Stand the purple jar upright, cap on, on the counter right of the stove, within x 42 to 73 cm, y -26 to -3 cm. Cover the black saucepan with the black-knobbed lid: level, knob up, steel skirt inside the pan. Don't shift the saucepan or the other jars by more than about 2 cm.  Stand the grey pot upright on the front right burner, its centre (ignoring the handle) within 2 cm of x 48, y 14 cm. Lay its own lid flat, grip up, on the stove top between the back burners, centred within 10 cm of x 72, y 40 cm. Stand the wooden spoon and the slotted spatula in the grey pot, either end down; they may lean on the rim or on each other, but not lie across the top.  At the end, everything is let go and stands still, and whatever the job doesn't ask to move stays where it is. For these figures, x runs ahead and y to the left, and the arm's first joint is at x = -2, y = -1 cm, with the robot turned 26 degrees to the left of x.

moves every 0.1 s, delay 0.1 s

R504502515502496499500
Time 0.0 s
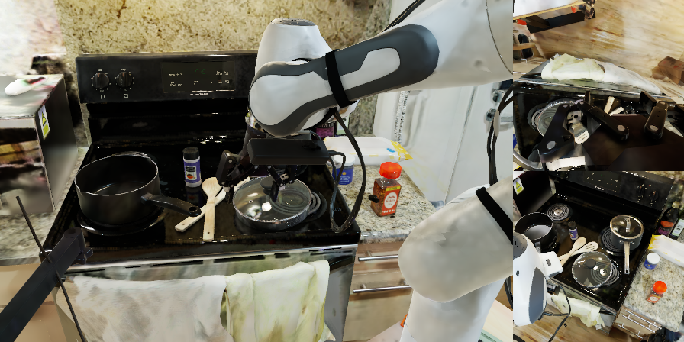C530 R495617424481598504407483467088e595522345

R507504529504493498500
R509505537505491497500
R511507545506490496500
R511507550506488496500
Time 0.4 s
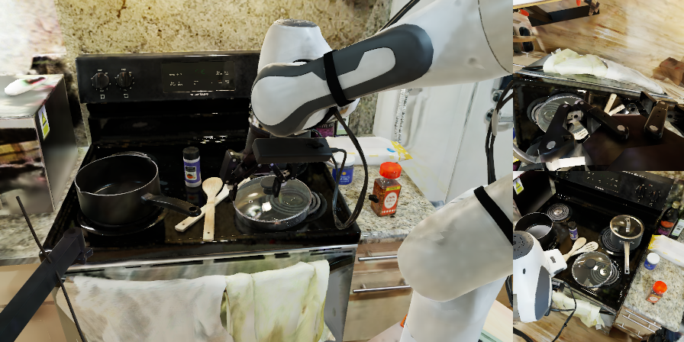C530 R497618430481598507409485462088e593521347

R510505553506487496500
R507503543505490496500
R507503544505490496500
R507503546506489496500
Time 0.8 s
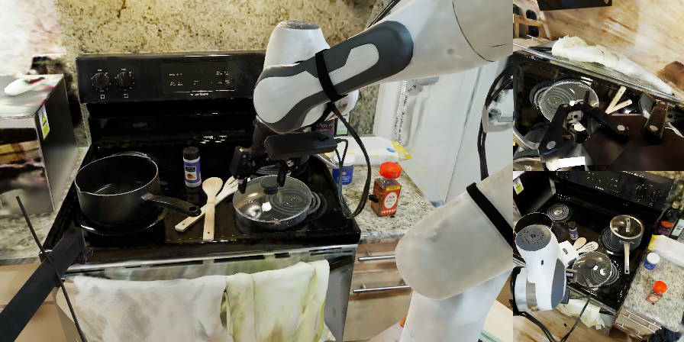C530 R500620442483598510413490453088e588519352

R509504551507487496500
R508503543505489496500
R508504545505489496500
R508504547506488496500
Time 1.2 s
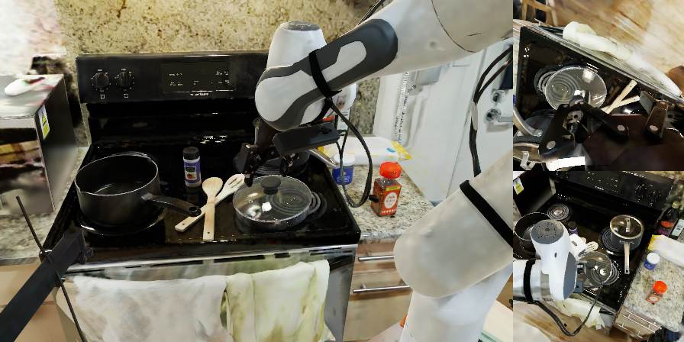C530 R503622454485598514418495444088e584517358

R509504551507488495500
R508503544505490496500
R507503540505491496500
R505502536504491497500
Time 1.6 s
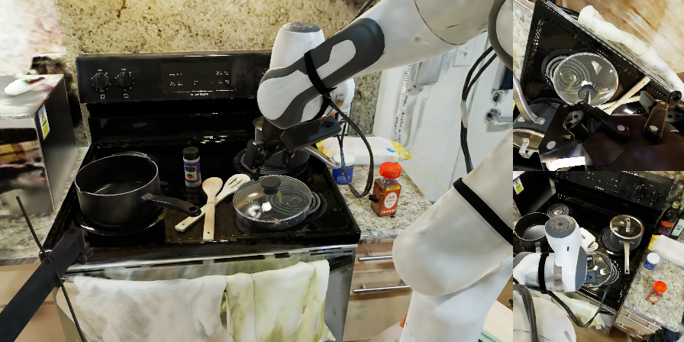C530 R506624465486597518423501436088e580515365

R505501533504492497500
R505500530504493497500
R504500527504494497500
R504499523503494497500
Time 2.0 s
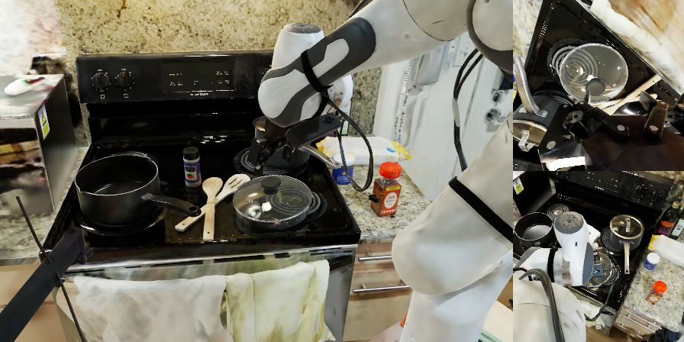C530 R507625472486597520427504432088e578515370

R503499520503495498500
R503499519503495498500
R504499519503496498500
R504499519503496498500
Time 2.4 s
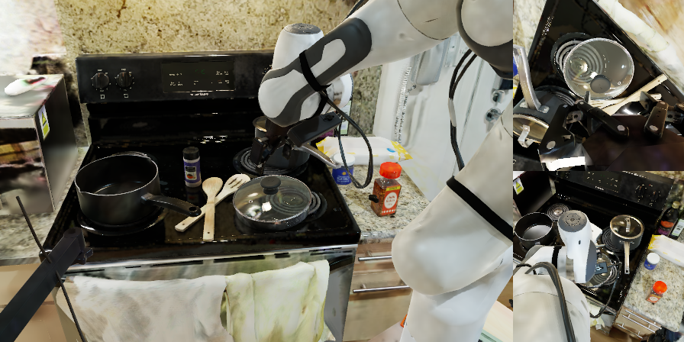C530 R507625476487597521430506429088e576514372

R504498516502496498500
R503498514502497498500
R502497511502497498500
R502497510502498498500
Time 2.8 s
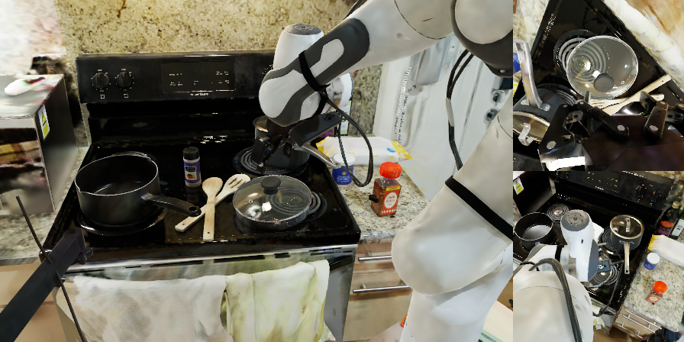C530 R508626478487597522431507428088e576514374

R502497509
R502497508
R501497507
R501498505
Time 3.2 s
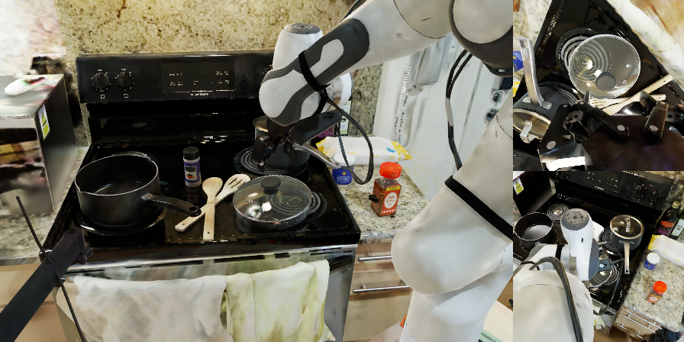C530 R508625479488597523432509427088e575514374

R500499503
hold
hold
hold
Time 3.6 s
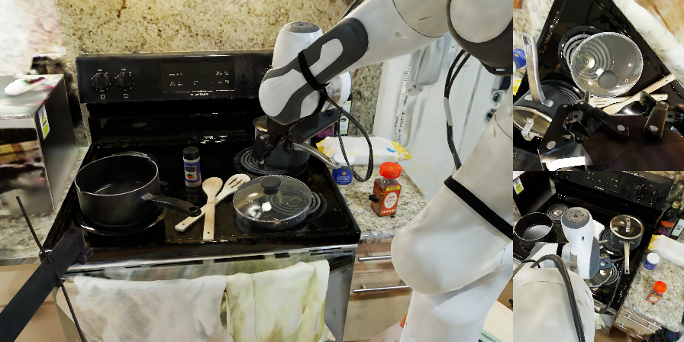C530 R508625481488596524432509427088e575514375

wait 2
R502512502
R503524506500501501500
R502534509
R501539509
R500537508
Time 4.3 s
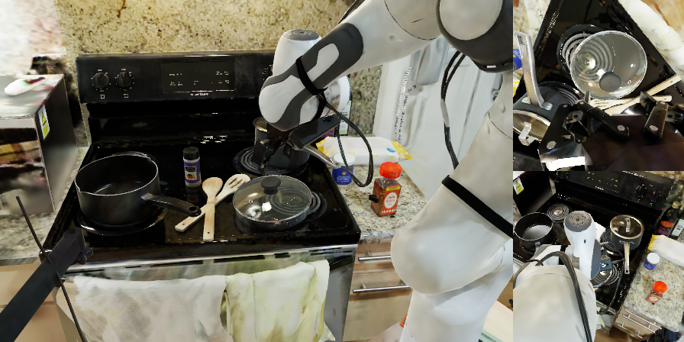C530 R509630482488596524432509427088e573515378

R500526505
R500520504
R500515503
R500513503
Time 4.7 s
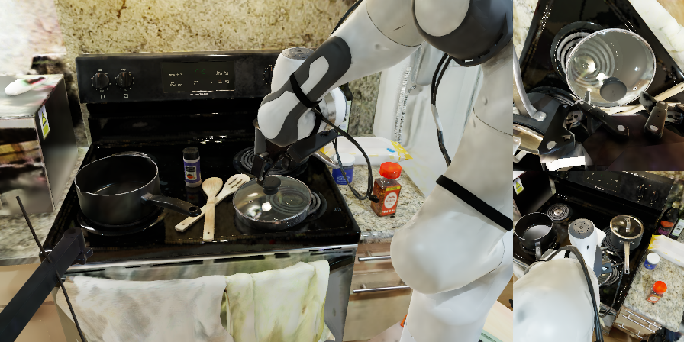C530 R508639484488597523432509427088e569515385

R500512503
R500511503
R500511503
R500510504
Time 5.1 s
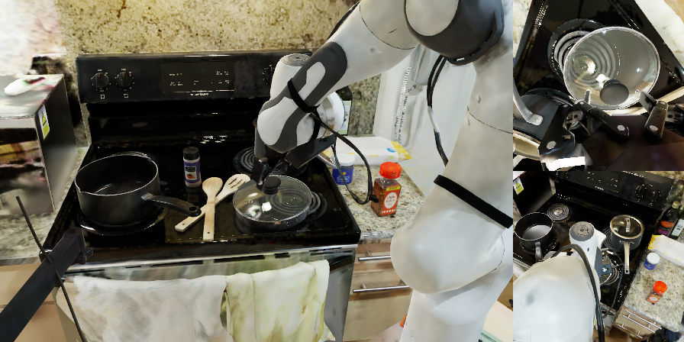C530 R508642485488597523432509427088e567516388

R500510504
R500507503
R500504503
R500502502
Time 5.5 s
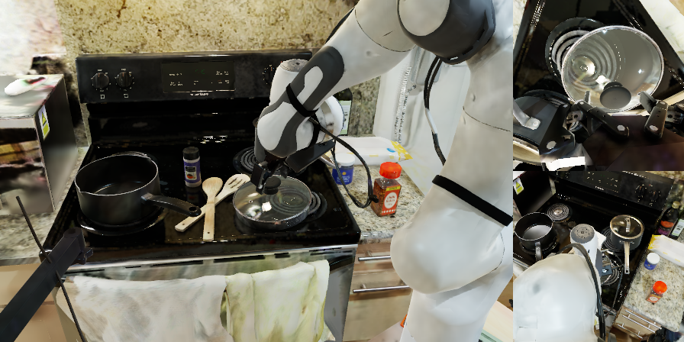C530 R507645485488597523432509427088e566517390

R500500502
R501500502
R501500502
hold
hold
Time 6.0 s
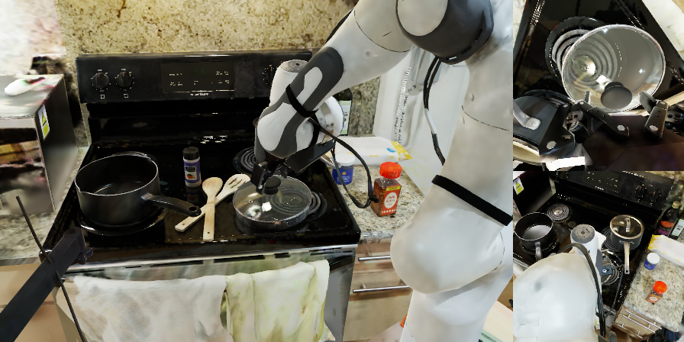C530 R508645486487596523432509427088e566517390

hold
hold
hold
R499500499500500500460
R499500499500500500460
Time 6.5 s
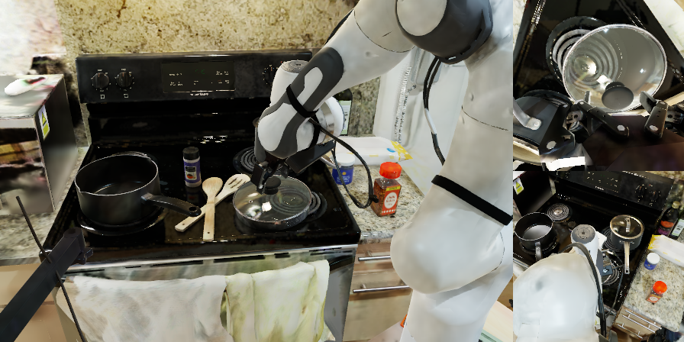C530 R508645486487596524432509427086e566517391

R499500499500500500460
R499500499500500500460
R499500499500500500460
R500500499500500500460
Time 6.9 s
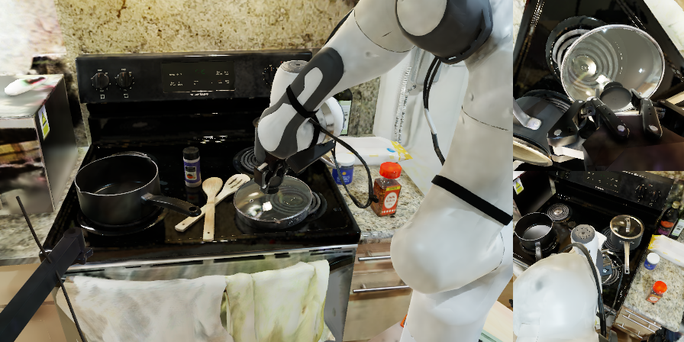C530 R508645486487596524432509427056e566517391

R500500499500500500460
R500500499500500500460
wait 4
R499480499
R499461499
R491439499501500502490
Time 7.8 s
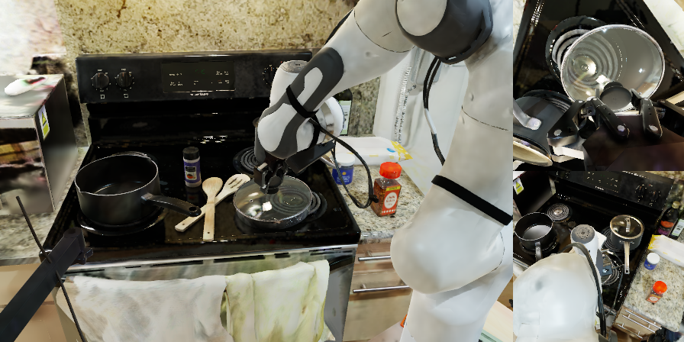C530 R508645486488596524432509427056e567516390

R483419501501500503490
R484430500501500504490
R470436498500500505490
R456444496499500505490
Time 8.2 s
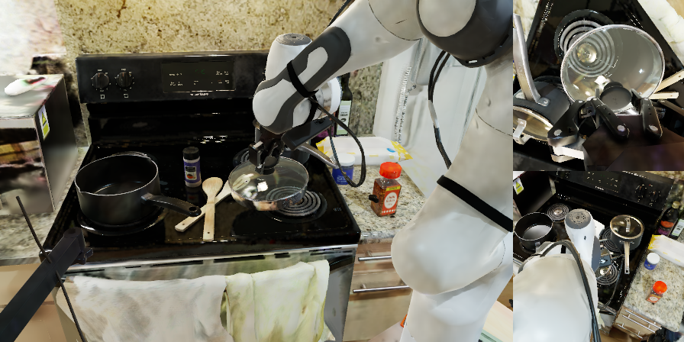C530 R504629487487596525432510427056e570515383

R447456497499501505490
R442465498499501505490
R443473500498500505490
R458481502498500503490
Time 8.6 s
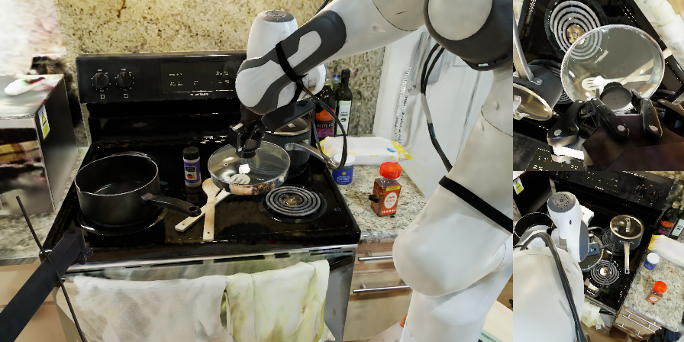C530 R491618485483595527432509427056e570515381

R458486505497500503490
R456488505498501503490
R449488505498501504490
R456488504498500503490
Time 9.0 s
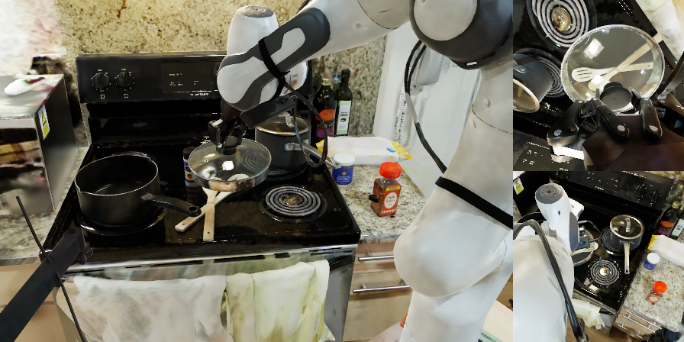C530 R479617485481595526432506427056e566516385

R455488505
R454488506499500502490
R450487507500500502490
R458488506
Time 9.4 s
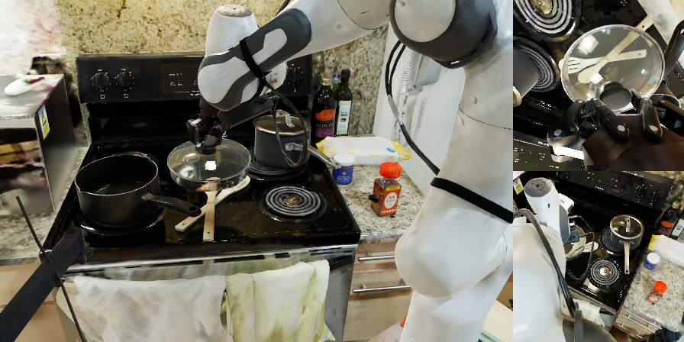C530 R467616485478594526432504427056e561517390

R456489506500500502490
R455489507
R450488507499500502490
R458488506
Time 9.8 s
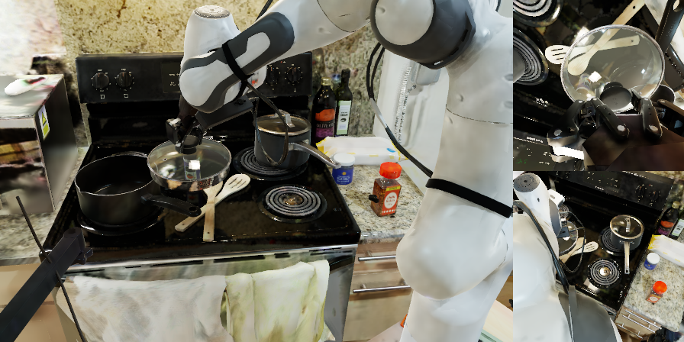C530 R455616485477594526432503427056e556520395

R456488507499500502490
R454488507500500502490
R449487507500500503490
R457488506
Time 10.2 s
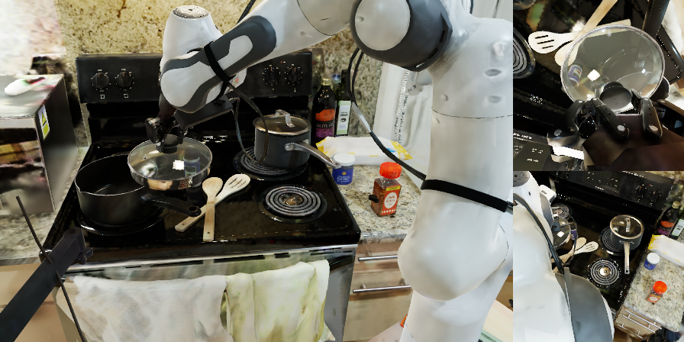C530 R443616485474593526432502427056e550523399

R456488506
R454488507500501502490
R451487507
R457487507
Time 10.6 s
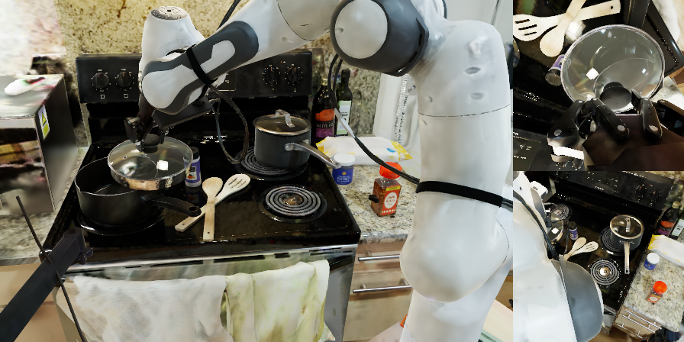C530 R431616485473592526432501427056e544527403

R460488507499500502490
R465488508
R469488508
R472487507
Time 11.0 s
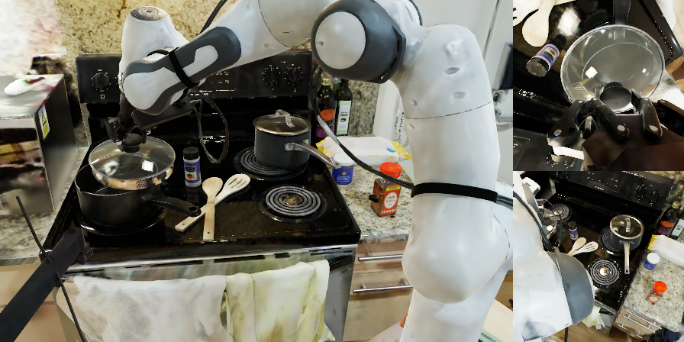C530 R421616485471592526432499427056e538531406

R476487506500500501490
R479487505
R482487505
R484488505
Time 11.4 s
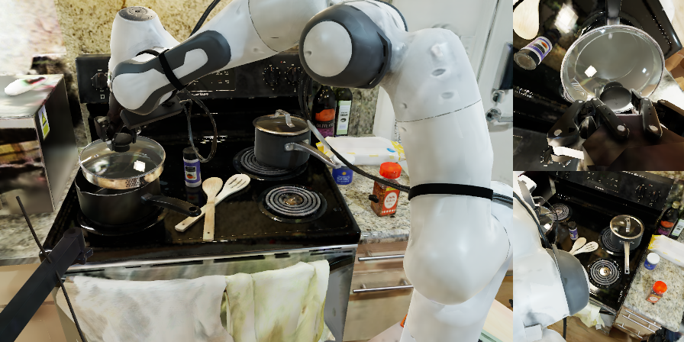C530 R415616486470592526432499427056e535534408

R485488505
R485488505500500501490
R488488504
R491488504
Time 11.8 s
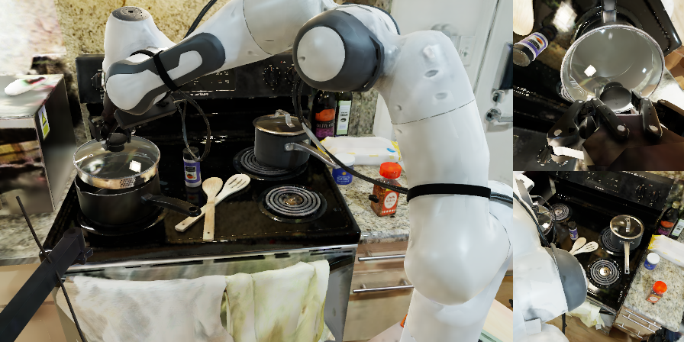C530 R412616486470592526432499427056e533536409

R494487504
R495487504
R496487504
R496487503
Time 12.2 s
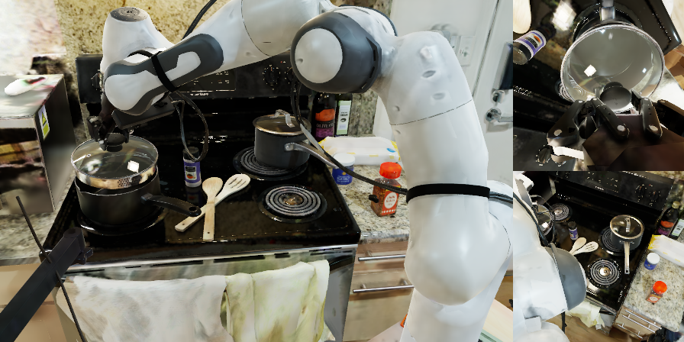C530 R411615486470592526432498427056e532537409

R497489503
R497493501
R498497500
hold
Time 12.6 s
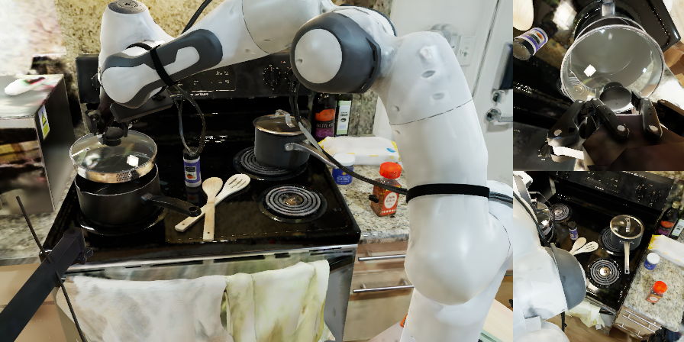C530 R410612487470591527431499427056e532537409

R499502499
R500502499
hold
hold
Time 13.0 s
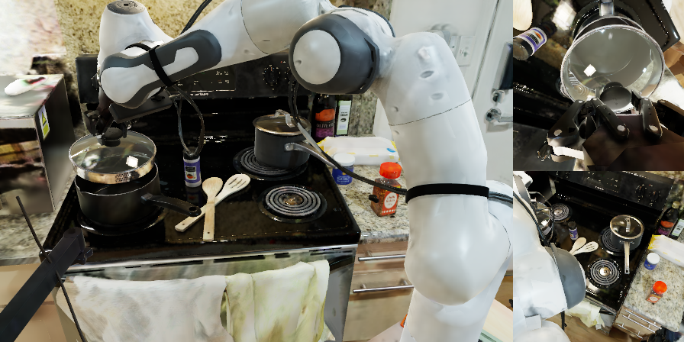C530 R410613487470592526432499427056e532537410

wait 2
R501506499
R501514498500500502490
R500520498
R500525498
R505520496
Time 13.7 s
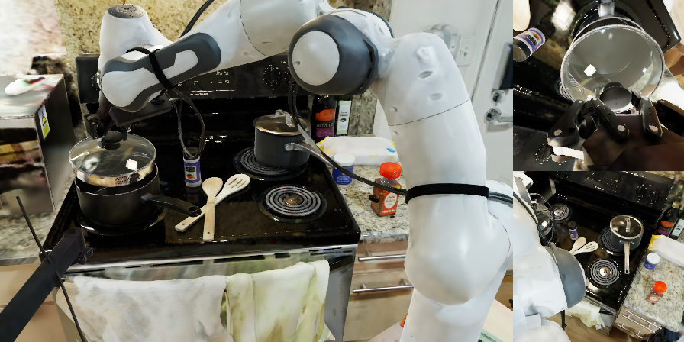C530 R410615487470592526432498427056e531538410

R510513494
R510510496
R509510497
R507512499501501500490
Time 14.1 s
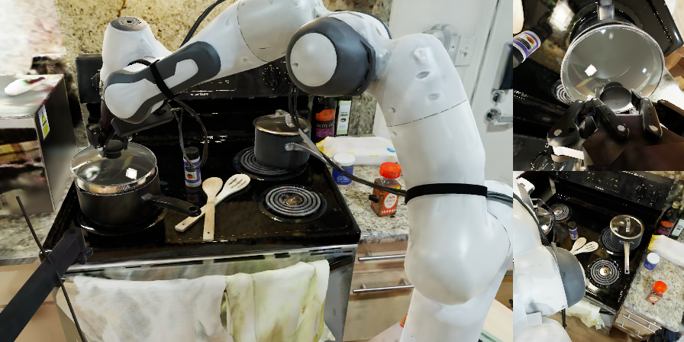C530 R410621486469592525432497426056e531538411

R504513500500501499490
R503513502
R501513503499501497490
R499512504498501495490
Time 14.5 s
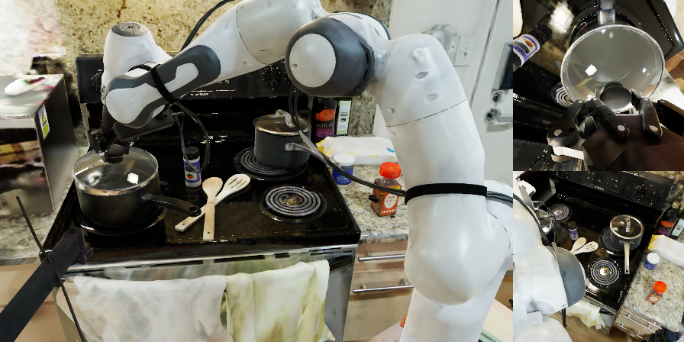C530 R410624485470592524432497426056e530539411

R498510505497501494490
R496507505498501495490
R494507505497500495490
R493508504497500494490
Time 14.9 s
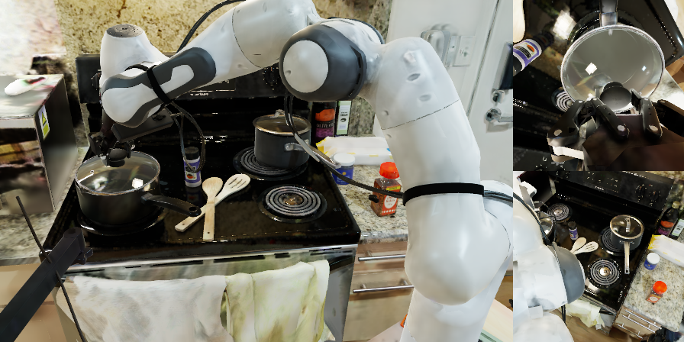C530 R411626486475594522431499427056e528542413

R494506503497500495490
R494504503499499497490
R495503502
R497502501
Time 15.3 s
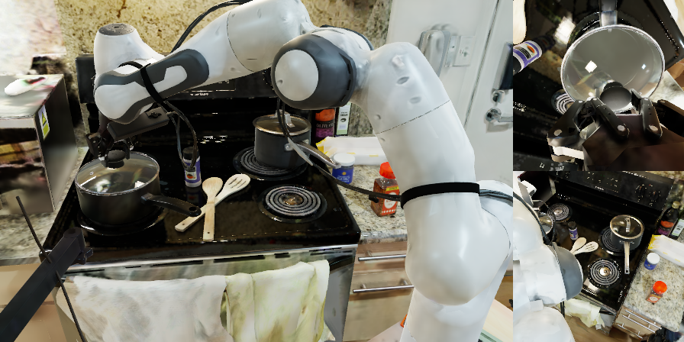C530 R410628487479596520431500428056e526545414

hold
hold
hold
hold
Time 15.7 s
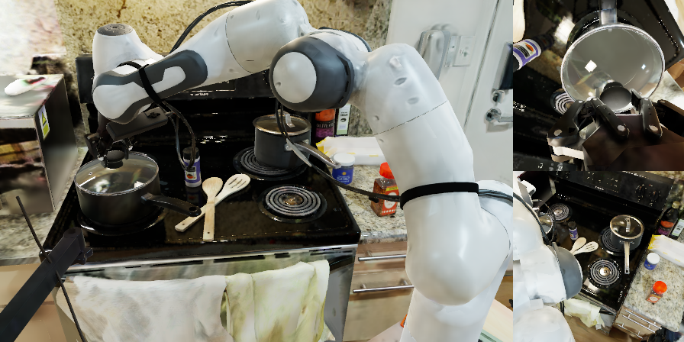C530 R409628487479596520431500427056e525546414

hold
hold
hold
hold
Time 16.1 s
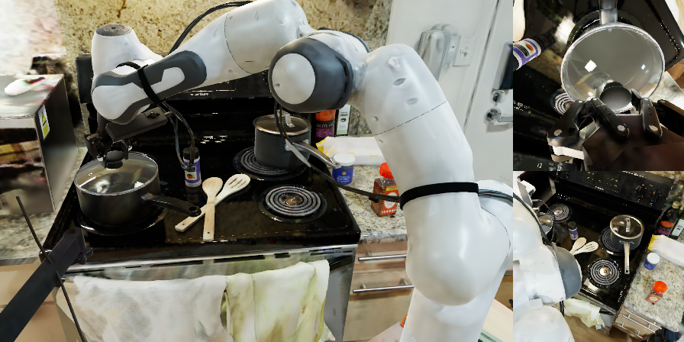C530 R409628487479596520432500427056e525546414

hold
hold
hold
R500500500499500500532
R500500500499500500532
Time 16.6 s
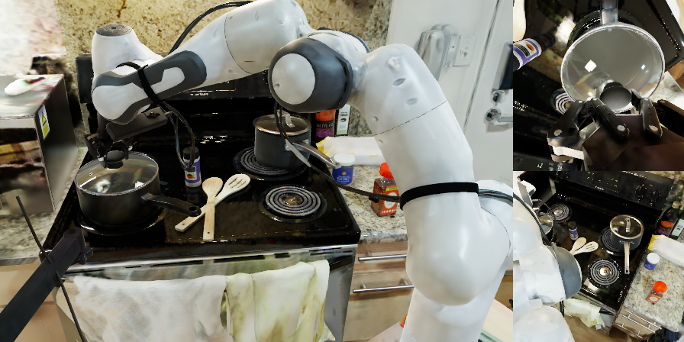C530 R409628487479596520432501427056e525546414

R500500500499500500532
R501503498499500500523
R503507497499500499514
R503508496499500499505
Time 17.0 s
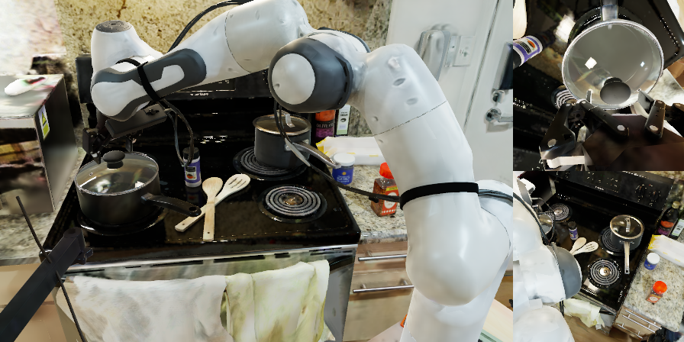C530 R409626488479596520432501427086e525546414

R502507497
R502505497
R502503498
R501501498
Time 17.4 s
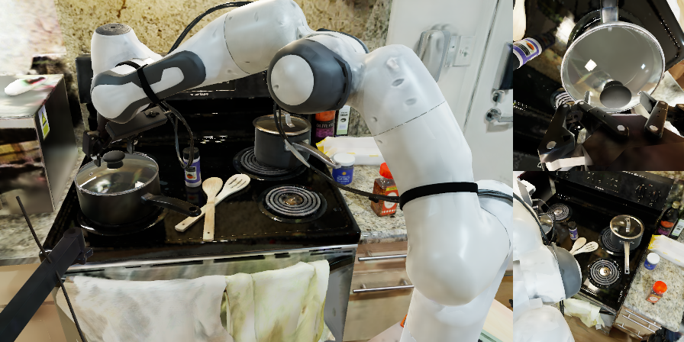C530 R409628488480596520432501427088e524547414

hold
hold
hold
R504482496
R508465493499501501500
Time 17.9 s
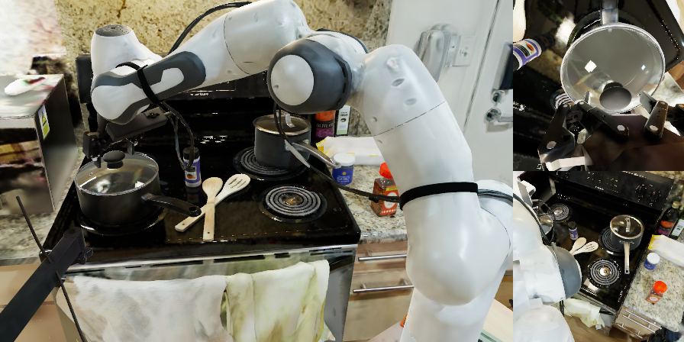C530 R409628487480596520432501427088e525546414

R521463501498503499500
R534468509497504498500
R541478516496505497500
R546492523496505496500
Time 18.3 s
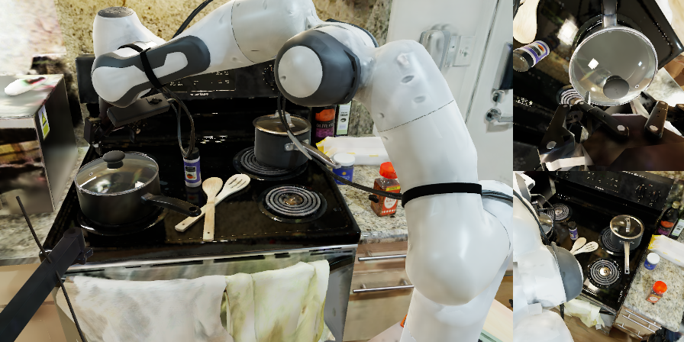C530 R413619488480596519430500429088e527543413

R546501526496505496500
R544506526496504496500
R542508526495504497500
R541508526495504497500
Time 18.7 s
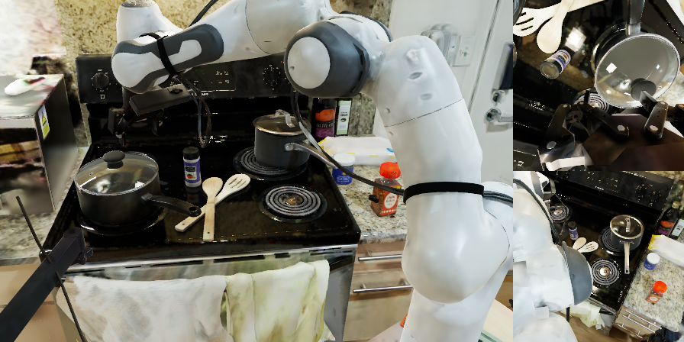C530 R425619497485597517426500433088e532541415

R540507526495505497500
R540507526496505497500
R539508526496505497500
R536509525496504497500
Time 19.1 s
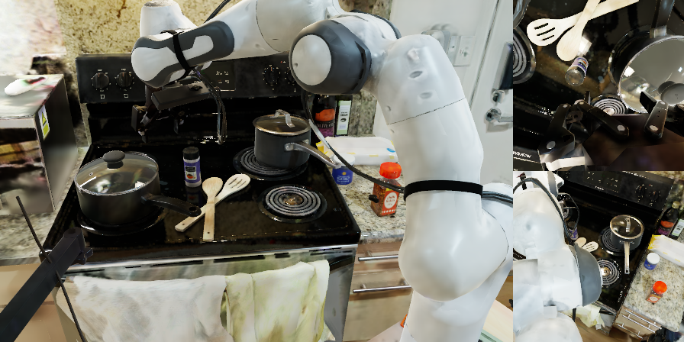C530 R437622506488598514423500437088e535541418

R526507518496503498500
R521507516497502498500
R516507514497502498500
R514507514497502498500
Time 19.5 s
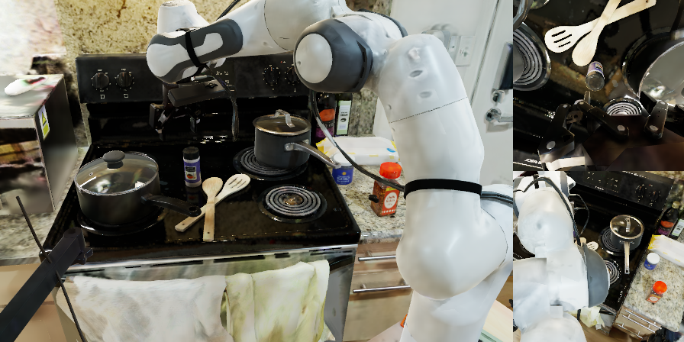C530 R446624512491599511420500440088e537541420

R512506514498502499500
R509504515
R507503514498501500500
R506502512
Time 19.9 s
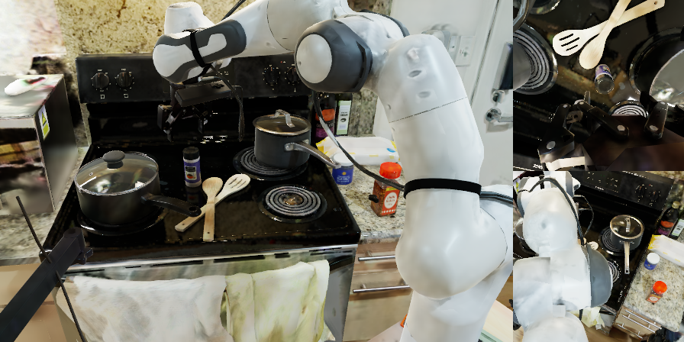C530 R451625514493599510419500441088e538541421

R505502512498501500500
R505502512
R504502512498501499500
R502502510
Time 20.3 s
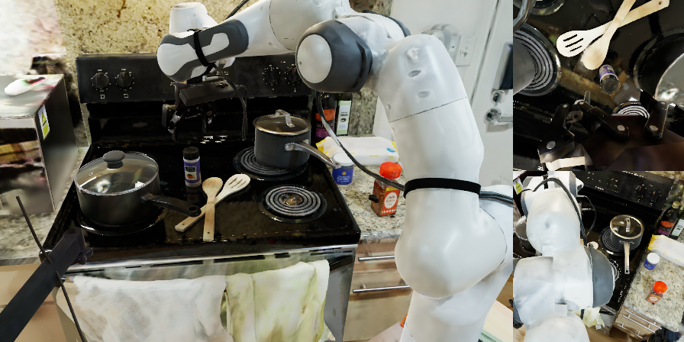C530 R453626516493599509419500442088e538542422

R499501509
R498501507
R497501507
R498501506
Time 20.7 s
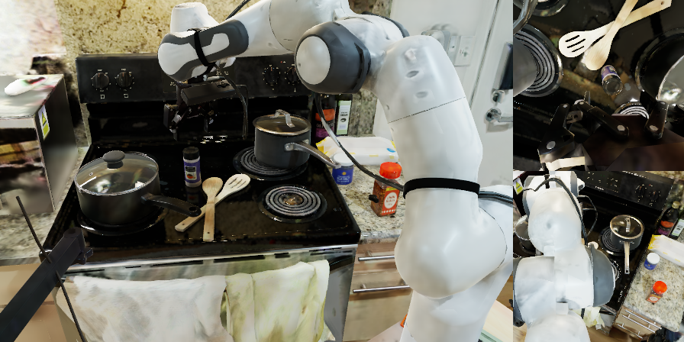C530 R454626517494599509418500442088e538543423

R498500506
R498500506
R498500505
R499500503
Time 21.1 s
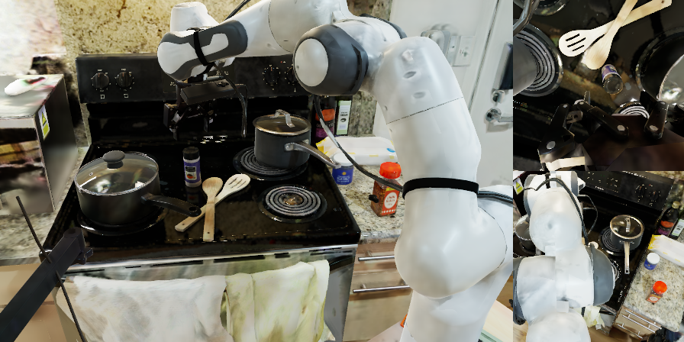C530 R454626518494599508418500442088e537544424

hold
hold
hold
hold
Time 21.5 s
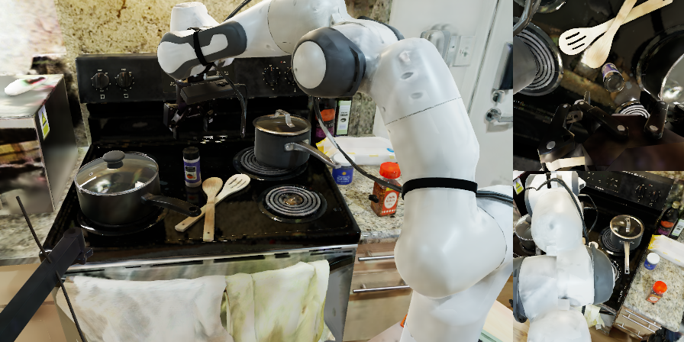C530 R453626519494600508418500442088e537545425

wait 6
R500512496
R500523492
R499534493
R498538497
R497536501
R497526503
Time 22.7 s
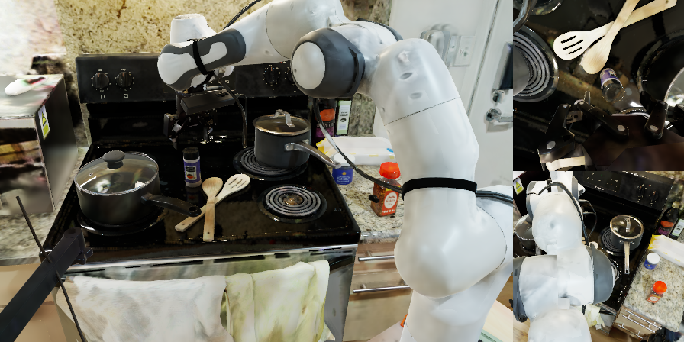C530 R453634517495600506419499442088e537545425

R497520504
R497516504503500501500
R498515504503500501500
R498515504
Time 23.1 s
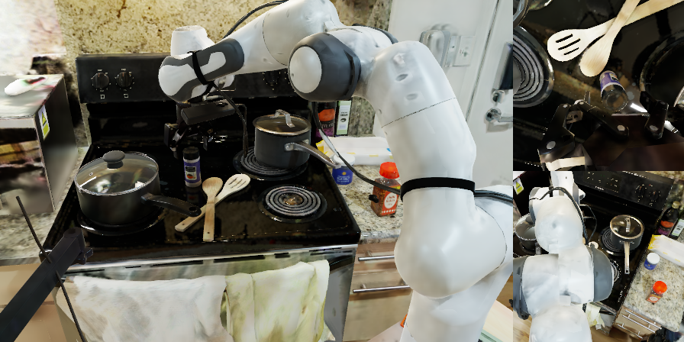C530 R453640517494600506419499441088e536547426

R499515504
R499515505
R499514505
R499514505
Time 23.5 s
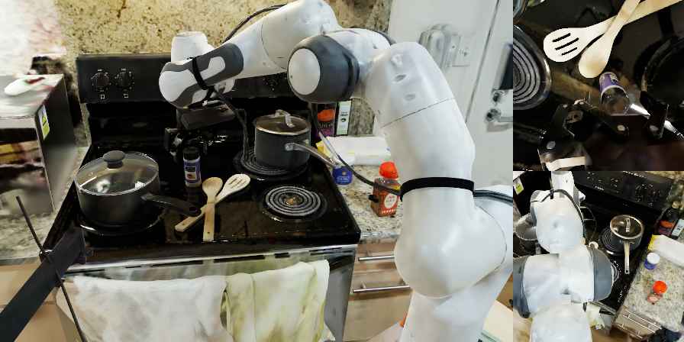C530 R452643517494600506419499441088e535548427

R499510505
R499508505
R500505505
R500504505
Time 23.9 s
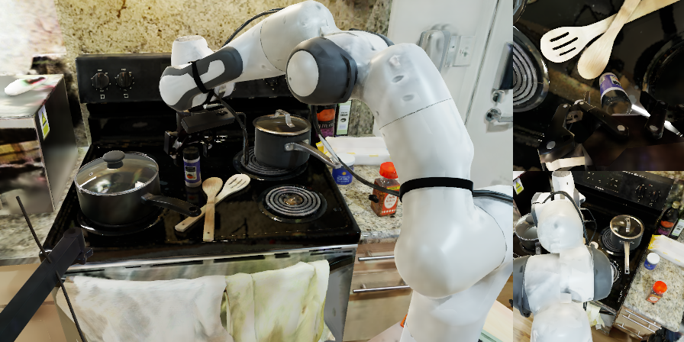C530 R452645517494600506419499441088e535549427

R500504505
R500504505
R501504504
R501503503
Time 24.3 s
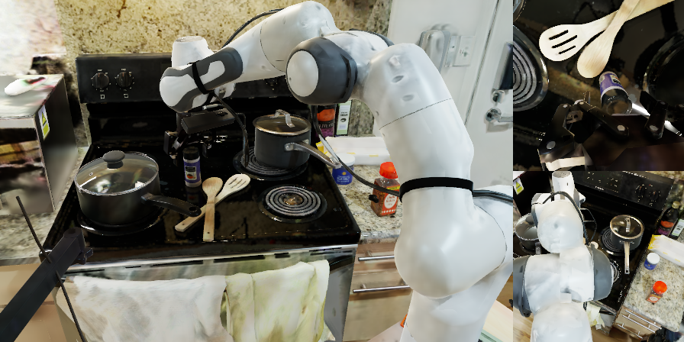C530 R452646517493600507419498441088e535549427

R501502502
hold
hold
hold
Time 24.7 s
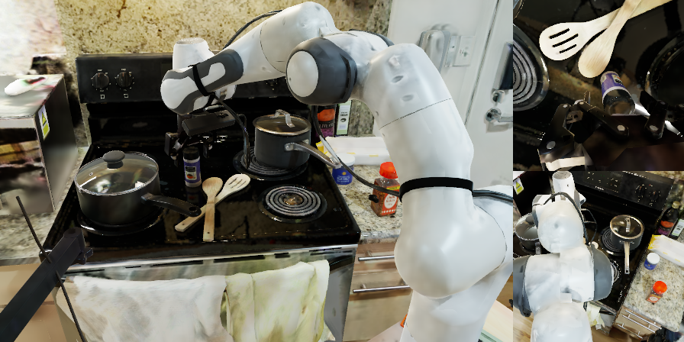C530 R452647518493599508419499441088e535549427

hold
hold
hold
hold
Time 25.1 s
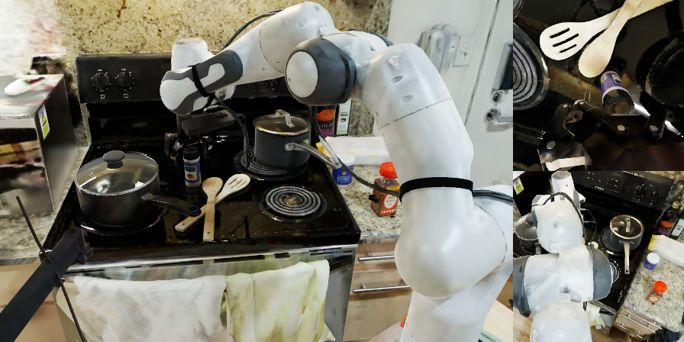C530 R452647518494599508419500441088e535549427

hold
R500499500500501500460
R500499500500500500460
R500499500500500500460
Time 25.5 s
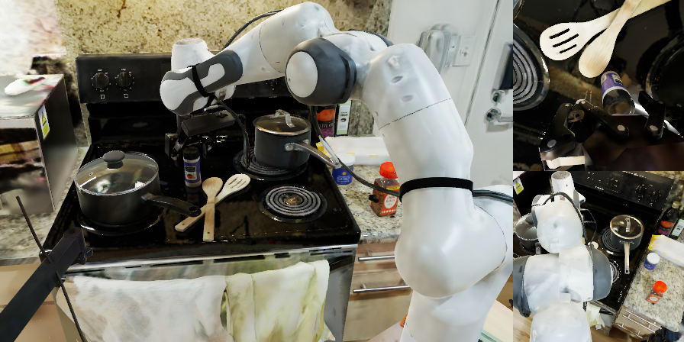C530 R452647518494599508419500442079e535549427

R500499500500500500460
R500499500500500500460
R500499500500500500460
R500499500500500500460
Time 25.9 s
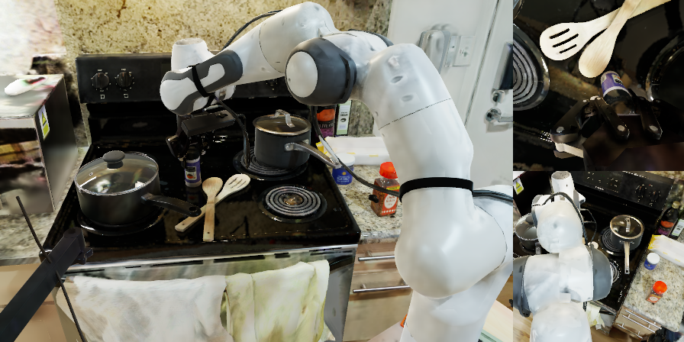C530 R452647518494599508419500442046e535549427

R500499500500500500460
R500499500500500500460
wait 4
R500479500
R500460500
R504437500
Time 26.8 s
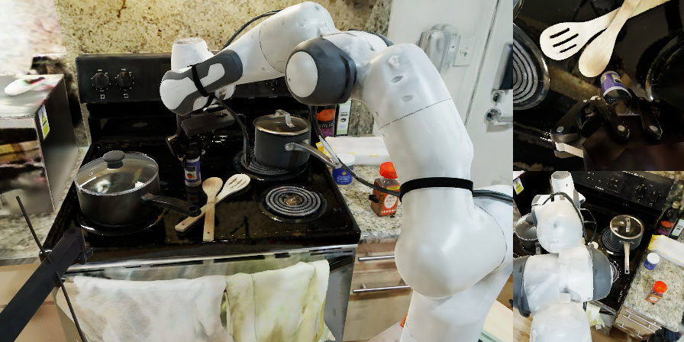C530 R452645518494599509419500442045e535548427

R508421498499501500490
R519416499
R528418500498502500490
R544432502497502500490
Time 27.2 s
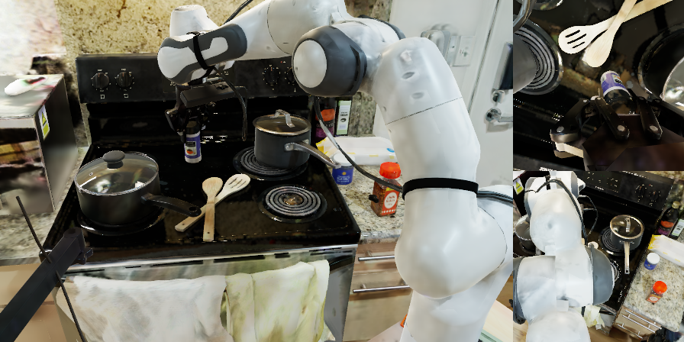C530 R454624520494599511418502443045e538543423

R555444504497501501490
R557463503496500501490
R556478500496499502490
R552488496496499502490
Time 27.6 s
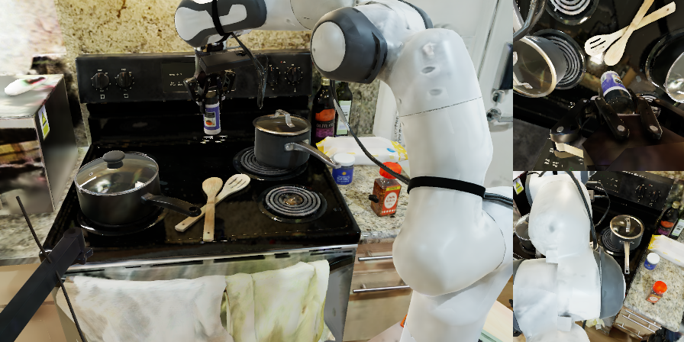C530 R469607524496599512416503446045e545536420

R537495491496498502490
R535497491496498503490
R536498492497498503490
R541499495497498504490
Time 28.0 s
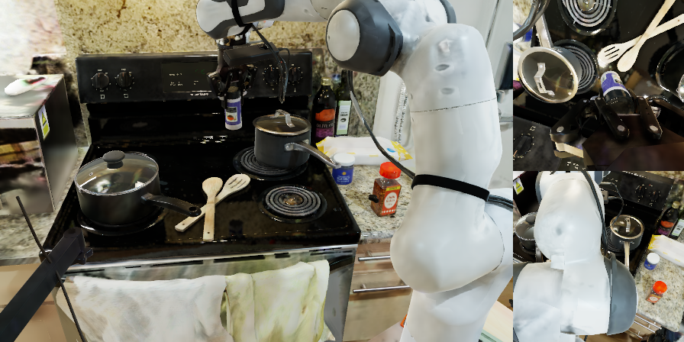C530 R483605526498599511415504447045e550532418

R534498496498498504490
R536498497498498504490
R537498497499498504490
R540498498499498504490
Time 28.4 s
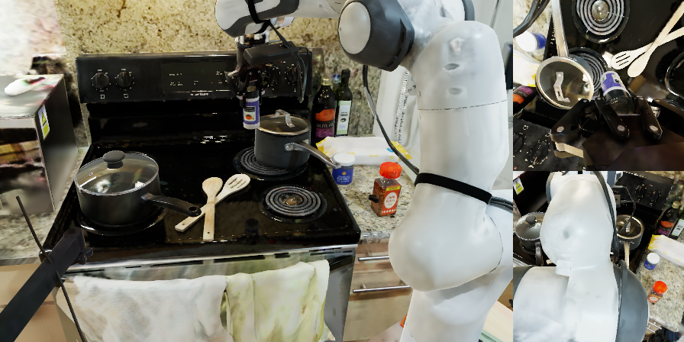C530 R495605527498600510415504448045e555529416

R532498497499498505490
R533498497499498505490
R535498497499498505490
R539498498499498504490
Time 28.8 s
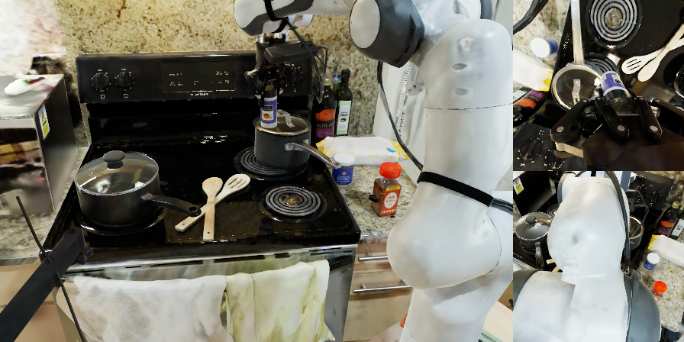C530 R507605529498600509414503449045e559527414

R531498498499498504490
R532498499500498504490
R533498499500498505490
R538498500500498505490
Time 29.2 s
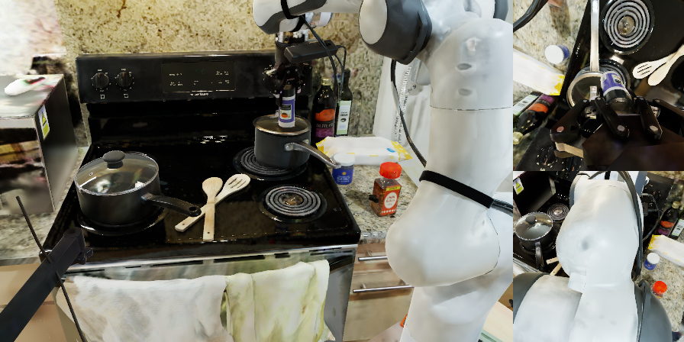C530 R520605531499600509414504450045e562525412

R531498499500498505490
R532497500500498505490
R533497500500498505490
R537498501500498504490
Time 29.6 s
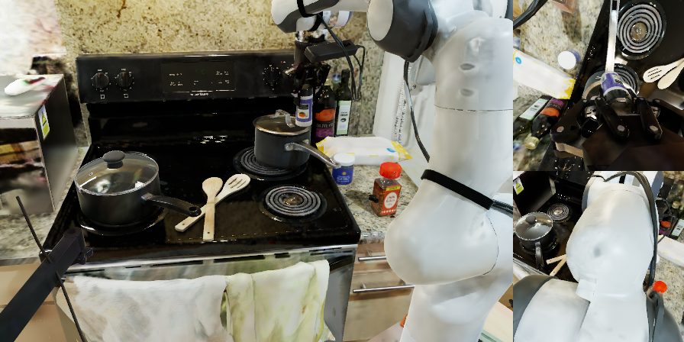C530 R532605532498600509413503450045e565524411

R529498500500498504490
R530498501500498505490
R531498502500498505490
R536497503500498505490
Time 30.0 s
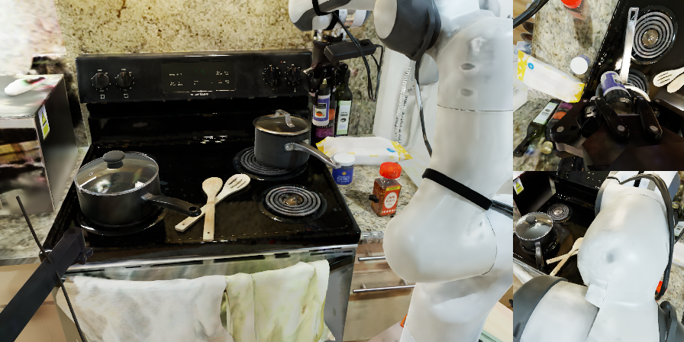C530 R544605534499600509413503451045e568524411

R529497502500498504490
R531497502500498504490
R531497502500498505490
R535498503500498505490
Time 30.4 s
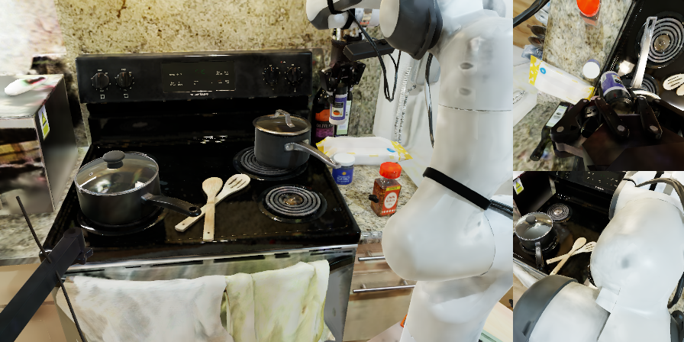C530 R556605536499600509412503452045e570524411

R529498502500498505490
R530501503500498504490
R531503505500498504490
R534506506500498504490
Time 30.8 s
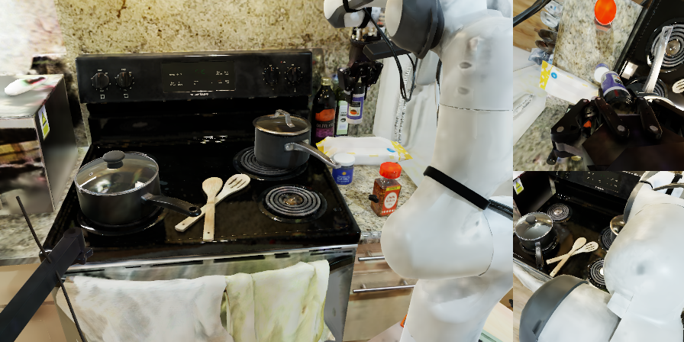C530 R568605537499600509412503453045e573524412

R527507506500498505490
R527514508501498505490
R527519510501498504490
R530524512501498504490
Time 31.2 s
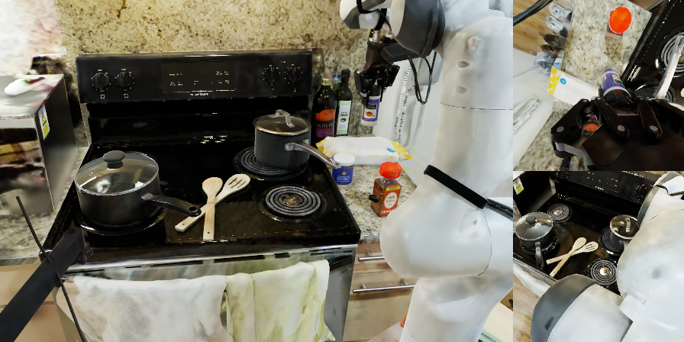C530 R579607537498600508412502453045e575524413

R523521511501498504490
R519528510501499504490
R515533510502499504490
R515539510502499504490
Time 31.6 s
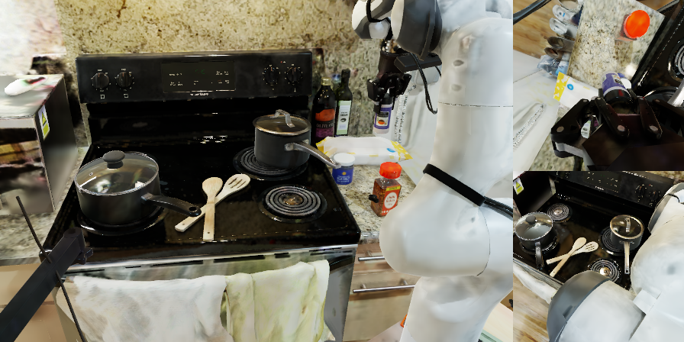C530 R589614539499600508411502454045e577526416

R511533508502498504490
R508536506501498504490
R504539506502499504490
R502544505502499504490
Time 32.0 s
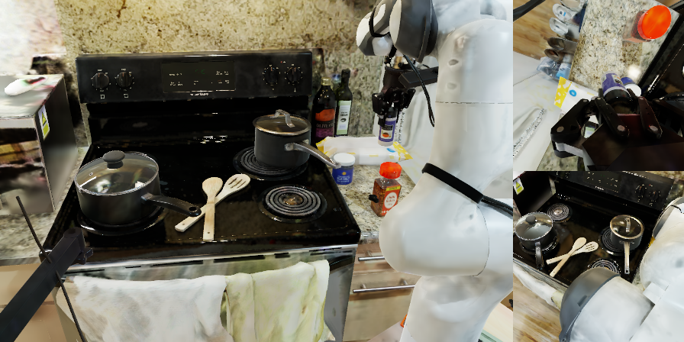C530 R593625540499600507411502454045e577529420

R500537504502499504490
R499539504502499504490
R498540504502499504490
R497543504502499504490
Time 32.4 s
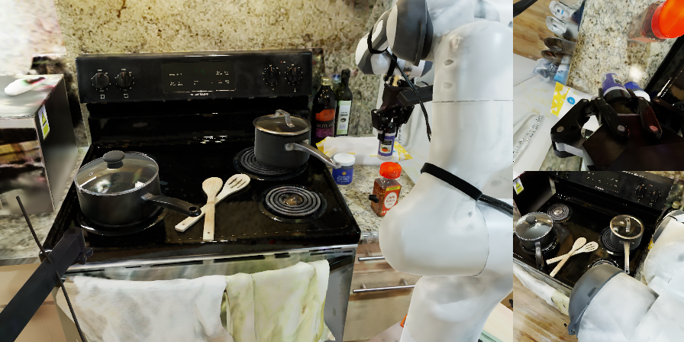C530 R595637541498600508411502455045e578531424

R497537503501499504490
R496534503501499504490
R496529504502499504490
R495525504502499504490
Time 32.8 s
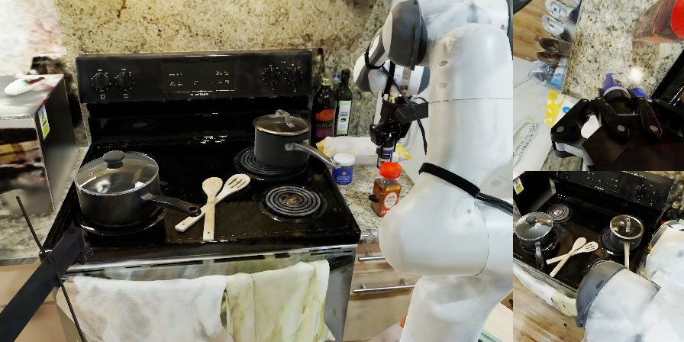C530 R595649540499600507410502455045e577535428

R495522504502499504490
R495518503502499504490
R496515503502499504490
R496513503502499504490
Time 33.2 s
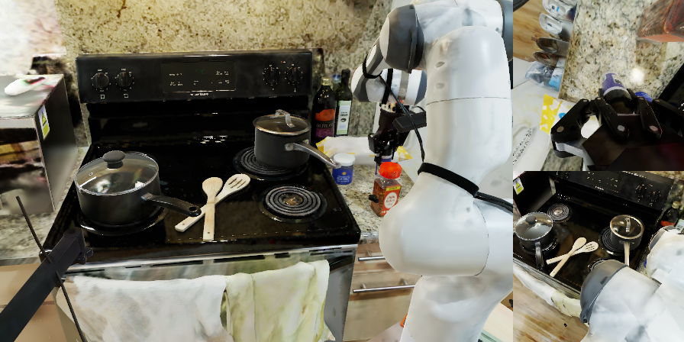C530 R595655541499600507410502456045e577537431

R496511503502499504490
R496511503502499505490
R495511503502499505490
R496510503502499504490
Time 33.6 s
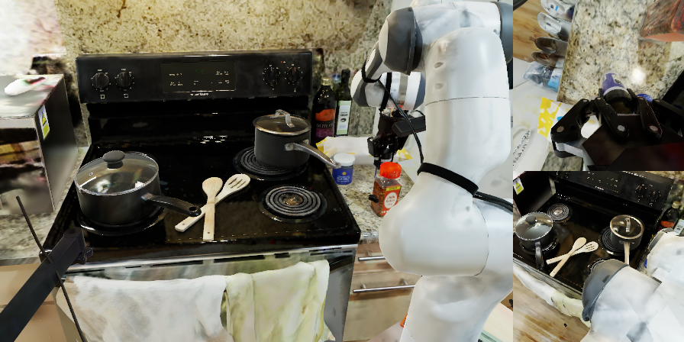C530 R595658541499600507410502456045e577538432

R496507503502499504490
R496504503502498504490
R495502502502498504490
R495501502502499504490
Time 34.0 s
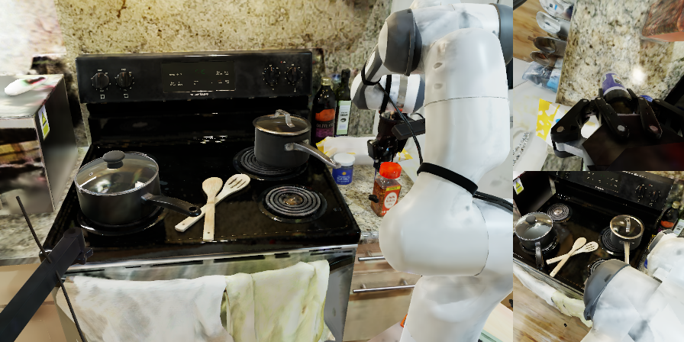C530 R595660541499600508410502456045e578539433

R496501502502499504490
R497501501501499503490
hold
hold
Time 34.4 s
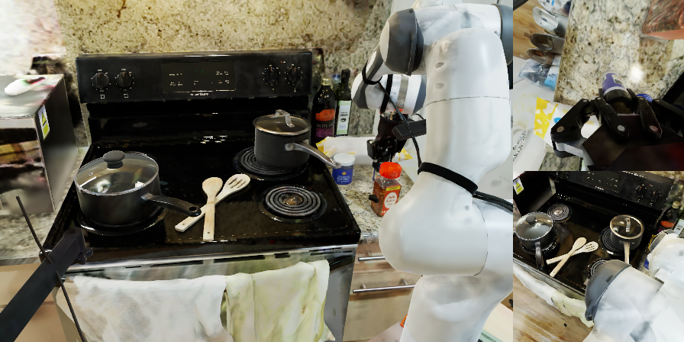C530 R594660541496600509411500455045e578539433

hold
hold
hold
hold
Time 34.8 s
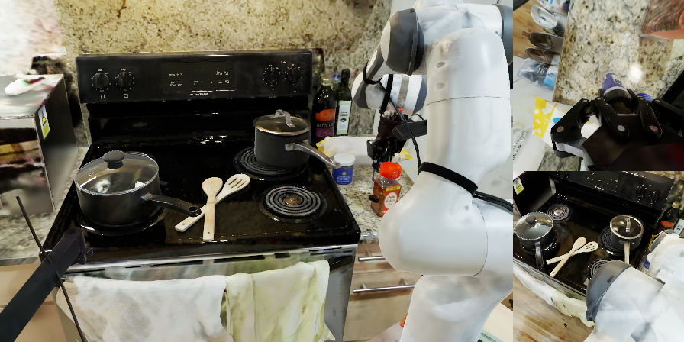C530 R594660541495599509411500454045e578539433

hold
hold
R500500500500500500523
R500500500500500500523
R500500500500500500523
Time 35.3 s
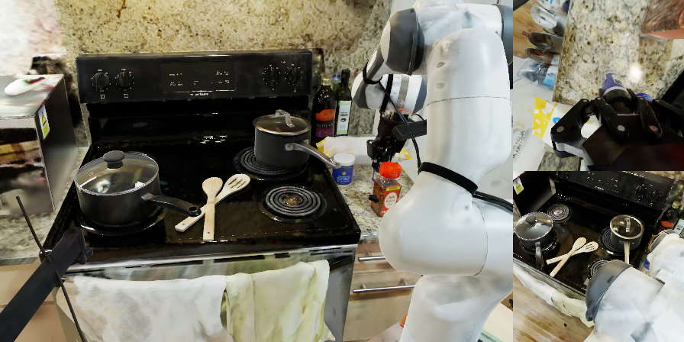C530 R594660541495599509411500454049e578539433

R500500500500500500516
R500500499500500500506
hold
hold
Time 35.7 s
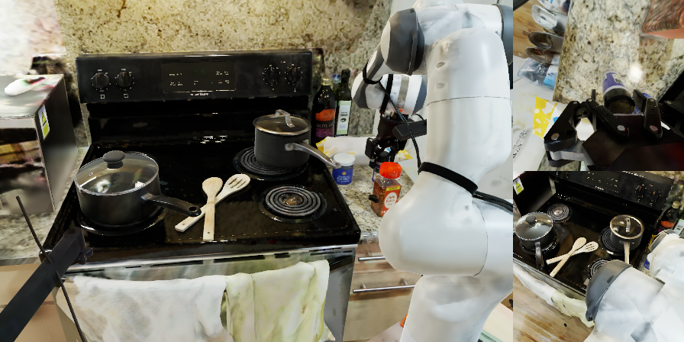C530 R594660542495599509411500455068e578539432

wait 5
R501483498
R502466496
R495447495501500501500
R488435493501500502500
R471436494502500503500
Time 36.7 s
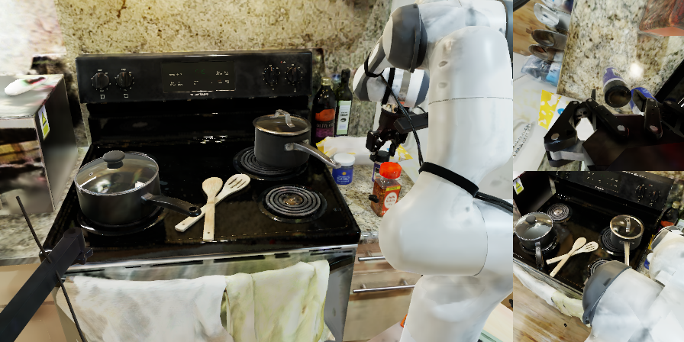C530 R593652543494599512411500454068e578536429

R456443494502500504500
R448457495502501504500
R448469496501501504500
R453476497501501504500
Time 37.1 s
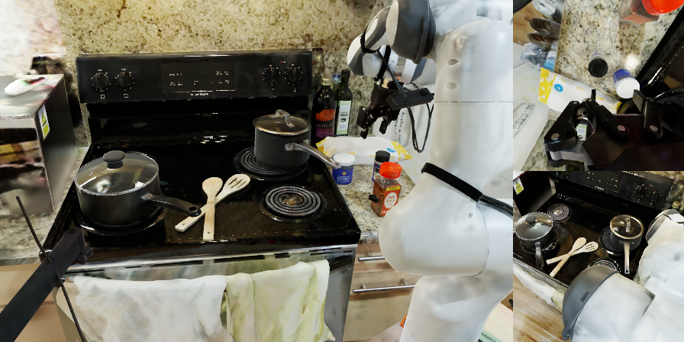C530 R582634544491598517412500453068e576529422

R457479498501502504500
R458479499501502504500
R459479500501502503500
R457478501501502503500
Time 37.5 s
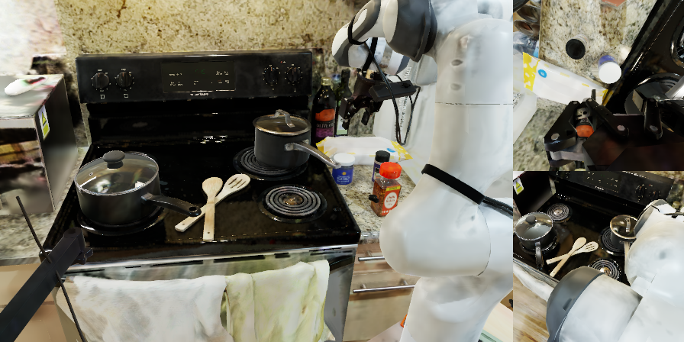C530 R568628545487597519412498452068e574527418

R456478503502502503500
R457478504502502504500
R457477506503502504500
R457476508503502504500
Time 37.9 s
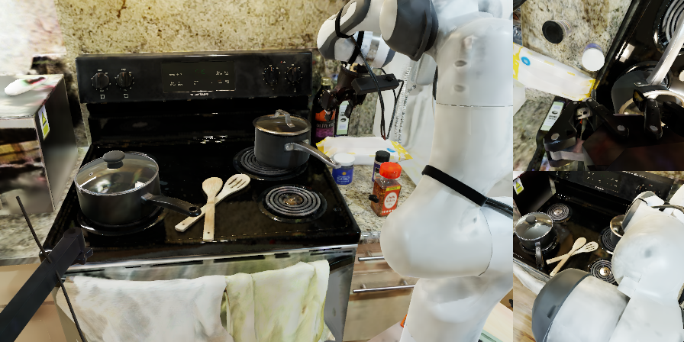C530 R555622545483596522413496451068e571526416

R458477510503502503500
R456477510503502503500
R456477511503502503500
R459478511503502503500
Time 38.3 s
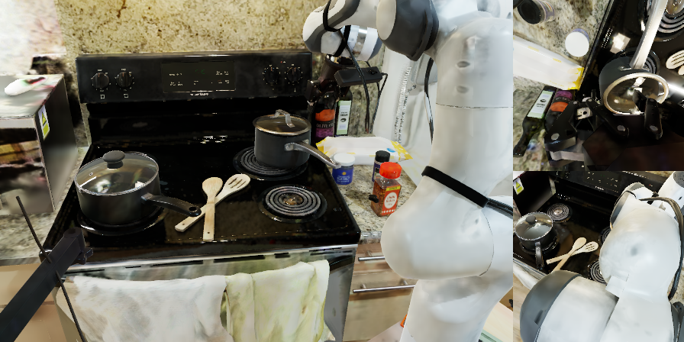C530 R542616546480595525413494451068e569525415

R470483510502502502500
R475485509502503502500
R479488509502503502500
R481489508501503502500
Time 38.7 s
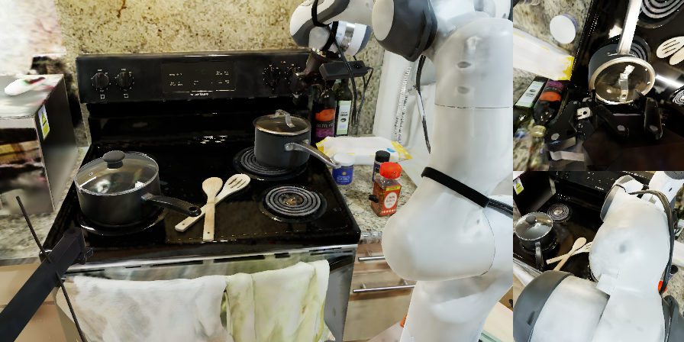C530 R532611547477593528413494450068e568525414

R482490507
R484491507501502501500
R486492507
R487494507
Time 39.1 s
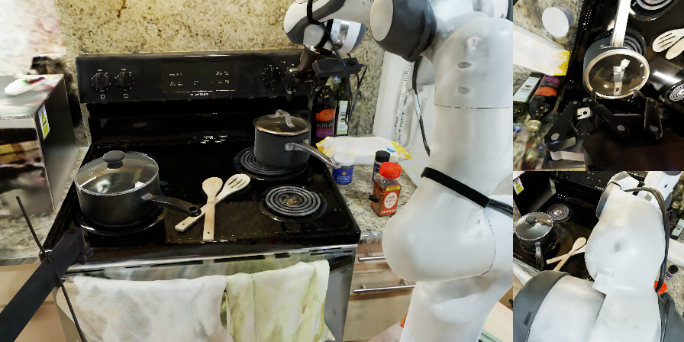C530 R528608548476592529413493450068e567525414

R488494507500502501500
R489494508
R489495508
R492497507
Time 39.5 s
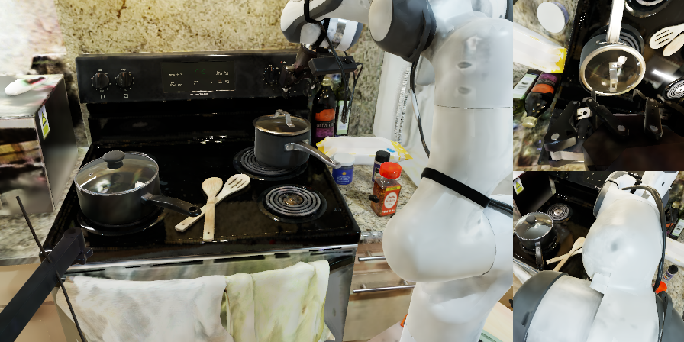C530 R525607548475592530414493450068e566525414

R494499507
R496500507
R496500507
R496500507
R496500507
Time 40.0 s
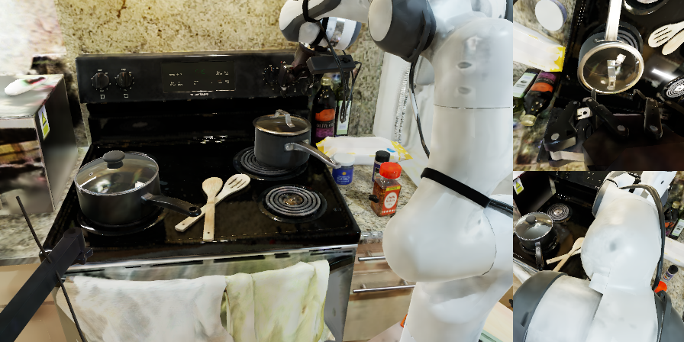C530 R524606549475592530413493450068e566525414

R497501506
R498502504
R500502502
hold
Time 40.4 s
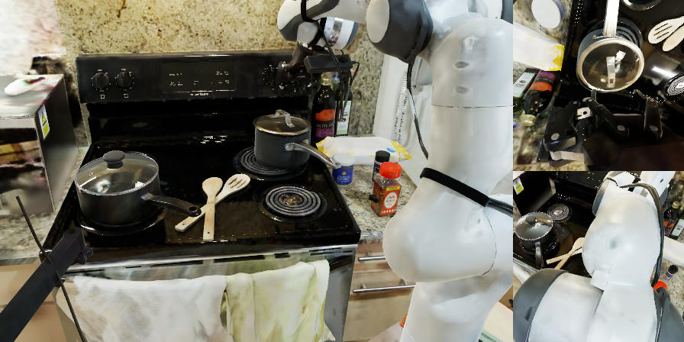C530 R522606550474592531413492452068e565526415

R502500499
R503499499
R503499498
R502500498
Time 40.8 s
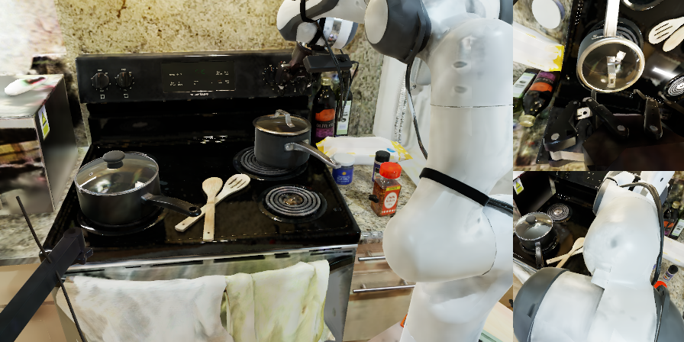C530 R522606550475592530413492452068e565527416

R502500498
R501500498
R501500498
R501500498
R498508499498494499500
R495516501494488499500
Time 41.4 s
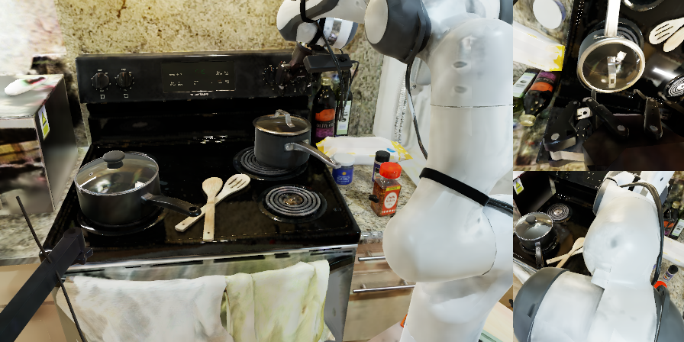C530 R523606550475592530413492452068e565527416

R491526505495488499500
R489530512497491500500
R488530515499494501500
R488527514500496501500
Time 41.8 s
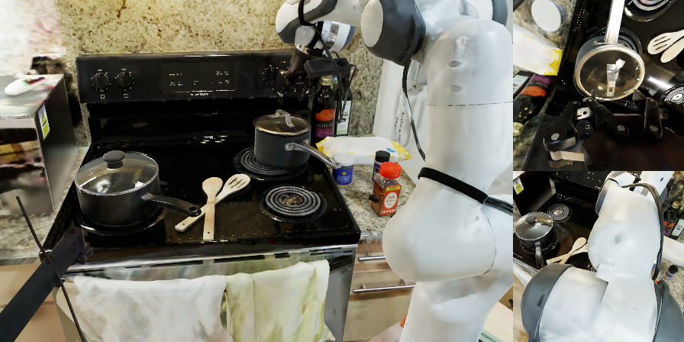C530 R522613549476594523417492446068e565529420

R489521514501497502500
R491516514502497502500
R491512513503498502500
R492510512503498502500
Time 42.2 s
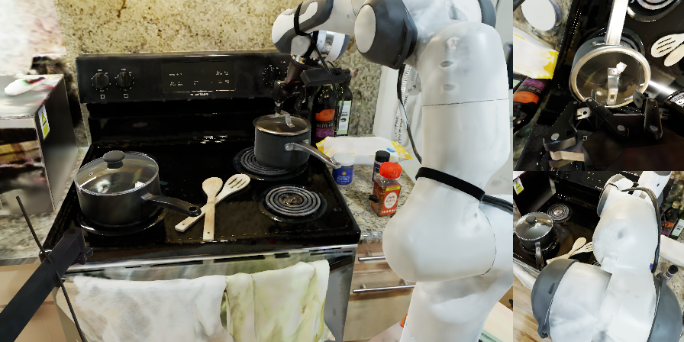C530 R520620550476595520417491445068e563532423

R492510512503498502500
R492510511503498502500
R492510512503498502500
R492509511503498502500
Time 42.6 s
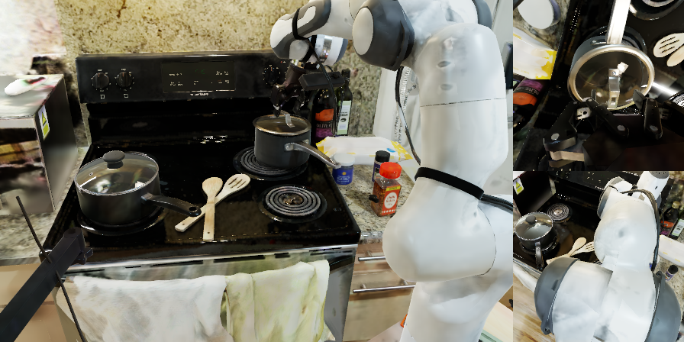C530 R519623551476595520417491445068e563533425

R493506511503498502500
R494503510503498502500
R494501509503498502500
R495500509503498502500
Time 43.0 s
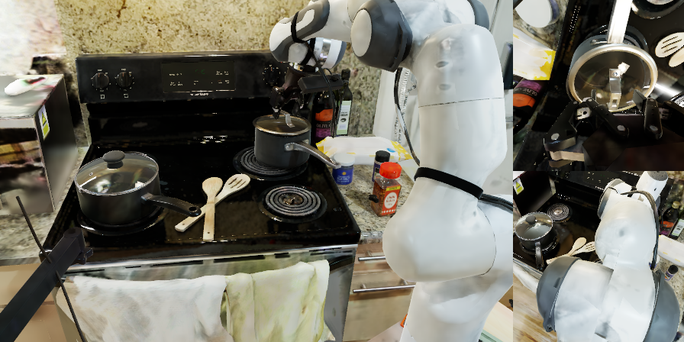C530 R519624552476595520417491445068e563534426

R495500508503498502500
R495501507502498502500
R496501505
R497501503
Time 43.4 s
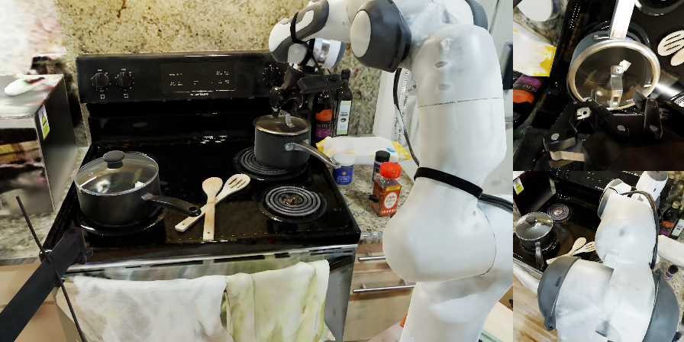C530 R518624553475594522418492443068e563535426

R498500501
hold
hold
hold
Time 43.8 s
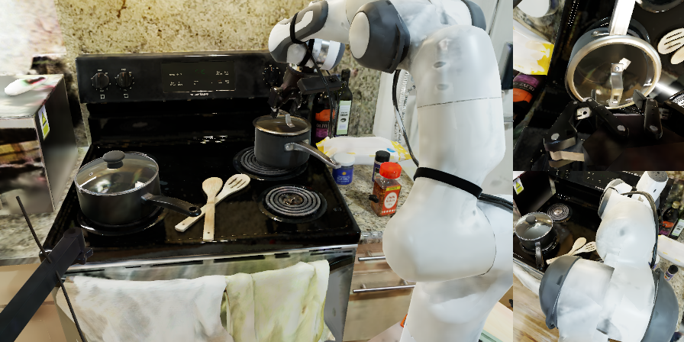C530 R517625554474594522419491442068e562535427

hold
hold
R501500499500501500460
R501500499500501500460
R500500499500500500460
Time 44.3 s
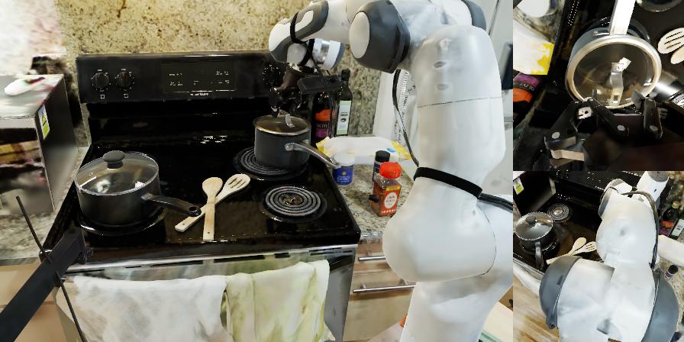C530 R517624554474594522419491443060e562535427

R500500499500500500460
R500500499500500500460
R500500499500500500466
R501500499500501500475
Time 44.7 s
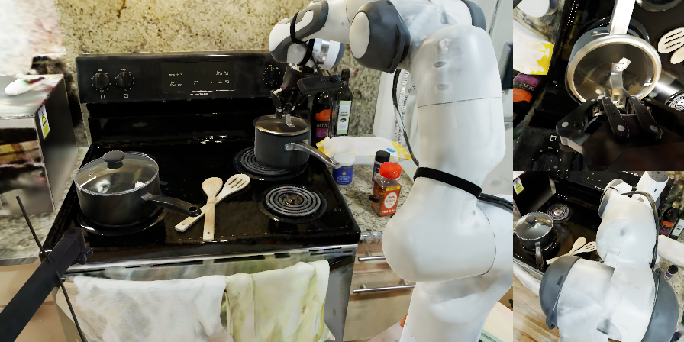C530 R517624554474594522419491443021e562535427

R501500499500501500483
R501500499500500500483
R501500499500500500483
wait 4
R497484498
R493468498
R478466497
R464467497
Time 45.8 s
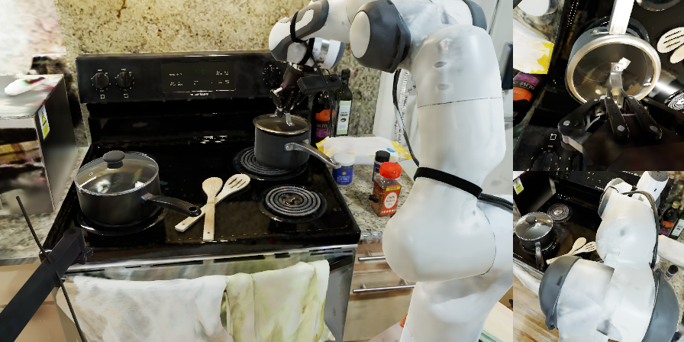C530 R516623554473594523419491442018e562535427

R454473496
R450483497
R450491499
R452496503499501497490
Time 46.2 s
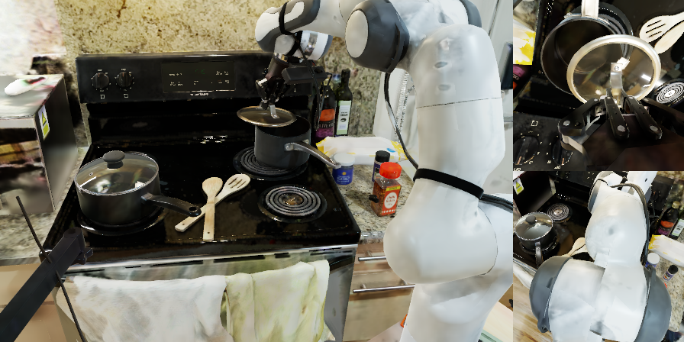C530 R503616552471593522419489442018e559535425

R453500506500501496490
R453501507500501496490
R453502508500501496490
R452503508500501497490
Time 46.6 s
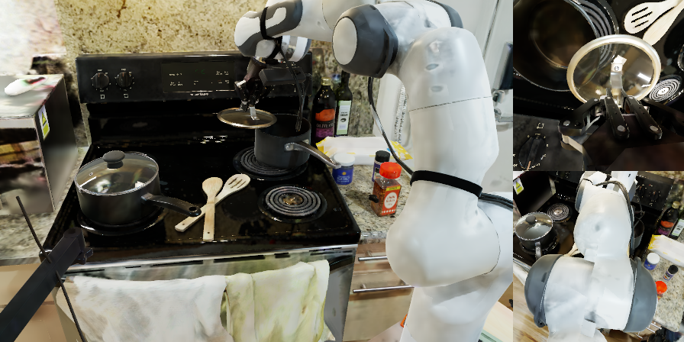C530 R489617550471593522419489442018e554538427

R452504508500501497490
R453504508500501497490
R454508508501501496490
R454512509501501496490
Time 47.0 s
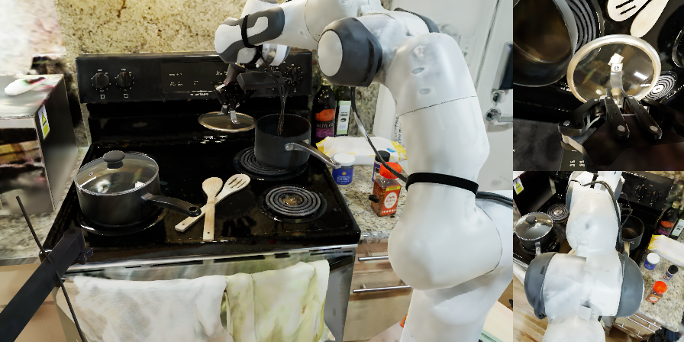C530 R475620549471593521420488442018e548543430

R455514509501501496490
R458520509501501497490
R461525509501501497490
R464528509501501497490
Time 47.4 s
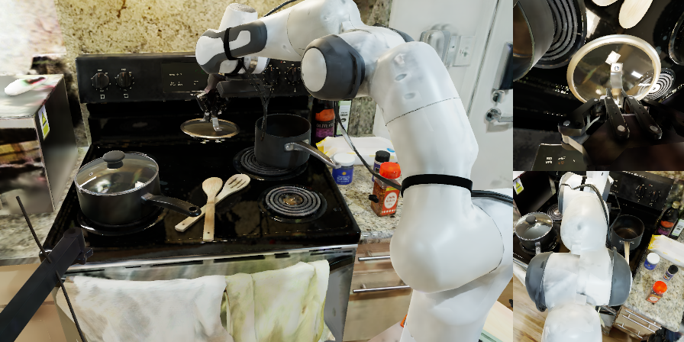C530 R462626548471593520420488442018e542550433

R470533510502501497490
R474536511503501497490
R478535511503501497490
R484525512504501497490
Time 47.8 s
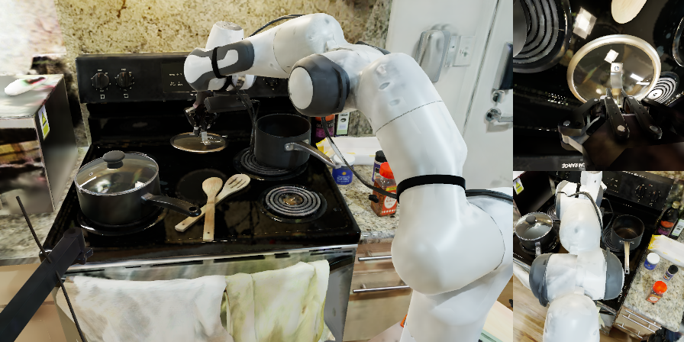C530 R454638548471594519420487442018e538558436

R488520512504501497490
R491515511504501497490
R493513510504501497490
R494512509504501498490
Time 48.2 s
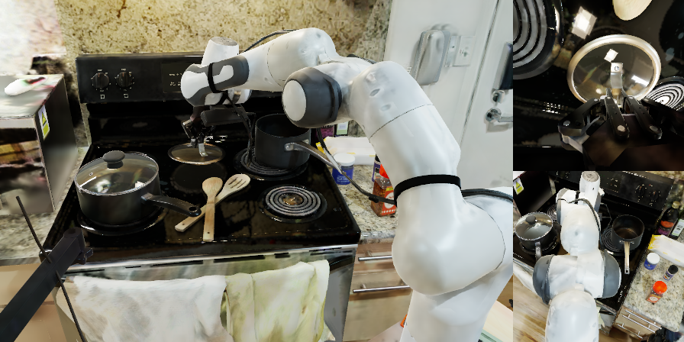C530 R452647548472594519420487442018e535564438

R494510509504501498490
R494508508504501498490
R494506507503501497490
R494505507503501497490
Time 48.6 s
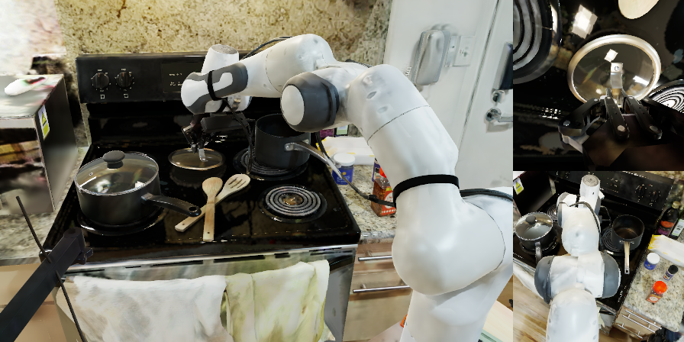C530 R452652549471594519420487442018e535566438

R494504507503500497490
R494504507503500497490
R495504507503500497490
R495503506503500497490
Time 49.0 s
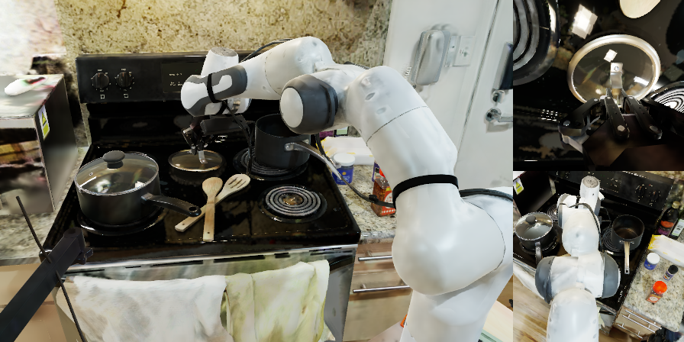C530 R451653549471594519420487442018e535568439

R496503506503500497490
R496503505503500497490
R496503505503500497490
R496503505503500497490
R496503505502501498490
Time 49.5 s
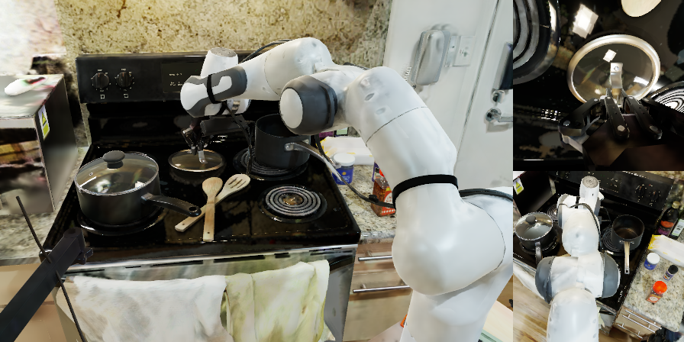C530 R451653549472594520420489441018e534568439

R497502504
R499502503
R501502501
R502502500
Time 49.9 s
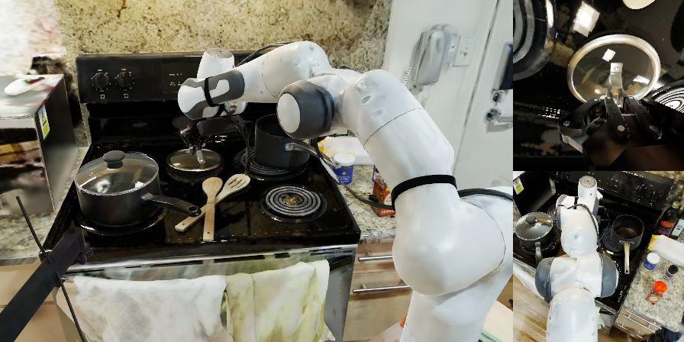C530 R449653551473594522419490442018e533570439

R503502499
R503502498
R503502498
R503502498
R503502498
R503502498
R503502498
R503502498499500499533
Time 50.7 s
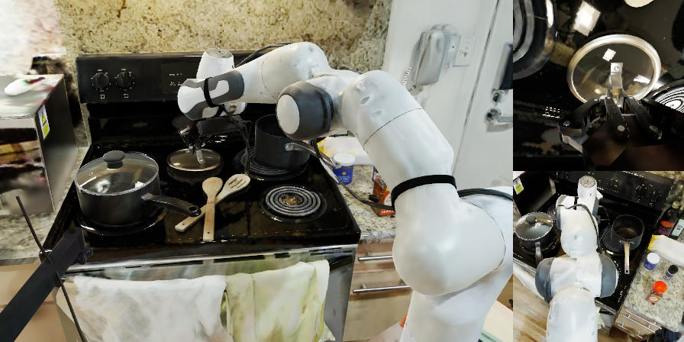C530 R449653551473594523419491442018e533570439

R503502498499500499533
R502501498499500499532
R498498499500500501522
R496496499501500501512
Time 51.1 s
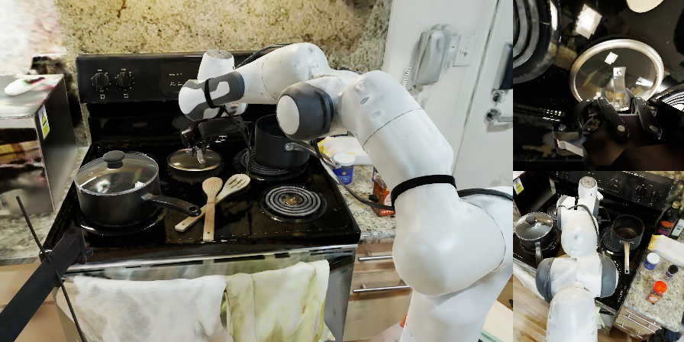C530 R451655551475594522419491442042e533571439

R496495499
R496495499
R497495500
R498496501
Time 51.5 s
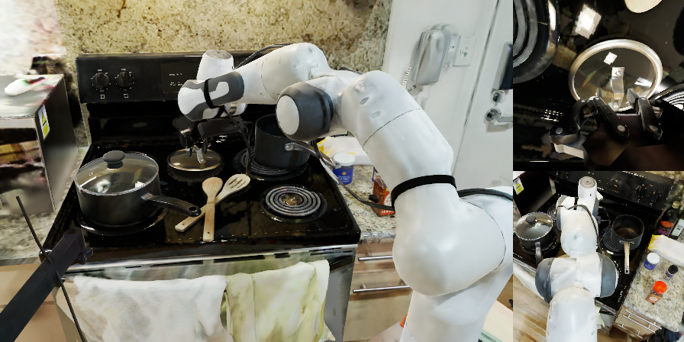C530 R450655550475594522419491442050e533571439

R499496501
R500497500
R501498499
hold
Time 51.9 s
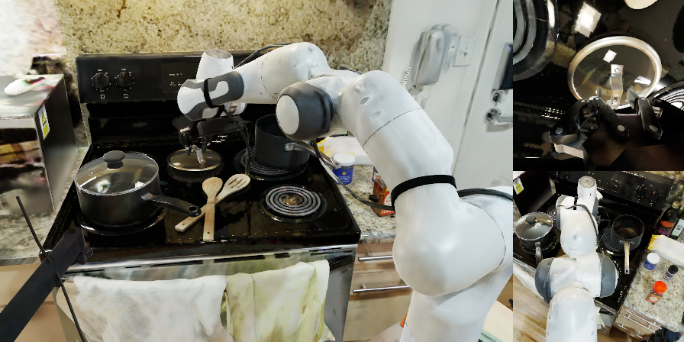C530 R450654551474594523419491442050e533570439

R506483494
R511466490
R523448486497505499500
R534438483495510498500
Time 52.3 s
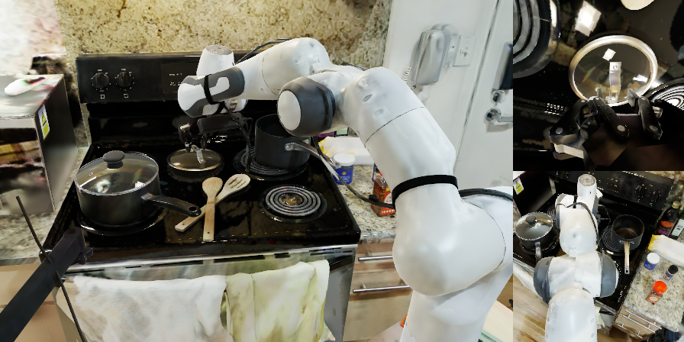C530 R450649550473593523419491443050e534566438

R545447483493512496500
R551460484492512496500
R553473486491512496500
R540487489493509497500
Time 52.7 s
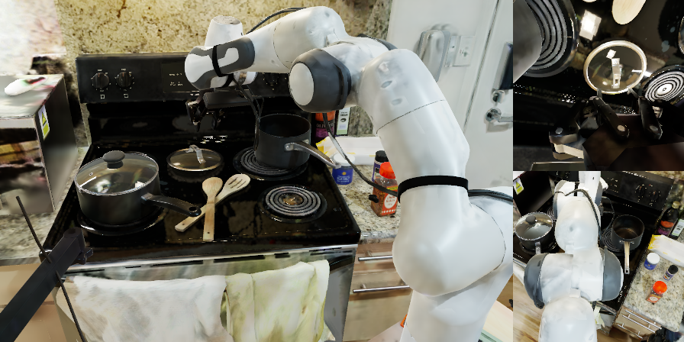C530 R461632548478595523412491453050e538554433

R540492491493509497500
R540494492493509497500
R545492493493510497500
R536493494494508498500
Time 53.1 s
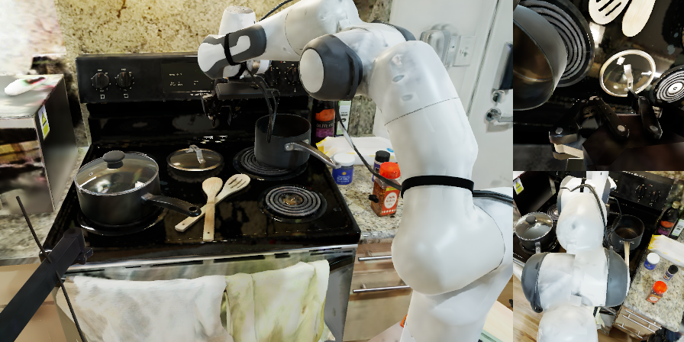C530 R473629548483596520408491462050e543547431

R538492494494508498500
R540494494493509498500
R545494494493510498500
R535495495494508499500
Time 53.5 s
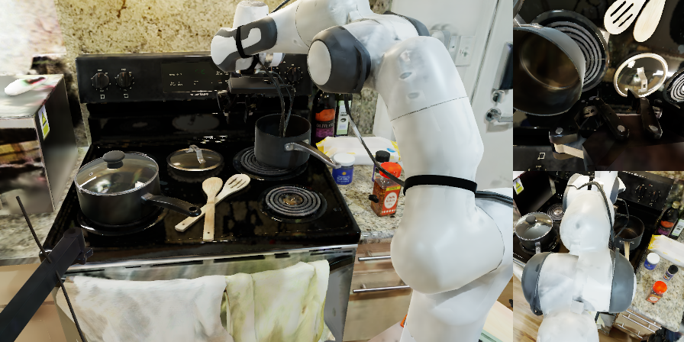C530 R485626548487598518405493471050e546544430

R536495495494508499500
R537495495493509499500
R542495496493511499500
R532496496494508499500
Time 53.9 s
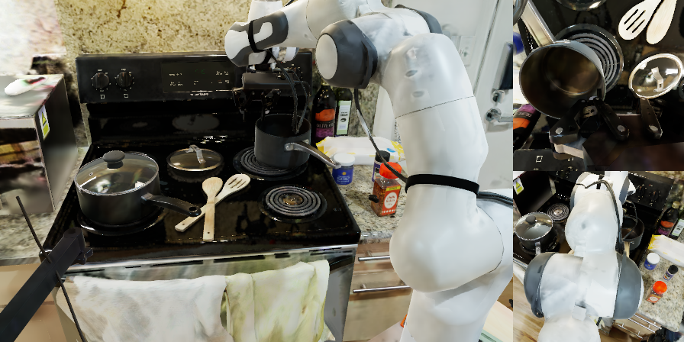C530 R497625548491598515402494481050e549541429

R534495497494508500500
R535495496494509500500
R541494497493511499500
R531495496494508500500
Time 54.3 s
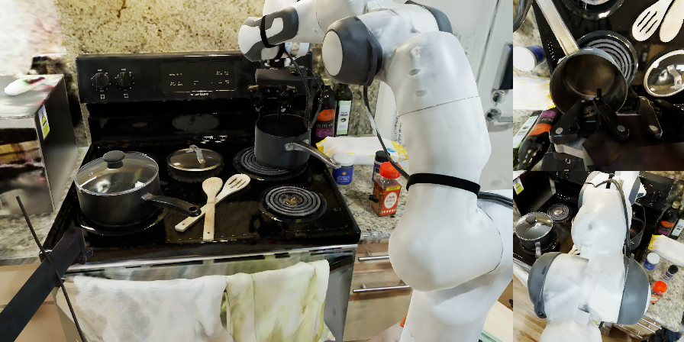C530 R509624549495599512401496491050e552540429

R532495497494508500500
R533495497494509500500
R536495497493510500500
R529495498494508500500
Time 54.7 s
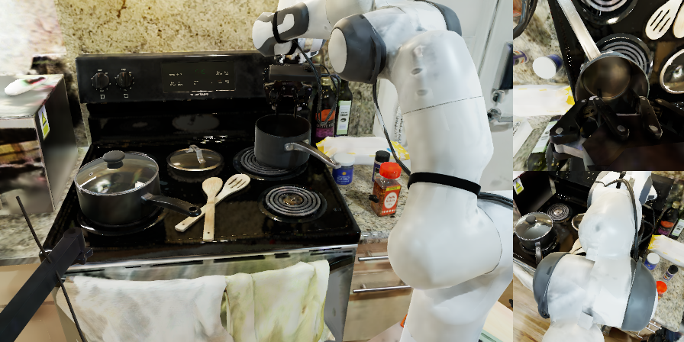C530 R521623549498600508400498501050e555539429

R525494499495507501500
R520494500495506501500
R516494500496505501500
R513494501496505501500
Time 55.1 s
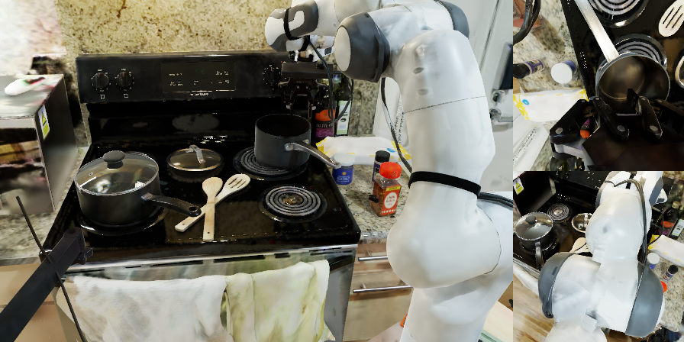C530 R531623549500600505400500508050e557539429

R510494501496504502500
R507495502497503502500
R505495502497503502500
R504495502497502502500
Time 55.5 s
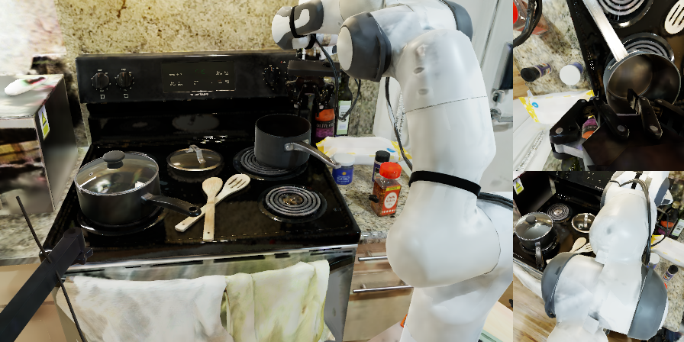C530 R537622549501600503401501513050e559539430

R503495502497502502500
R503495503497502502500
R500496503497502502500
R498497503498501502500
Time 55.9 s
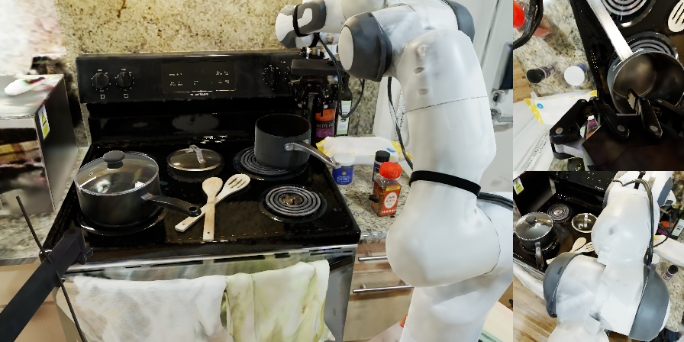C530 R540621549502600502401502515050e559539430

R495498503498500502500
R494498503498500502500
R494498503498500502500
R494498503498500502500
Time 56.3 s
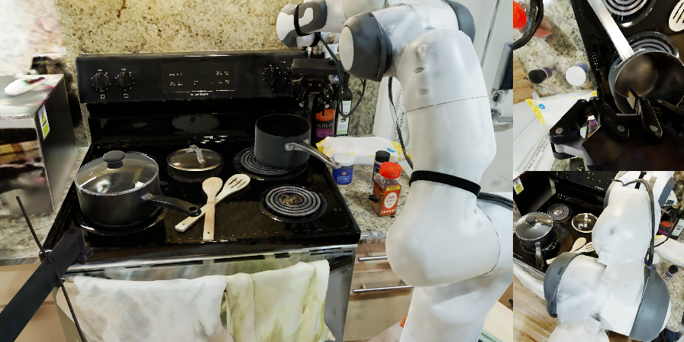C530 R540621549502600501401502516050e559539430

R494499504
R495500505
R497502505
R499502504
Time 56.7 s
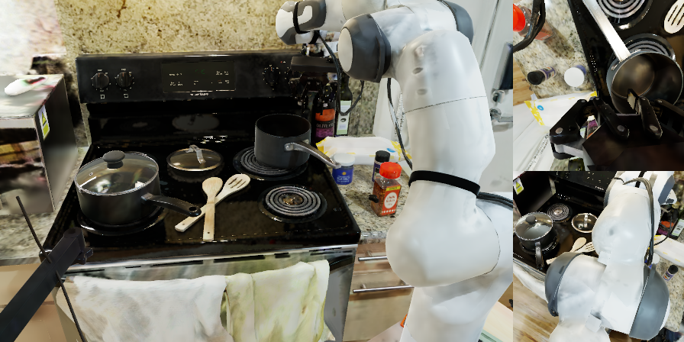C530 R539620549501600500401501516050e559539431

R500501502
hold
hold
R501498499
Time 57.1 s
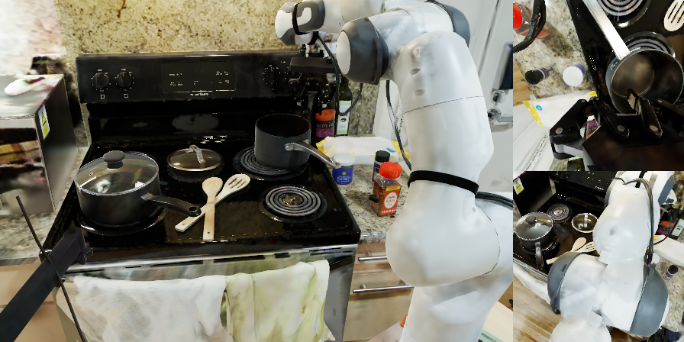C530 R538621550500600500401500517050e559541432

hold
hold
hold
hold
hold
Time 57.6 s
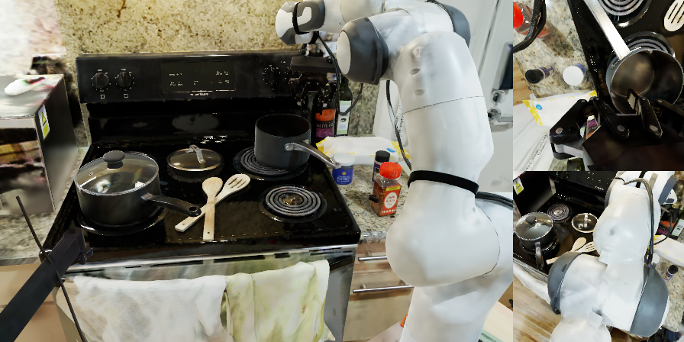C530 R539621550500600500401500516050e559541432

hold
R501511503
R502522508
R502534508
R502539509
R500538509
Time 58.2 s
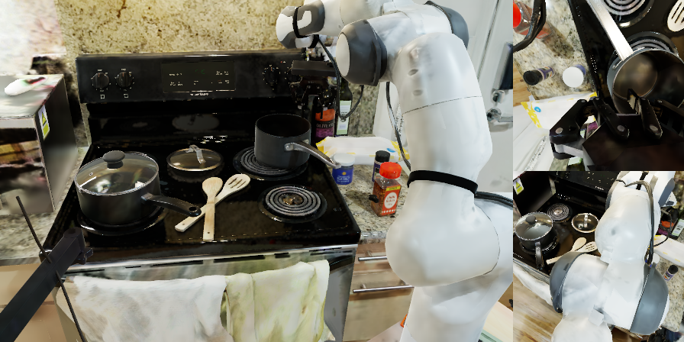C530 R539625550500600498401501516050e559542433

R499528507
R498522505
R498518504
R498516503
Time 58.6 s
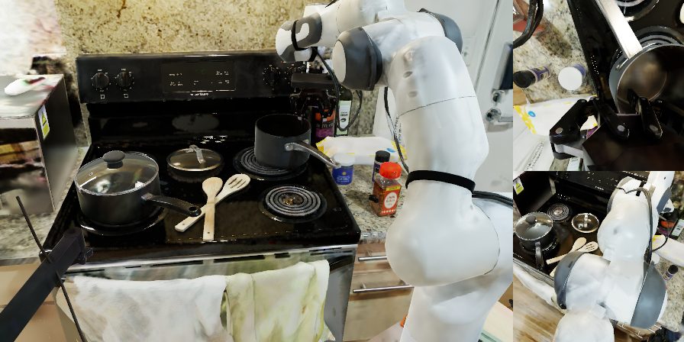C530 R540633551501600498401501516050e558545436

R498516503
R497516503
R497516503
R497515503
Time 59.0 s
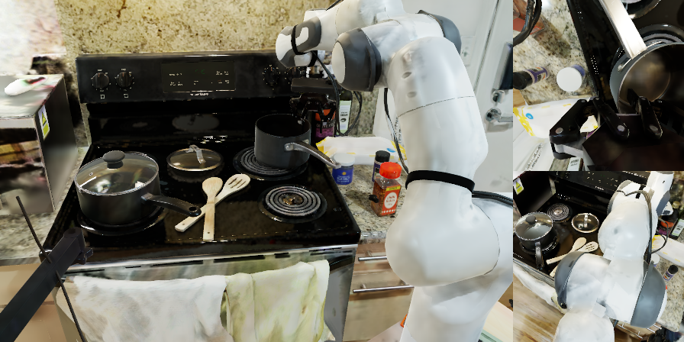C530 R540637551501600498401501516050e558546436

R497515503
R497512503
R496509503
R496507502
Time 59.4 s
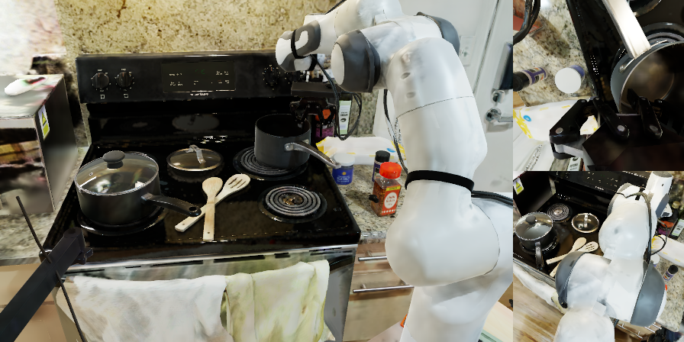C530 R540639551501600498401501516050e558546437

R496505502
R497505502
R497505502
R497505501
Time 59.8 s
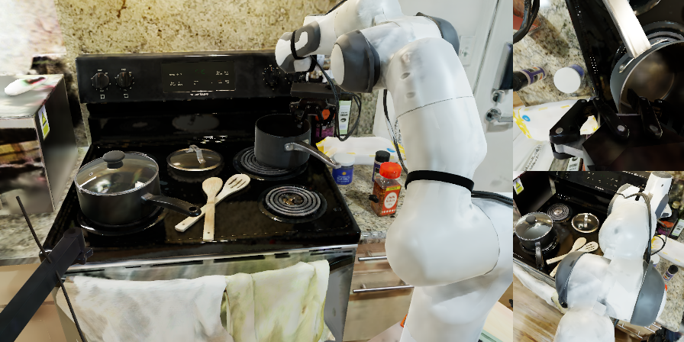C530 R540640552501600499401501516050e558546437

R498503500
hold
hold
R501498500
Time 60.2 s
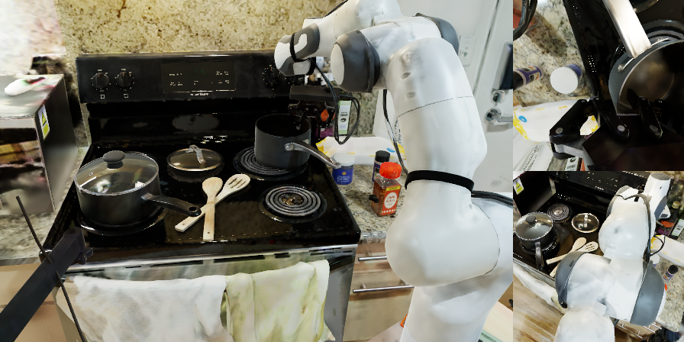C530 R539641552500600500401500516050e558546437

R501498500
R501498499
R500498499
R500498499
R500498499
hold
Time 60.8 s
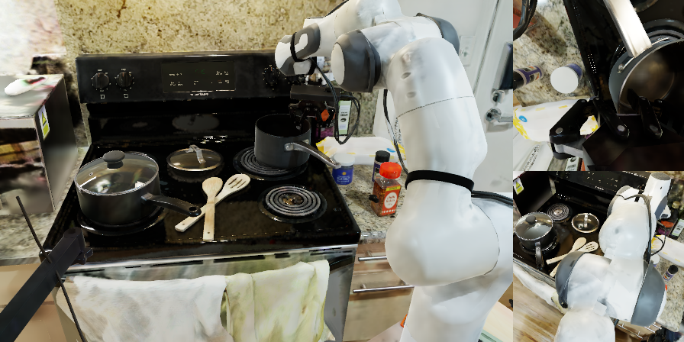C530 R539641552500600500401500516050e558546437

hold
hold
hold
hold
R501500499500500500460
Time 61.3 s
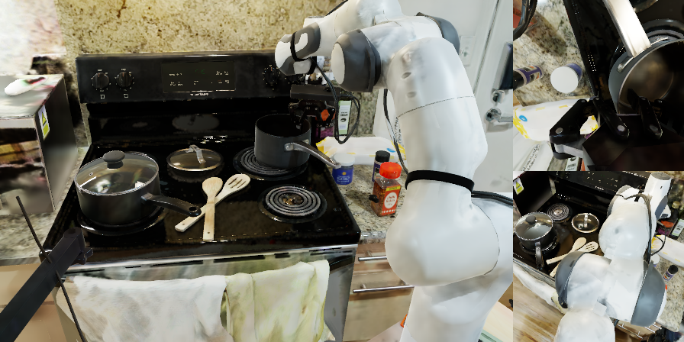C530 R539641552500600500401500516050e558546436

R501500499500500500460
R500500499500500500460
R500500500500500500464
R500500500500500500474
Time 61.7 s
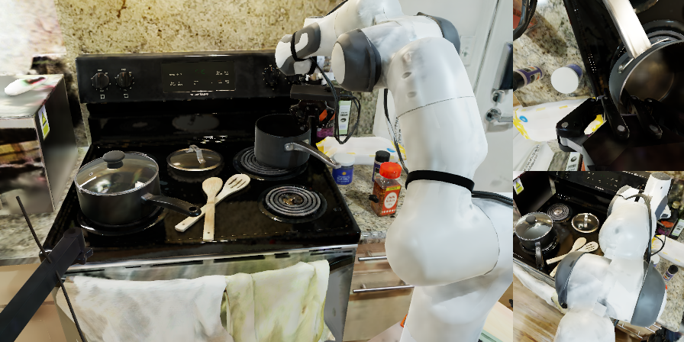C530 R539641552500600500401500516021e558546436

R500500501500500500484
R500500501500500500493
R500500501500500500493
R500500501500500500493
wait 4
R500485498
R501469496500499500493
R502464482500497500493
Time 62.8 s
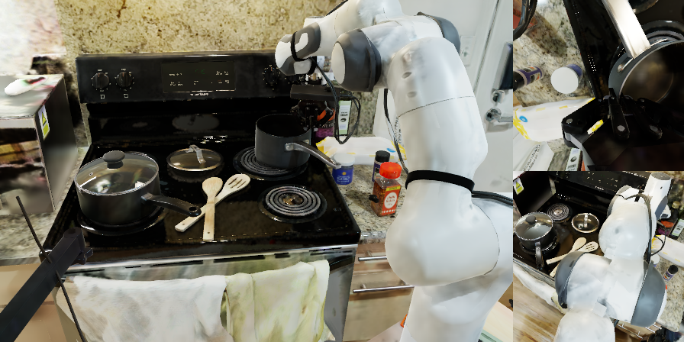C530 R539641552500600500401500516007e558545436

R503459469500495500493
R503461467501495500493
R503467457501494500493
R503472451501494500493
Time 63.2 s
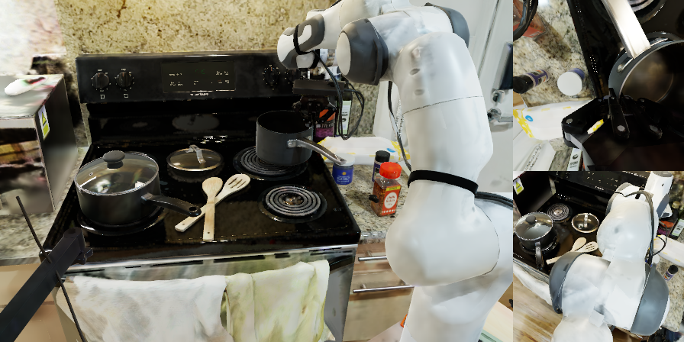C530 R540635546500600499401500514007e559540431

R503478456502494500493
R503481454502494500493
R504482452503494500493
R504483459503494500493
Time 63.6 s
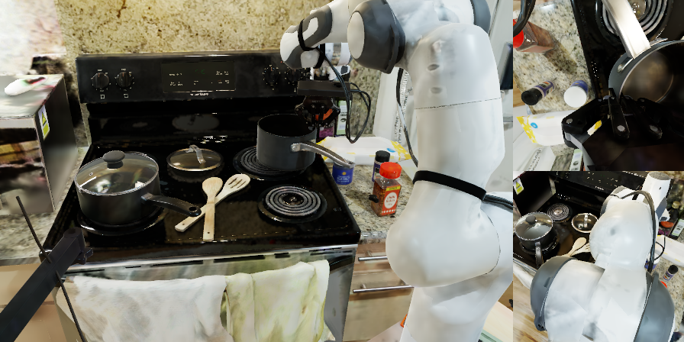C530 R541633534500600497400500509007e561532422

R504483456503494500493
R504483454504494500493
R504483460504495501493
R504484458504494501493
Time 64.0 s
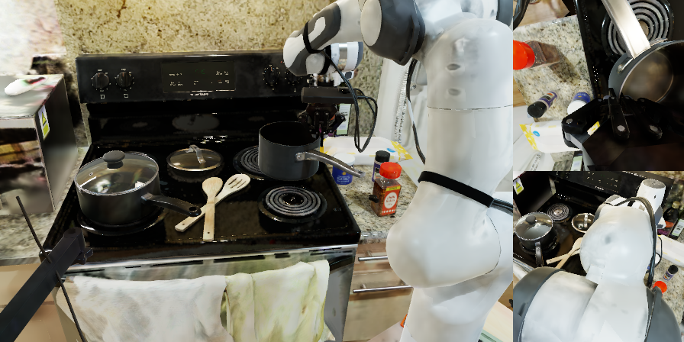C530 R542633522501600496400501505007e564525413

R504485456504494501493
R504486462504494501493
R504488461504494501493
R503490464504494501493
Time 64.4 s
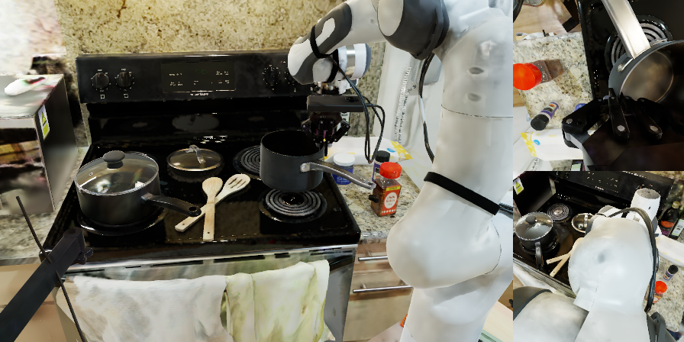C530 R543634509500600496400500501007e567521404

R503491467504495501493
R502489476504496501493
R501492485504496501493
R500494492505497501493
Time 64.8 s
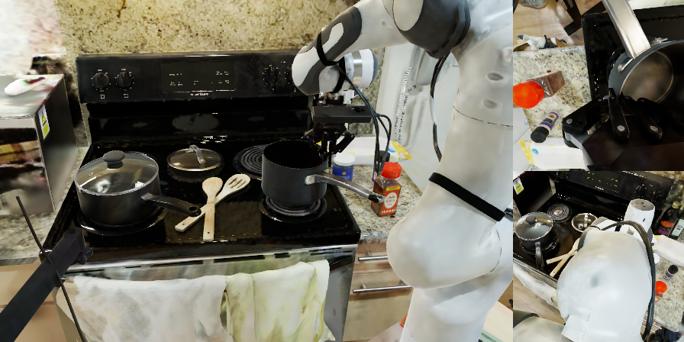C530 R545637499500600496400500497007e570518397

R500496497505497501493
R500496499504497501493
R499495500504497500493
R499493502504498500493
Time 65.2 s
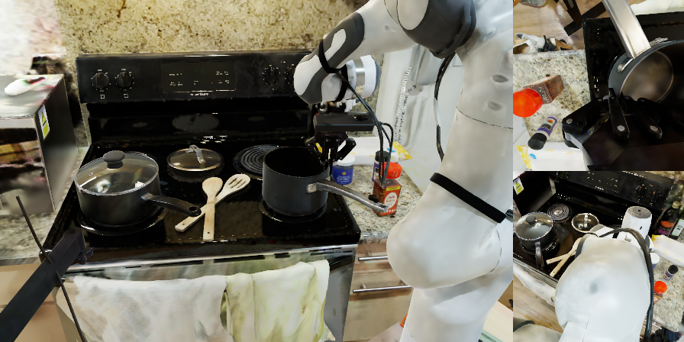C530 R545640496500600497400500496007e570517396

R499494501503498500493
R499496500503498501493
R499498500503498500493
R499497500502498500493
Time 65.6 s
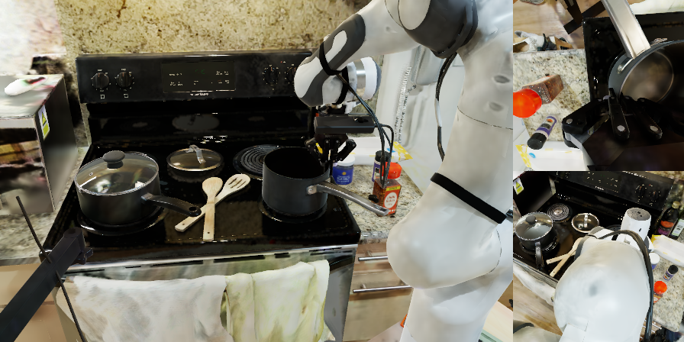C530 R545640495500600498400500495007e571517395

R499497500
R499497500
R499497500
R499497500
R499497500
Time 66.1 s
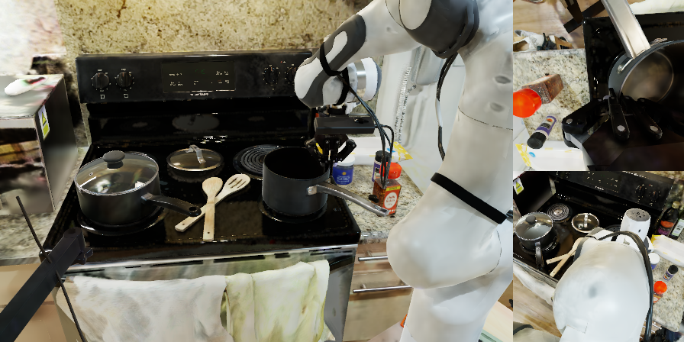C530 R545640495500600499400500494007e571517395

R500497501
R501497501
R501497502
R501497502
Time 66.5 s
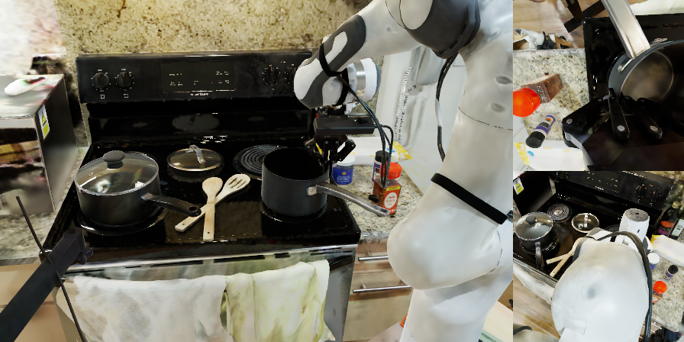C530 R544640495500600499400500493007e571517394

R501497502
R501497502
R501497502
R501497502501500500539
R501497502501500500539
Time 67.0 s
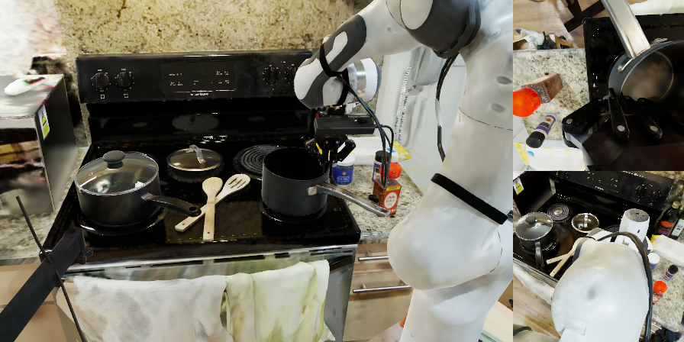C530 R545640495500600499400500493008e571517394

R500498501501500500536
R501503499499500500527
R501508497498500499517
R501510496498500499508
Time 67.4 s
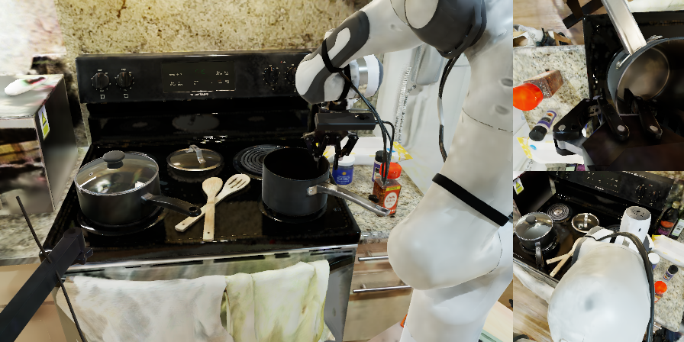C530 R544637496499600502400499493042e572517392

R501509498
R501507500
R500505502
R500502503
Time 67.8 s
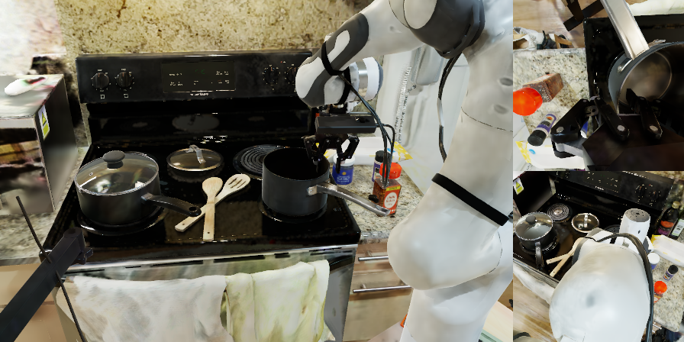C530 R545639495500600500400500493046e572517393

R499500503
R499498504
R499498504
R499481503
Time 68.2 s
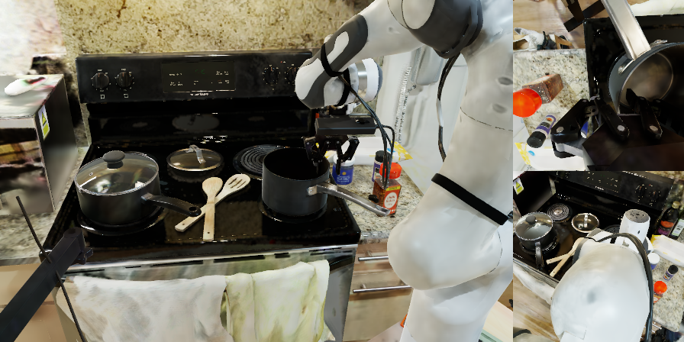C530 R545640495500600500400500493046e571517393

R499464502
R488453495
R476447486
R464459479
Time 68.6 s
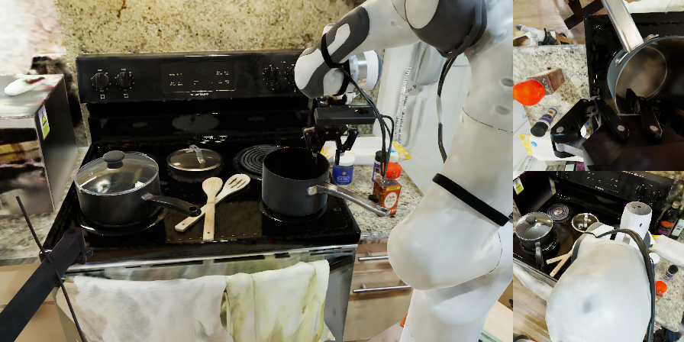C530 R543632497500600501400500492046e572516392

R457475474498502500500
R456489473498503499500
R457499473498503499500
R457503474498503499500
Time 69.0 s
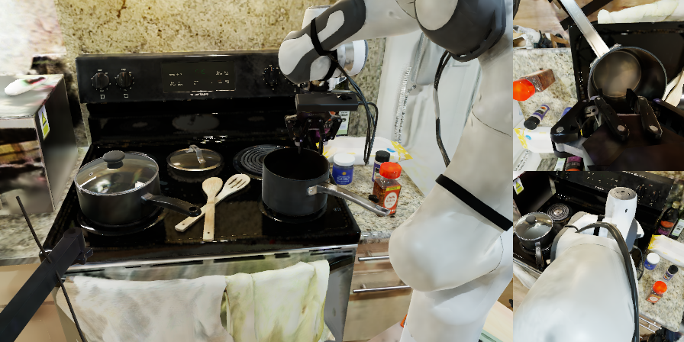C530 R530624492499600502400499492046e572515387

R458504475498503499500
R458507475498503499500
R458508476498504500500
R458509478498504500500
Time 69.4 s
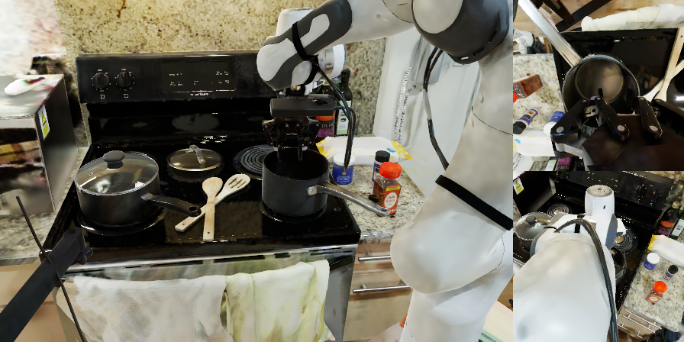C530 R517625486500600501400500492046e570516387

R457509479499504500500
R454509481499503501500
R453509482499503501500
R453509483499503501500
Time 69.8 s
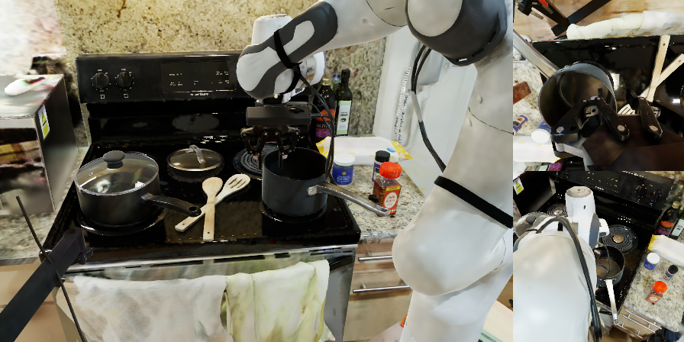C530 R505628480500600501400501493046e567516387

R452509483499504501500
R453509483499504501500
R452509483499504501500
R452509483499503500500
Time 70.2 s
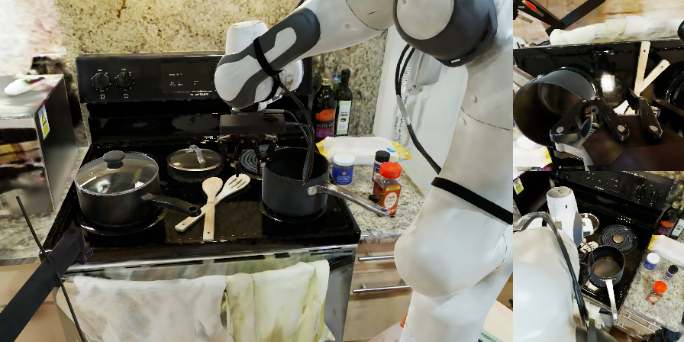C530 R491630474500600501400500494046e563517390

R455509484499503500500
R466507489499503500500
R472506492499503500500
R477505494499503500500
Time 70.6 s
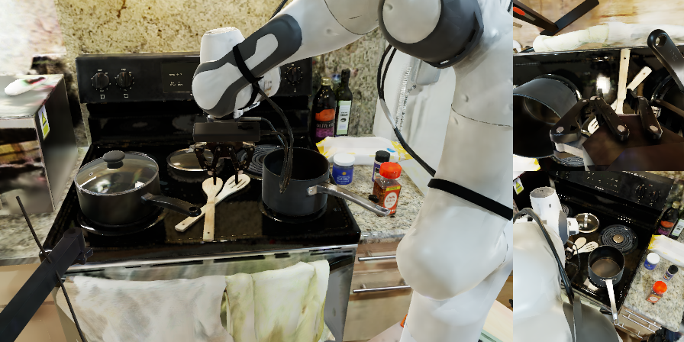C530 R479632469500600500400500495046e558518393

R478504494
R480504494
R482503494
R485503495
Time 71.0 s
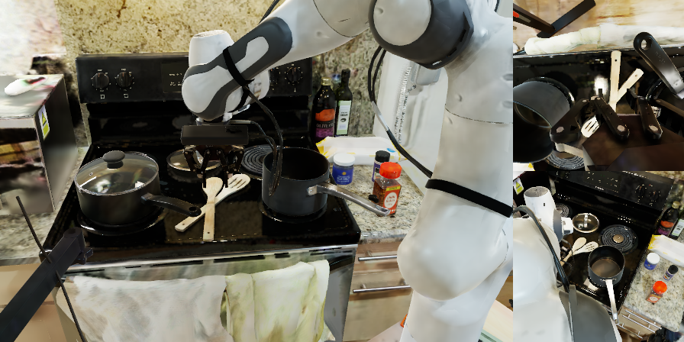C530 R474634468499600500400499495046e556519394

R487502495
R488502495
R489502495
R490502495
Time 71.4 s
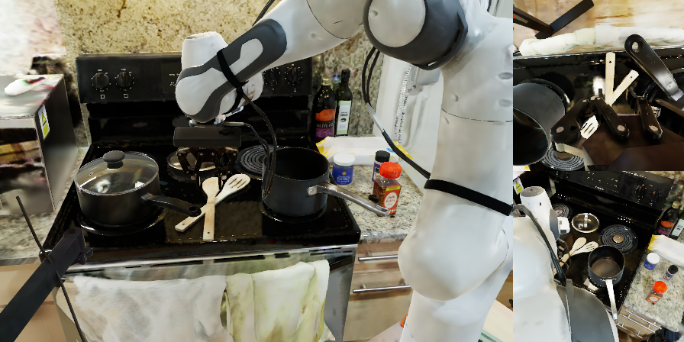C530 R470634467499600500400499495046e554520395

R492501496
R495501497
R497501498
R498500498
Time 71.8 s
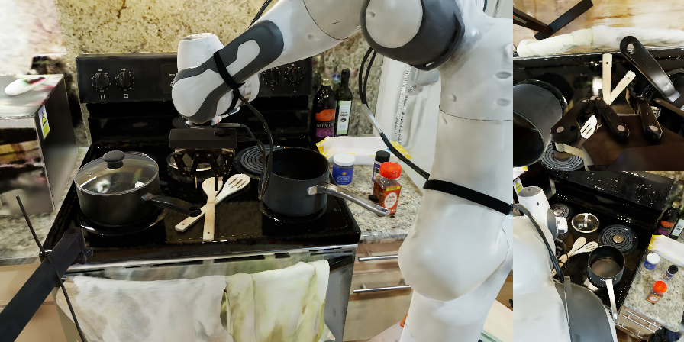C530 R468634466499600500400499495046e553521396

R498500498
R498500498
R498500498
R499500498
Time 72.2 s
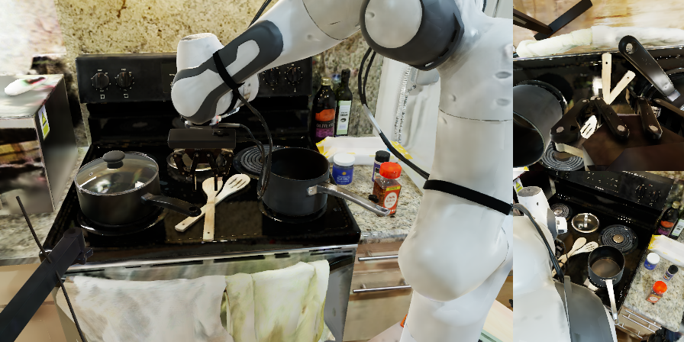C530 R468634466499600500400499496046e553521396

hold
hold
hold
hold
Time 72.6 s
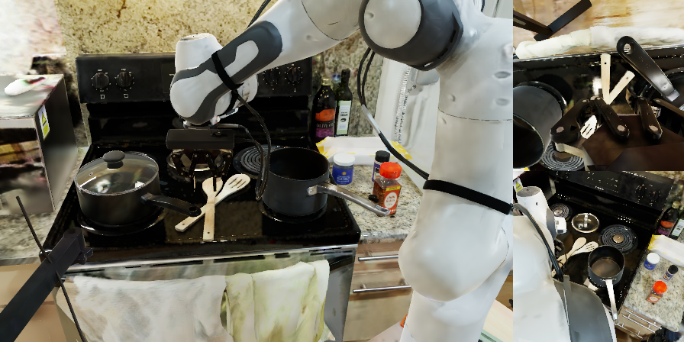C530 R467635466499600500400499497046e553521396

hold
R503515499500498500500
R505530500500496500500
R505533500500496500500
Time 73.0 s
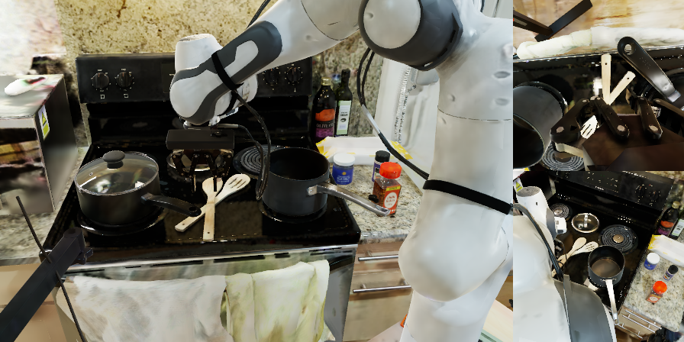C530 R468636466500600499400500497046e553521397

R504541500501496501500
R503542501501497501500
R503541501501497502500
R502530501501498502500
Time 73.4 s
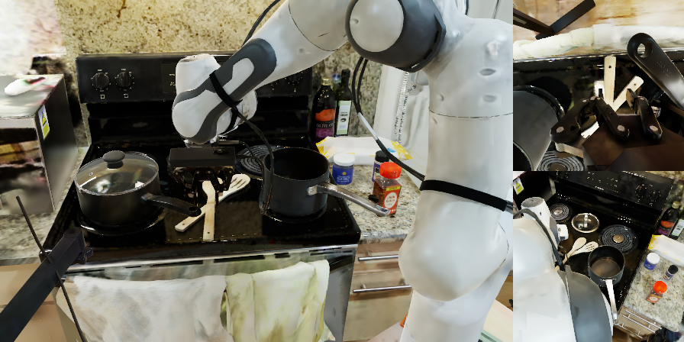C530 R469647465502600499400502495046e549523400

R502525502501498502500
R502521503502498502500
R503519503502499502500
R503518502502499502500
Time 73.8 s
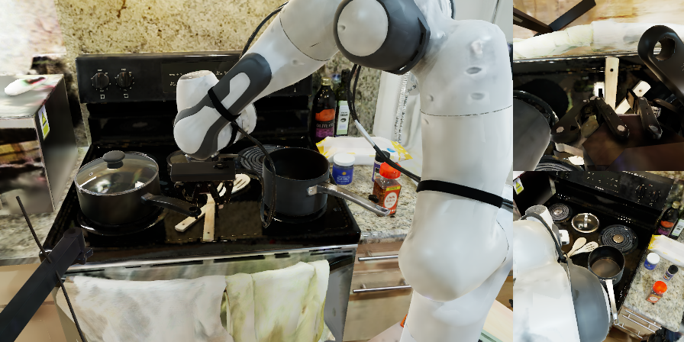C530 R468654465502600498400502494046e547526404

R503516502
R503514501
R503512501
R503511501
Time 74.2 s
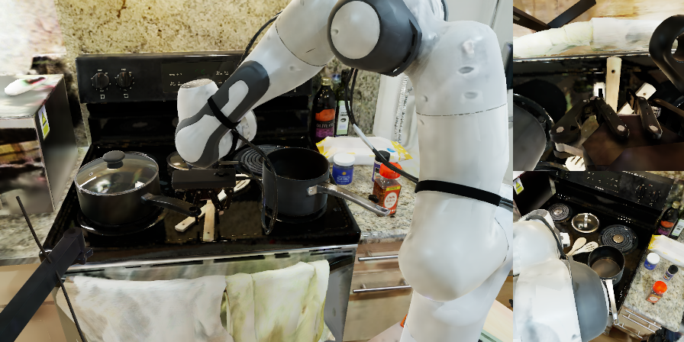C530 R468659465502600498400502494046e545527405

R503511501
R503509501
R503507501
R503504501
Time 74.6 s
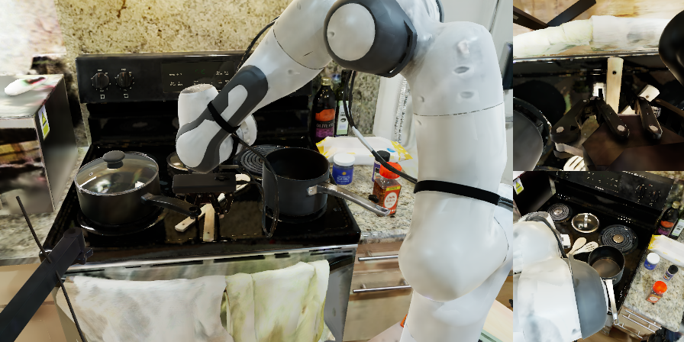C530 R468661465502600498400502493046e544528406

R503502501
R503501501
R503501501
R504501500
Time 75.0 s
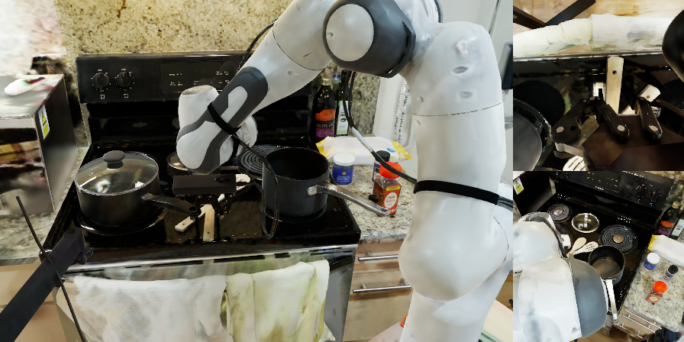C530 R468662466501600499400501494046e544528407

R503500499
R503499499
R503499498
R503498498
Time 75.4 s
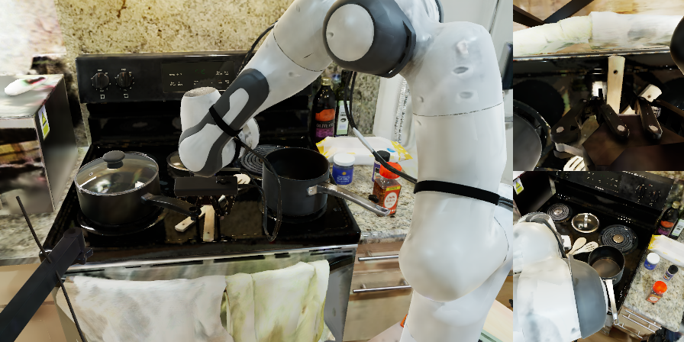C530 R468663466500600500400500494046e544528406

R502498499
R501498499
hold
hold
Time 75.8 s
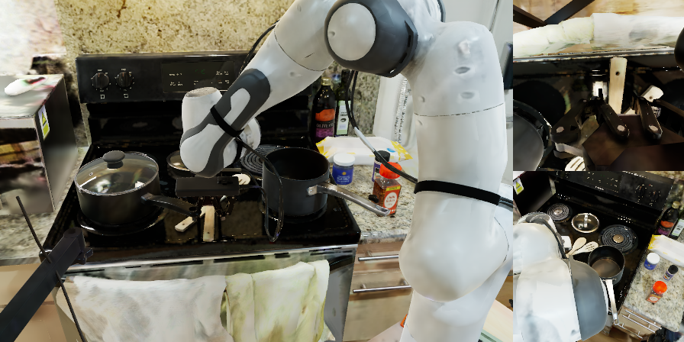C530 R469662466500600500400500494046e544528406

hold
hold
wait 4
R500500500500500500460
R500500500500500500460
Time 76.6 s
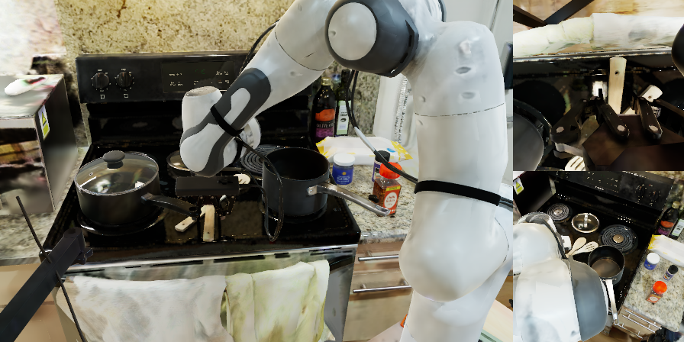C530 R469662466500600500400500494044e545527406

R500500500500500500460
R500500500500500500468
R500501500499500500476
R500501500499500500477
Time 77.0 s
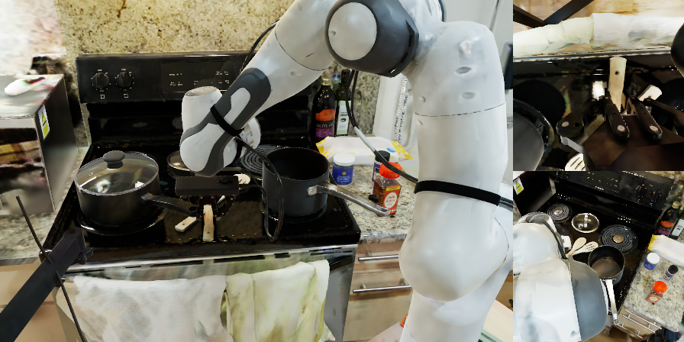C530 R469662466500600500400500494024e545527406

R500501500499500500477
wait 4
R502482502497500500490
R504463504495500500490
R508441509491501500490
R509426514487501501490
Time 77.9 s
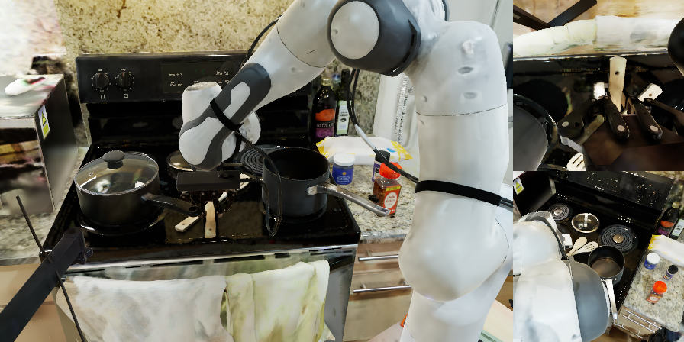C530 R471658466502600497400502493024e546526405

R513419515484501502490
R515419515483501502490
R521424512483501502490
R524429509483501502490
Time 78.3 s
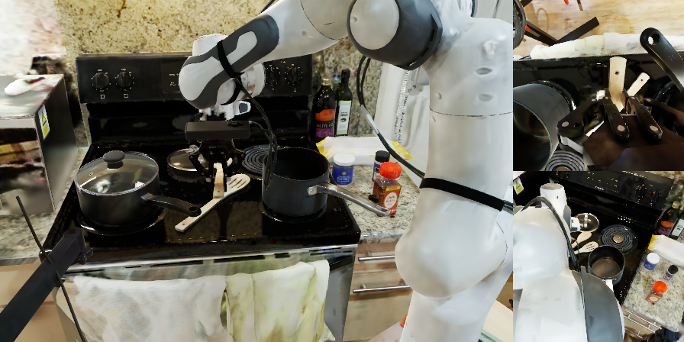C530 R477634470503598482400502494024e552523402

R531435505482501501490
R537439502482502501490
R544444498482502501490
R548449495483502502490
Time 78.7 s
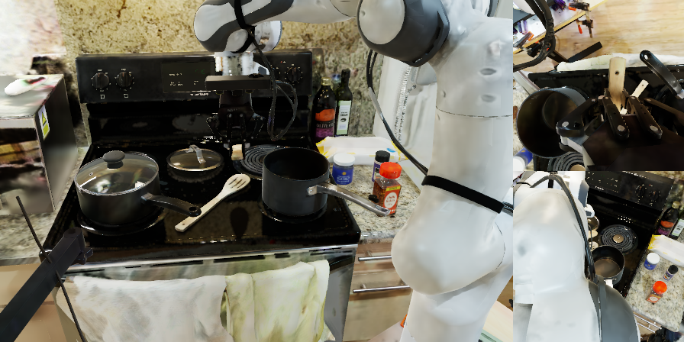C530 R489614471504593464400502494024e557522402

R546459492485502502490
R541468491487502502490
R537475490489502501490
R524483493492502501490
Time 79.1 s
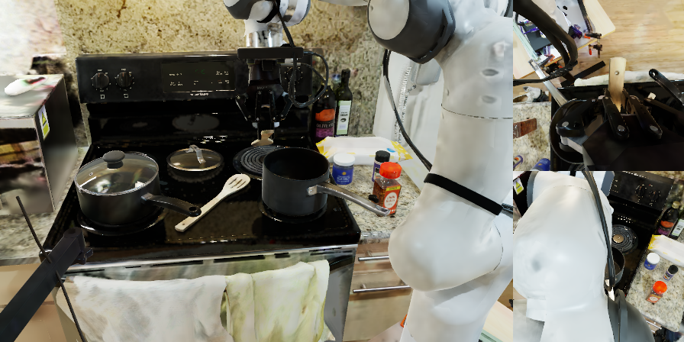C530 R505601468503586449400501495024e561521402

R524485494493502501490
R527484493492502501490
R533482491491502501490
R526485495493503501490
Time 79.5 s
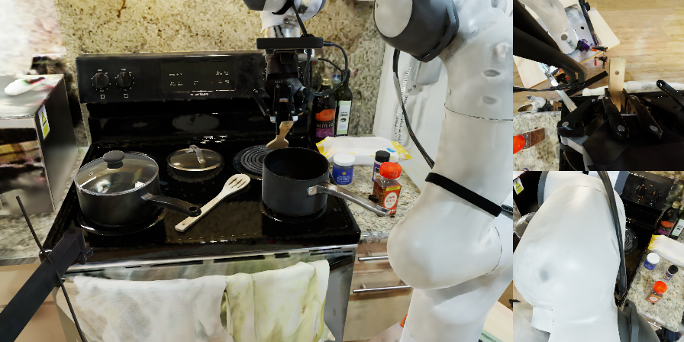C530 R515596464504580441400501494024e563520401

R528495496494503501490
R531504496494503501490
R524508497495502501490
R517524501497502500490
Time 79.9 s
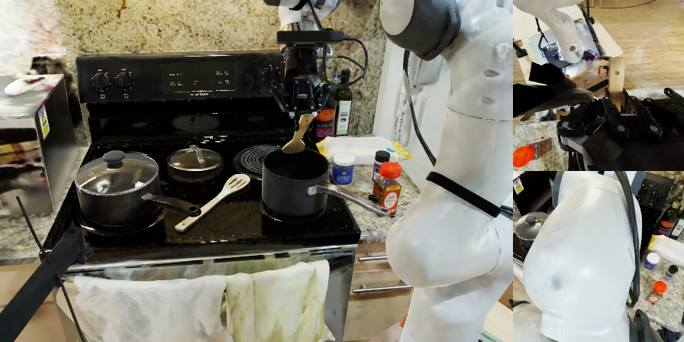C530 R525594462503575434400500495024e565520401

R510536504
R504542506
R503550510
R504552512
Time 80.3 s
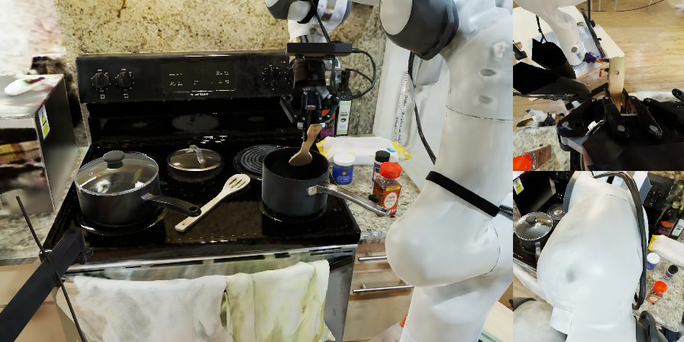C530 R528601461502573431400499496024e566520403

R505550513503501499490
R505538512503501499490
R506532511503500499490
R505528511504500498490
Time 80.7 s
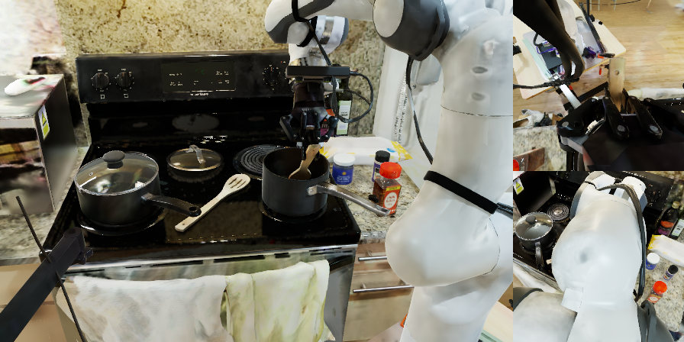C530 R529612462501572430400498497024e565522406

R505526511504500498490
R505525511504500498490
R505523510504500498490
R505522510504500498490
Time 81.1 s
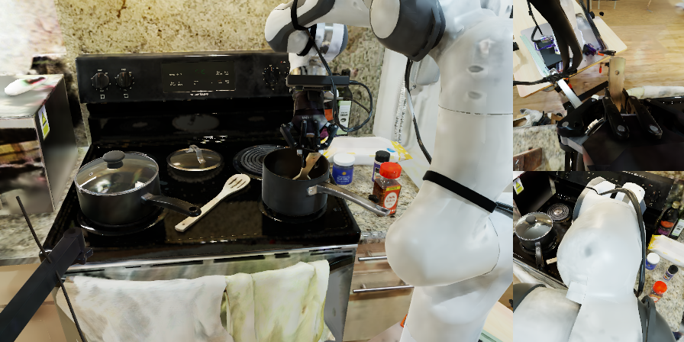C530 R529617463501572431400498497024e564522407

R505521510504500498490
R506521510504500498490
R506522510503500498490
R506520510503500498490
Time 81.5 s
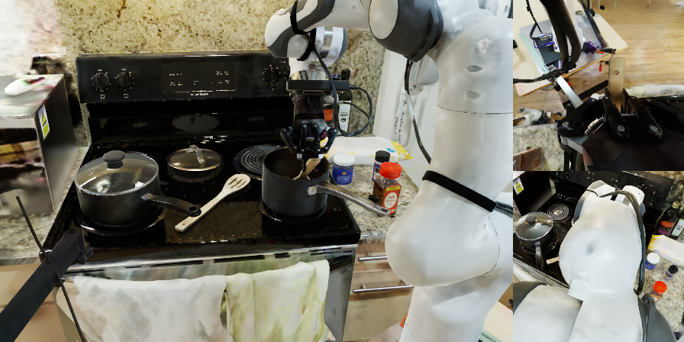C530 R529620463501572431400498497024e564523408

R505518510503500498490
R505516509503500498490
R504514509504500498490
R504512509504500498490
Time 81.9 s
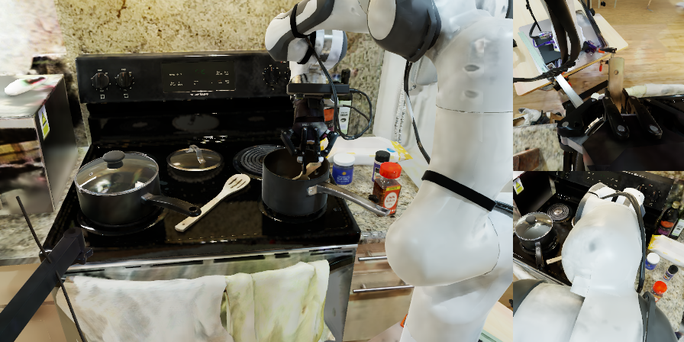C530 R529621463501572431400498496024e564523409

R504512509504500498490
R504509506503500498490
R502506504
R502505504
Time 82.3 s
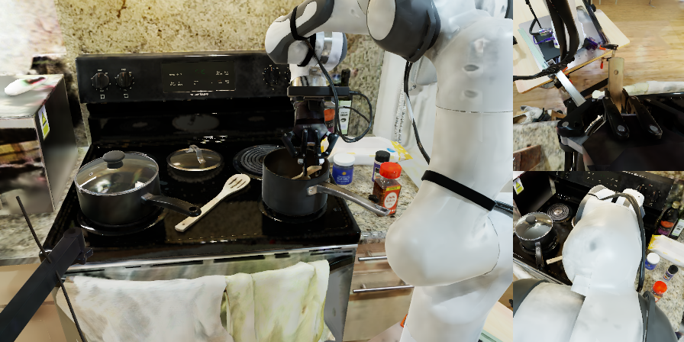C530 R530623465502574432400499496024e564523409

R501503503
R500502502
R499501502
hold
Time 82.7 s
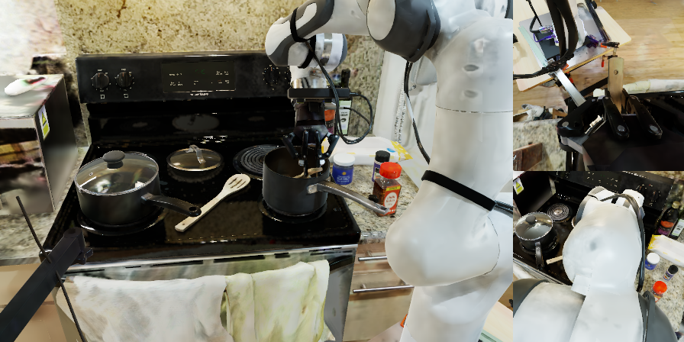C530 R531625466502574433400499496024e564523409

hold
hold
R499499500499501500523
R499499500499501500523
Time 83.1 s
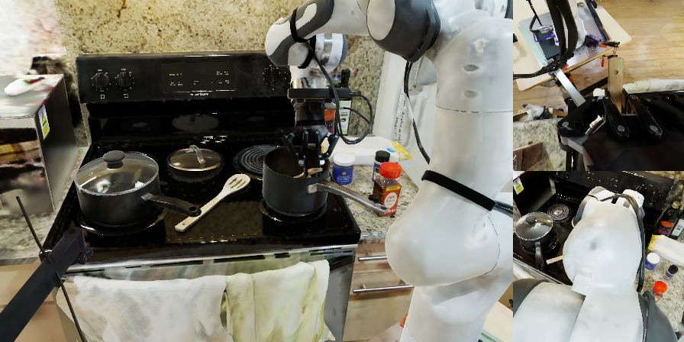C530 R531625466502575433400499496024e564523409

R499499500499501500523
R499498499499501500514
R499497499499500500505
R498496499
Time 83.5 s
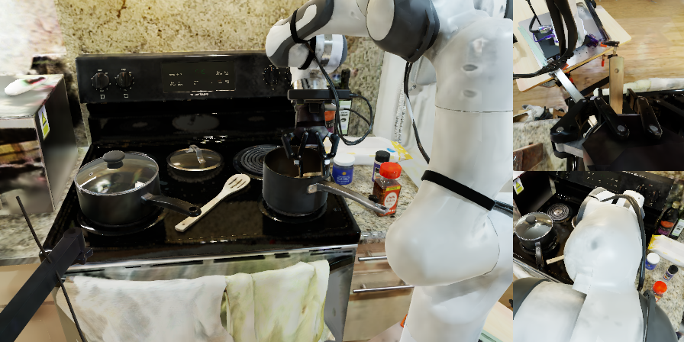C530 R531625466502574433400500497047e564523410

R498496499
R499497499
R499497498
R500498498
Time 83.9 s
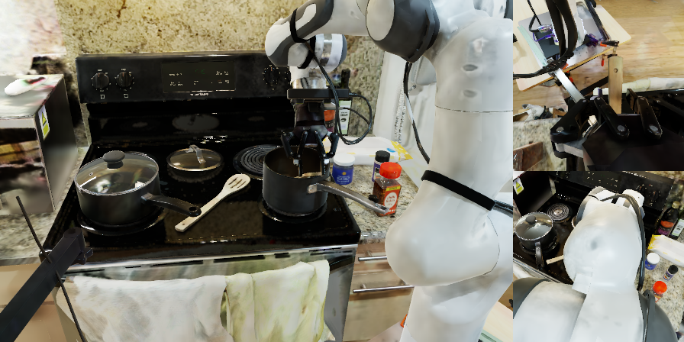C530 R530625466502575434400500497047e564523410

R500498498
R500499499
R499486511501501500500
R498474523
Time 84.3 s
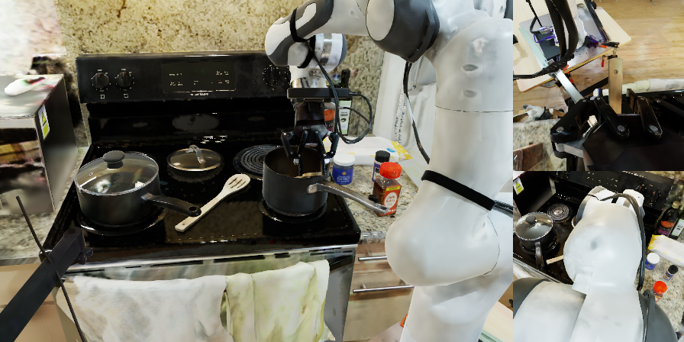C530 R531624466502574433400500496047e564524410

R484475528506505499500
R471482529510508497500
R466492522511509497500
R456503516512510497500
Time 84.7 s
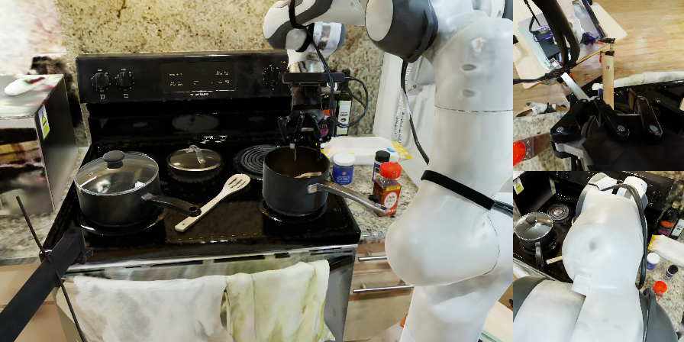C530 R527617473501578437400502501047e563524410

R451510512513511498500
R453512509513511498500
R453514506514512498500
R453516504514512498500
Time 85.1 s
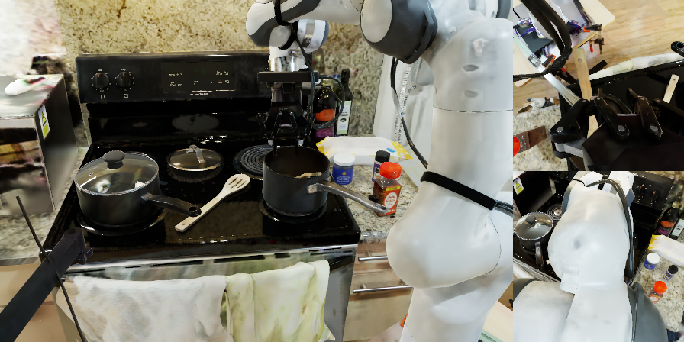C530 R514618477499585447401506511047e561524409

R457515501514512499500
R457515499514512499500
R458514498515512498500
R461513498514511498500
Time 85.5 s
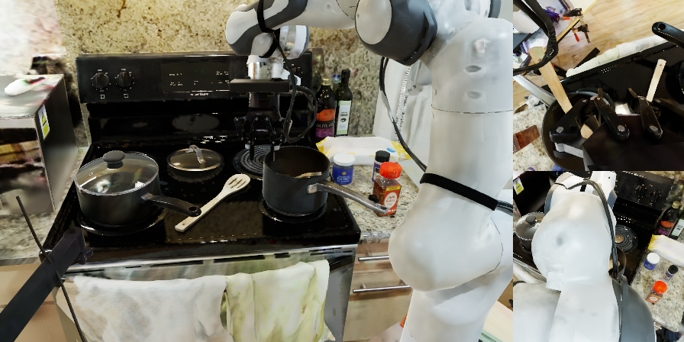C530 R500623480497591459403507522047e558524408

R462513497515511498500
R462514499516511497500
R467514500515510496500
R466514500516510496500
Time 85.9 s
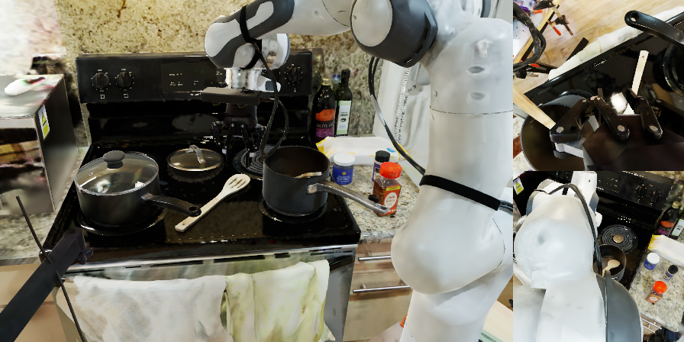C530 R486627480495596472406505535047e555524406

R466515501515510496500
R468515502515509496500
R478513502511507497500
R482513503510505497500
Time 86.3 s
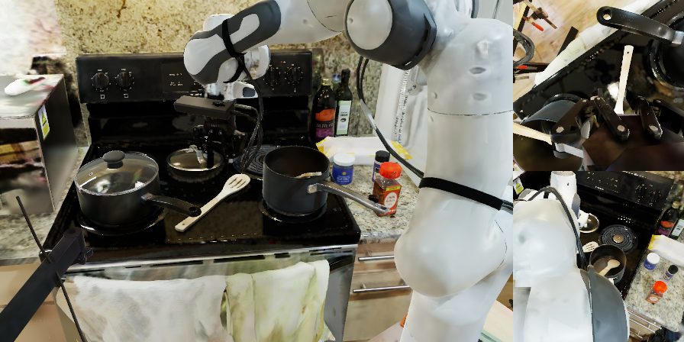C530 R474629480497599485411504545047e552524404

R485511505509505498500
R485510505509504498500
R486509504508504498500
R487508503507503499500
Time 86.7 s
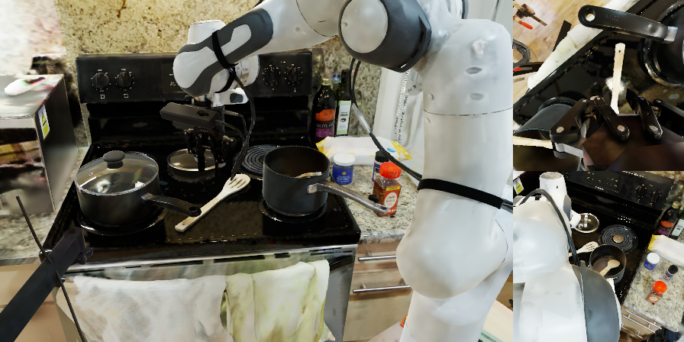C530 R469632480498600492413503550047e550525405

R488507504506502499500
R489506505506501499500
R490505505505501499500
R489505505505501499500
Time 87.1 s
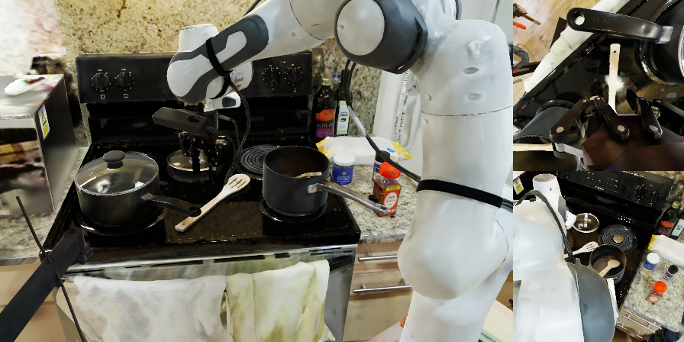C530 R466633480499600495415502553047e548526405

R490505505505501499500
R493504505504500500500
R495503504504499500500
R497502504503499500500
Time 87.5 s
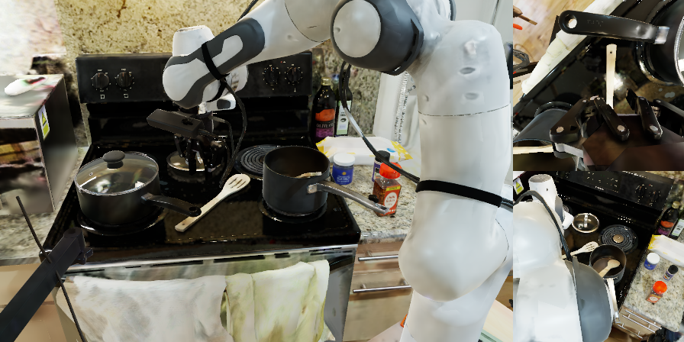C530 R464634480500600497416501555047e547526405

R498502504503499500500
R498502504503499500500
R499502503
R500502502
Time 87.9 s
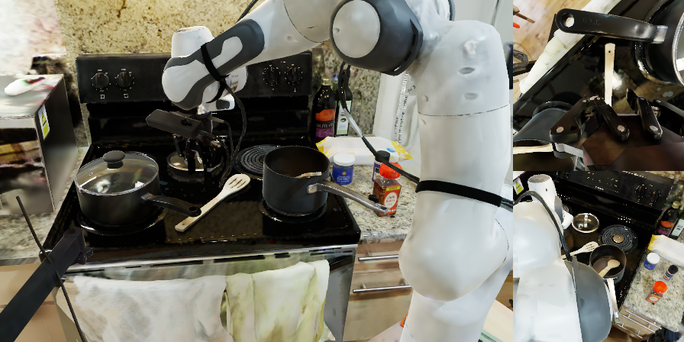C530 R463634481500600499416500554047e546526405

hold
hold
hold
hold
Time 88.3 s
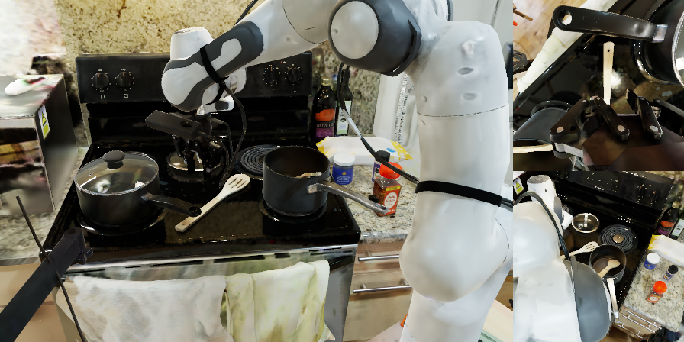C530 R463635481500600500416500554047e546527405

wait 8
R500514499
R500529499
R500531498
R499540500
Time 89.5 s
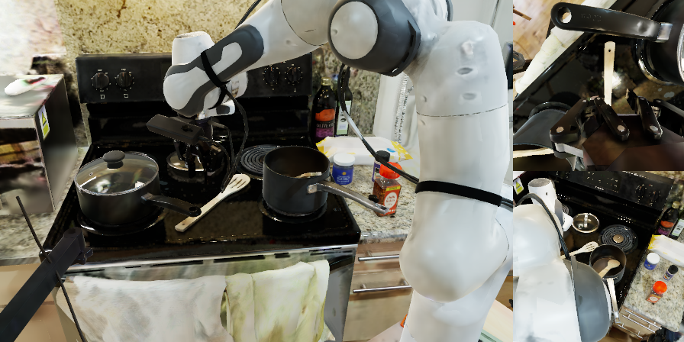C530 R463638481500600500416500554047e546527406

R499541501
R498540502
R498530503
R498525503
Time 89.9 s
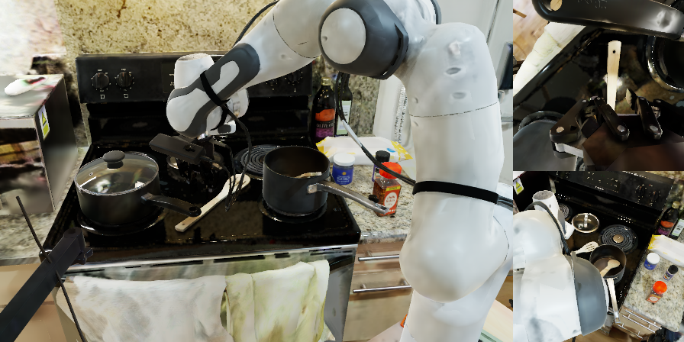C530 R464650480500600500415500553047e543529408

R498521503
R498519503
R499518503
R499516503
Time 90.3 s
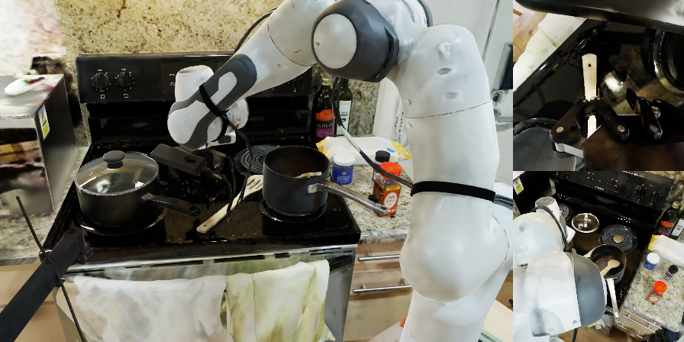C530 R464656480500600500415500553047e541532410

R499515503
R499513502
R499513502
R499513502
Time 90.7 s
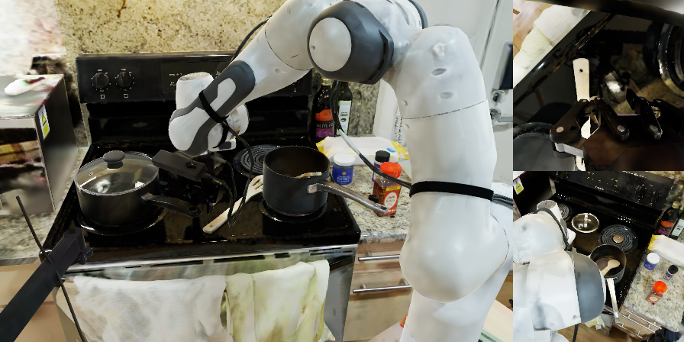C530 R464659480500600500415500553047e540533412

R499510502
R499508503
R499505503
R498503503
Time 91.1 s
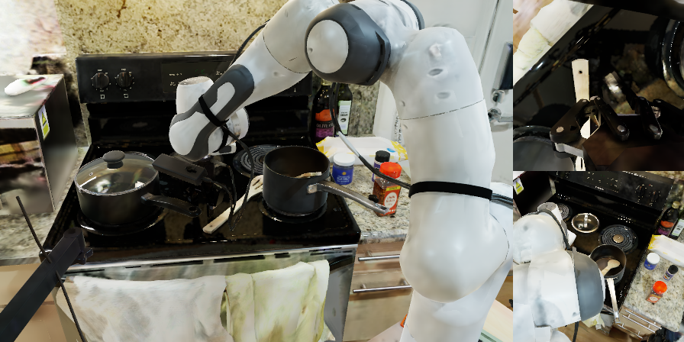C530 R464661480500600500415500553047e539534412

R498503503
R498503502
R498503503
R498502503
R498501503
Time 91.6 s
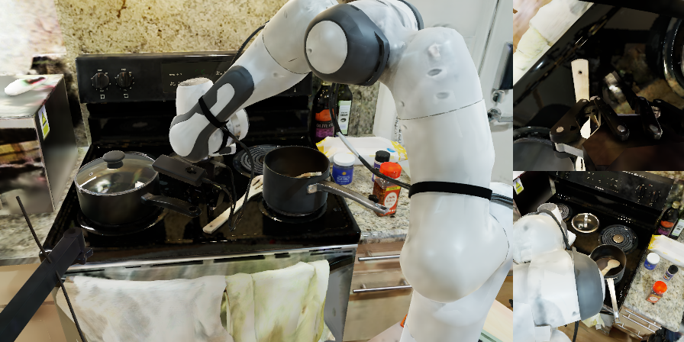C530 R464662480500600500416500554047e539534412

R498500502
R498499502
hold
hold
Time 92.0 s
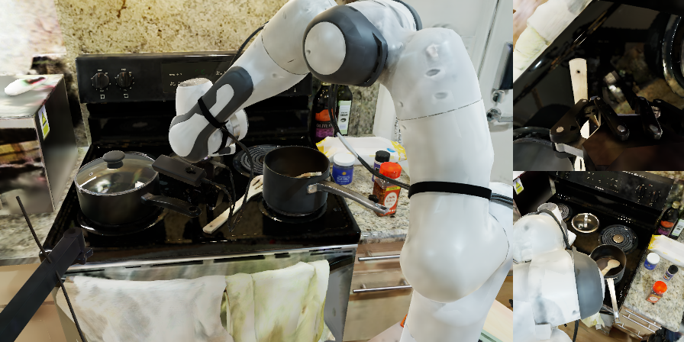C530 R463662481500600500416500554047e539534413

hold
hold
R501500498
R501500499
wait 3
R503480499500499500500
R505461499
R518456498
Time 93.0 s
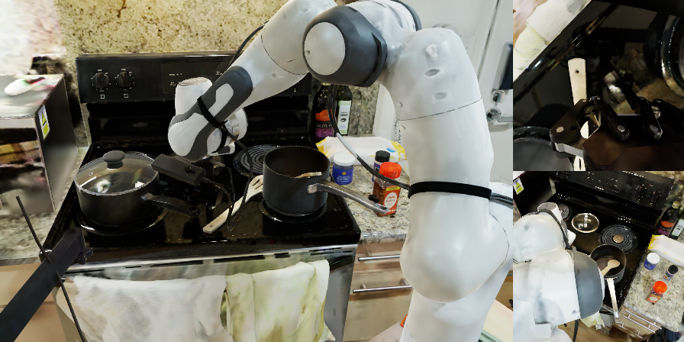C530 R463661481500600500416500554047e539534412

R532456496500498500500
R545464493499497500500
R540477491499497500500
R538497489499497501500
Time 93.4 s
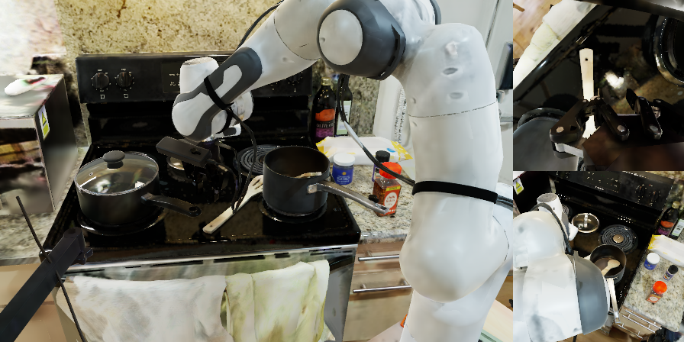C530 R469650483501600501416500554047e544529409

R532512487499496501500
R529521488499496502500
R523520491500497503500
R515517493500497503500
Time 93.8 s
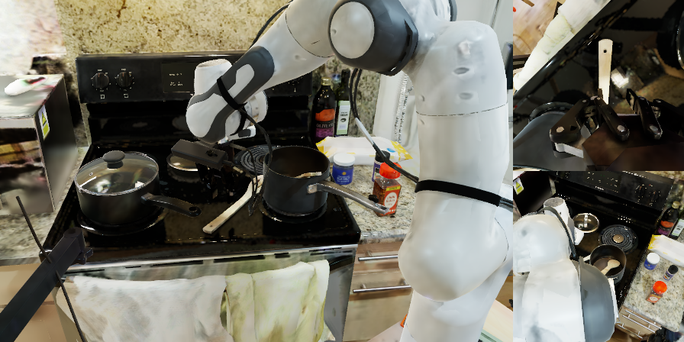C530 R477653481503600500415502553047e547527407

R509514495500498503500
R504512496500498503500
R502512497501498503500
R501512498501498503500
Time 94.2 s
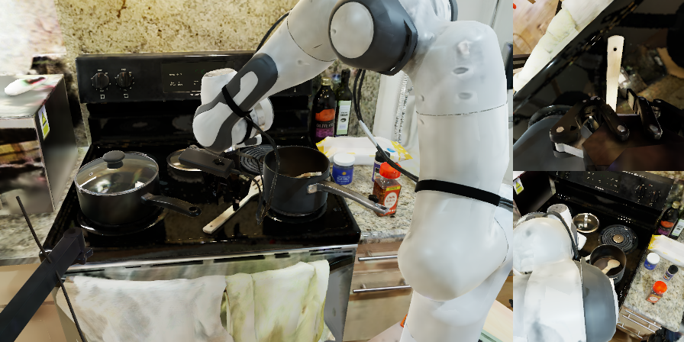C530 R480657480503600500415503552047e547527407

R501513499500498503500
R501512499500498503500
R501512499500498503500
R501509500501498503500
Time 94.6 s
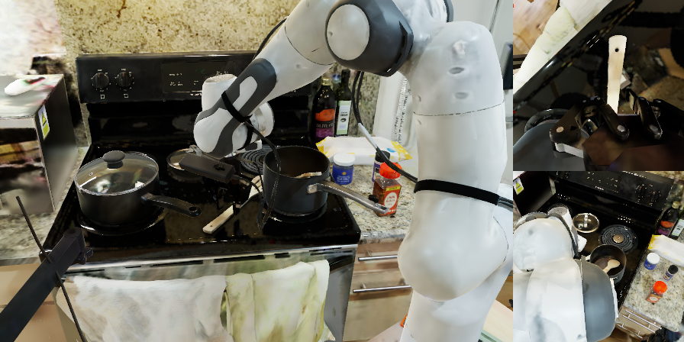C530 R480660480503600499415503552047e546528409

R501506500501498503500
R501503500501498503500
R501501499501498503500
R502501499500498503500
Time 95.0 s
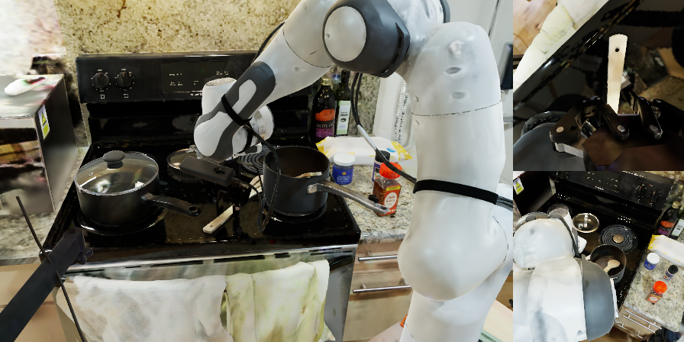C530 R480662480502600500415502552047e546529409

R502501498
R502500498
R501499497
R500499496
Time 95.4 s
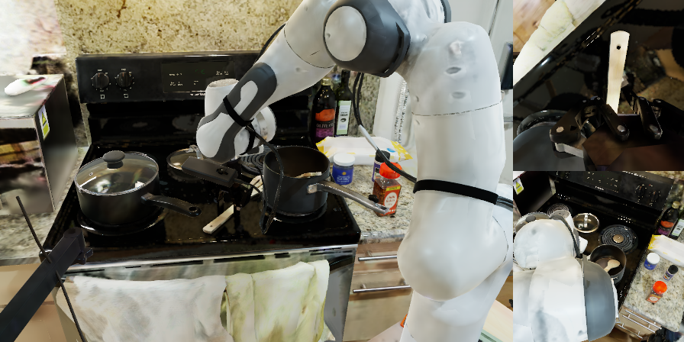C530 R480662481501600501414500550047e546529409

R500499496
R500498496
R499498497
R499498498
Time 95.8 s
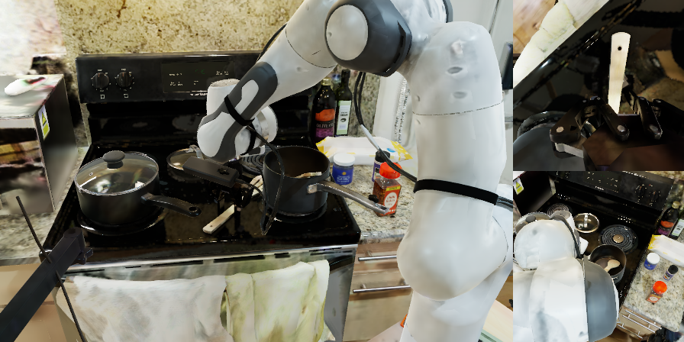C530 R481662480500600500414500551047e546528409

hold
hold
hold
hold
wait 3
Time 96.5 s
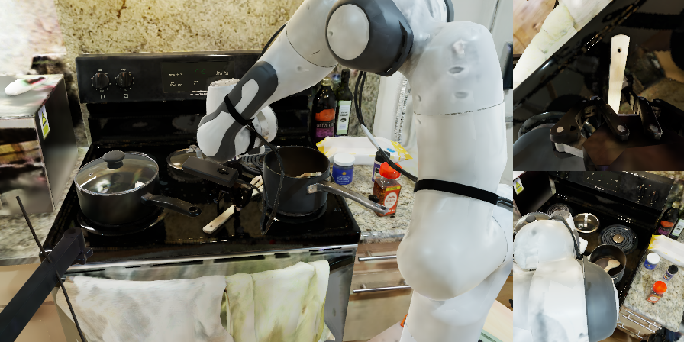C530 R480662480499600500414500551047e547528409

hold
R500500500500500499460
R500500501500500499460
R500500500500500499460
R500500501500500499467
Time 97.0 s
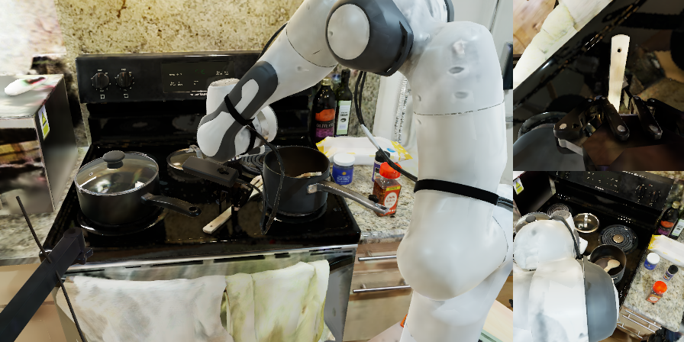C530 R480662480499600500414500551028e547528409

R500501501500500499477
R500501501500500500478
R500501501500500500478
R500501501500500500478
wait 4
R499482505498499500490
R498463509495497501490
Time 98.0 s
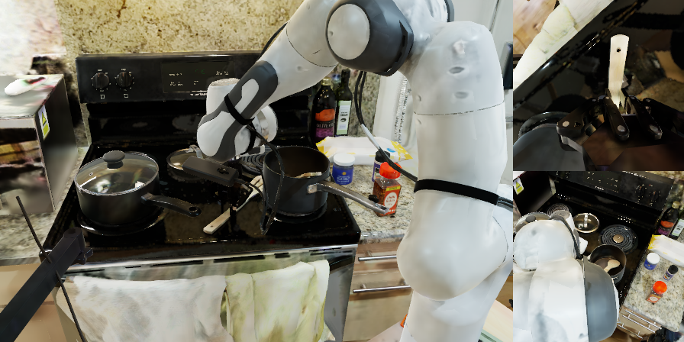C530 R481662480500600499414500551022e547528409

R498441517489493503490
R499426522483489506490
R504418520480487508490
R509418516478485509490
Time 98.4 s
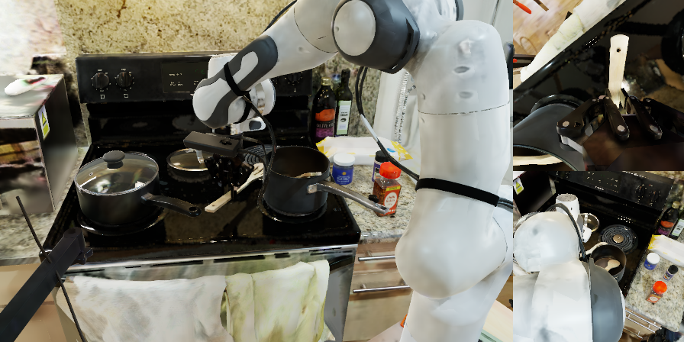C530 R482647483500599488411505545022e550527409

R516424505478485509490
R521428496478485508490
R528435486478485508490
R532439480478485508490
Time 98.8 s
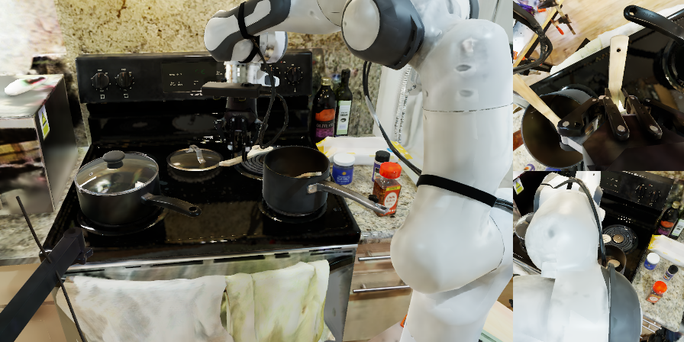C530 R489622484497593464405508530022e554526411

R537443474478486509490
R540446471478486509490
R542447469478486508490
R543448469478486508490
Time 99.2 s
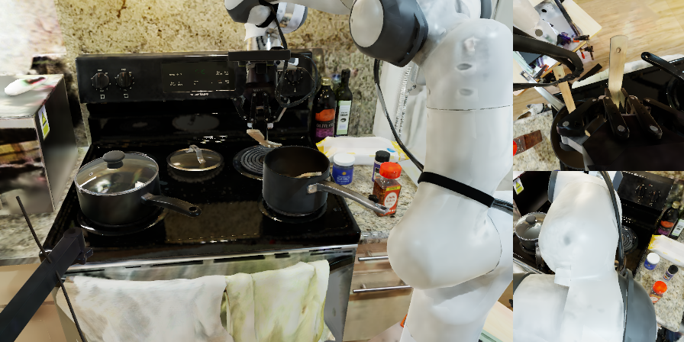C530 R502604475498582442401507513022e558526412

R540460472481488507490
R537473476483490507490
R523487486490494505490
R510511496495497504490
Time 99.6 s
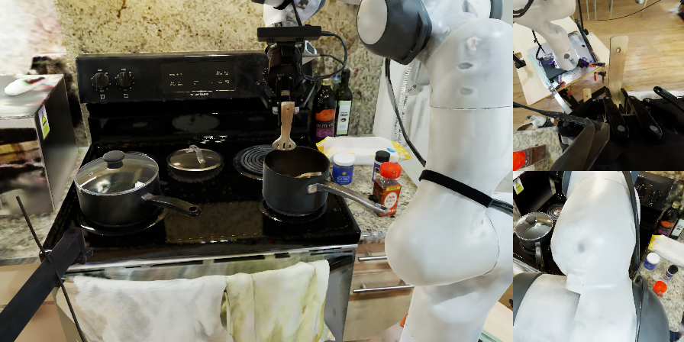C530 R516591465503568426400502498022e561526413

R500531503
R497541505
R496551508
R496554509
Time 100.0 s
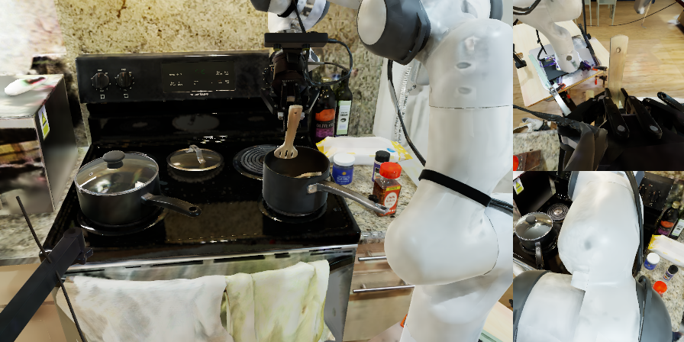C530 R517596465503564424400499496022e561527415

R496551509
R498539508
R498534508503500499490
R499529508503500499490
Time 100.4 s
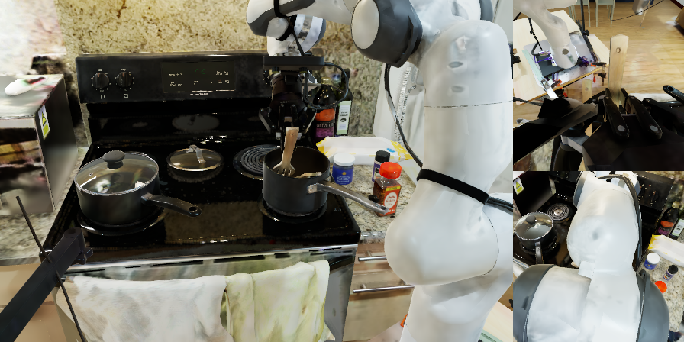C530 R516608466502563422400499497022e560529418

R499528508504500499490
R500527507504500499490
R500525507504500499490
R500523506504499499490
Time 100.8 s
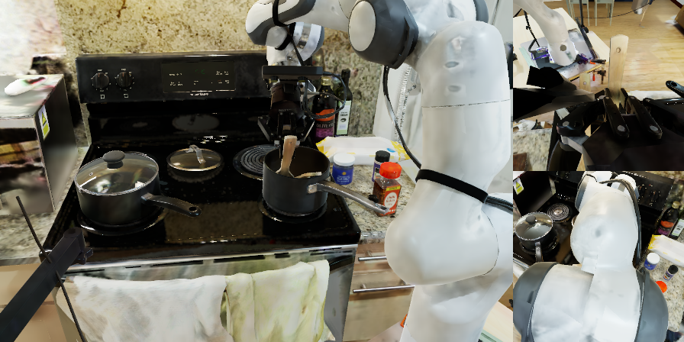C530 R516613467501563422400499497022e560530420

R501522506504499499490
R501521506504499499490
R501521506504499498490
R502519506503499498490
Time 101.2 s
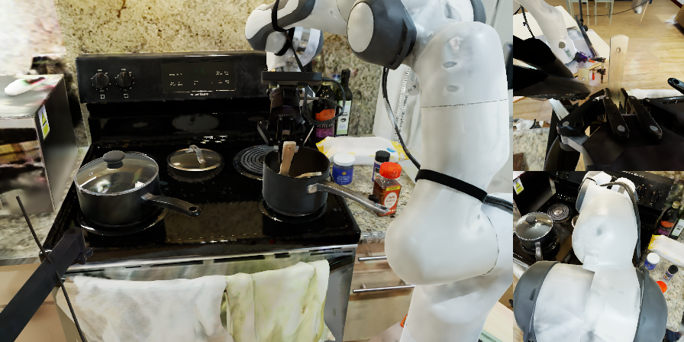C530 R515616467501563423400498498022e559531420

R501518505503499498490
R501516505503499499490
R501515505503499499490
R501515505503499499490
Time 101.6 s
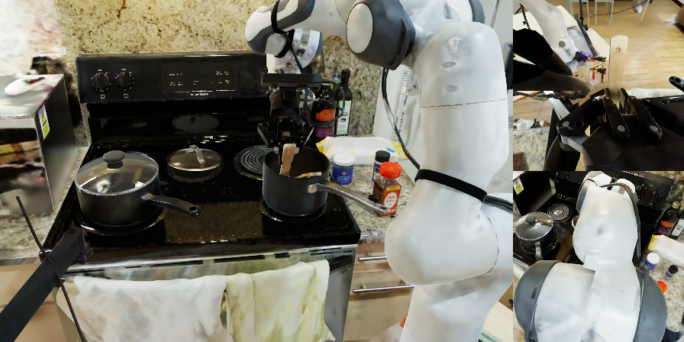C530 R516617467501563423400499498022e559531421

R501514505503499499490
R501512503503499499490
R500508501
R500504500
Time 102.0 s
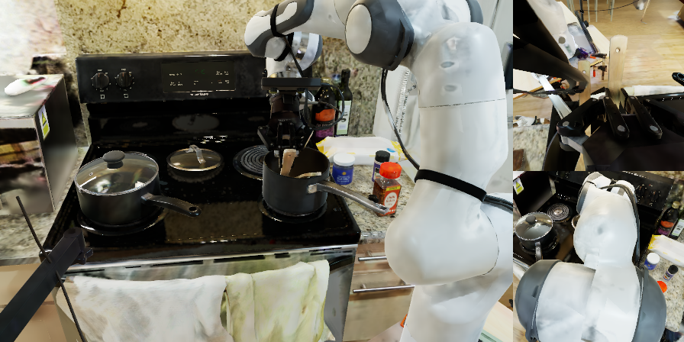C530 R516620469502565424400499497022e559532421

hold
hold
hold
hold
R500499499500500500534
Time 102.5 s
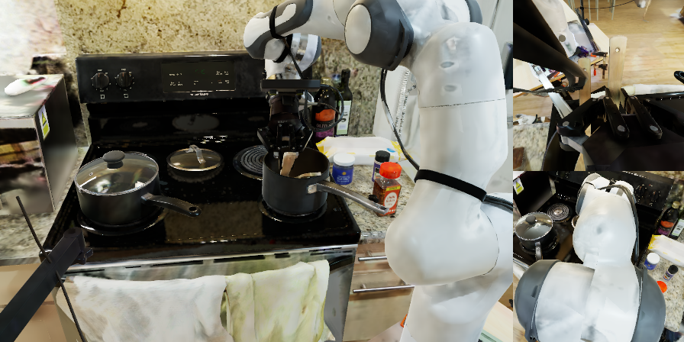C530 R516621469502565424400500496022e559532421

R500499499500500500534
R500499499500500500534
R500498500500501500525
R501497501500501500515
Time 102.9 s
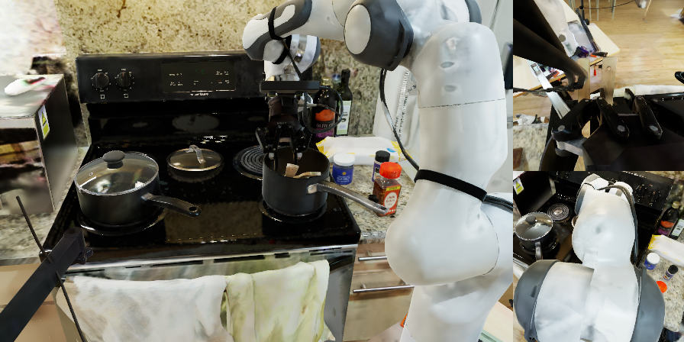C530 R515622468503565424400500496045e558532421

R502496502500501500506
R501496502
R500496501
R500497501
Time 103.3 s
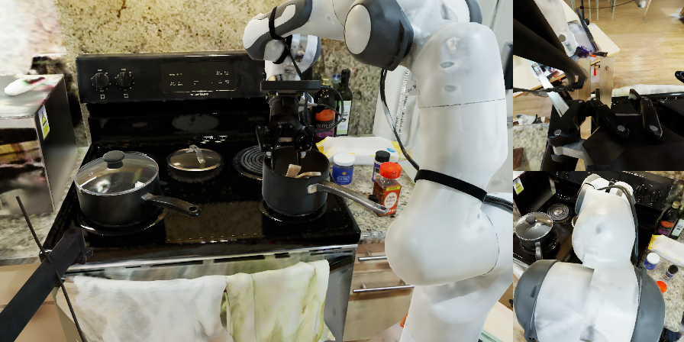C530 R516621468503566424400500496056e558531421

R500498500
hold
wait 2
R499487513
R499476526
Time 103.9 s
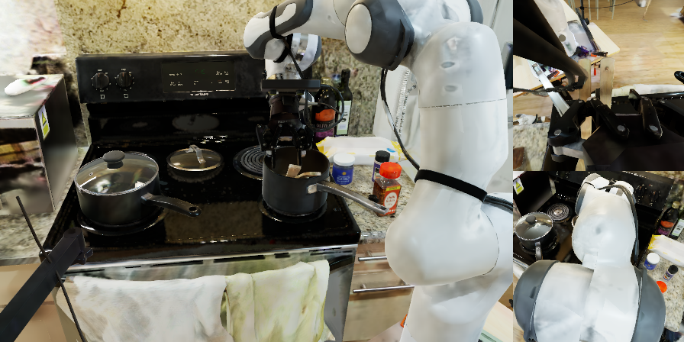C530 R516621469502566425400500496056e559531421

R498468537504500500500
R498467543508499500500
R498470543514498500500
R500473541518497499500
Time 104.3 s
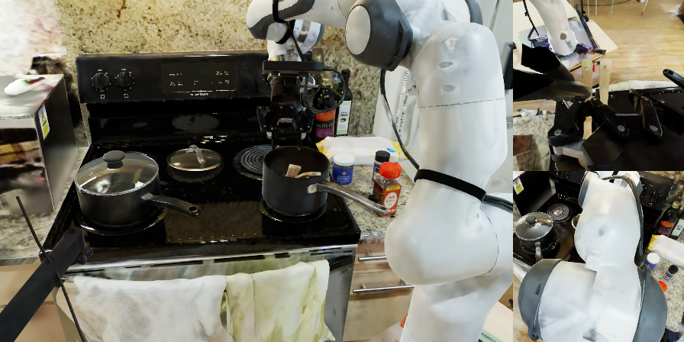C530 R516611477500570429400497497056e559532422

R501474539521496499500
R501474538524495499500
R501473537526495500500
R501473536527494500500
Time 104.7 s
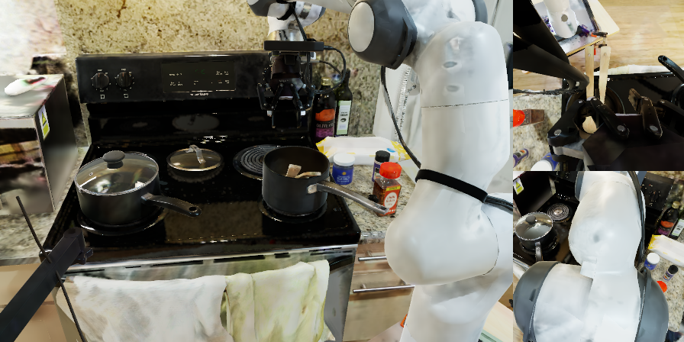C530 R516603488501583444400498495056e560530419

R502473535527494500500
R503475534526494500500
R503485522518495499500
R503495511511496499500
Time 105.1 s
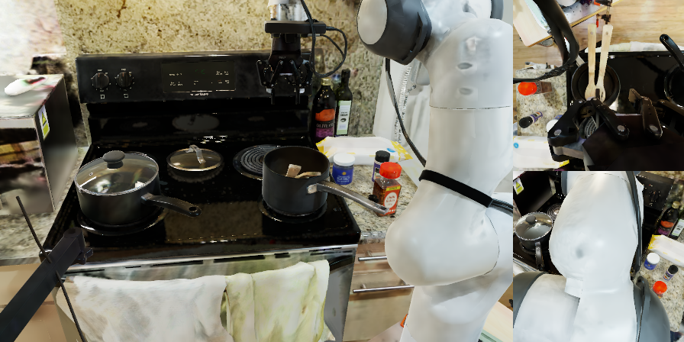C530 R516593499501595467400498491056e561526413

R503504503505497499500
R502508502503497498500
R502509501502497498500
R502507502502498498500
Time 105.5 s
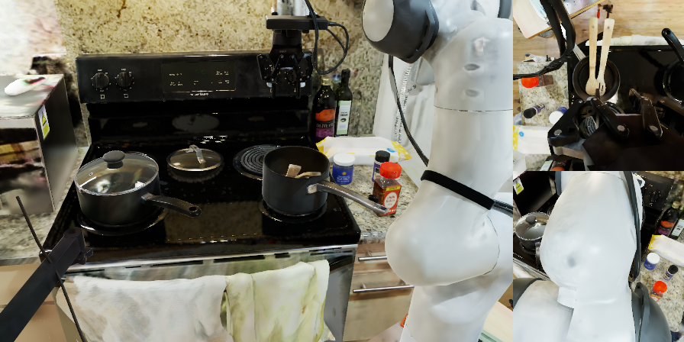C530 R516591501501596473401498490056e562524410

R501505501
R501502500
hold
hold
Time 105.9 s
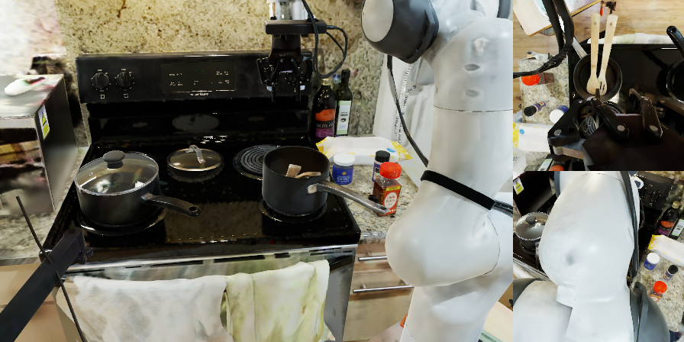C530 R516593501503596474401500488056e562524410

hold
hold
hold
hold
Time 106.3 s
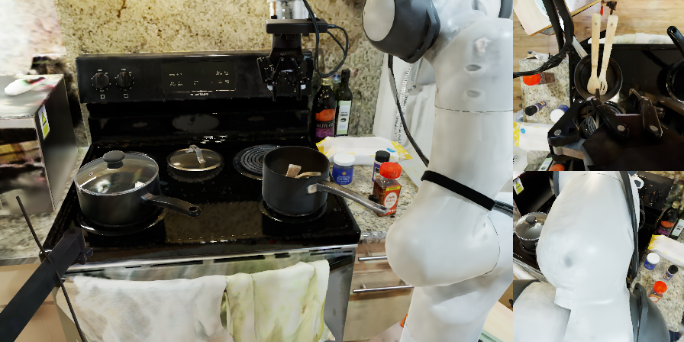C530 R516593501503597474401500488056e562524409

hold
hold
hold
hold
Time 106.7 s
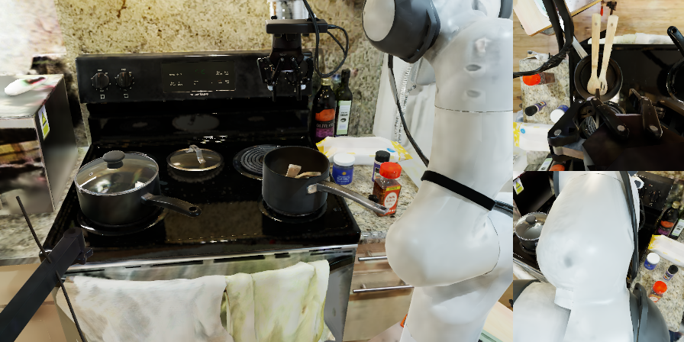C530 R517593501503597474401500488056e562524409

hold
hold
hold
hold
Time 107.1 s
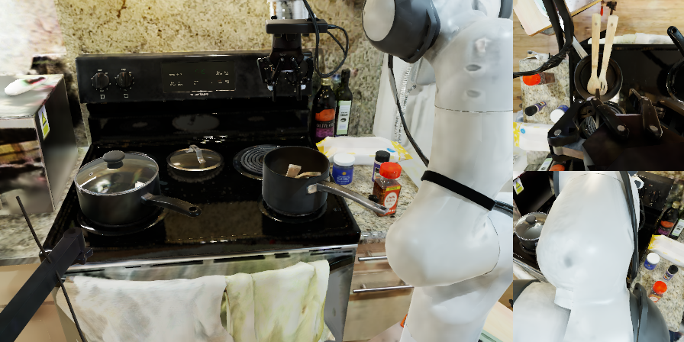C530 R517593501503597474401500488056e562524409

hold
hold
hold
hold
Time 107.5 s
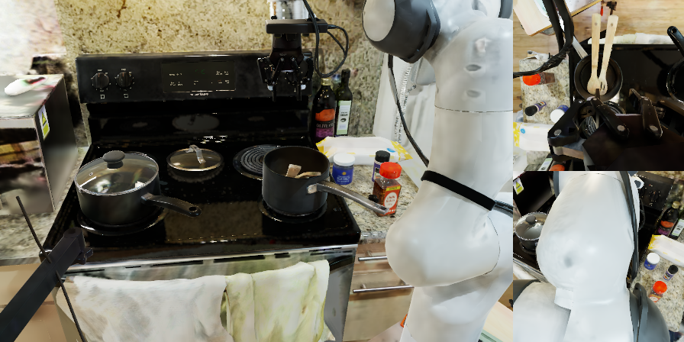C530 R517593501503597474401500488056e562524409

done
